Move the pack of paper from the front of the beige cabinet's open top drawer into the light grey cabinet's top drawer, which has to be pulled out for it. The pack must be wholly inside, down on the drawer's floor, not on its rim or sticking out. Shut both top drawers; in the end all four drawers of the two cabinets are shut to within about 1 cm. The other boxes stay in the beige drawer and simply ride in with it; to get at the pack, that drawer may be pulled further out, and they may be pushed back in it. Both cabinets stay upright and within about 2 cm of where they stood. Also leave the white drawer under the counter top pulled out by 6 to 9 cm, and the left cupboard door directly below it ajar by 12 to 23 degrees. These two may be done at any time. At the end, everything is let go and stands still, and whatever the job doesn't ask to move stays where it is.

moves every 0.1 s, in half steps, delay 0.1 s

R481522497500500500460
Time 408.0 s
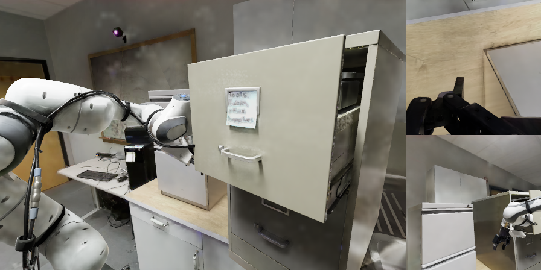C514 R486588449505591541425477562088e395519341

R460544495500500500460
R443564493500500500460
R449550496501500498464
R446550493504502498473
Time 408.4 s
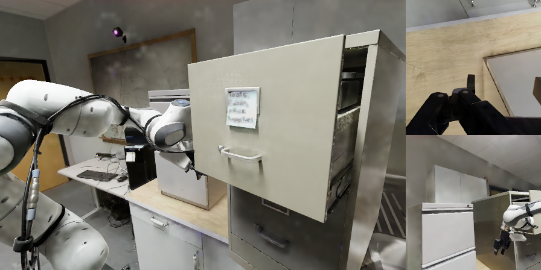C514 R481596449504592539424477562057e394519340

R441552492504502498483
R434560491504502498492
R444546494
R453554499501500498500
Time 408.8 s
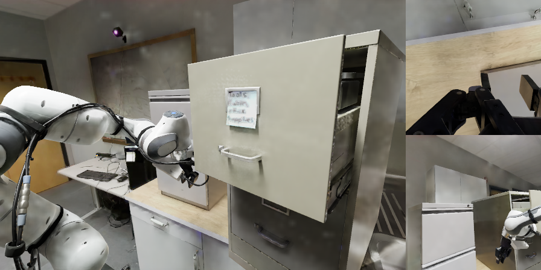C514 R474605448504592538424478561039e392520338

R462562502500500497500
R464576506497498497500
R472560505
R481566510494498500500
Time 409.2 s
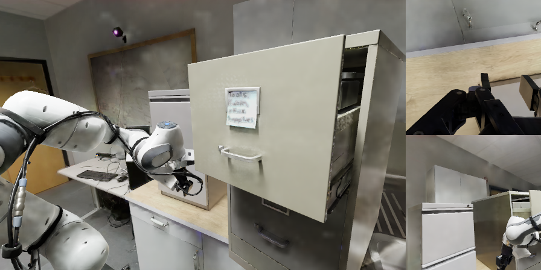C514 R469615447505593536423481561039e392520339

R488572514490498499500
R493586518488496498500
R497570516490496497500
R499576517488496498500
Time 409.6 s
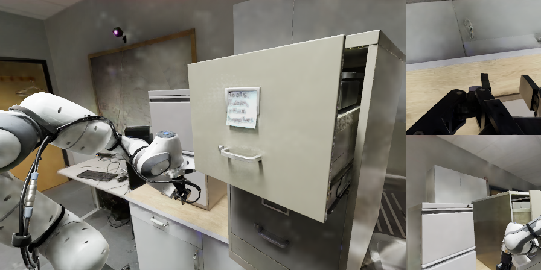C514 R467625448504595531422483560039e395518344

R500580516487494497500
R500590516484494497500
R501572514487494497500
R500576516487494497500
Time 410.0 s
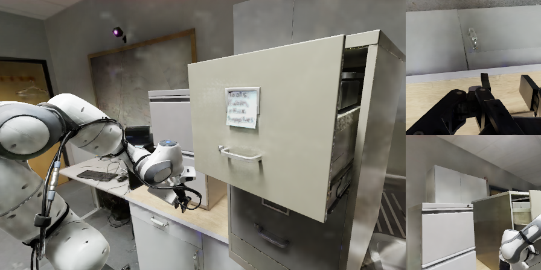C514 R466637449503597525420488559039e401516353

R501578517487494497500
R502586520485494495500
R502568520490496497500
R505574522490498497500
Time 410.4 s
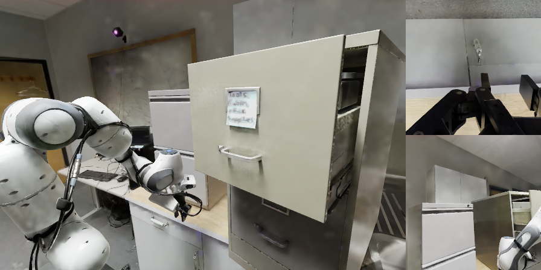C514 R465649449504598518418492557039e407515363

R506578524491498495500
R506588524491500495500
R506570521493500496500
R509576521495502496500
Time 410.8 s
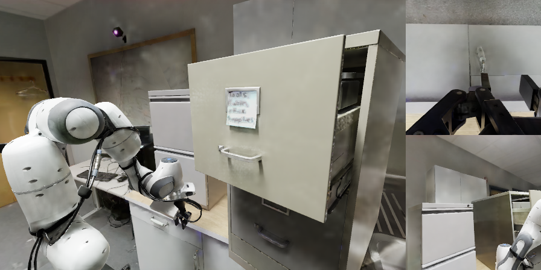C514 R464660451505599514417496556039e413517374

R512580523497504495500
R512590523498504493500
R509574521
R510578519501506496500
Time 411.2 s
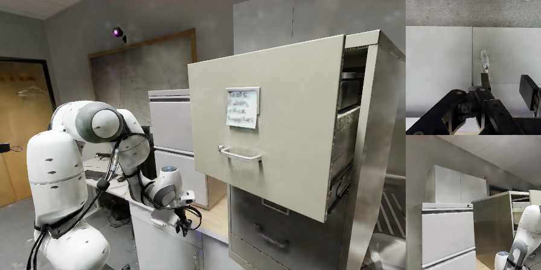C514 R465671452507599512418499557039e420520384

R514582520504508495500
R517592520506510492500
R514574517505508494500
R514580517505510494500
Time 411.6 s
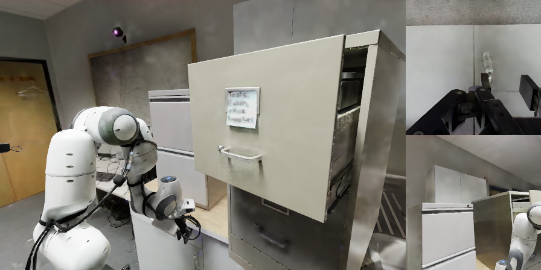C514 R466682453510599514420500560039e426526395

R516584519508512491500
R518588518509514489500
R515576516506512492500
R517572514506510492500
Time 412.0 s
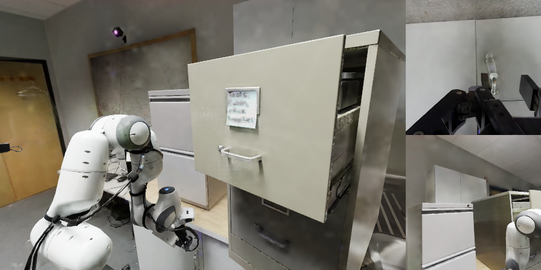C514 R466694454514598517423500564039e431534407

R518560516506510492500
R520552514506510492500
R517544511505510494500
R514538512505508494500
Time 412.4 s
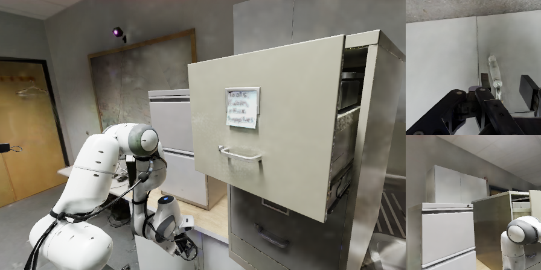C514 R467702455517597519425500567039e433541415

R514530512504506495500
R512524510504506495500
R512522510504506495500
R511520509504506495500
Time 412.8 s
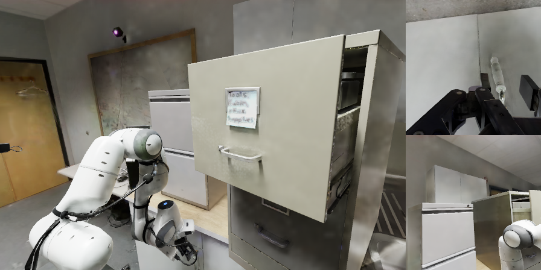C514 R468706455518596520427500568039e435546419

R511520509504506495500
R508516509504506495500
R506510508503504497500
R506506508
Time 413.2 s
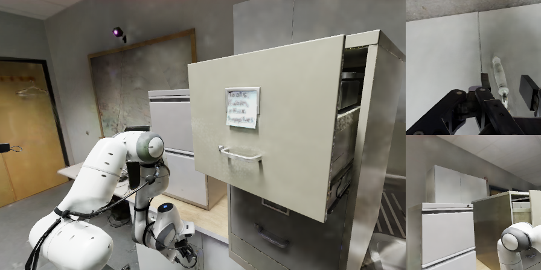C514 R468708455519596520428500569039e436548421

R506502508
R506498508
R505498507
R503500505
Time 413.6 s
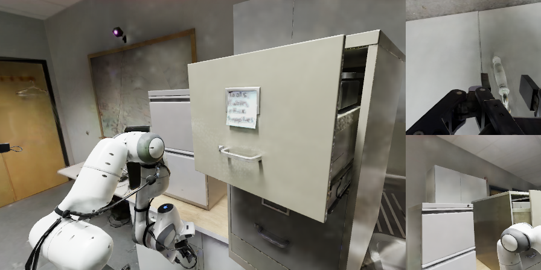C514 R469708456520596521428500569039e436549421

R502500504
hold
hold
hold
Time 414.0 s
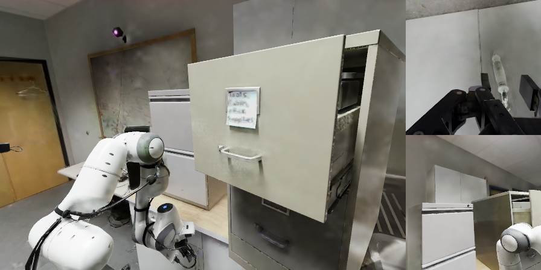C514 R469708457520596521428500570039e435549422

hold
hold
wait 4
R508524515504506495500
R515548531506512492500
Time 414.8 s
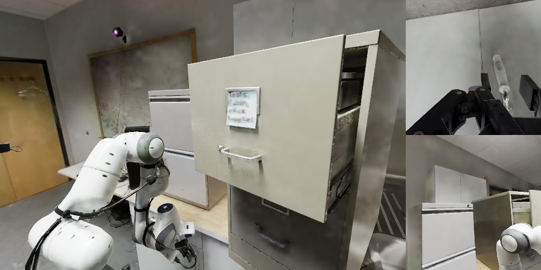C514 R470708457521595521429500570039e435551423

R514550530506512492500
R516566537506512492500
R520568538506512492500
R522556532506512492500
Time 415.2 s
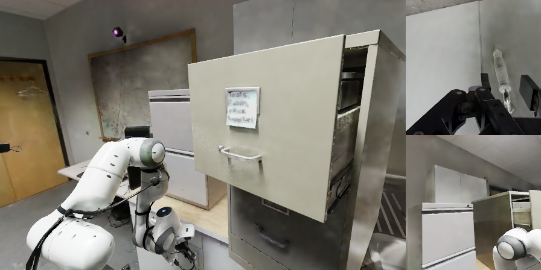C514 R471715461526594523433500575039e434558428

R524552531505510494500
R522544527504508495500
R520538525503506497500
R517532523503504497500
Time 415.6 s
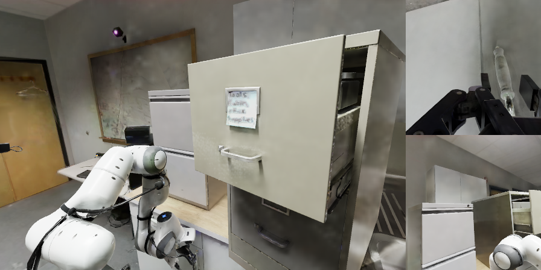C514 R474722465529593524437500577039e433566433

R516526519
R513522516
R512520513
R511520512
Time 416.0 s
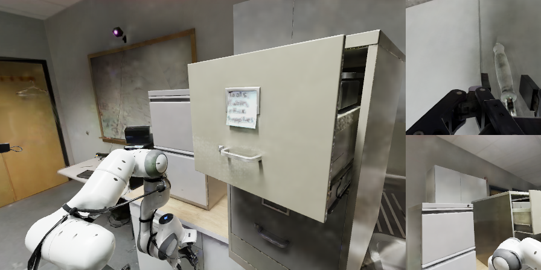C514 R476725468530592524437500578039e434570434

R509520511
R509518508500504500500
R506514505
R503510503
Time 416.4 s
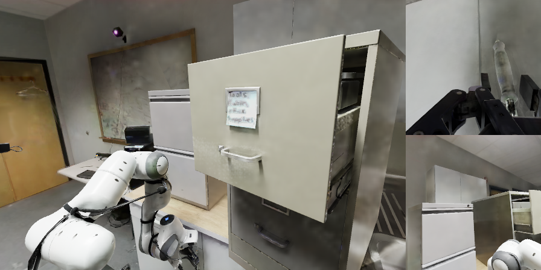C514 R477727469531592525437500578039e434572435

R500508500
R500506500
R500504497
R500504497
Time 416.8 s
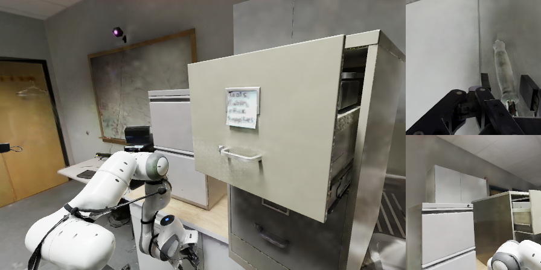C514 R477728470531592524438500579039e434573435

hold
hold
hold
hold
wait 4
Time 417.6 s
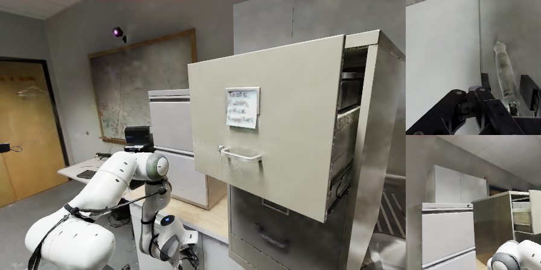C514 R477728469531592524438500579039e434574435

R500498500500500500461
R500498500500500500461
R500498500500500500463
R500498500500500500473
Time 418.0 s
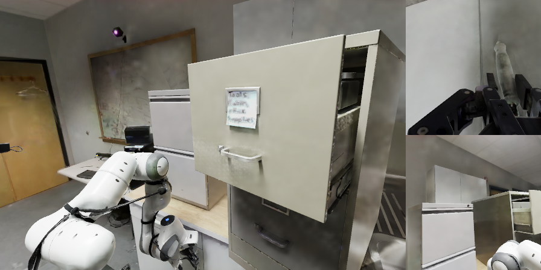C514 R477728470531592524438500579018e434574435

R503498497500500500482
R506498492500500500488
R506498492500500500488
R506498492500500500488
R506498492
R506498492
R506498492
R506498492
R488498471497500503490
R469498450494500508490
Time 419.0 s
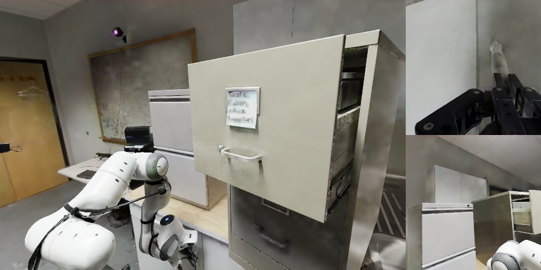C514 R476728470531592524438500578012e433573435

R452498430491500511490
R439500414488500514490
R430500409488498514490
R426500408488498514490
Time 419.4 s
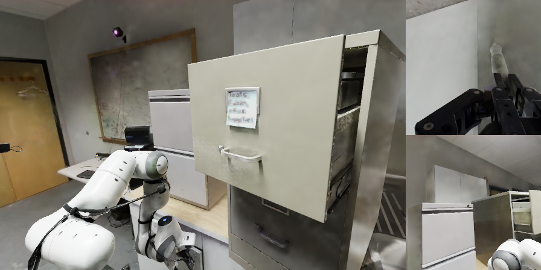C514 R470728462527594520439500579012e434571434

R423500411490496515490
R421498414489496517490
R426498421490496515490
R431498430490498512490
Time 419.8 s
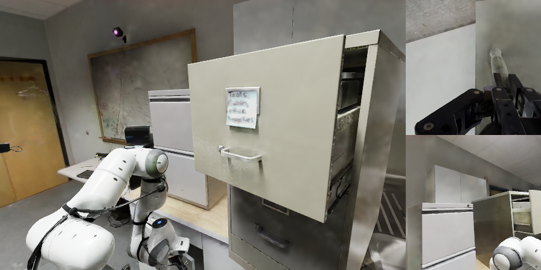C514 R460728452520597516439500579012e434568433

R440498441491498511490
R458498456494498508490
R465498465495496506490
R469498468495496506490
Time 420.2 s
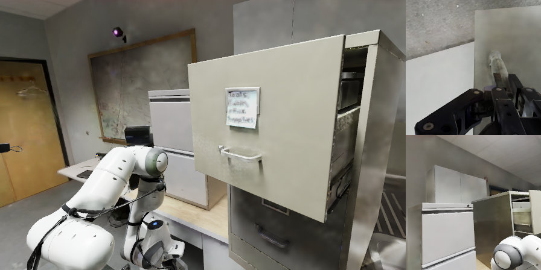C514 R454728446517598513439500579012e434566432

R471498470495496506490
R471498470495496506490
R469498471496498505490
R471498473496498505490
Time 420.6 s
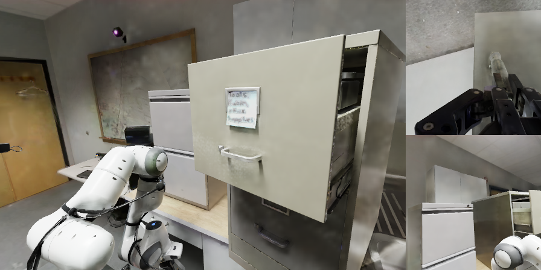C514 R451728444515598511439500579013e434566432

R471498473496498505490
R472500474496498505490
R478500479496496505490
R484500481
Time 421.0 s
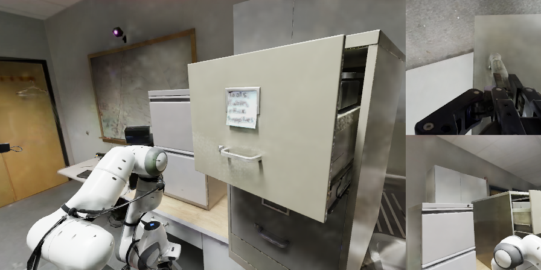C514 R449728442514598510439500579013e434565432

R487500484
R489500485
R489500485
R489500485
R489500485
R492500488
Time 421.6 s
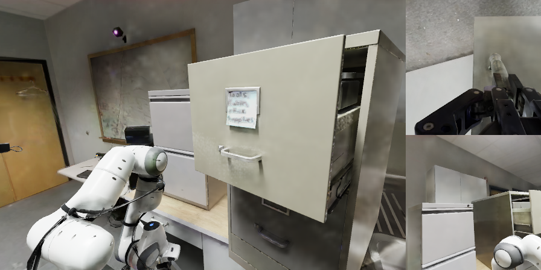C514 R447728441513599510439500579013e434565432

R497500492
R498500493
R500500494
R500500494
R500500494
R500500494
R500500494
R500500494
R500500494
R500500494
R501500496
R501500496
R500456494500498500527
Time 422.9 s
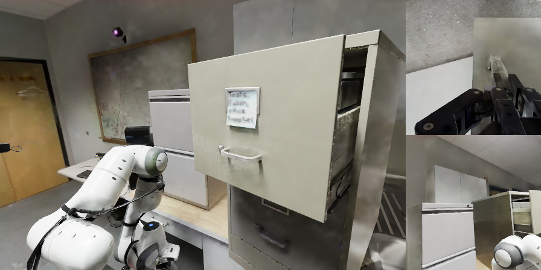C514 R447728441513599510438500579012e434564431

R497414492500498500527
R482378508496488507527
R467352535494478513519
R449350566492466519510
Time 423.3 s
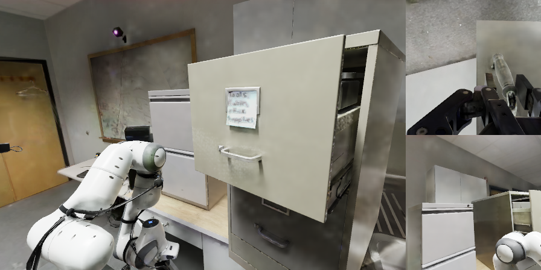C514 R445720438510599507436501577038e432555426

R455382565495472515500
R445392571497466516500
R438402573494462519500
R429402584492454522500
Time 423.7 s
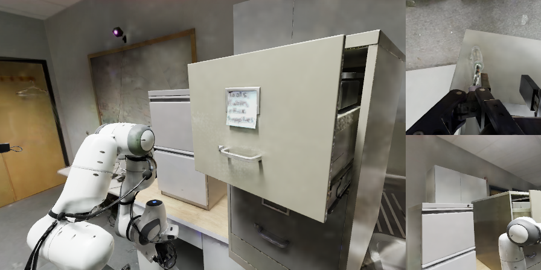C514 R438705446499600502425498566040e427538414

R431398596492450519500
R436396606493448515500
R439406606493446505500
R437418604494446495500
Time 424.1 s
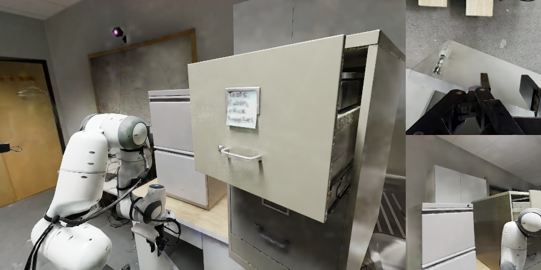C514 R429692456490599494411494546040e424530405

R444440594499448483500
R446458588502452473500
R452474578506458465500
R460484571508462460500
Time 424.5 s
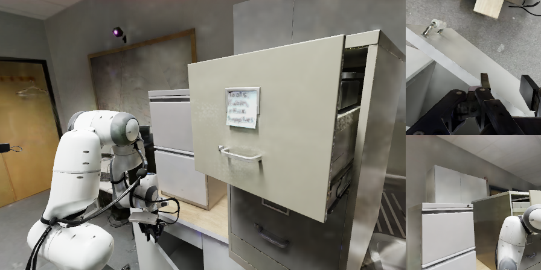C514 R424686464502600491402504520040e417527404

R464488569511466459500
R465492572512466458500
R463494574512466458500
R462498575512466458500
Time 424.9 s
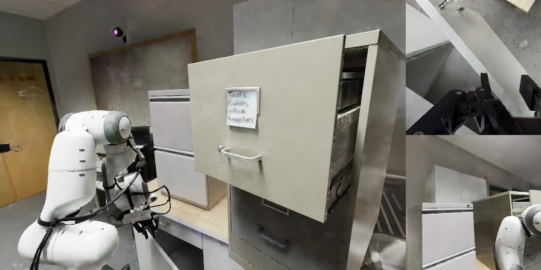C514 R422685469524597496403524502040e409528406

R461502577515466458500
R459502578515466458500
R457504579515466458500
R454504579517466459500
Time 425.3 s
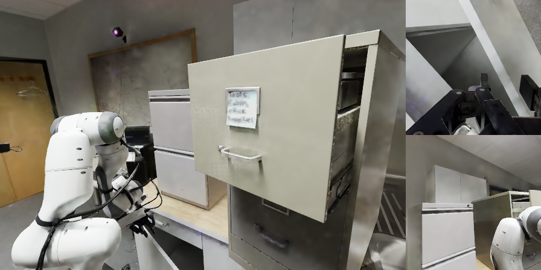C514 R421685474544590506412545486040e401530409

R452504580517464459500
R451504579515464460500
R449506578515462460500
R446506575515462460500
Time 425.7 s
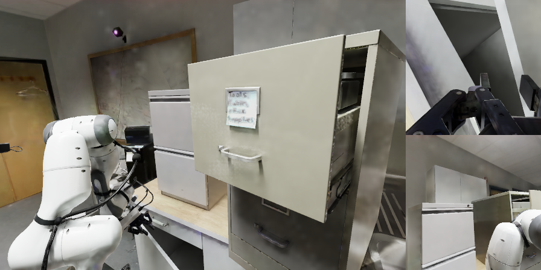C514 R419685480560578518427563473040e393533412

R445508574517462462500
R441508573517462462500
R445510561515472473500
R445510558512472476500
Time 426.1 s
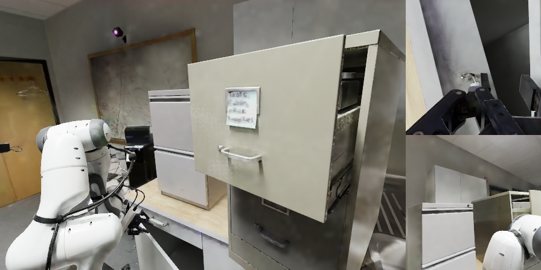C514 R417685486571563532447577465040e386538415

R448508555513474479500
R449506554513474479500
R448508545512480486500
R447510544512480489500
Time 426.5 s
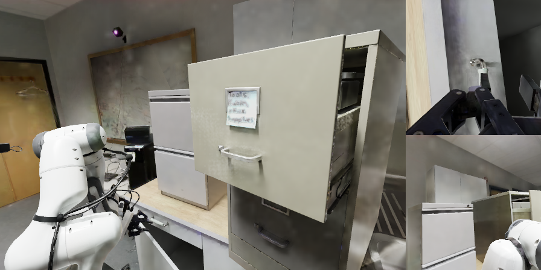C514 R416684489574554540461583461040e381541417

R447510544510480488500
R445508545512478486500
R444510544511476483500
R445512537511482491500
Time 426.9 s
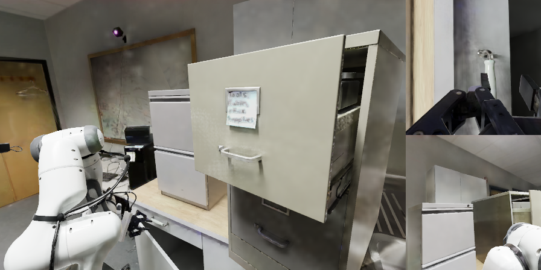C514 R415684492575546547471587460040e377544419

R447512531510486498500
R450512528509490502500
R454508526507492504500
R455506525507494504500
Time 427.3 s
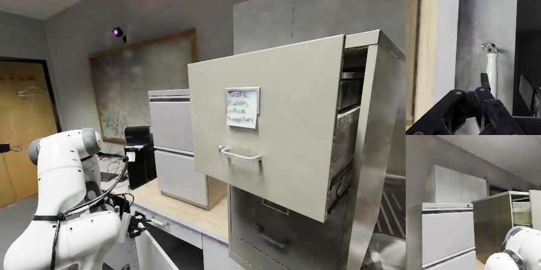C514 R415685493575544550476588460040e375546419

R454508524509494505500
R458508519507494504500
R470510511505496504500
R488508505
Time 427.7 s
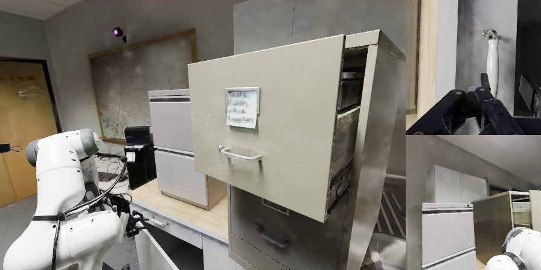C514 R409685496573543553475589462040e373547419

R500504503
R507500501
R506498500
hold
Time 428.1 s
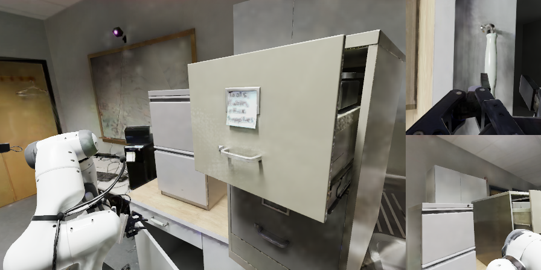C514 R409686497573542554475590463040e372548419

hold
R498500496
R498500496
hold
hold
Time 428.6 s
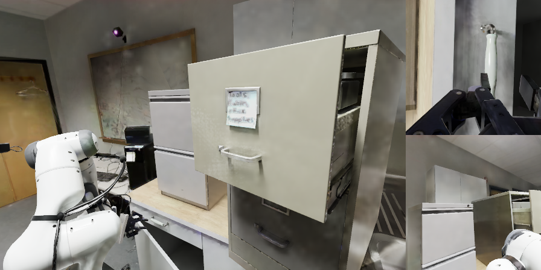C514 R409686497573543554475589462040e372548419

hold
hold
hold
R500496497
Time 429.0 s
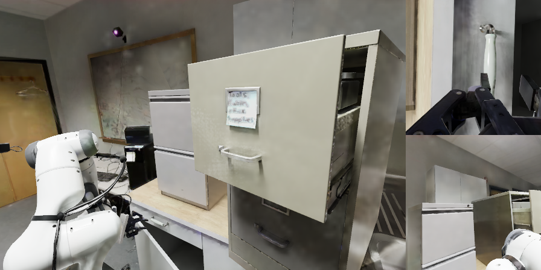C514 R409686497573543553475589462040e372548419

R498498496
R498498496
hold
hold
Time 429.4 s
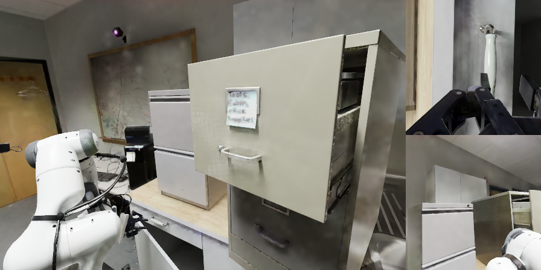C514 R409686496572544553474589462040e372547419

hold
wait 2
R524510518
R541518532
R547522537
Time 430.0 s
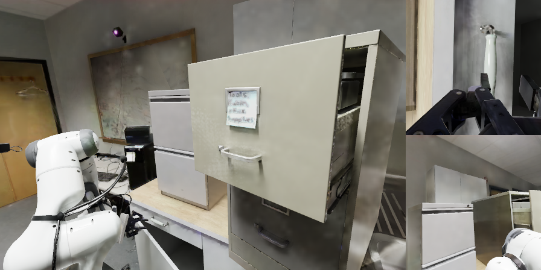C514 R410686497572544554475589462040e374547420

R549530542
R543534542
R534536540
R527536536
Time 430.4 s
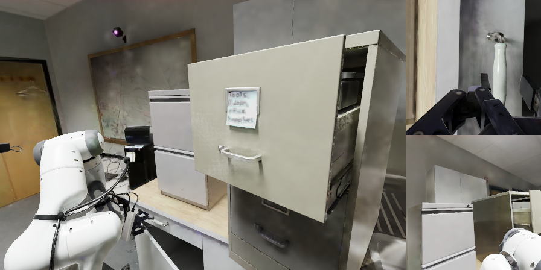C514 R418687501573544553474589462040e377549422

R521534534
R517530530
R515528529
R516528527
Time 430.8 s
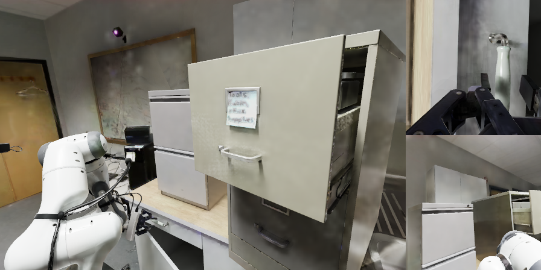C514 R420689503573544553474589461040e377551425

R516528527
R518528526
R513524522
R507522519
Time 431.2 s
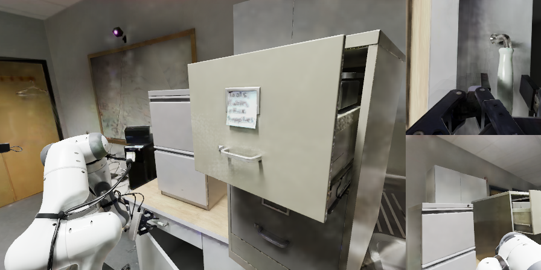C514 R423690505573544553475589461040e378552426

R503520515
R500518516
R501518514
R501518514
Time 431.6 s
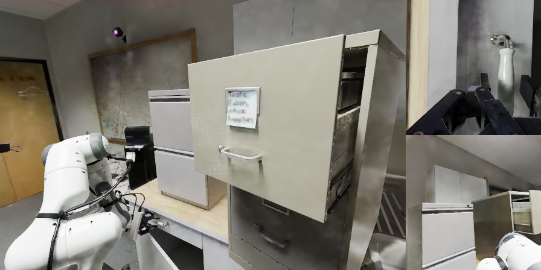C514 R423691505573544553474588461040e378553427

R501516511
R501512508
R498506506
R497500503
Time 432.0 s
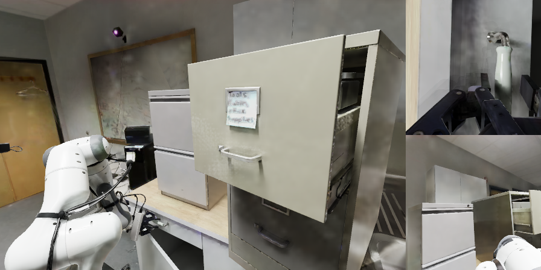C514 R424693507573544553474589462040e377555428

R494496500
R496496499
R500496497
R501496496
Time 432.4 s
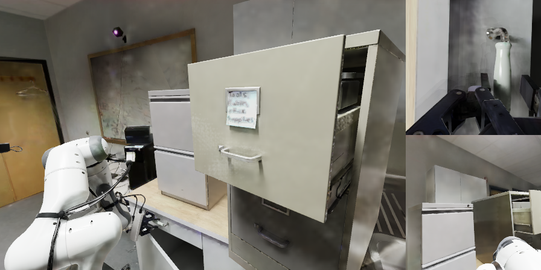C514 R423693507572543554475589462040e377556428

R504498495
R501498496
R501498496
R501498496
R501498496
R501498496500500500460
R501498496500500500460
R500498497500500500462
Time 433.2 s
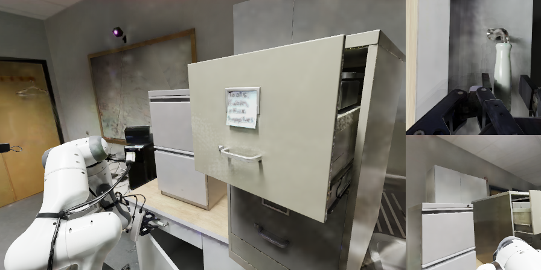C514 R423693507573543553475589462028e377556428

R498496499500500500472
R500496500500500500482
R497502497498500499488
R497502497498500499488
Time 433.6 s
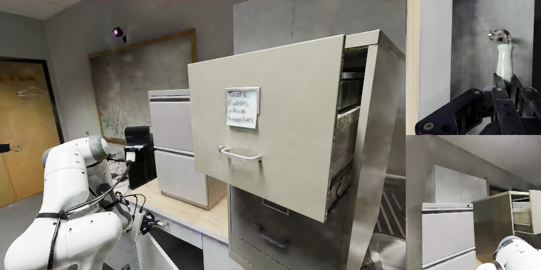C514 R423693507573543554475589462012e376556427

R497502497498500499488
R497502497
R497502497
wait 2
R485502477
R471502457
R461502443
R458502435
R458502438
R468502451
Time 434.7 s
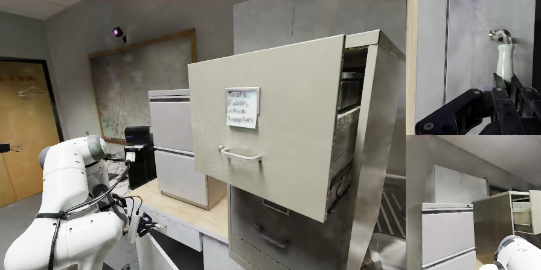C514 R419693501573542554476589462012e375554426

R474500459
R476500466
R479500469
R481500470
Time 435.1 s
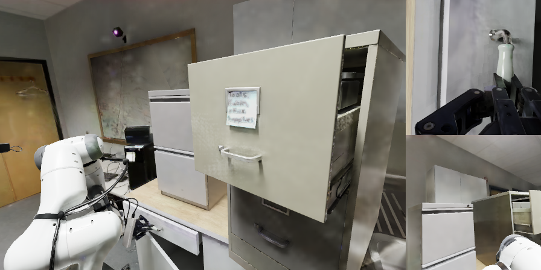C514 R416693497573543554476589462012e374553424

R481500470
R481500470
R481500470
R484500476
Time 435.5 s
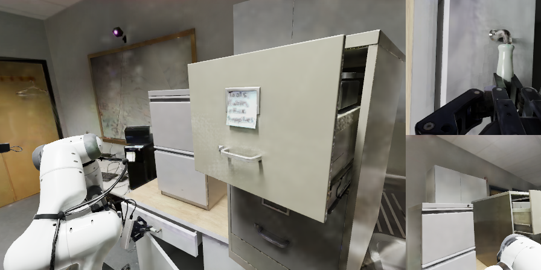C514 R415693495573543554476589462012e373552423

R487500481
R490500487
R492500488
R493500489
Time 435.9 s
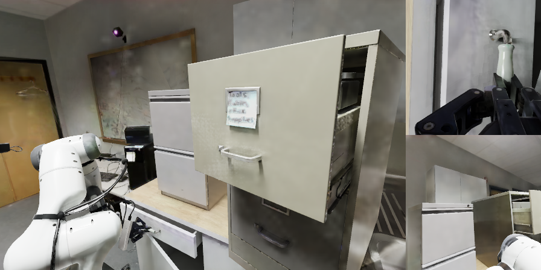C514 R414693493573543554476589462012e372552423

R495500493
R498500496
hold
hold
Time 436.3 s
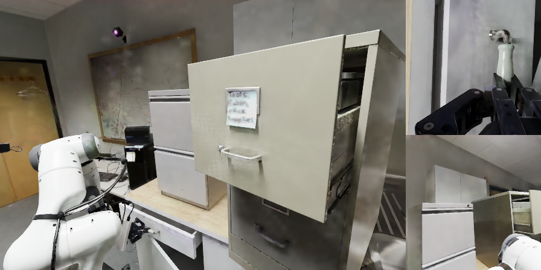C514 R413693492573543553476589462012e372552422

hold
hold
R482482487502500501540
R462462470502500501540
R471418473506498500540
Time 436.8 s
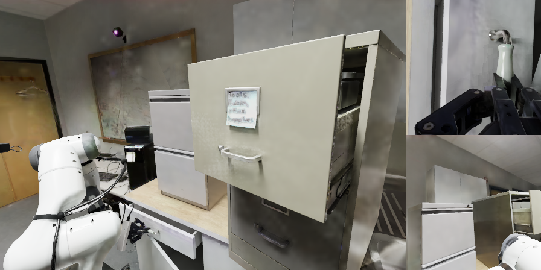C514 R411693490573544553474589461021e372549420

R493372486510494495540
R527338502512492492531
R552322510512494492522
R549360513511494493513
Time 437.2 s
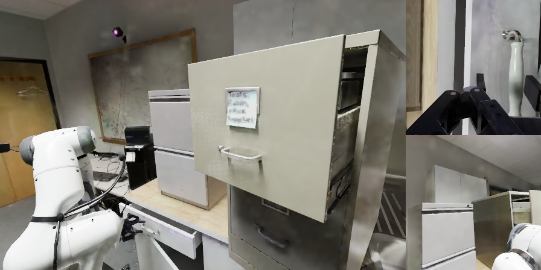C514 R409677488572541556477591465057e375540412

R551360514511492493500
R552356516512490492500
R557342520513490490500
R561328521513490490500
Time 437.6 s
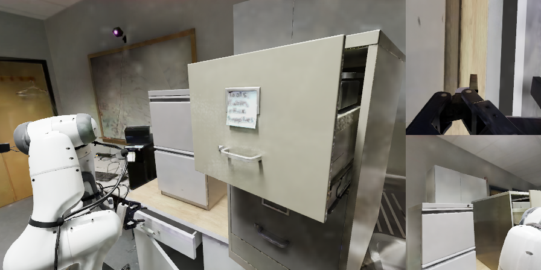C514 R414659488571536560480593468062e384528401

R549366516509492492500
R551362514511492493500
R554356514512492492500
R558338518513492490500
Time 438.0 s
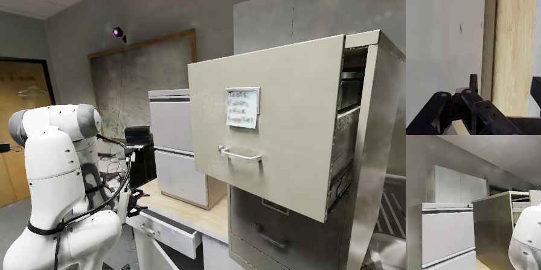C514 R419641490570532564483594472062e395520388

R564326518513492490500
R552364513511492493500
R555362510512492492500
R555358510512492492500
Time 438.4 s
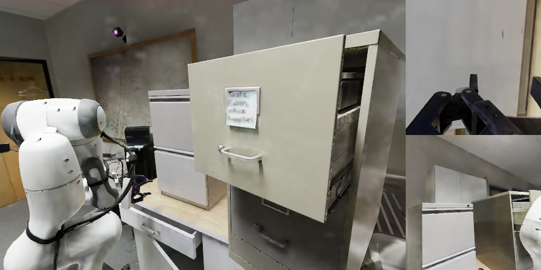C514 R425622491569527567486596476062e406516373

R559342514512492492500
R564330515513492490500
R565324513514490493500
R565326510514490493500
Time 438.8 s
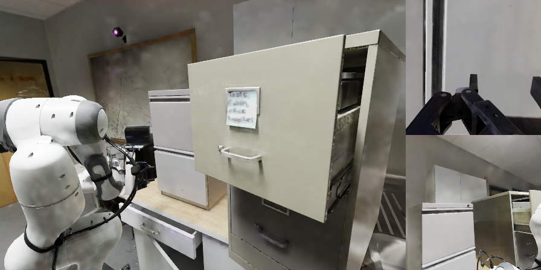C514 R431601493568520571490598482061e415516357

R566326509512490492500
R565326510512490492500
R565326513513490490500
R567324517513490490500
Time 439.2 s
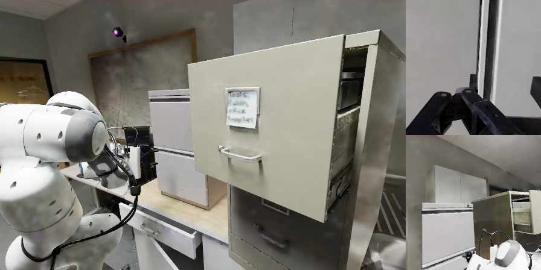C514 R437578494565514575493599488062e421520342

R568326519513490490500
R570328520512492489500
R571328518512492489500
R571328518512492489500
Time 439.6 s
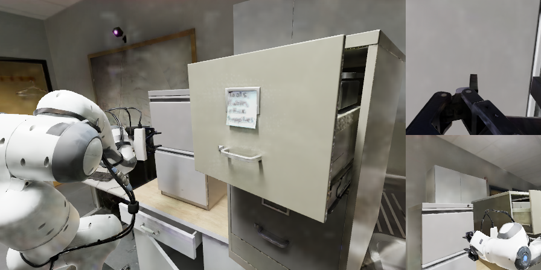C514 R444555495562507578496600494062e423523333

R572330520512492489500
R574330521510494488500
R574330521512494486500
R574332521512494486500
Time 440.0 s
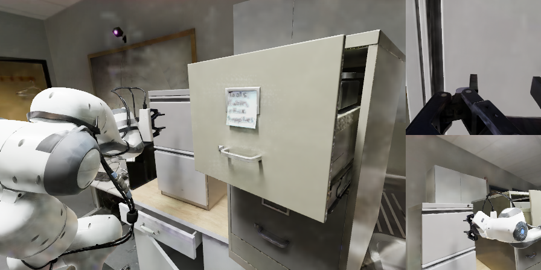C514 R450532496558500581499600501062e424525329

R574332524510494488500
R576334522510494488500
R563380522506498490500
R550428524502500491500
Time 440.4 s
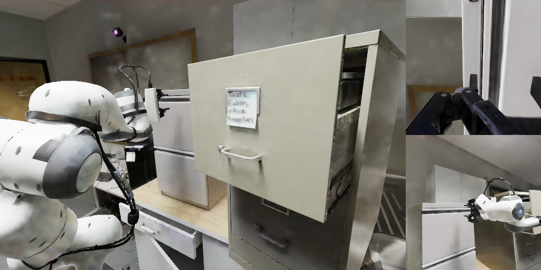C514 R457509496555493583502600508061e425525329

R535470527498502493500
R528488526497502495500
R527490523497504495500
R527488521497504495500
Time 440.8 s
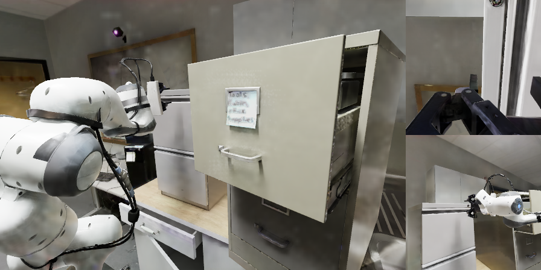C514 R458507497554492583503600508062e425524331

R525488516
R518490513
R510494506
R503498503
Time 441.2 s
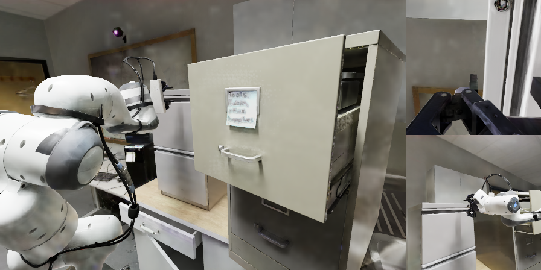C514 R461505499556492583505600507062e424523333

hold
R498500496
R497500495
R500500494
R500500494
R500500494
R500500494
R500500494
R498502496
R498502496
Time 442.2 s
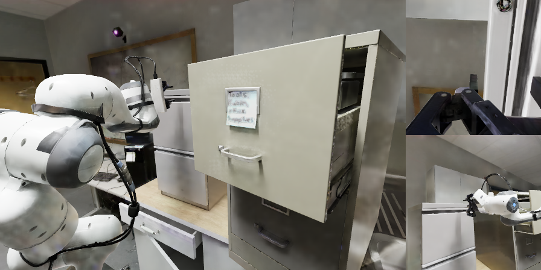C514 R461505499556492583505600507062e424523334

R498504496
R497504497
R498504499
hold
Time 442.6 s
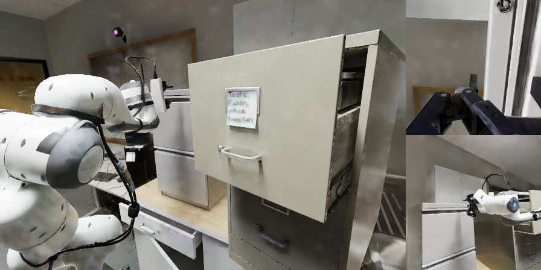C514 R461505499555492583505600507062e424523334

hold
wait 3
R514500520
R530502542
R543502560
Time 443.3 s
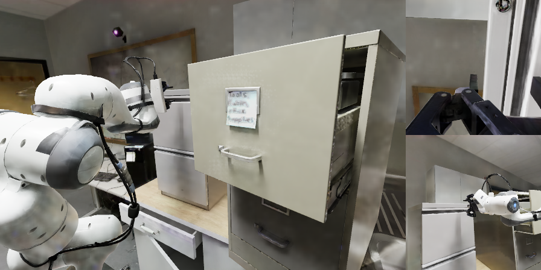C514 R462506499556492583506600506062e424523335

R549500576
R534496568
R522492564
R514488557
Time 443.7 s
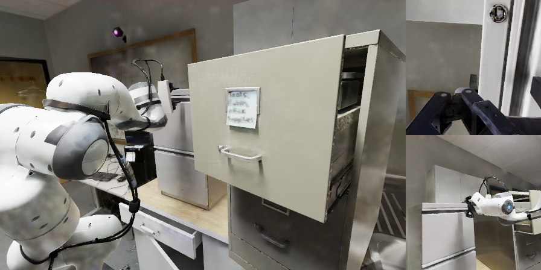C514 R468507505556492582506600505062e424521340

R516486553
R515486550
R515486547
R512484542
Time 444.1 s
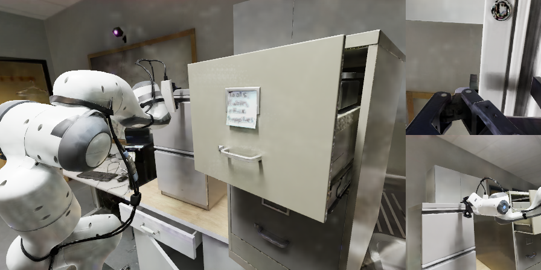C514 R471507510556492582506600505061e424519345

R507480535
R504478529
R500474524
R499472523
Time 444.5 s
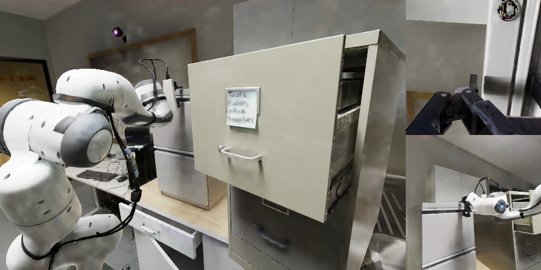C514 R472505511556492582506600506062e424519348

R499470520
R499470520
R499472520
R497472519
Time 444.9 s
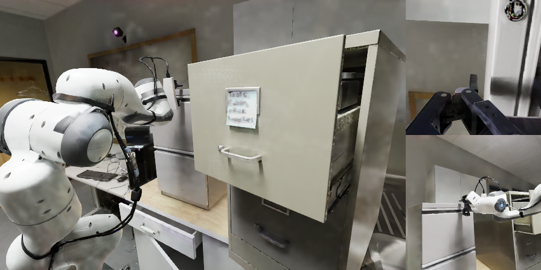C514 R472504511556492583505600506062e423519348

R497472519
R497472519
R497472519
R497472519
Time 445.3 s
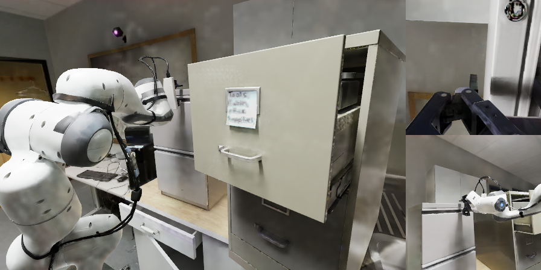C514 R472504512556493583505600506062e423519349

R497472519
R497472516
R497472513
R497472510
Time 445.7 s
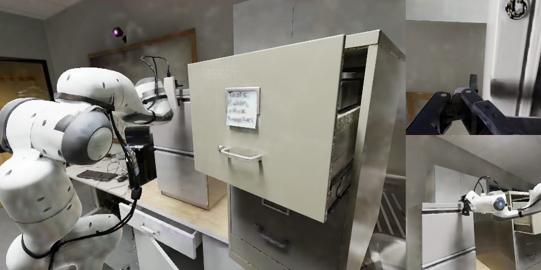C514 R472504513556494583504600505062e423518350

R495474506
R493474505
R495474503
R493474502
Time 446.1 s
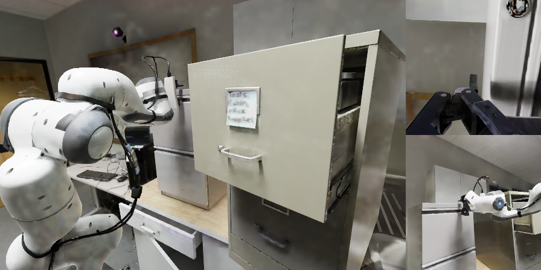C514 R472504514556494583504600505062e423518351

R493474502
R494474500
R494474500
R494474500
R494474500
R491472495
R487472491
R483472483
R478472476
R473472469
R469472463505498497500
R464472456507498498500
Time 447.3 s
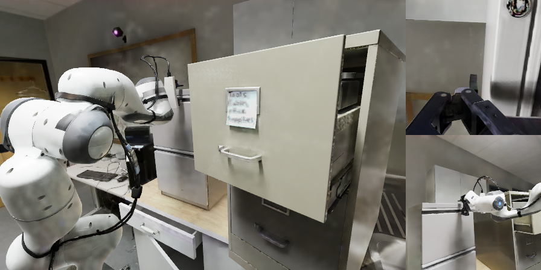C514 R472504514556494583504600504062e423518351

R459472449507498498500
R459472449507498498500
R457472445507498498500
R457472445507498498500
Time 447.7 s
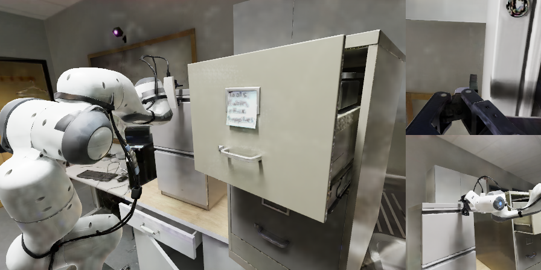C514 R471504513556494583504600504062e423518349

R456472444507498498500
R462474452505498497500
R467476461505498497500
R472478465505498497500
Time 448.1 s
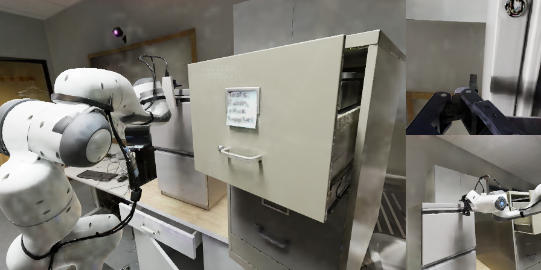C514 R470504511556494583504600504062e423519347

R470478467507498498500
R470478467507498498500
R470478467507498498500
R470478467507498498500
R470478467507498498500
R472478468505498497500
R473478469
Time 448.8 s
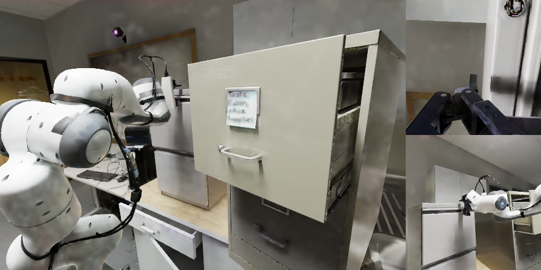C514 R470504510556494583504600505062e423519347

R475478471
R475478471
R477478472
R477478472
R477478472
R477478472
R477478472
R477478472
R477478472
R477478472
R500500500500500500500
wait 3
R497492497
R495486496503498500500
R494480492
R489472488504498498500
R484472481505498497500
R480472475505498497500
R475472465505498497500
R470472458505498497500
R470472458507498498500
R468472454506498500500
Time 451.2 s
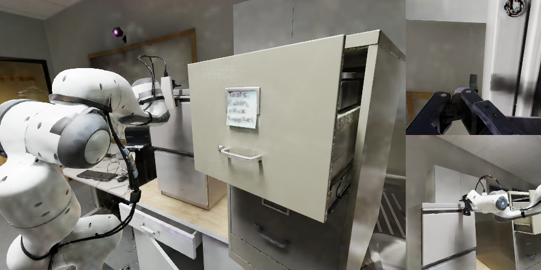C514 R469504510556494583504600505062e423519346

R466472453506498500500
R465472452
R468472454505498497500
R473474464505498497500
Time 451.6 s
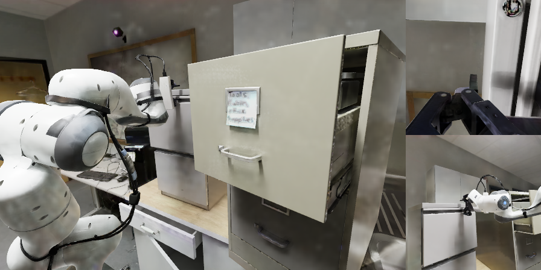C514 R468504508556494583504600505062e423519344

R479476472505498497500
R483478477505498497500
R483478477505498497500
R483478477505498497500
R483478477505498497500
R483478477505498497500
R483478477505498497500
R483478477505500497500
R484478479505500497500
R484478479505500497500
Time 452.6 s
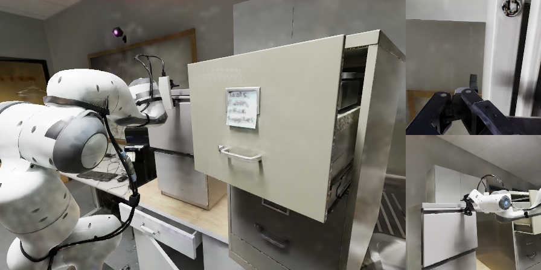C514 R468504507556494583504600505062e423520343

R484478479505498497500
R484478479505498497500
R484478479505498497500
R484478479505498497500
R484478481505498497500
R486478483
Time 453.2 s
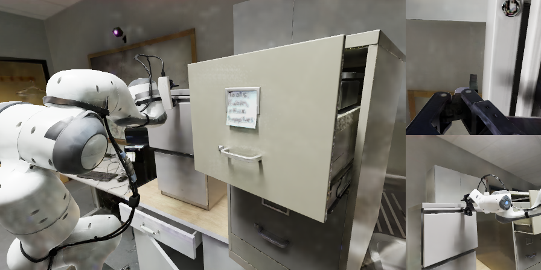C514 R467504506555494583504600505062e423520342

R487478484
R488478487
R488478487
R488478487
R488478487
R488478487
R488478487
R488478487
R488478487
R488478487
R492492491504500498460
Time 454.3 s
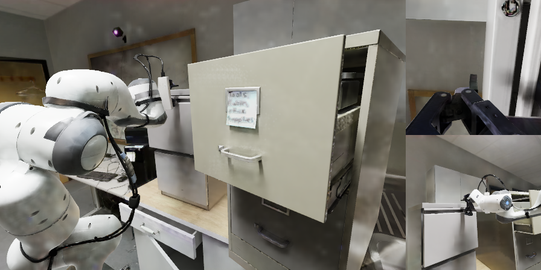C514 R467504506555494583504600505062e423520341

R492504494503500500460
R495512496500500500461
R497506500503500500471
R499502502503500500480
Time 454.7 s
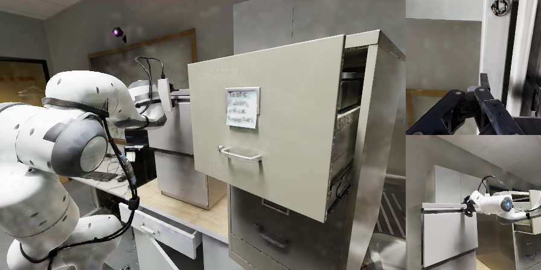C514 R467508505555496583503600503031e423520341

R500500503503500500490
R500496503503500500500
R500500503502500501500
R500506503500500503500
R500512503498500506500
R500512503
R500512503
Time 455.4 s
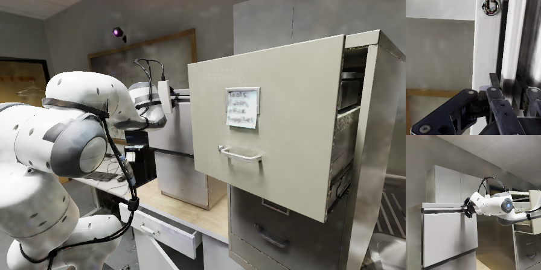C514 R467509505555497583502600503021e423521340

R500512503
R500512503
R500512503
R500512503
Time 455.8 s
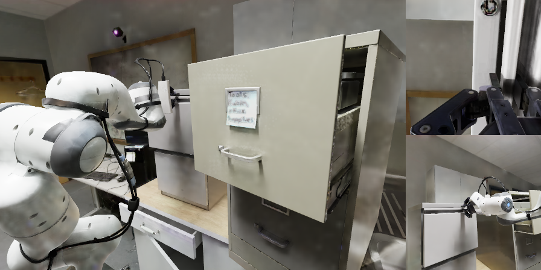C514 R466509505555498583501600502021e423521340

R500512503
R500512503
R500512503
R500512503
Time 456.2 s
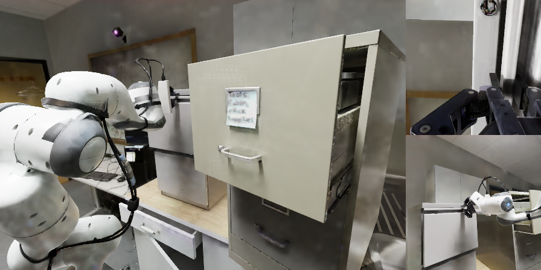C514 R466509505555498583501600502021e423520340

R500512503
R500512503
R500512503
R504512501
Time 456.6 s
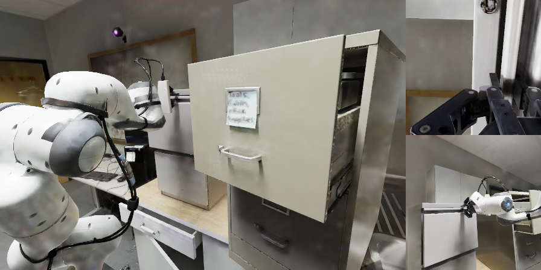C514 R466509505555498584501600502021e423520340

R507512501
R510512501
R510512501
R510512501
R511512499498504499479
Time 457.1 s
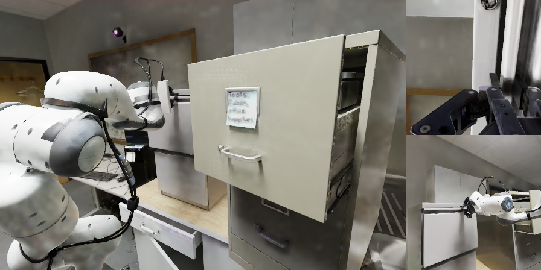C514 R465509506554498584501600502021e423520340

R511512499498504499479
R511510499500502500481
R510504498500502500487
R510504498500502500487
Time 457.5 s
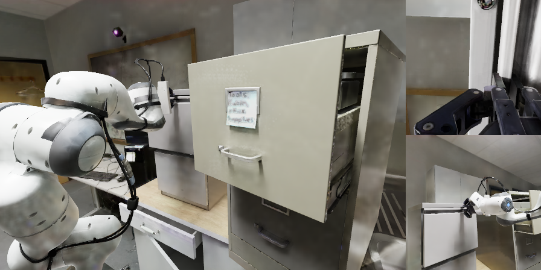C514 R465510506554498584501600501013e422520340

R510504498500502500487
R510504498
R510504498
R510504498
R510504498
R500502484
R492500472
R475500447
R458500422
R458500420
R446500404
R439500393
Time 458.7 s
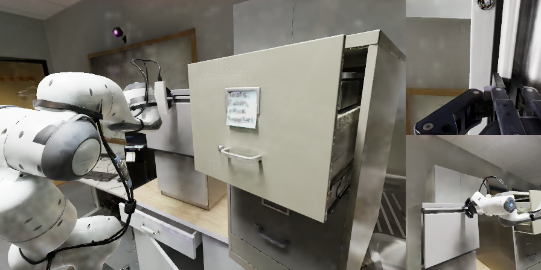C514 R462510501555498584501600502013e421522335

R444500399
R439500393
R436500387
R442500398
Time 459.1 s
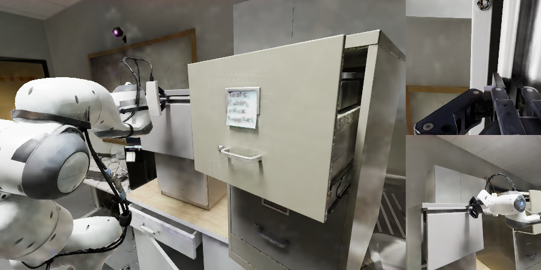C514 R456510491555498584501600501013e420526325

R439500393
R436500387
R442500398
R439500393
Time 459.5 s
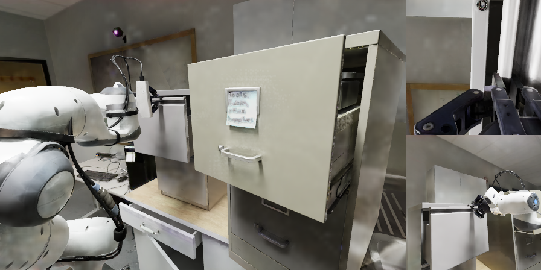C514 R449510481555499584500600501013e418531316

R437500389
R444500399
R441500394
R441500394
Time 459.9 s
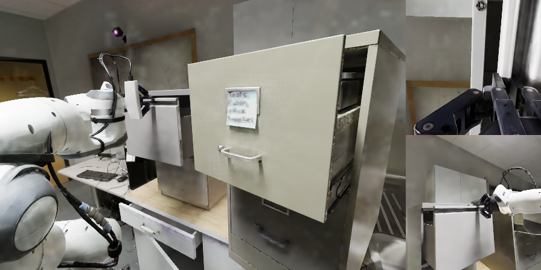C514 R442510472555499584500600501013e416539307

R444500399
R447498405
R453498413
R460498421
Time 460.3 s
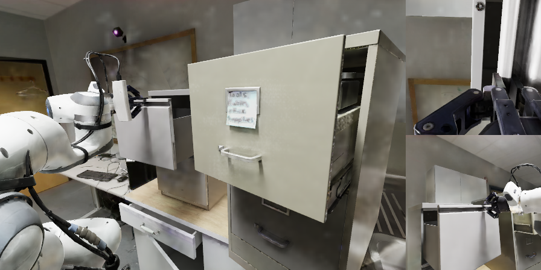C514 R436510462555499584500600501013e415546300

R465498430
R469498437
R473498443
R476498448
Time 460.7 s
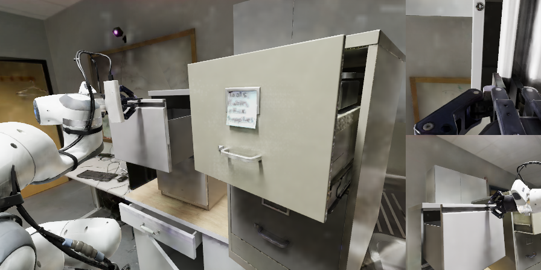C514 R433510457555499584500600501013e414551296

R481498455
R487498466
R494498474
R497498479
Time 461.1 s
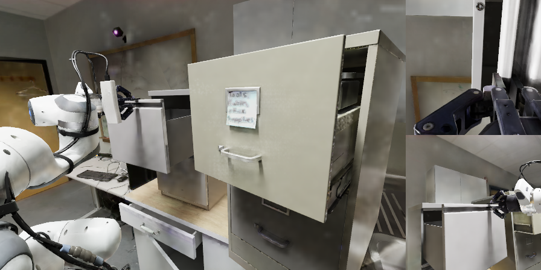C514 R432510456554499584500600501013e414553295

R497498479
R497498479
R497498479
R497498479
R497498479
R498498480
R498498480
R498498480
R498498480
R498498480
R498498480
R500498482
R500498482
R500498482
R500498482
R500498482
R500498482501502498514
R500498482501502498510
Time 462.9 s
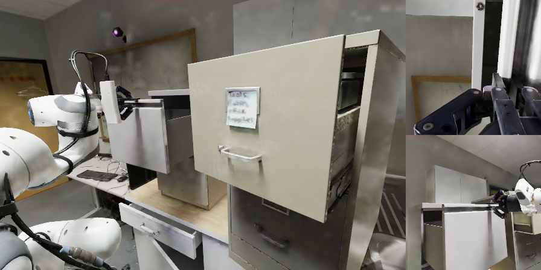C514 R432510456554499584500600501013e414553294

R500498482501502498510
R495500485
R490504494
R489506501
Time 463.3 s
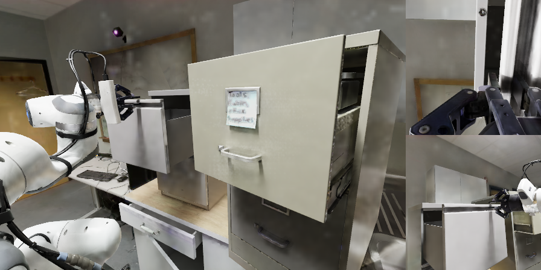C514 R433509453556497583501600503023e413555293

R492504506
R496502507
R499500507
R499498507
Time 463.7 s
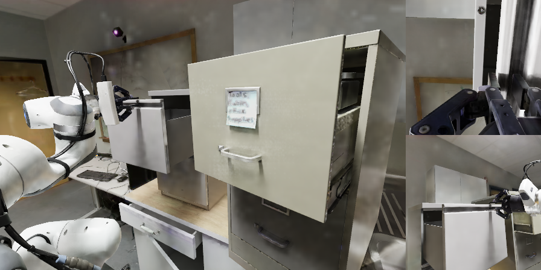C514 R432510453555497583501600502023e413556292

R499498507
R504504501497502500500
R508510494499504502500
R511508483500508500500
R516506475500510500500
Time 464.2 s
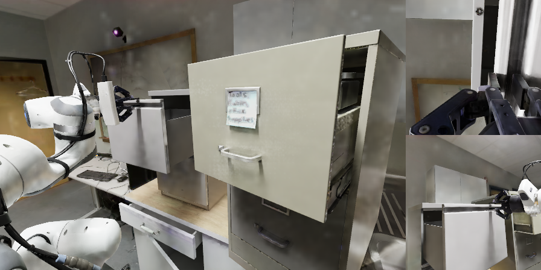C514 R432511452556499583501600501023e413556292

R519504459500514500500
R523502446501518498500
R522498440501520498500
R519496440503518500500
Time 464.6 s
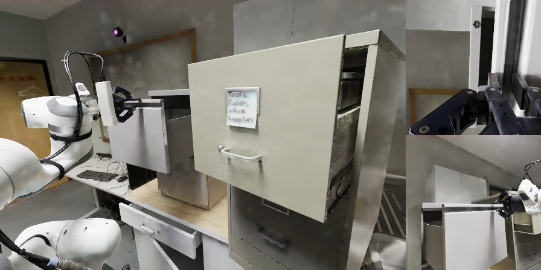C514 R435511448563500578501600500023e410558291

R517496446503516500500
R515496455503512500500
R511498462501510498500
R510498467501508498500
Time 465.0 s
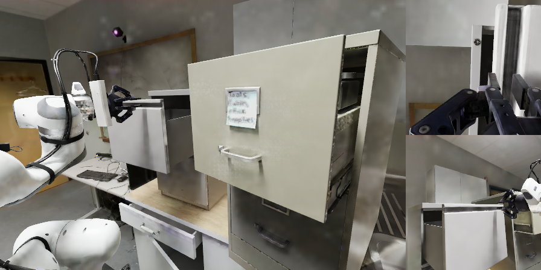C514 R438510442569499573501600500023e407561289

R509498468501508498500
R509498471503508500500
R509498471503508500500
R507498477503506500500
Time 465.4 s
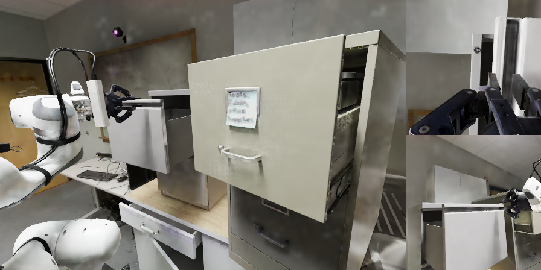C514 R439510439571499570501600500023e405563288

R506498481
R503498484
R503498487
R502500488
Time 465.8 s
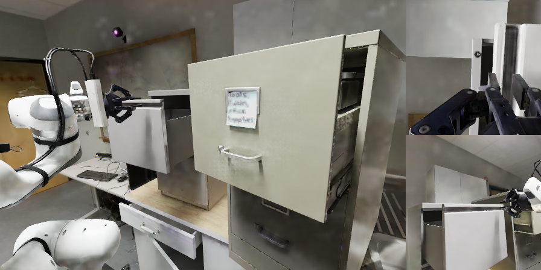C514 R439510438572499569501600500023e404564288

R502500488
R501500490
R501500493
R501500496
hold
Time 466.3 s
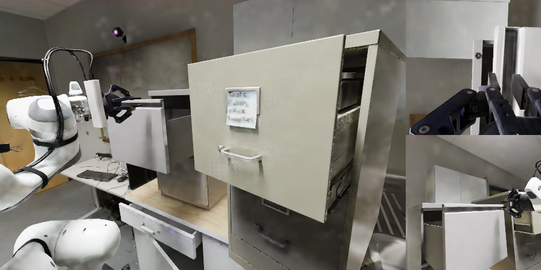C514 R439510437573498569501600501023e404565287

hold
hold
hold
R516484482495502503540
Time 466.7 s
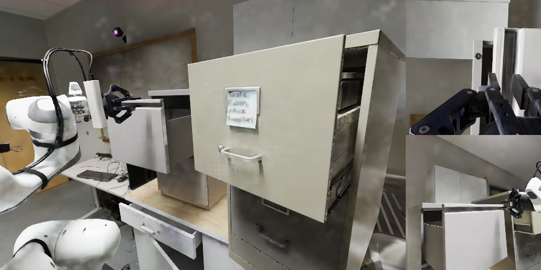C514 R439510436573498569501600501023e404566287

R532472462491504508540
R548456444488506511540
R542456451489504509540
R544454451489502509540
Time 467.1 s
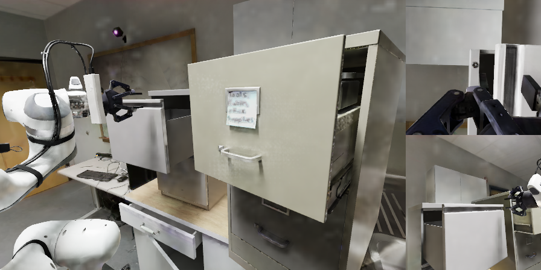C514 R444507430575504566497600496052e405567287

R547456451487502512536
R554452446485504514527
R542458460488502511518
R544456458488502511509
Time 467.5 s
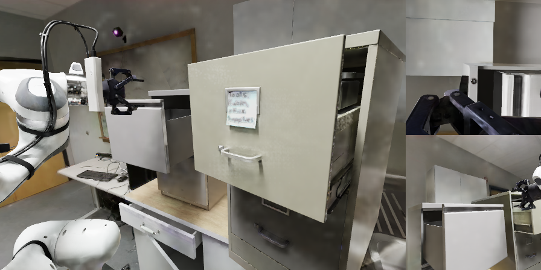C514 R451501421577512563492599491087e405568286

R548458457487502512500
R556452450483504514500
R545458465487502512500
R547456466485504514500
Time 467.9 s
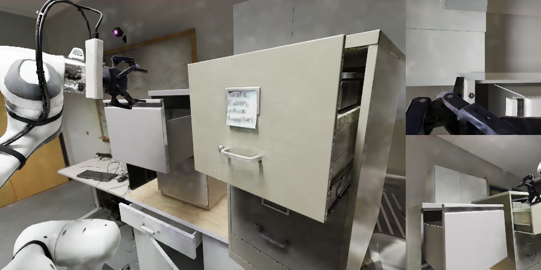C514 R457496411577520560487598485088e406567287

R553458466483506514500
R559454458480506517500
R552458470483506514500
R555456466481506516500
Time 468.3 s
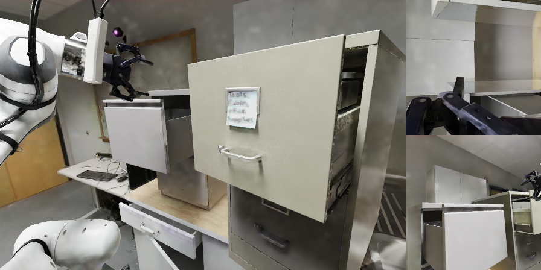C514 R463492403577529557480596478088e406564288

R559458461479510516500
R567456452476512519500
R557460464481510516500
R558462463480510517500
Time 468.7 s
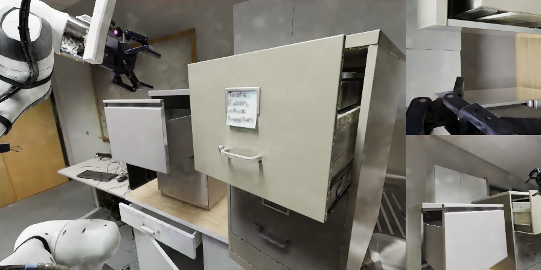C514 R470488395577539551473591470088e406558291

R562464458477512517500
R571462448473512519500
R558466463479510516500
R559466461477512517500
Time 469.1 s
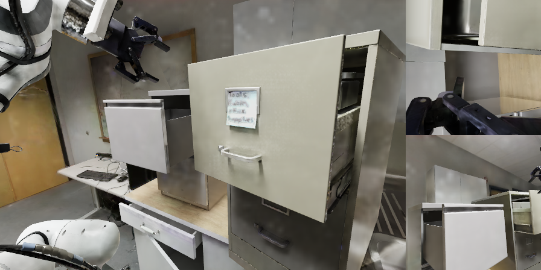C514 R477485386575550543466586462088e405552295

R563470457475514520500
R568470451472514521500
R574468445471516522500
R576468441469516524500
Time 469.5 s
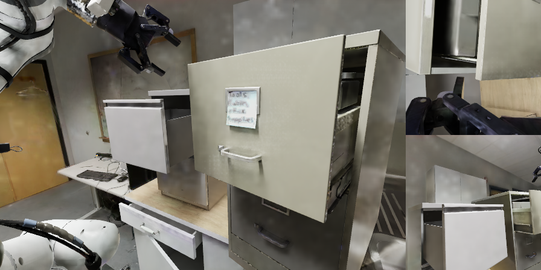C514 R484484377573560533457577453088e404544301

R571470448471516522500
R572470446469518524500
R574470445466518524500
R568472451471518522500
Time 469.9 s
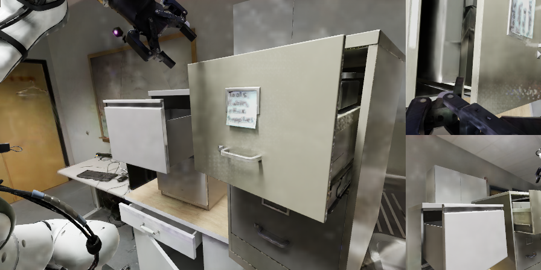C514 R493483367567572519447564445088e405535310

R574484469466516524500
R578500485463516529500
R574524508463514531500
R569540530463512531500
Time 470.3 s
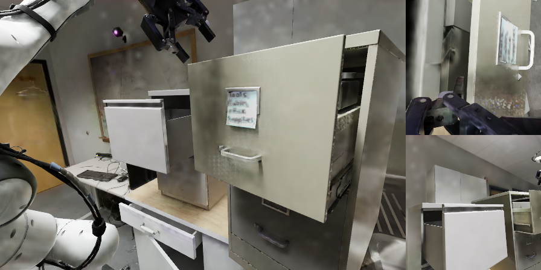C514 R503485361557582504437547438088e408527321

R552538541471510525500
R528540532476506522500
R508544515482506518500
R490530497488504514500
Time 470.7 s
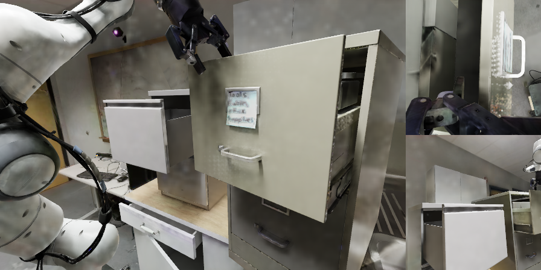C514 R508494365546588489430528434088e411522331

R479516482494502508500
R478506479
R478500479499502502500
R475498476
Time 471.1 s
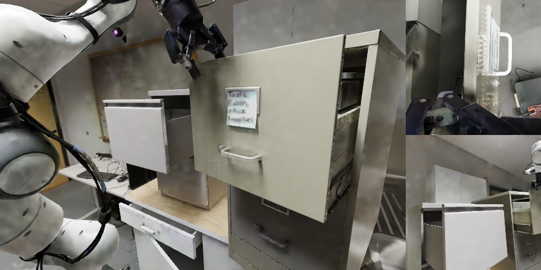C514 R505496362542590488429524433088e411522331

R468498470496504502500
R448498453
R431498436497504500500
R416500423
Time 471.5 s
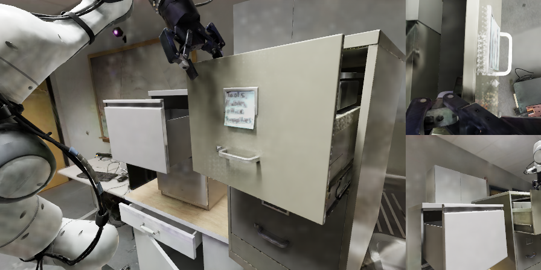C514 R502496360542590488430524433088e409523328

R407500415
R402500411498506499500
R402500411497506497500
R408500414498506496500
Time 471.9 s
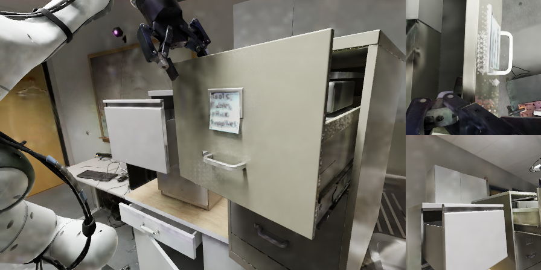C514 R492496351542590489430525433088e403526322

R413500418498506496500
R434498439497506497500
R442498445495506496500
R449498452494506498500
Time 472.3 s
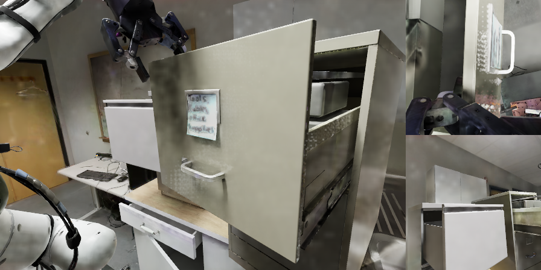C514 R482496342543590491430527434088e398530316

R455498457494506498500
R460498461494506498500
R472498471494506498500
R483498483494506498500
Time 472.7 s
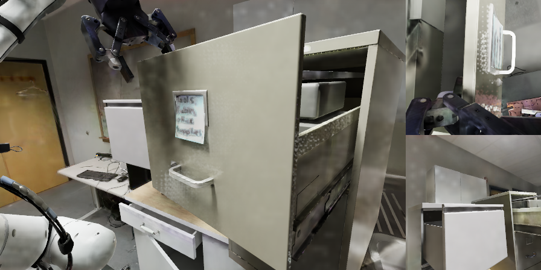C514 R478496338544589491431527433088e396532314

R494498492494506500500
R501498498494506500500
R501498498494506500500
R506498502494506500500
R510498506494506500500
R512498508494506500500
R512498508494506500500
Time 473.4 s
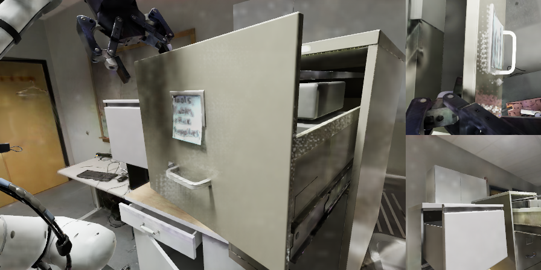C514 R478496338544589491431527433088e395532314

R513496506496506499500
R513494506496506499500
R512494505496506499500
R512494505496506499500
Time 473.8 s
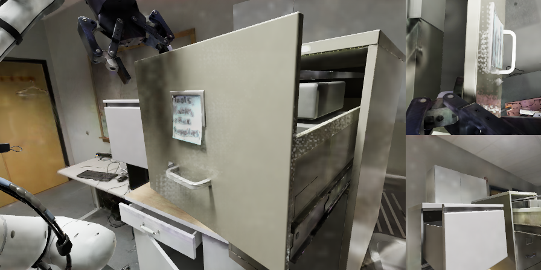C514 R478497339544589490431526433088e396532314

R512494502498506499500
R507496501
R506496500
R504498498
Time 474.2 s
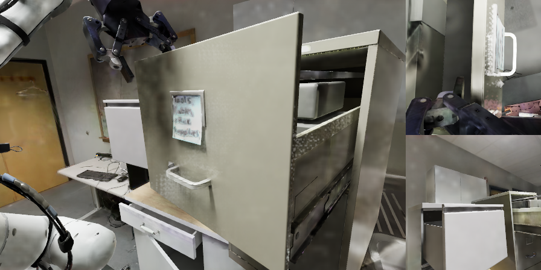C514 R479496339544589487429525434088e396531315

R503498497
hold
hold
hold
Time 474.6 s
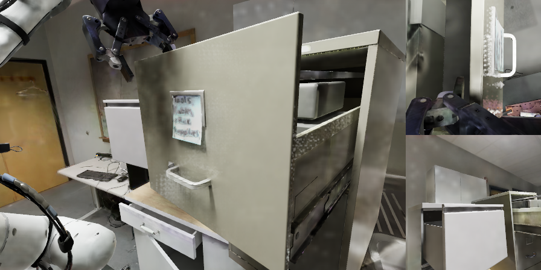C514 R479496339544589487429526435088e396531315

R502500504
R500500506
R500500506
hold
hold
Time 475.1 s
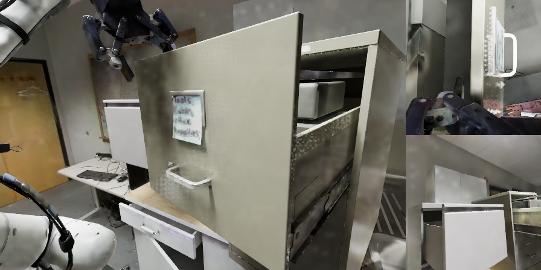C514 R480496339544589488429526435088e396531315

hold
hold
hold
R520470507506500492484
R541440514516500485484
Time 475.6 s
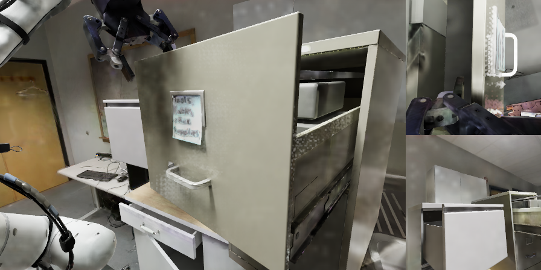C514 R480496339544589488429527435086e397530316

R555410515523498480486
R561394512525500477500
R569404517523498480500
R578418522519498484500
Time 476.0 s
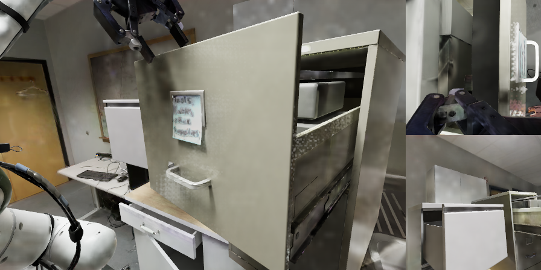C514 R488483341554584499433542439072e401528319

R568440522512498489500
R576462528508496494500
R581478532505496497500
R573486528503494497500
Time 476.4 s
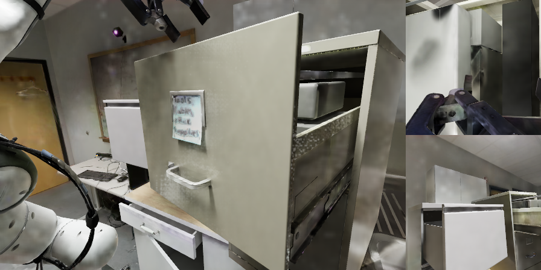C514 R499477344558581504435549443072e407524325

R569512527498494506500
R563534528492492512500
R551538523491492513500
R547554519487492518500
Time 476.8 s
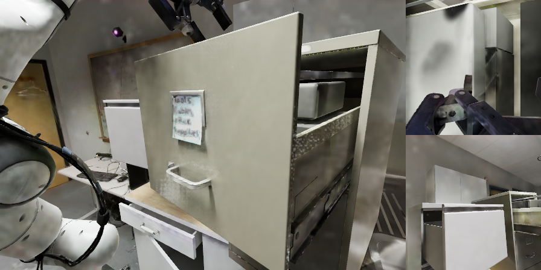C514 R508481349554584504433545442072e412523329

R540564515483492523500
R531562510485494521500
R510576498477494527500
R492586488473494532500
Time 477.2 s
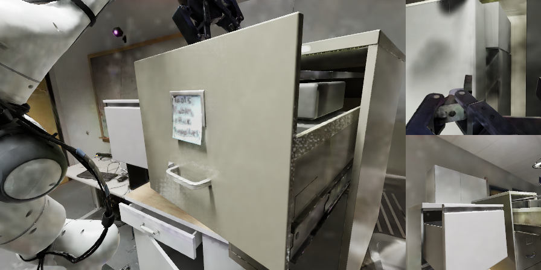C514 R514490351545589499429535438072e415522332

R486574485477494527500
R481580479474494530500
R478584473471496531500
R479574472474496528500
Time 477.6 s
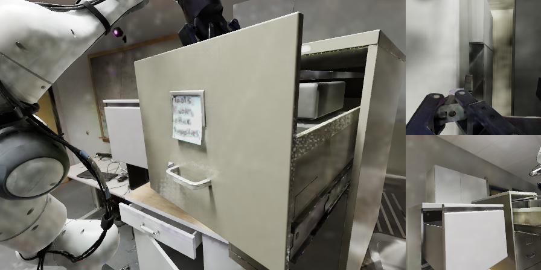C514 R512500351533594489427518435072e416522333

R479570466471496528500
R477564462472496526500
R478558461472498526500
R483544464477498520500
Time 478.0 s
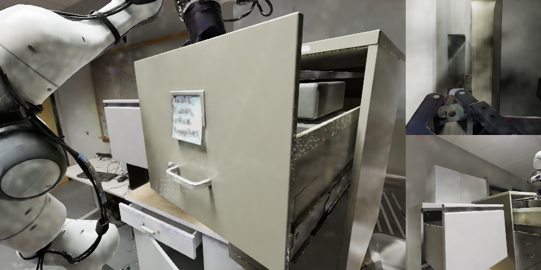C514 R509509349521596480426502433072e416521333

R485538466479498519500
R485532466480498517500
R485528466480498517500
R486526467481498516500
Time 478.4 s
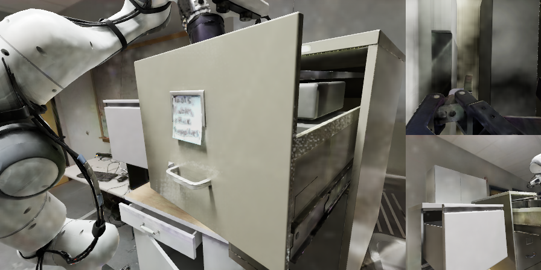C514 R507513347514595473426493433072e416521334

R486526467483498514500
R486524467483498514500
R485524469484498515500
R488520471487496512500
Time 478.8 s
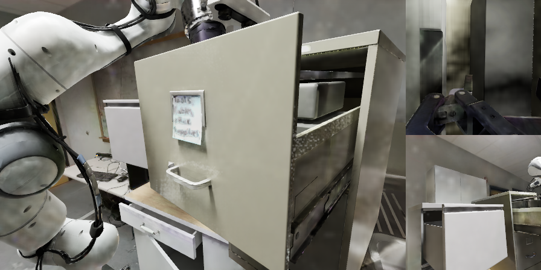C514 R506515346510594468426485434072e415521335

R491514474489496509500
R494510476491498508500
R494508476492498506500
R494508476492498506500
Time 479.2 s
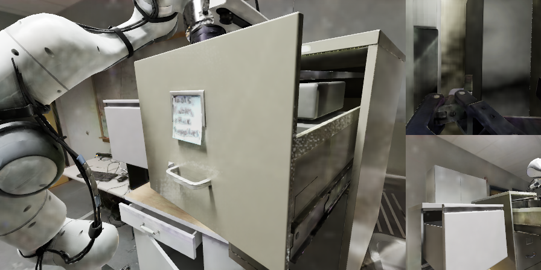C514 R505516345508594467427483434072e415521335

R494508476493498505500
R494506482495498506500
R496504489
R498502496
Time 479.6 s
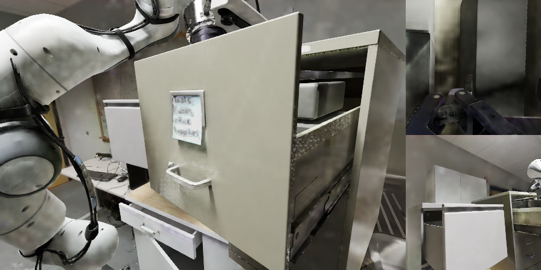C514 R505517342506593464428479434072e415521335

hold
hold
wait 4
Re479492516
Re461484540
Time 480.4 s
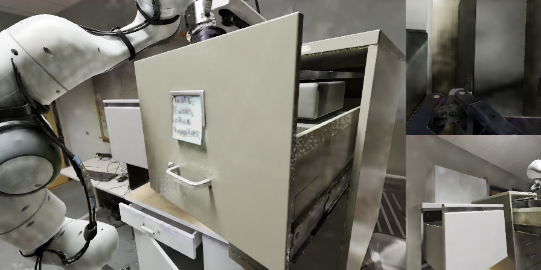C514 R505517342505593463428478434072e413520337

R502500504e447476562
R500500506e444476575
R502500504
R502502504
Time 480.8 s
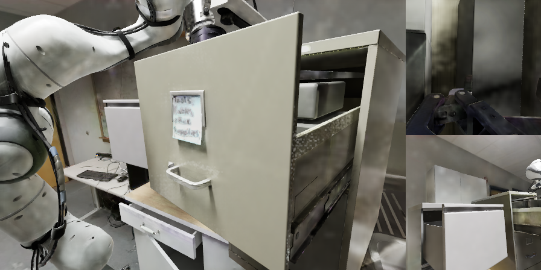C514 R504517342505593463428478434071e408518343

R505502504
R503500505504498495500
R500498503505498494500
R499498502504498495500
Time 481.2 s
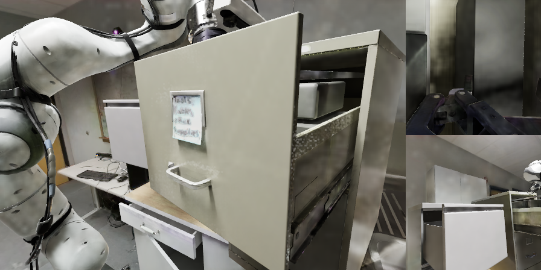C514 R505517342505592462428477435072e407517347

hold
hold
R499504502
R500506503
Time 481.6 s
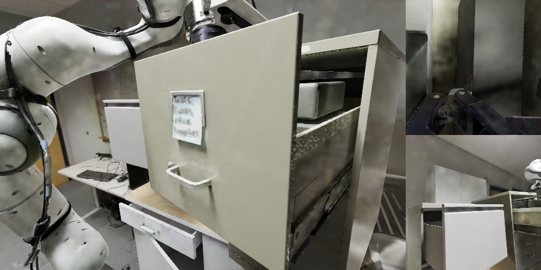C514 R505517342507593464428479434072e406517346

R500504503
hold
hold
hold
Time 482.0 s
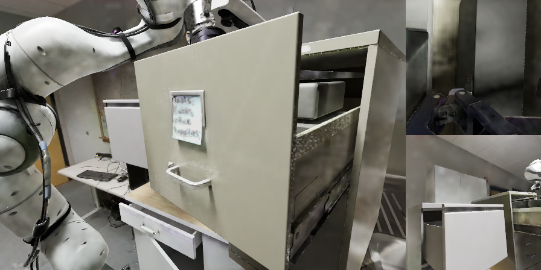C514 R505517342506593464428479433072e406517346

hold
R500510500
R499520502
R499532502
R497536500
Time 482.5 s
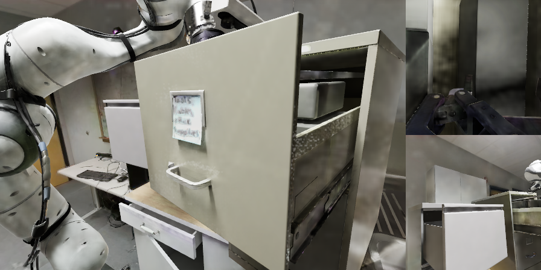C514 R505519343506593464428479434072e405517345

R498528499
R498526499505500494500
R501522498508500491500
R500522500510498488500
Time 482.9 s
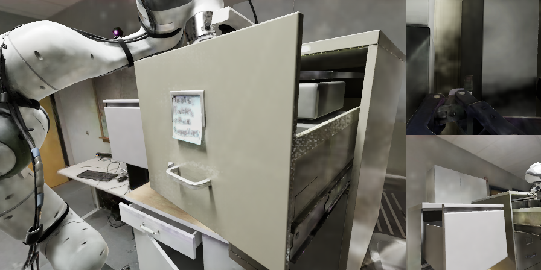C514 R505523343507593465427481434072e403518342

R503524503513498488500
R503526505515498486500
R505528510515498486500
R505526510512498489500
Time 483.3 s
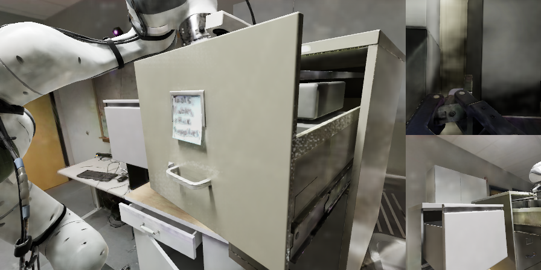C514 R506524343514594470426490433072e399519337

R502524507508500494500
R500522506
R499518504
R497516503
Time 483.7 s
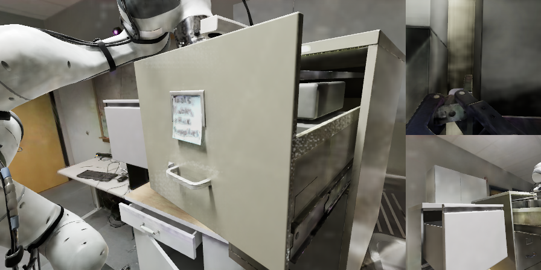C514 R506526344518594473426495433072e397521334

R499512502
R499510502
R500506503
hold
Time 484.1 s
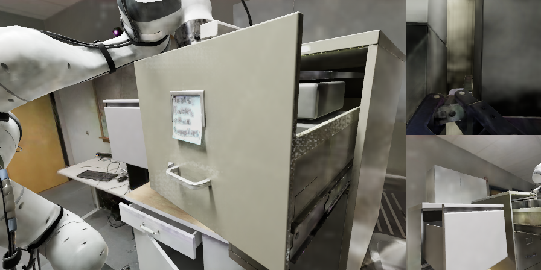C514 R506527344517595473426494433072e396521334

hold
hold
hold
R503498500500498500460
R503496500500498500460
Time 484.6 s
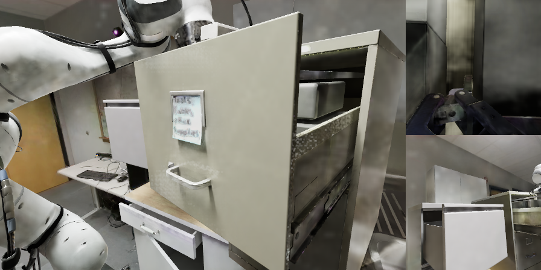C514 R506528344517595473426494433070e396521334

R503496500500498500460
R503498500500500500460
R503500500499500502460
R503500500499500502460
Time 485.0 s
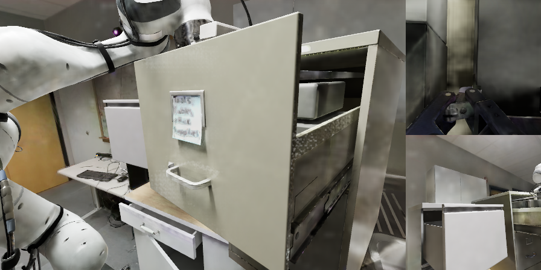C514 R506527344517595474426495433055e396521333

R503500500499500502460
R503500500499500502460
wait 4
R509466505500500500490
R518432510
R522394514504498495490
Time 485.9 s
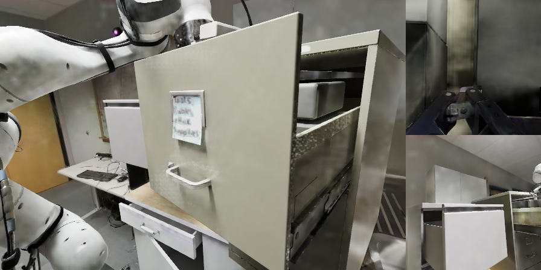C514 R506527344516595474426495433055e398520335

R524356515505498491490
R517320511509498484490
R506342502506498484490
R498334499507498480490
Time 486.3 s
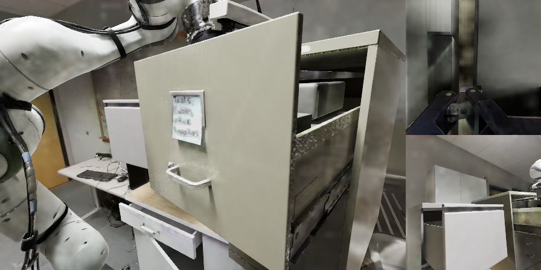C514 R510515347518596479426499433055e405518342

R486334488512498474490
R477324481519498466490
R477354481515498470490
R471366478517498465490
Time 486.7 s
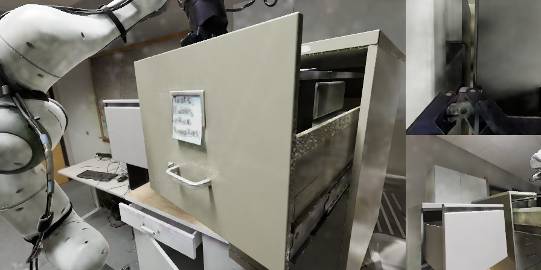C514 R509499346526596488426511434055e410517348

R470376477520500462490
R473378482526498457490
R476376482533498452490
R482374484538500446490
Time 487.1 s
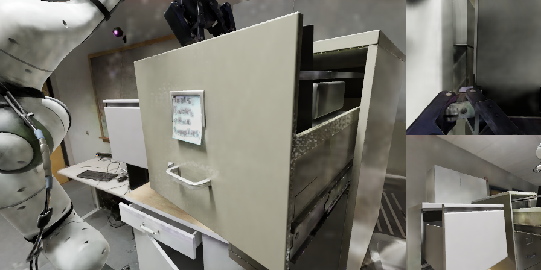C514 R506488344537593496428526436055e410517347

R486370488540500444490
R490370497542500444490
R495372503542500444490
R499374510542498444490
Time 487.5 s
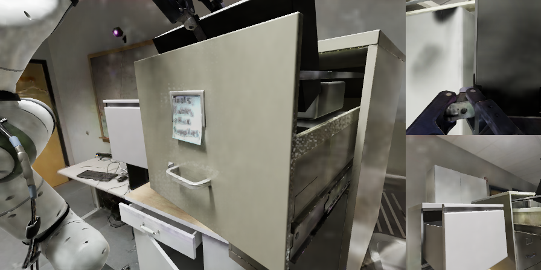C514 R505476342554583510435550443055e405518341

R502374513542498444490
R501396511533498455490
R495418509523498467490
R494436508515498476490
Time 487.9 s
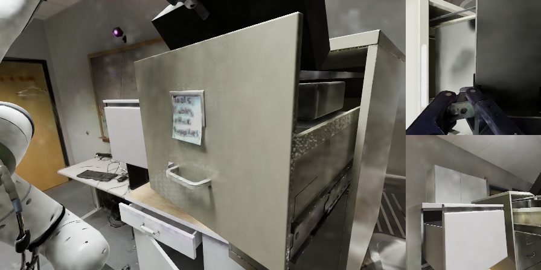C514 R506468342566572521443566451055e400520335

R495440509511498478490
R497440510511498478490
R497438510511498478490
R492444506508498481490
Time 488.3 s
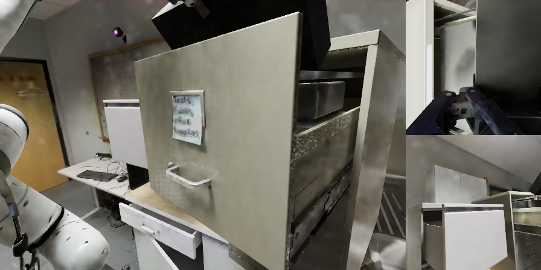C514 R506465343569569522446569452055e399521333

R492460501506500487490
R495476496504500493490
R501490496
R507496498
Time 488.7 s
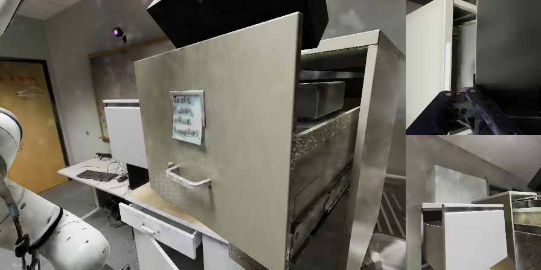C514 R504460343572564526451574454055e398521332

R508500499
R508500499
R508500497
R507500495
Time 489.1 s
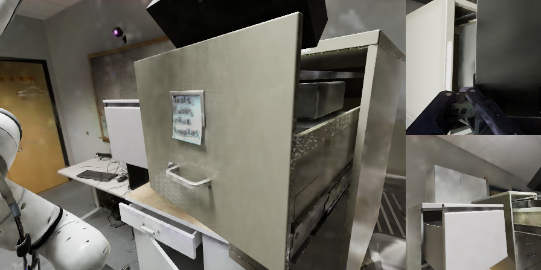C514 R505461344572564526451574454055e398521332

R505500494
R501498496
hold
hold
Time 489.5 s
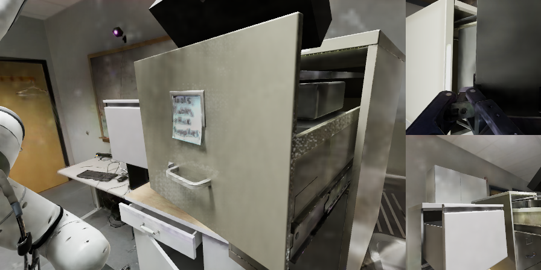C514 R506460344572564525450574454055e399521333

hold
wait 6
R484502525497498503490
R467502551
R450502573496496505490
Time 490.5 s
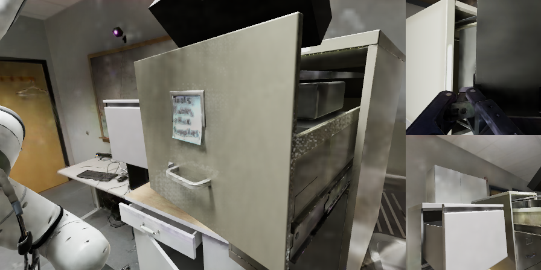C514 R505460345572564525451574454055e399521333

R454502563
R450506565
R448510561496500505490
R444512565496500505490
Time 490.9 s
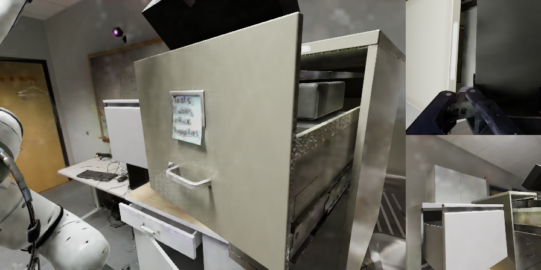C514 R499458357571565527452573451055e397520335

R453514549
R449514551498502506490
R447514552498502506490
R441512560496502505490
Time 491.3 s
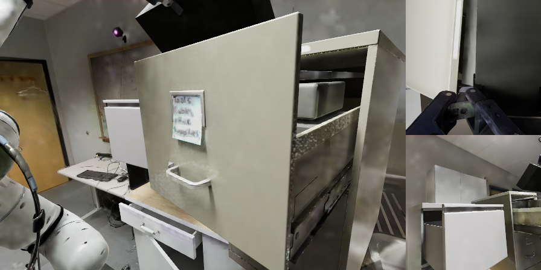C514 R492458367569566528452571449055e395520337

R453512546
R453512549497502503490
R453512549496504505490
R446512557496504505490
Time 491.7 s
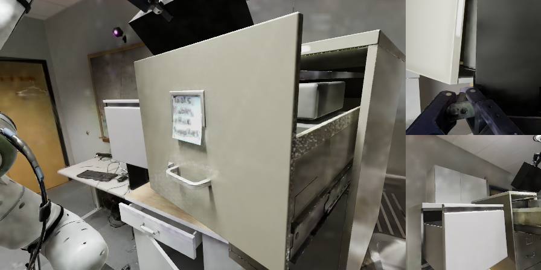C514 R485458377568567529453571447055e393520338

R456512542496504505490
R457510547495504503490
R460510550495506503490
R455510559495506503490
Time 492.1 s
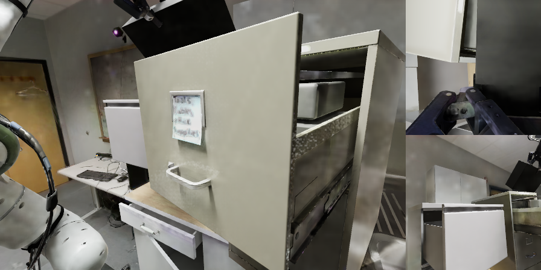C514 R478458387566569530453569445055e392519340

R465508544495506503490
R465508547495506503490
R464508548495506503490
R458506556495506503490
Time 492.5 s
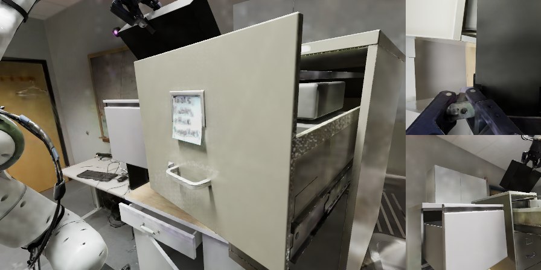C514 R471459397565570531454568443055e391519343

R468504541495508503490
R467506545495508503490
R468508546495508503490
R463510553495506503490
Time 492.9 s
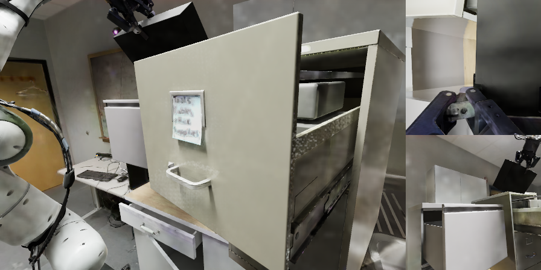C514 R464461407563572531454566441055e391518346

R473508538496508502490
R473510540496508502490
R472514542495508503490
R466516550493508502490
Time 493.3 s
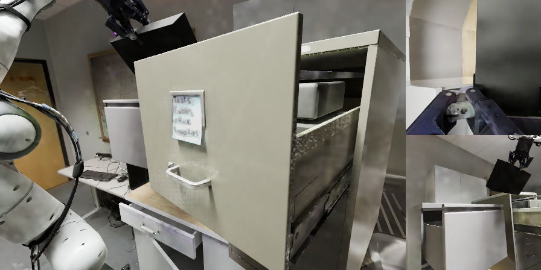C514 R457462417561573531454565439055e391517350

R477514536493508502490
R478516539493508502490
R478516539493508502490
R474520546493508502490
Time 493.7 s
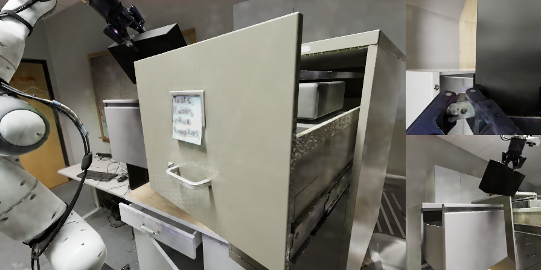C514 R451465427559575531454562437055e391517353

R483514533494510500490
R481518534494510500490
R481520534493510499490
R476522543492510501490
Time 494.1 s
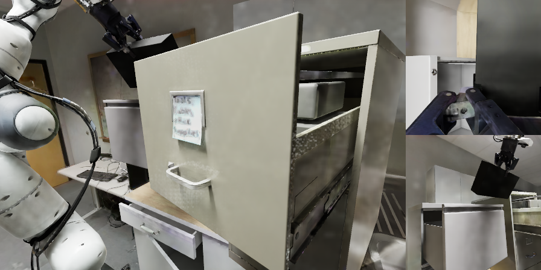C514 R444469437557576531454561435055e392516357

R487518528493510499490
R486520532493508499490
R487522534493508499490
R481524541492508501490
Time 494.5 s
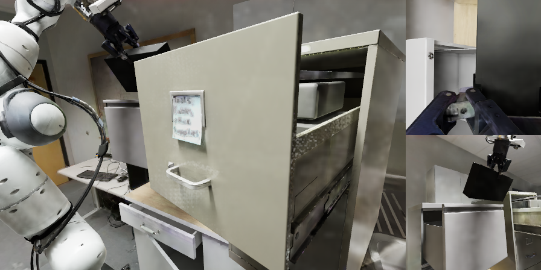C514 R438473447555578531455559433055e393516362

R489520528493510499490
R490524531493510499490
R493526533493510499490
R488530539492510501490
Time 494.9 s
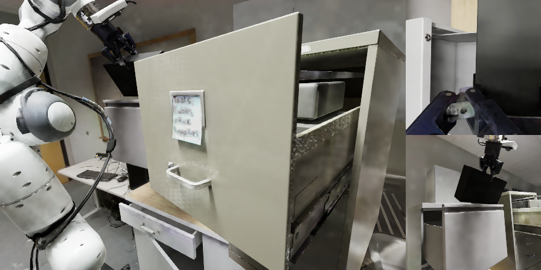C514 R432477456553579530455556431055e394516366

R495524525493510499490
R498530527492508501490
R502534528490508499490
R500540534487508500490
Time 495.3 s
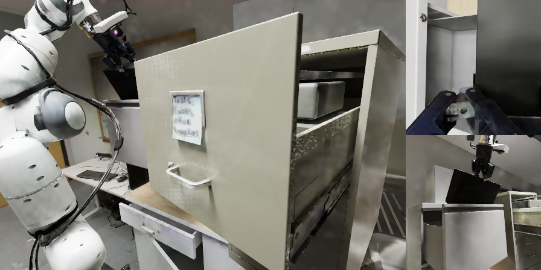C514 R427483466551581529455553429055e396516372

R503532521488510498490
R514542520486510501490
R526550519485510503490
R533560523480510504490
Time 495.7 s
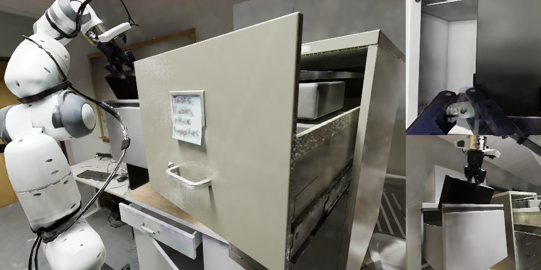C514 R425490474548584525454549426055e399517378

R532546509483510501490
R535552506482510503490
R537554503479510503490
R538558501478510505490
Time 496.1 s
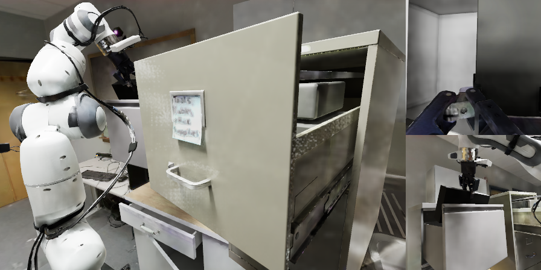C514 R428499482544588519451541423055e403518384

R538568501475508505490
R534578503472508508490
R530586502469506508490
R521598497468506510490
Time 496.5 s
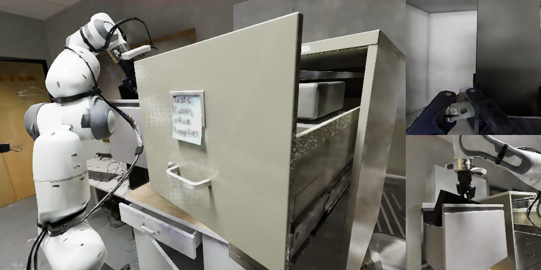C514 R435508486540591512448533421055e407520389

R511606496467504511490
R500610494467502511490
R486620488466500513490
R473630485466500513490
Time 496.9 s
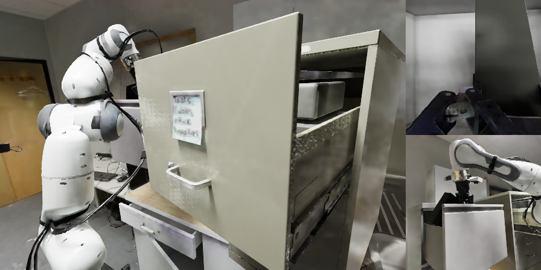C514 R442519489536593503445523420056e411521392

R460634482467498514490
R449630483471498512490
R439624485475498510490
R431612483479500509490
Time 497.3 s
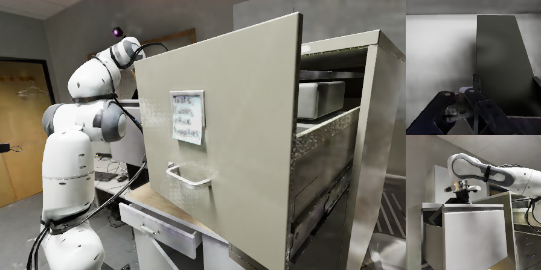C514 R446530489531595494445512417057e413521392

R500500500500500500490
R500500500
R500490500
R498492496
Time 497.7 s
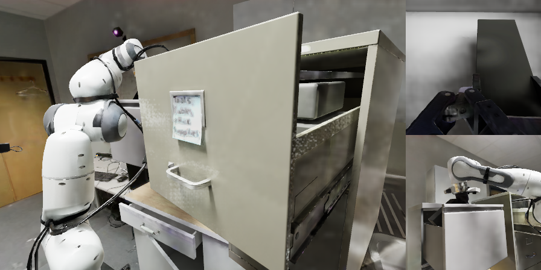C514 R447530490530595496446514417056e414521393

R495494490e500502506
R493498484
R491500479493504499490
R490502475493504499490
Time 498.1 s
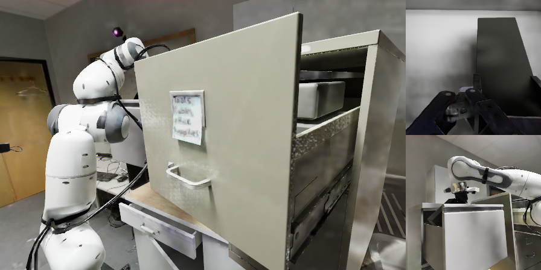C514 R447529492530595498447515416055e414522394

R490502475493504499490
R490502475493504499490
R490502475493504499532
R490502475493504499532
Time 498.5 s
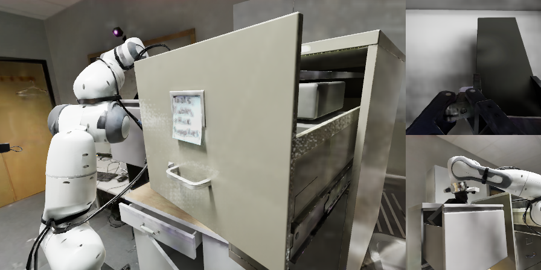C514 R447529492530595497446515417055e414522394

R490502478494502498532
R492502482496500499526
R501506483496502499517
R511514483493502499508
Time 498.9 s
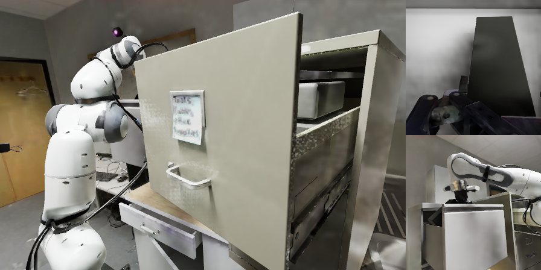C514 R444527490531595498447516417088e413522394

R515520489493502502500
R516522493493502502500
R514518493494502500500
R508510497
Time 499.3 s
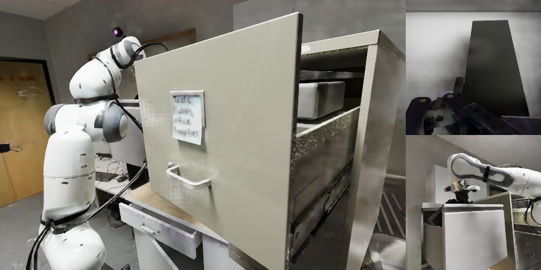C514 R446529489531595495445513417088e413522393

hold
hold
R497496503
R497496503
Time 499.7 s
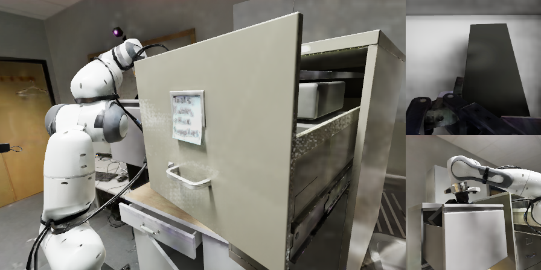C514 R446529489531595494445512417088e414522393

R497496503
R497496503
R497496503
R497496503
R497496503
R499496502
R500496503
R500498503
R500498503
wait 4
R502502507507498516500
R502502513514496530500
R503502515519494542500
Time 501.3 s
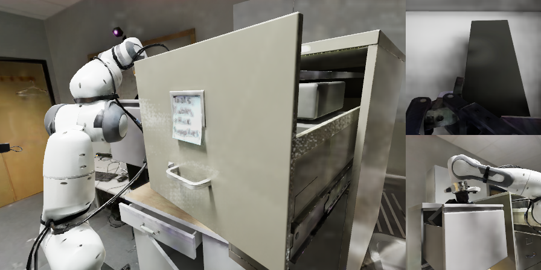C514 R445529490525597497446512417088e414521392

R507502516521494547500
R510502516522494548500
R508504518522494545500
R503508515522496545500
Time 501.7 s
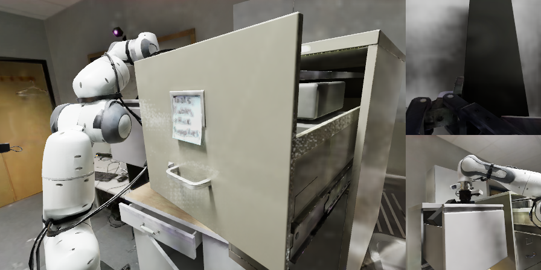C514 R445529493499599510446508416088e418521390

R497514513520498544500
R491520511519498542500
R491524508517498541500
R493526502512500529500
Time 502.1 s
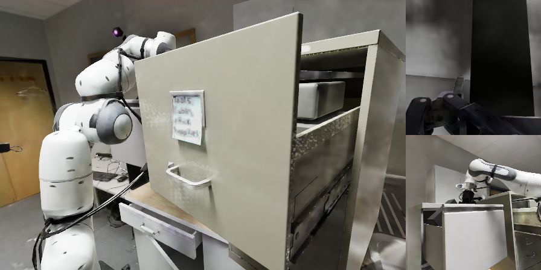C514 R444528496473594523447506415088e421520386

R493528502512500529500
R489528504514500530500
R492526501510500525500
R497526495504502514500
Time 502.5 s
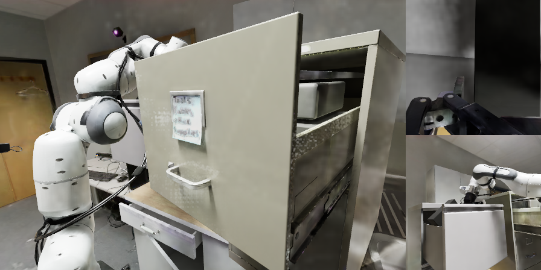C514 R442528498458585531447505415088e420519383

R501536493496502507500
R501538496493502505500
R501538496493500505500
R501538496493500505500
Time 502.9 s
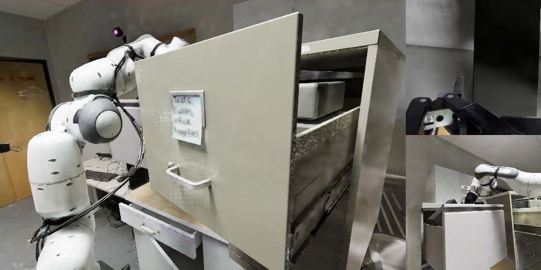C514 R442527498458584533447506416088e418519381

R501536496493500505500
R501536496493500505500
R501534496493500505500
R501534496492500506500
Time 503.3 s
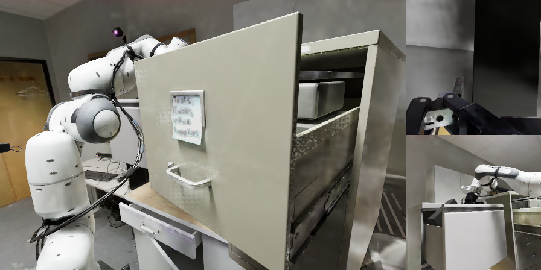C514 R443528498458584533447507416088e417518381

R501532496492500506500
R501520498
R500500500500500500500
R500500500500500500500
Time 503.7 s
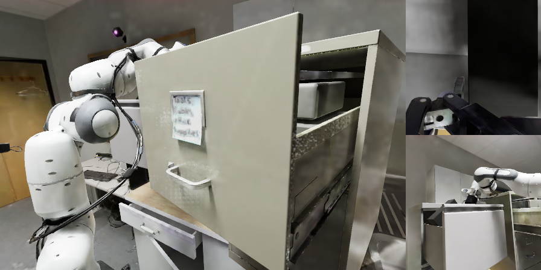C514 R442533496456584530446501416088e417518381

R500494500
R500492503
R500488503
R500486503
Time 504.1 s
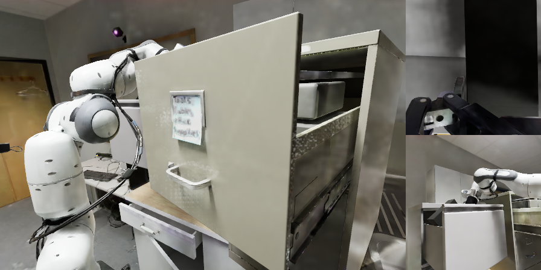C514 R442534496455584529445500416088e417518381

R500486503
R500486503
R500486503503500497460
R500486503503500497460
R500486503503500497460
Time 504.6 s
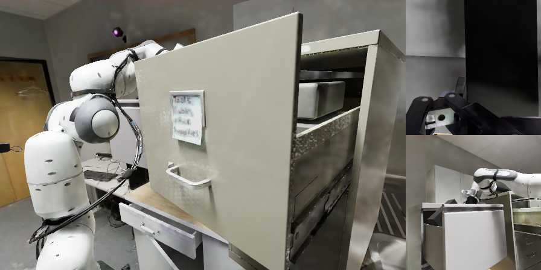C514 R442533496455584530445500416076e417518381

R500488503503498497460
R499494502501498498460
R499498502500498500460
R497498500500500500460
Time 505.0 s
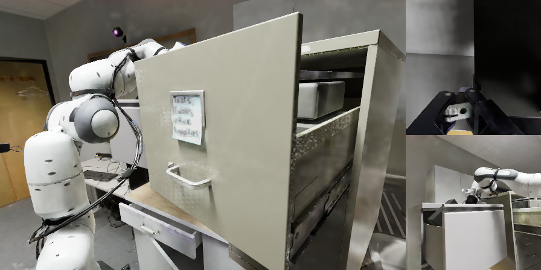C514 R443532497456584531446502416055e417518381

R497498500500500500460
R497498500500500500460
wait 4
R498482499501500496490
R500464494504502493490
R499446492506502487490
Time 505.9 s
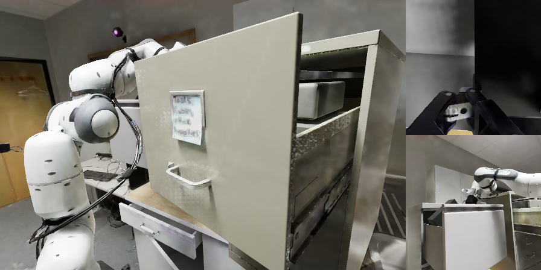C514 R443532496456585531446503416055e417518381

R498428487507504482490
R490410478508506472490
R480398468509508465490
R471390460509510455490
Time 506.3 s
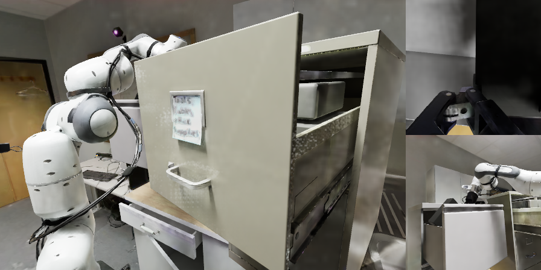C514 R443525495466588533447511416055e414518380

R465388455509512450490
R465390452509514447490
R466394450509516447490
R472404453509520447490
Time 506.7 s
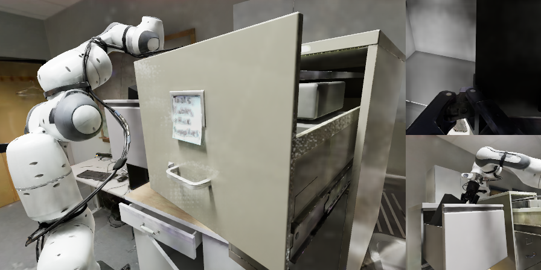C514 R438512489491593536449526418055e405516376

R481412455507522446490
R487418457507526446490
R491420458507526446490
R497430463507526448490
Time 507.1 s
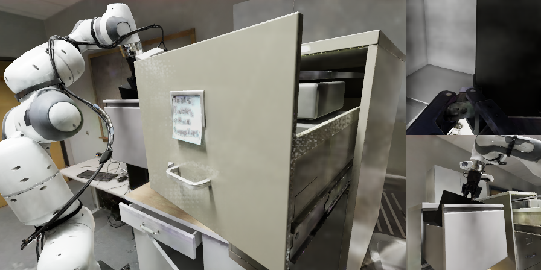C514 R432504483517592534452538421055e395516372

R506440468508526454490
R512450474508524460490
R521456481509520468490
R526458485509520468490
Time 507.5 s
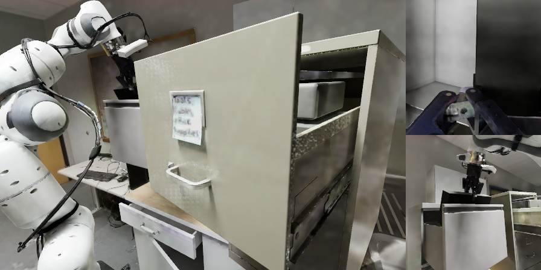C514 R428501478535589530453544424055e388517370

R530454486509520468490
R530452486509522465490
R527448484510522464490
R527450486512518468490
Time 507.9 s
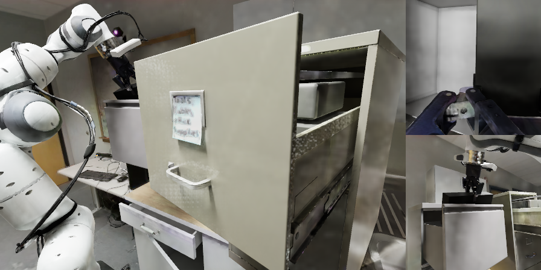C514 R427501477544586526453547425055e384518369

R528450489512514474490
R532452493513510479490
R535452496513510482490
R539452497513508482490
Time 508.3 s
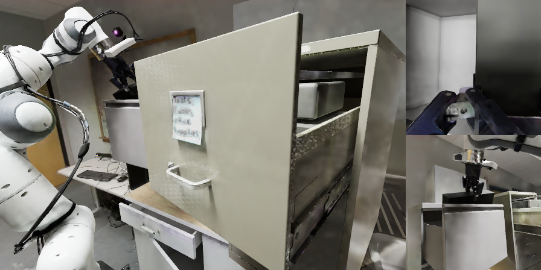C514 R426501476548584525454549426055e381519368

R539450497511508483490
R532456496510508485490
R519468493508504491490
R507480495504502495490
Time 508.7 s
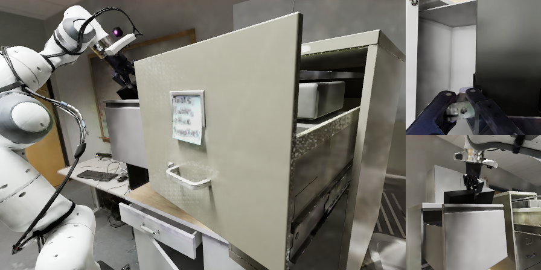C514 R431496476555579527454555430055e380519368

R498490499
R497496500
hold
hold
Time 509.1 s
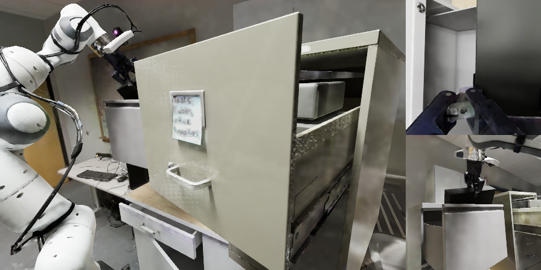C514 R431494475556578528455557431055e380519368

hold
hold
hold
hold
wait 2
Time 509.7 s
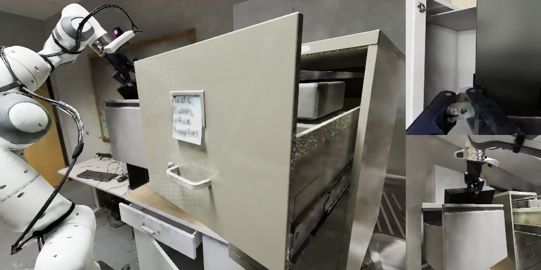C514 R431494476556578528455557431055e380519368

R497502497
R497502497
R498502496
hold
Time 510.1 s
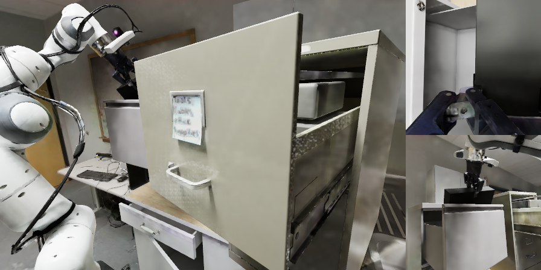C514 R431494476555579528455556431055e380519368

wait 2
R500508506504492511490
R498516512505486522490
R500530518504482529490
R500540524501482533490
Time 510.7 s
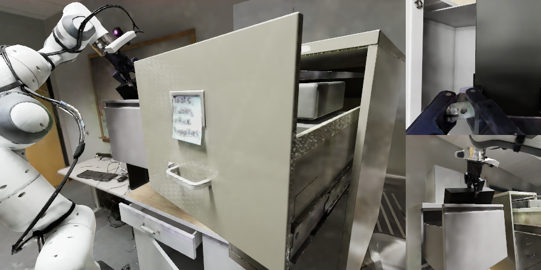C514 R431495476550581530454554430055e382519368

R501550527497488529490
R498556527493492523490
R492544522494494516490
R486542520494496513490
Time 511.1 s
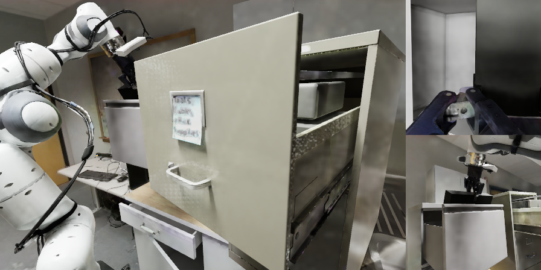C514 R434501478541586529452548427055e386518369

R482540518494496513490
R481538516492496512490
R484532513494498510490
R485528511495500509490
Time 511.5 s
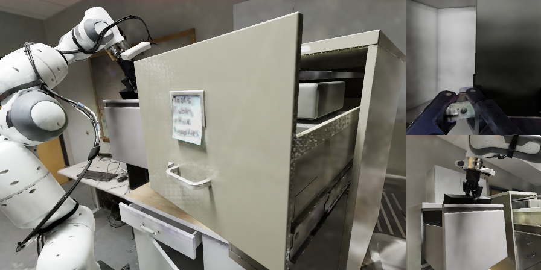C514 R434505480538589526451543424055e389517371

R488524511496500507490
R488524511496500507490
R488524511496502507490
R488526511495502509490
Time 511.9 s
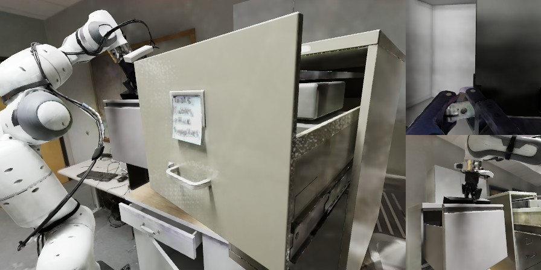C514 R435507481536590525451541423055e390517372

R486522507496502507490
R485516505499502507490
R483508504500504506490
R482506503
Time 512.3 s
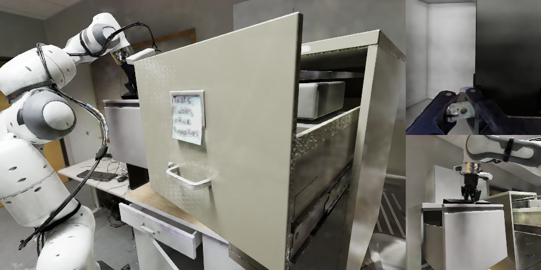C514 R435509482535591523451538422055e391517373

R482506503
R482506503
R483504501
R487504502
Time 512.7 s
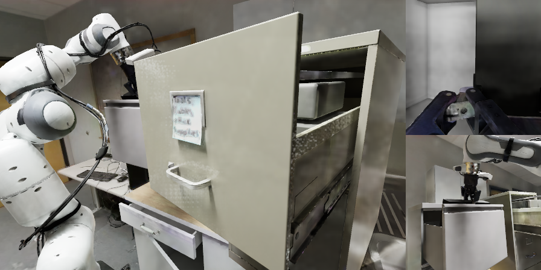C514 R434510482534591523450538423055e391517373

R492502501
R496502502
R496502502
hold
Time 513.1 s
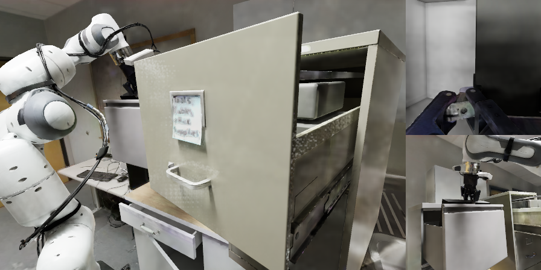C514 R433510482534591523449538423055e391517373

hold
hold
hold
hold
hold
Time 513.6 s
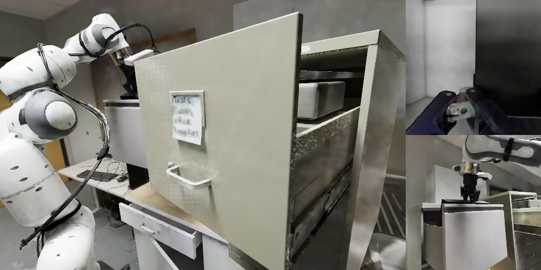C514 R433510482533592523449538423055e392517373

hold
hold
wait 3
R505524507492498503490
R510550513484498510490
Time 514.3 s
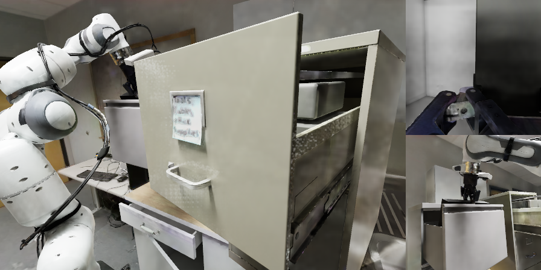C514 R433510482533592523449537423055e393517373

R515572523477498515490
R521584531473500516490
R524586534473500516490
R522584529476500516490
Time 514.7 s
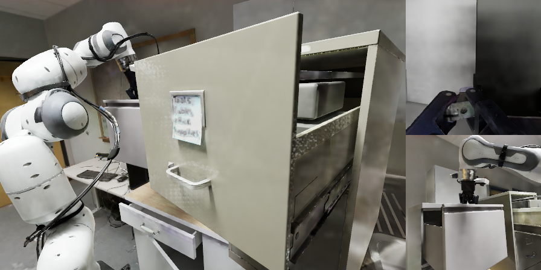C514 R434522484526596511447523419055e399517377

R514580520479500516490
R505578510480500514490
R494552500486498507490
R490550494486498504490
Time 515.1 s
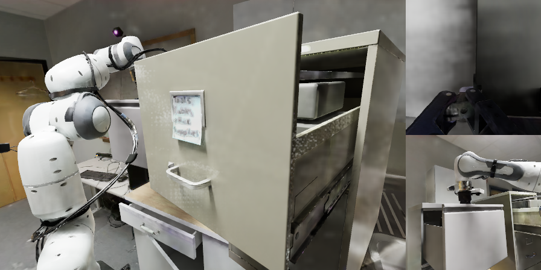C514 R438534488516599502445511417055e407518382

R484548491486498501490
R482550490486498501490
R481542492489498501490
R484540491492500501490
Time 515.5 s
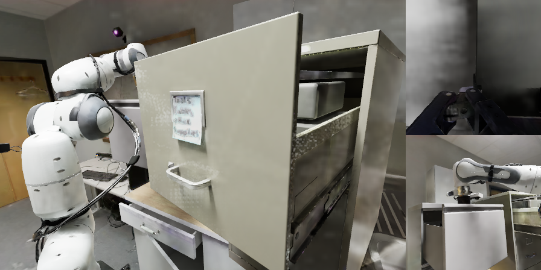C514 R438540487514599497445506417055e409518383

R484534494492500501490
R485532495
R487530497
R487528497
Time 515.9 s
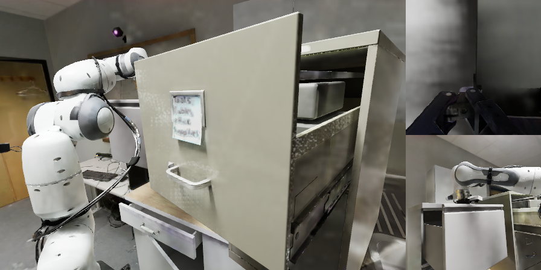C514 R437544487513599494445503417055e409518383

R487528497
R490526494
R492520491
R492514488
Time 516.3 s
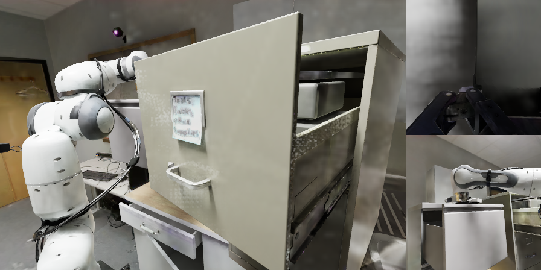C514 R437547488512599494445502416055e409518383

R490508487
R490508487
R490506487
R490506487
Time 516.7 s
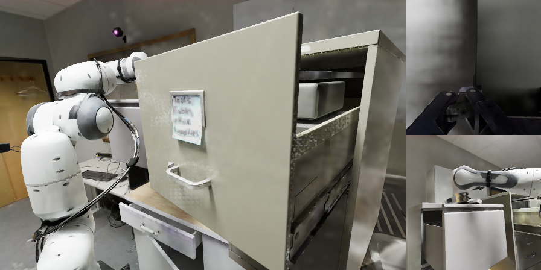C514 R437547488512599495445502417055e408518382

R493506486
R496504489
R501502493
R504500495
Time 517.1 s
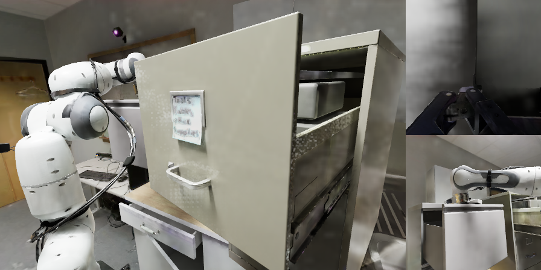C514 R435548486514599493444502417055e405517381

R506498500
R504498501
R503498503
hold
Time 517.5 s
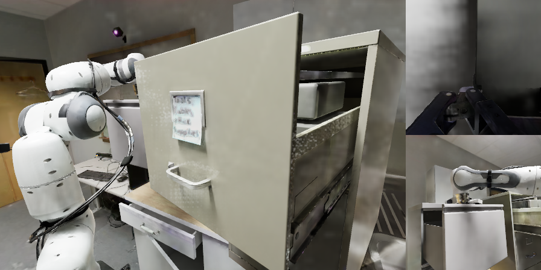C514 R436548486514599493445503417055e405517381

R499498504
R499498504
R499500504
R499498504
R499500504
R497500503499498502533
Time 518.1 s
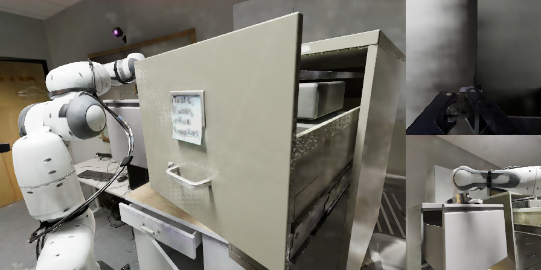C514 R436548486514599494445503417055e405517381

R497500503499498502533
R497500503499500502533
R499504502497500503526
R498518499495500503517
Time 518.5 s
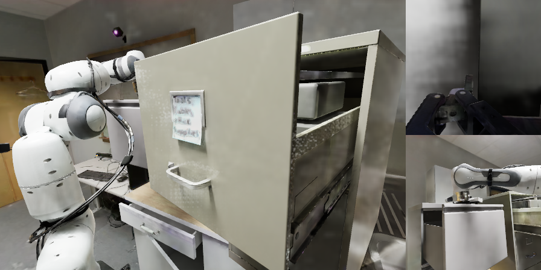C514 R436544487515599497445506416080e405517381

R498530496492500503508
R498532493492500503500
R498526493493500502500
R498516493
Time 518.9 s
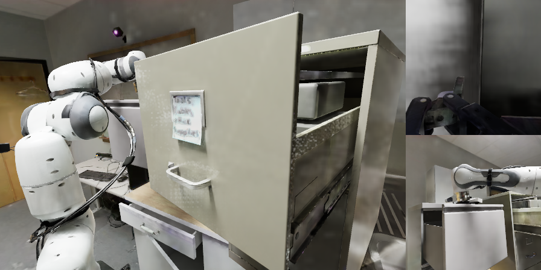C514 R436547487513599495446502416088e406517381

R497506495
R497498495
R498496496
R501496496
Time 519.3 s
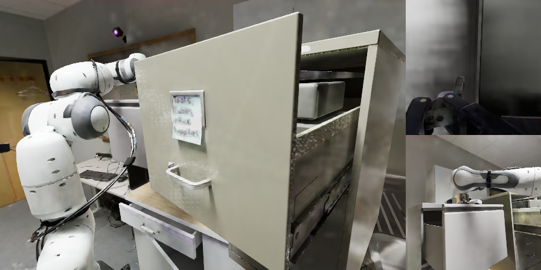C514 R436549487513599493446501416088e406517381

R504464498505502497500
R504434501508502497500
R506406505514502496500
R507390511515502497500
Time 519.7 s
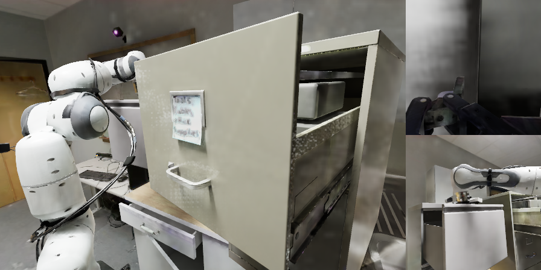C514 R437543486516599496446505416088e406517382

R507388516518502500500
R507392522519500503500
R506396521522500505500
R503398515525498505500
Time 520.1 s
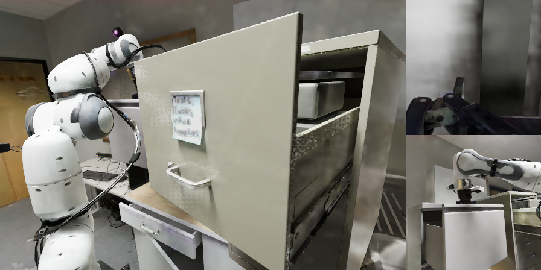C514 R437526486522597504447515417088e408518384

R495400503525498505500
R486402488524498502500
R475406474526498501500
R468412460525498498500
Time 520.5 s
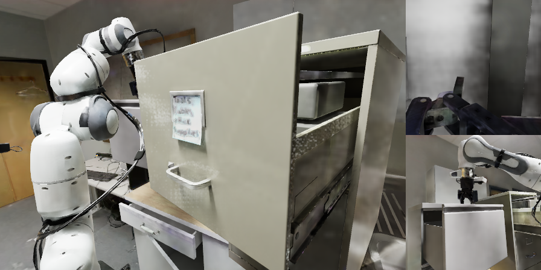C514 R436511485523596515447525419088e408518384

R461426443526498494500
R462434436528498489500
R480458449522500487500
R480480443521502484500
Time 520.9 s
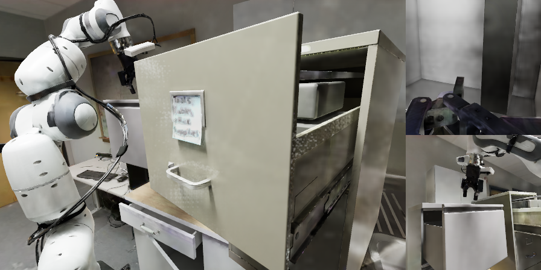C514 R428500477523593528449536422088e397517375

R478498442521502484500
R489508454518500489500e398520407
R480522446520500488500e389534390
R473536443525498490500
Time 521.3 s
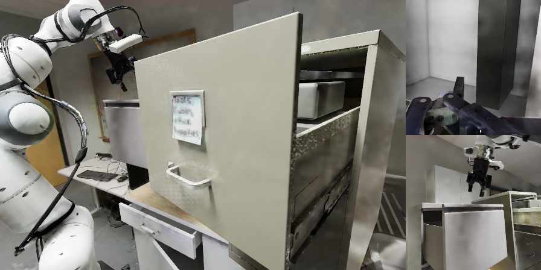C514 R423498468530589534451545425088e381519361

R467546437529496488500
R463560432530498486500
R463570429531498485500
R465580433531498485500
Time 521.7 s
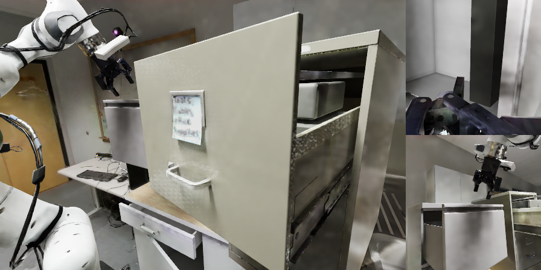C514 R417502460535582545455557431088e367527345

R478568449526498488500
R484578460526496488500
R491584471528496489500
R491596477529494488500
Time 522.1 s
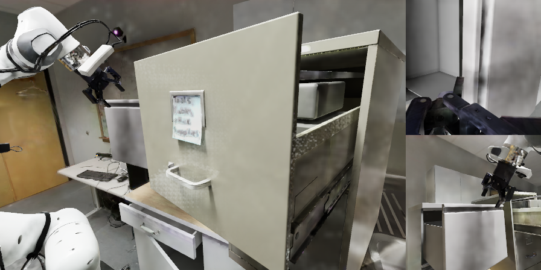C514 R412512452540574553459567438088e356540330

R493578481523494491500
R496582486525496490500
R500584494525494490500
R500596503526494488500e476606435
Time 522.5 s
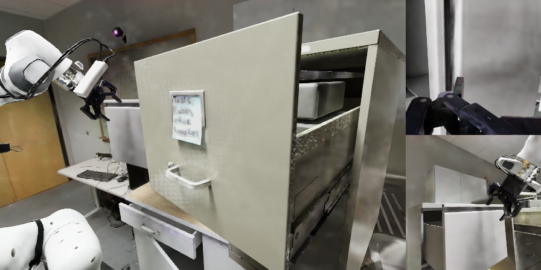C514 R410523449543567561463574444088e350554320

R502582504522496490500
R512566520521496491500
R523548538518498494500
R530530552515498497500
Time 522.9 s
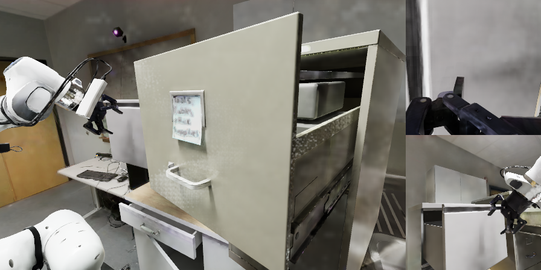C514 R412534450545559566468580450088e349563314

R532516559511498499500
R527504555508498499500
R522498551506498500500
R521494547
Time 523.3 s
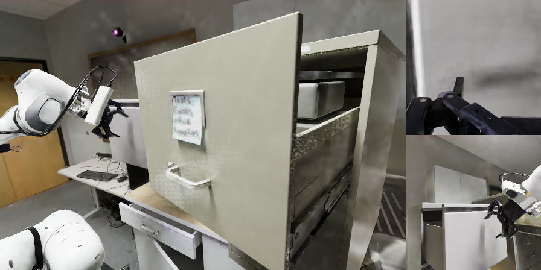C514 R415537455546556568469583453088e348563314

R519494545
R522494551
R527492557
R540492579506498500500
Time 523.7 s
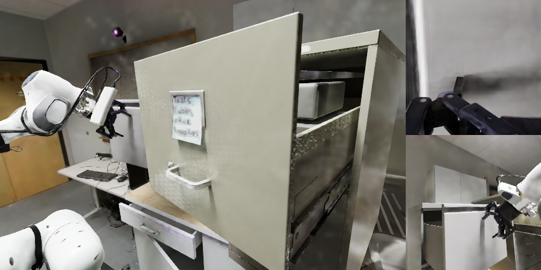C514 R418537458547556569469583453088e348559317

R553492598507498498500
R563494614508498497500e518404581
R569494622508496497500e524396589
R564494615507496498500
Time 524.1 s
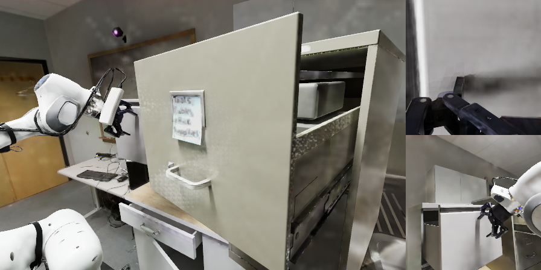C514 R424537467548552570471585456088e349553322

R564494615506496500500
R562494616507496501500
R558494610507496501500
R560494612507496501500
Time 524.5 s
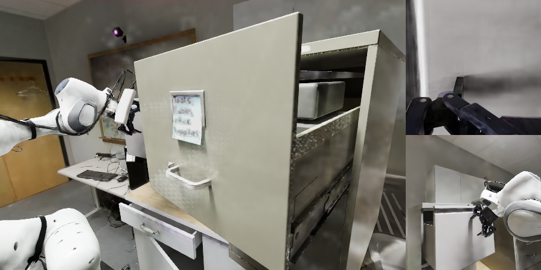C514 R431538479549549572473587458088e352543331

R560492614507496501500
R557492609506496500500
R559492613507496501500
R562494616507496501500
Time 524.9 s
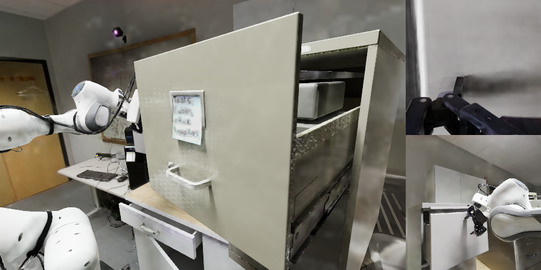C514 R439538489550547573475588460088e356535341

R558492610507496501500
R559492613508496499500
R559494613507496498500
R557492609507496498500
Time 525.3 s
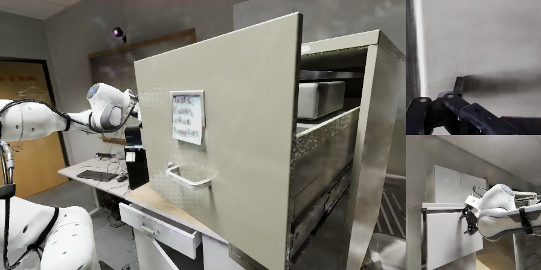C514 R446538501551544574476590463088e361529352

R552492599506496500500
R544492590507496501500
R531492568506496502500
R525492560506496502500
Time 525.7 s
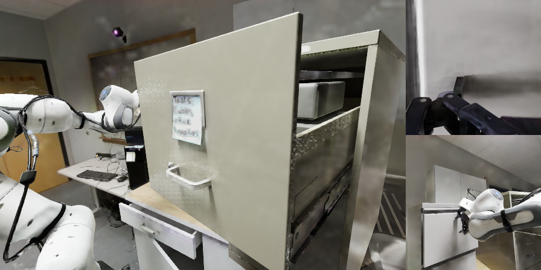C514 R452538510551543575478590463088e366525362

R520492554506496502500
R520490551506498502500
R521490549507498504500
R521490547507498504500
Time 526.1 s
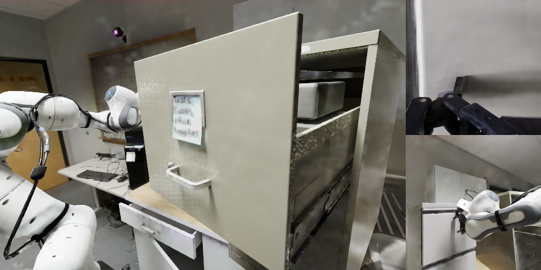C514 R454538514551542575479591463088e369523365

R519490545507498504500
R519490545507498504500
R519490542507498504500
R516490540507498504500
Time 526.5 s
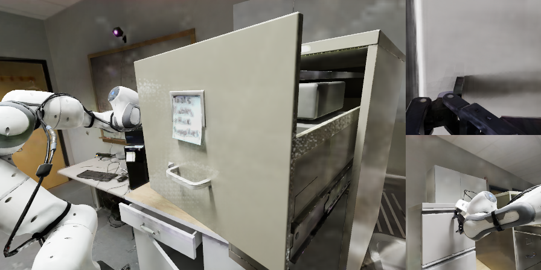C514 R456538517551542575479591464088e371523368

R513490534507498504500
R512490532506498505500
R512490532505498504500
R512490532505498504500
R512490532505498504500
R512490532505498504500
R512490532505498504500
R512490532505498504500
R512490532505498504500
R512490532505498504500
R512490532505498504500
R512490532505498504500
R512490532505498504500
R499478507506498502500
R486468483506498502500
R471456460507498504500
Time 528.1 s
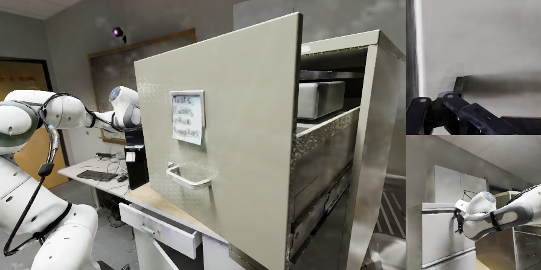C514 R456537517551541576479591464088e371523367

R472460455505500504500
R472468434
R477472420502502501500
R480472407
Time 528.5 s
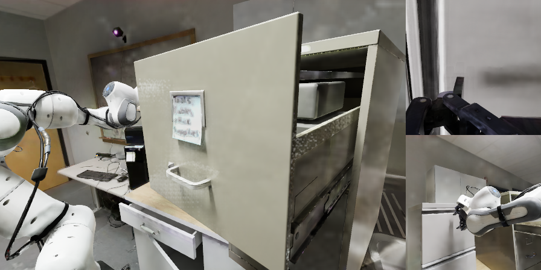C514 R452531510550540577479592466088e368524361

R484480420
R488482416502502501500
R490482413503502500500
R492480404
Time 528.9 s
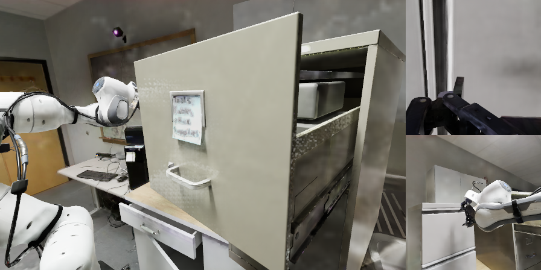C514 R450526499551538577480592468088e364527351

R494484421
R491484418503500503500
R490482416
R491480408503500503500
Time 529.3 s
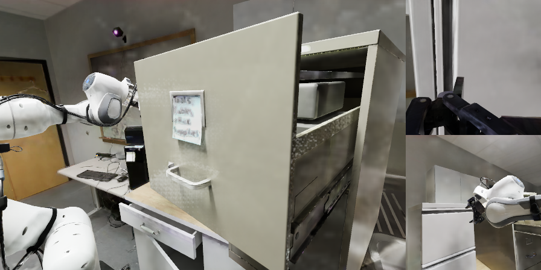C514 R449522488553536577480593469088e360532343

R491486424
R490484423502500501500
R488484419503498500500
R490480410e482550435
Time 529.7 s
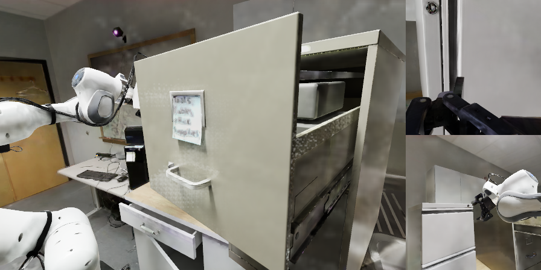C514 R448517476554535577481594471088e357537334

R490486426
R490486423502498501500
R489484420502500501500
R492480411503500500500
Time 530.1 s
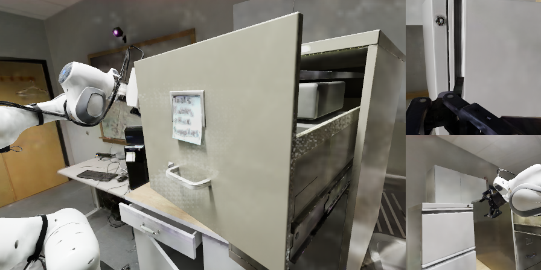C514 R447513465554533578481594473088e354543327

R493484428
R491484424
R491484421500500497500
R493480413
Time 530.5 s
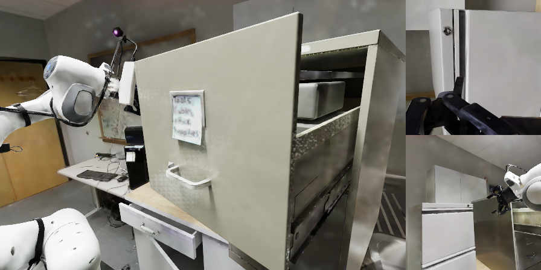C514 R446509453555531578481595475088e352550322

R494486430
R491484427501498498500
R491484424
R492480414501498498500
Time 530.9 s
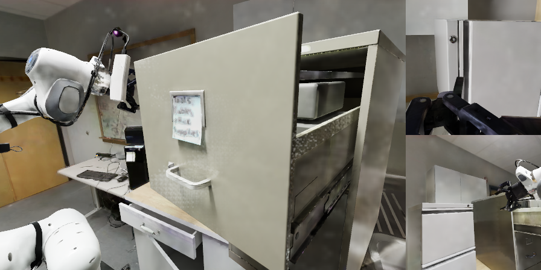C514 R446505442556530578482595476088e350557317

R493484431
R492480430
R491478427501498498500
R492472417
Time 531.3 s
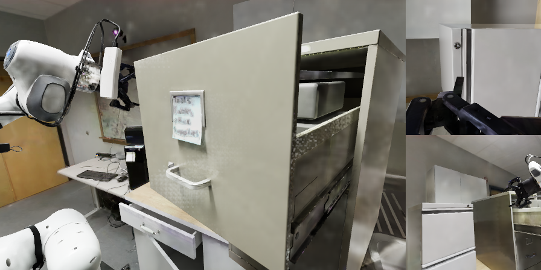C514 R445502431556528578483596478088e349563314

R492476433
R492474430500498497500
R491472427
R492468420500500497500e509524477
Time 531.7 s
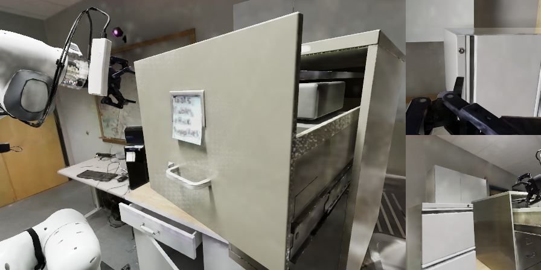C514 R444498419557526578484596479088e348568311

R493472434e510518479
R492472433
R492470430500498500500
R494466418
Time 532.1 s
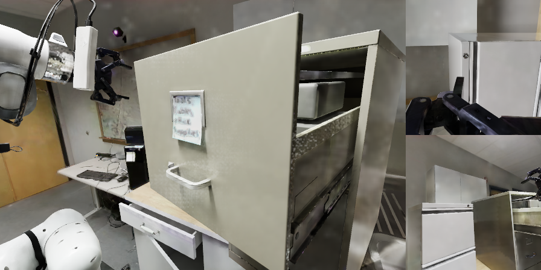C514 R443494408558525578485597481088e348572309

R495472435501498498500
R495470432
R494470430
R494466418500498497500
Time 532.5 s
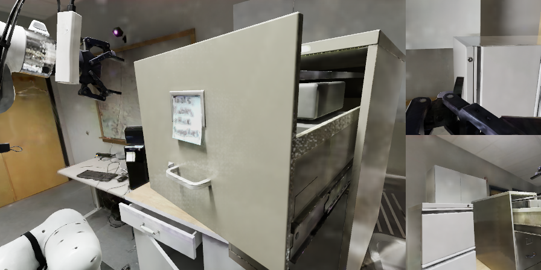C514 R442490397559523578485597482088e349575307

R496470434
R503472432500500497500
R510474430e502492501
R516470419498502499500e502486504
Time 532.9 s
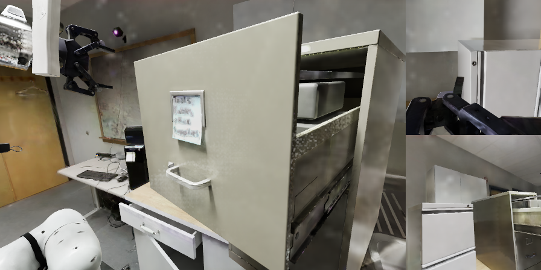C514 R442486386559521578487598484088e349577306

R516474435
R530478434498506499500
R543482434498508499500
R557482427498510499500
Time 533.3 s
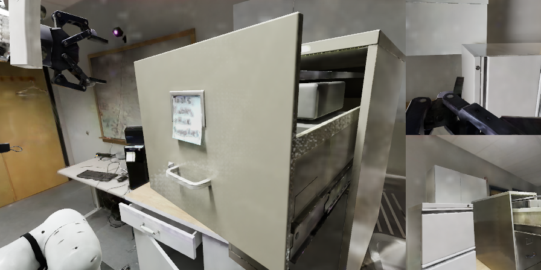C514 R444483375560519578488598486088e350577305

R549486442497508500500e492468519
R558488447497510500500e491460523
R571488450494512500500
R585488446496516502500
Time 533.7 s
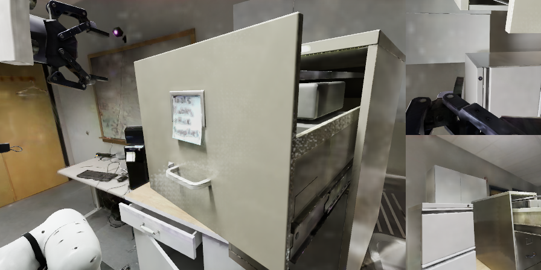C514 R450483366563517576488599488088e351577305

R576486457497514500500
R580484455497514500500
R586482452497516497500e499446526
R594482446498518496500e501442527
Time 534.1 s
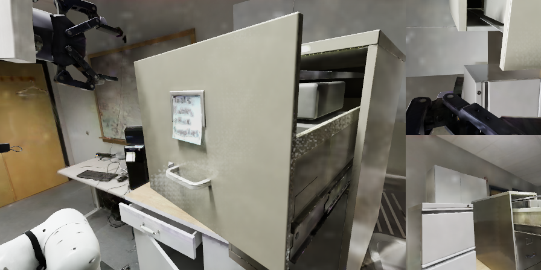C514 R459483359566518573487598488088e351574306

R580484455500516497500
R579484475498514499500
R580484492498512499500
R574484508496510499500
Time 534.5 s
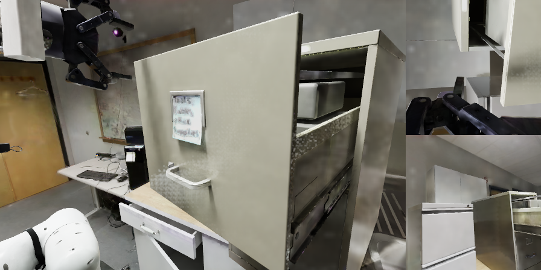C514 R468483354570516570487599490088e352570307

R568486519496508499500
R556486521496506499500
R547488519
R540488518
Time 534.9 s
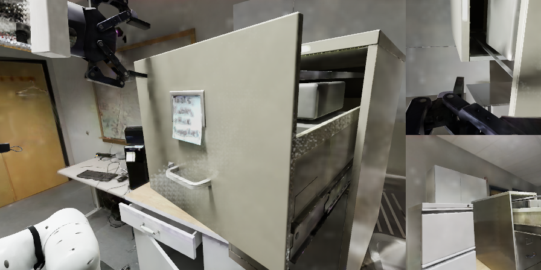C514 R475483356571518568486598489088e353566307

R535488517
R545488528
R555488537
R574488552
R591488569501502496500
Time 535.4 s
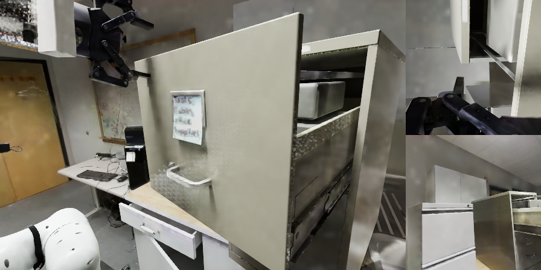C514 R476483357571518568486598489088e354564308

R608488587502502494500
R621488598504502493500e551420512
R611488592502500494500
R612488593504500495500
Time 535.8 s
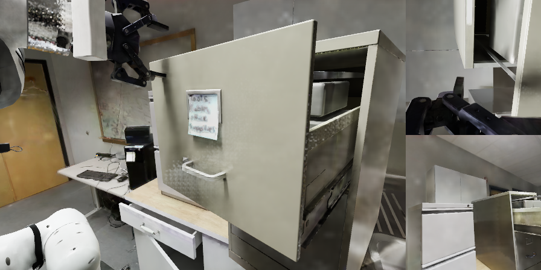C514 R485482365572515568488599491088e356560308

R611488592505500494500
R596488579505500494500
R597488580504500493500
R600488583505500491500
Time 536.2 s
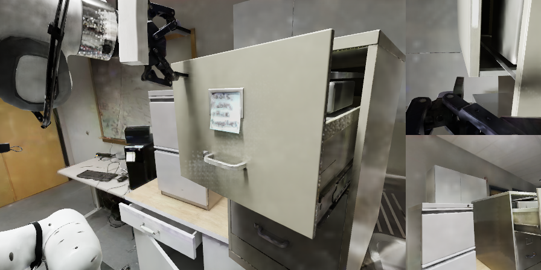C514 R495482374573513567490599492088e362554308

R591488575505498494500
R597488580506498492500
R600488586506498492500
R593490576506500492500
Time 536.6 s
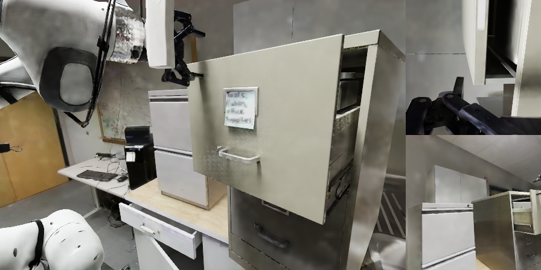C514 R503482381573510568492600494088e367548309

R597490583506500492500
R602490587505500491500
R591490578504500493500
R596490582504500493500
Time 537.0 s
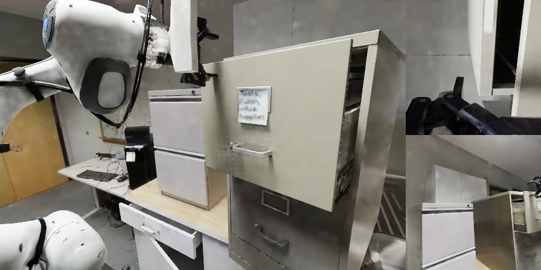C514 R512482389573506568495600497088e375543309

R600490586505500494500
R591490578504500495500
R596490582502502494500
R594490580502502494500
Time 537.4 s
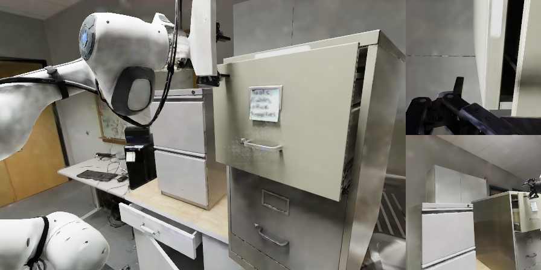C514 R520482397572502569497600499088e383537311

R588490575502502494500
R581490569
R573490562
R565492556
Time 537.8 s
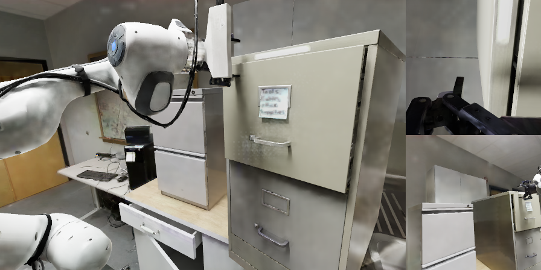C514 R528482404572501569499600501088e391533313

R559492551
R550492540
R547492537
R545492536
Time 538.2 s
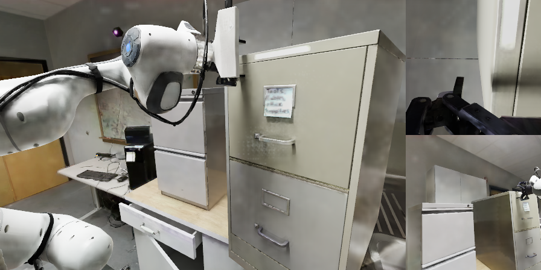C514 R531481407572501569499600500088e394531315

R545492536
R542492534
R536492528
R532492524
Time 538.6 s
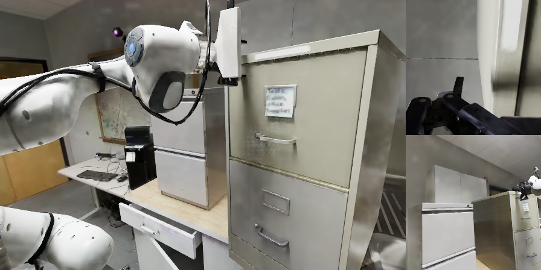C514 R532481408572501569498600500088e395531316

R530492523
R530492523
R530492523
R530492523
R530492523
R530492523
R530492523
R530492523
R530492523
R530492523
R530492523
R530492523
R530492523
R530492523
R507494504
R485496484
R482496482
R463498466
R452504461
R446510462
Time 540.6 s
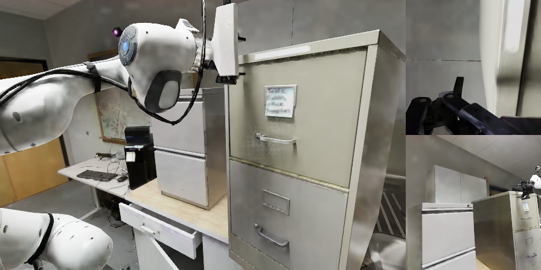C514 R529480403574499568500600501088e392532315

R457512474
R460514479
R466514484
R469514487
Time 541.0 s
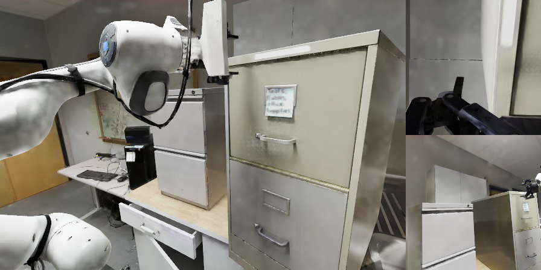C514 R523480398573498568500600502088e386535312

R472514489
R477512491
R478512492
R481512492
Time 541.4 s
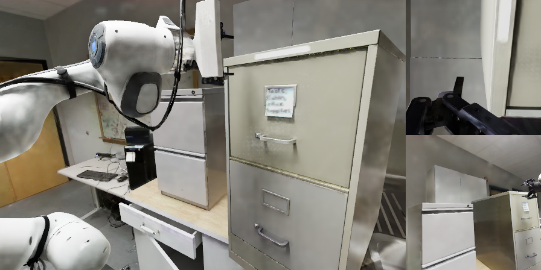C514 R520480396573498568500600502088e383538310

R481512492
R482510493
R487510497
R490510502
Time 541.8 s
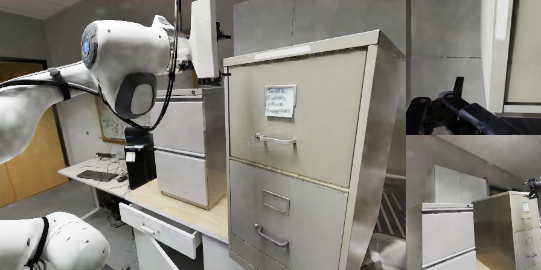C514 R518481394573498568500600502088e382539310

R495510503
R496510505
R497506503
R499504502
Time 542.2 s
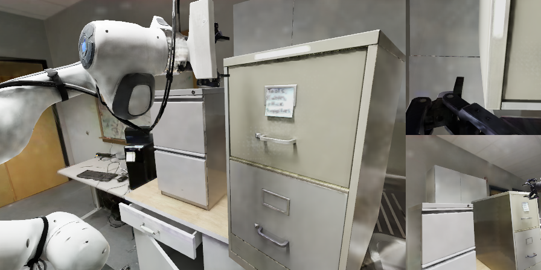C514 R518482395573500568500600501088e381539310

hold
hold
hold
hold
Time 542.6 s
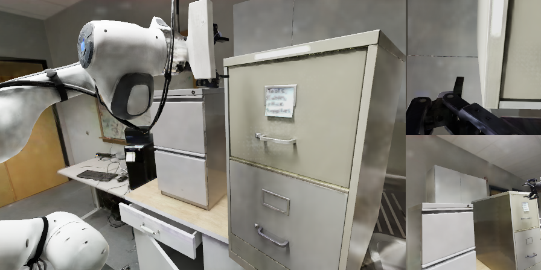C514 R517482395573500568500600500088e380539310

hold
hold
hold
hold
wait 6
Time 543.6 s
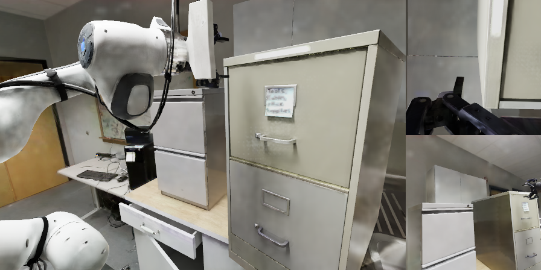C514 R517482395573500568500600500088e380539310

done
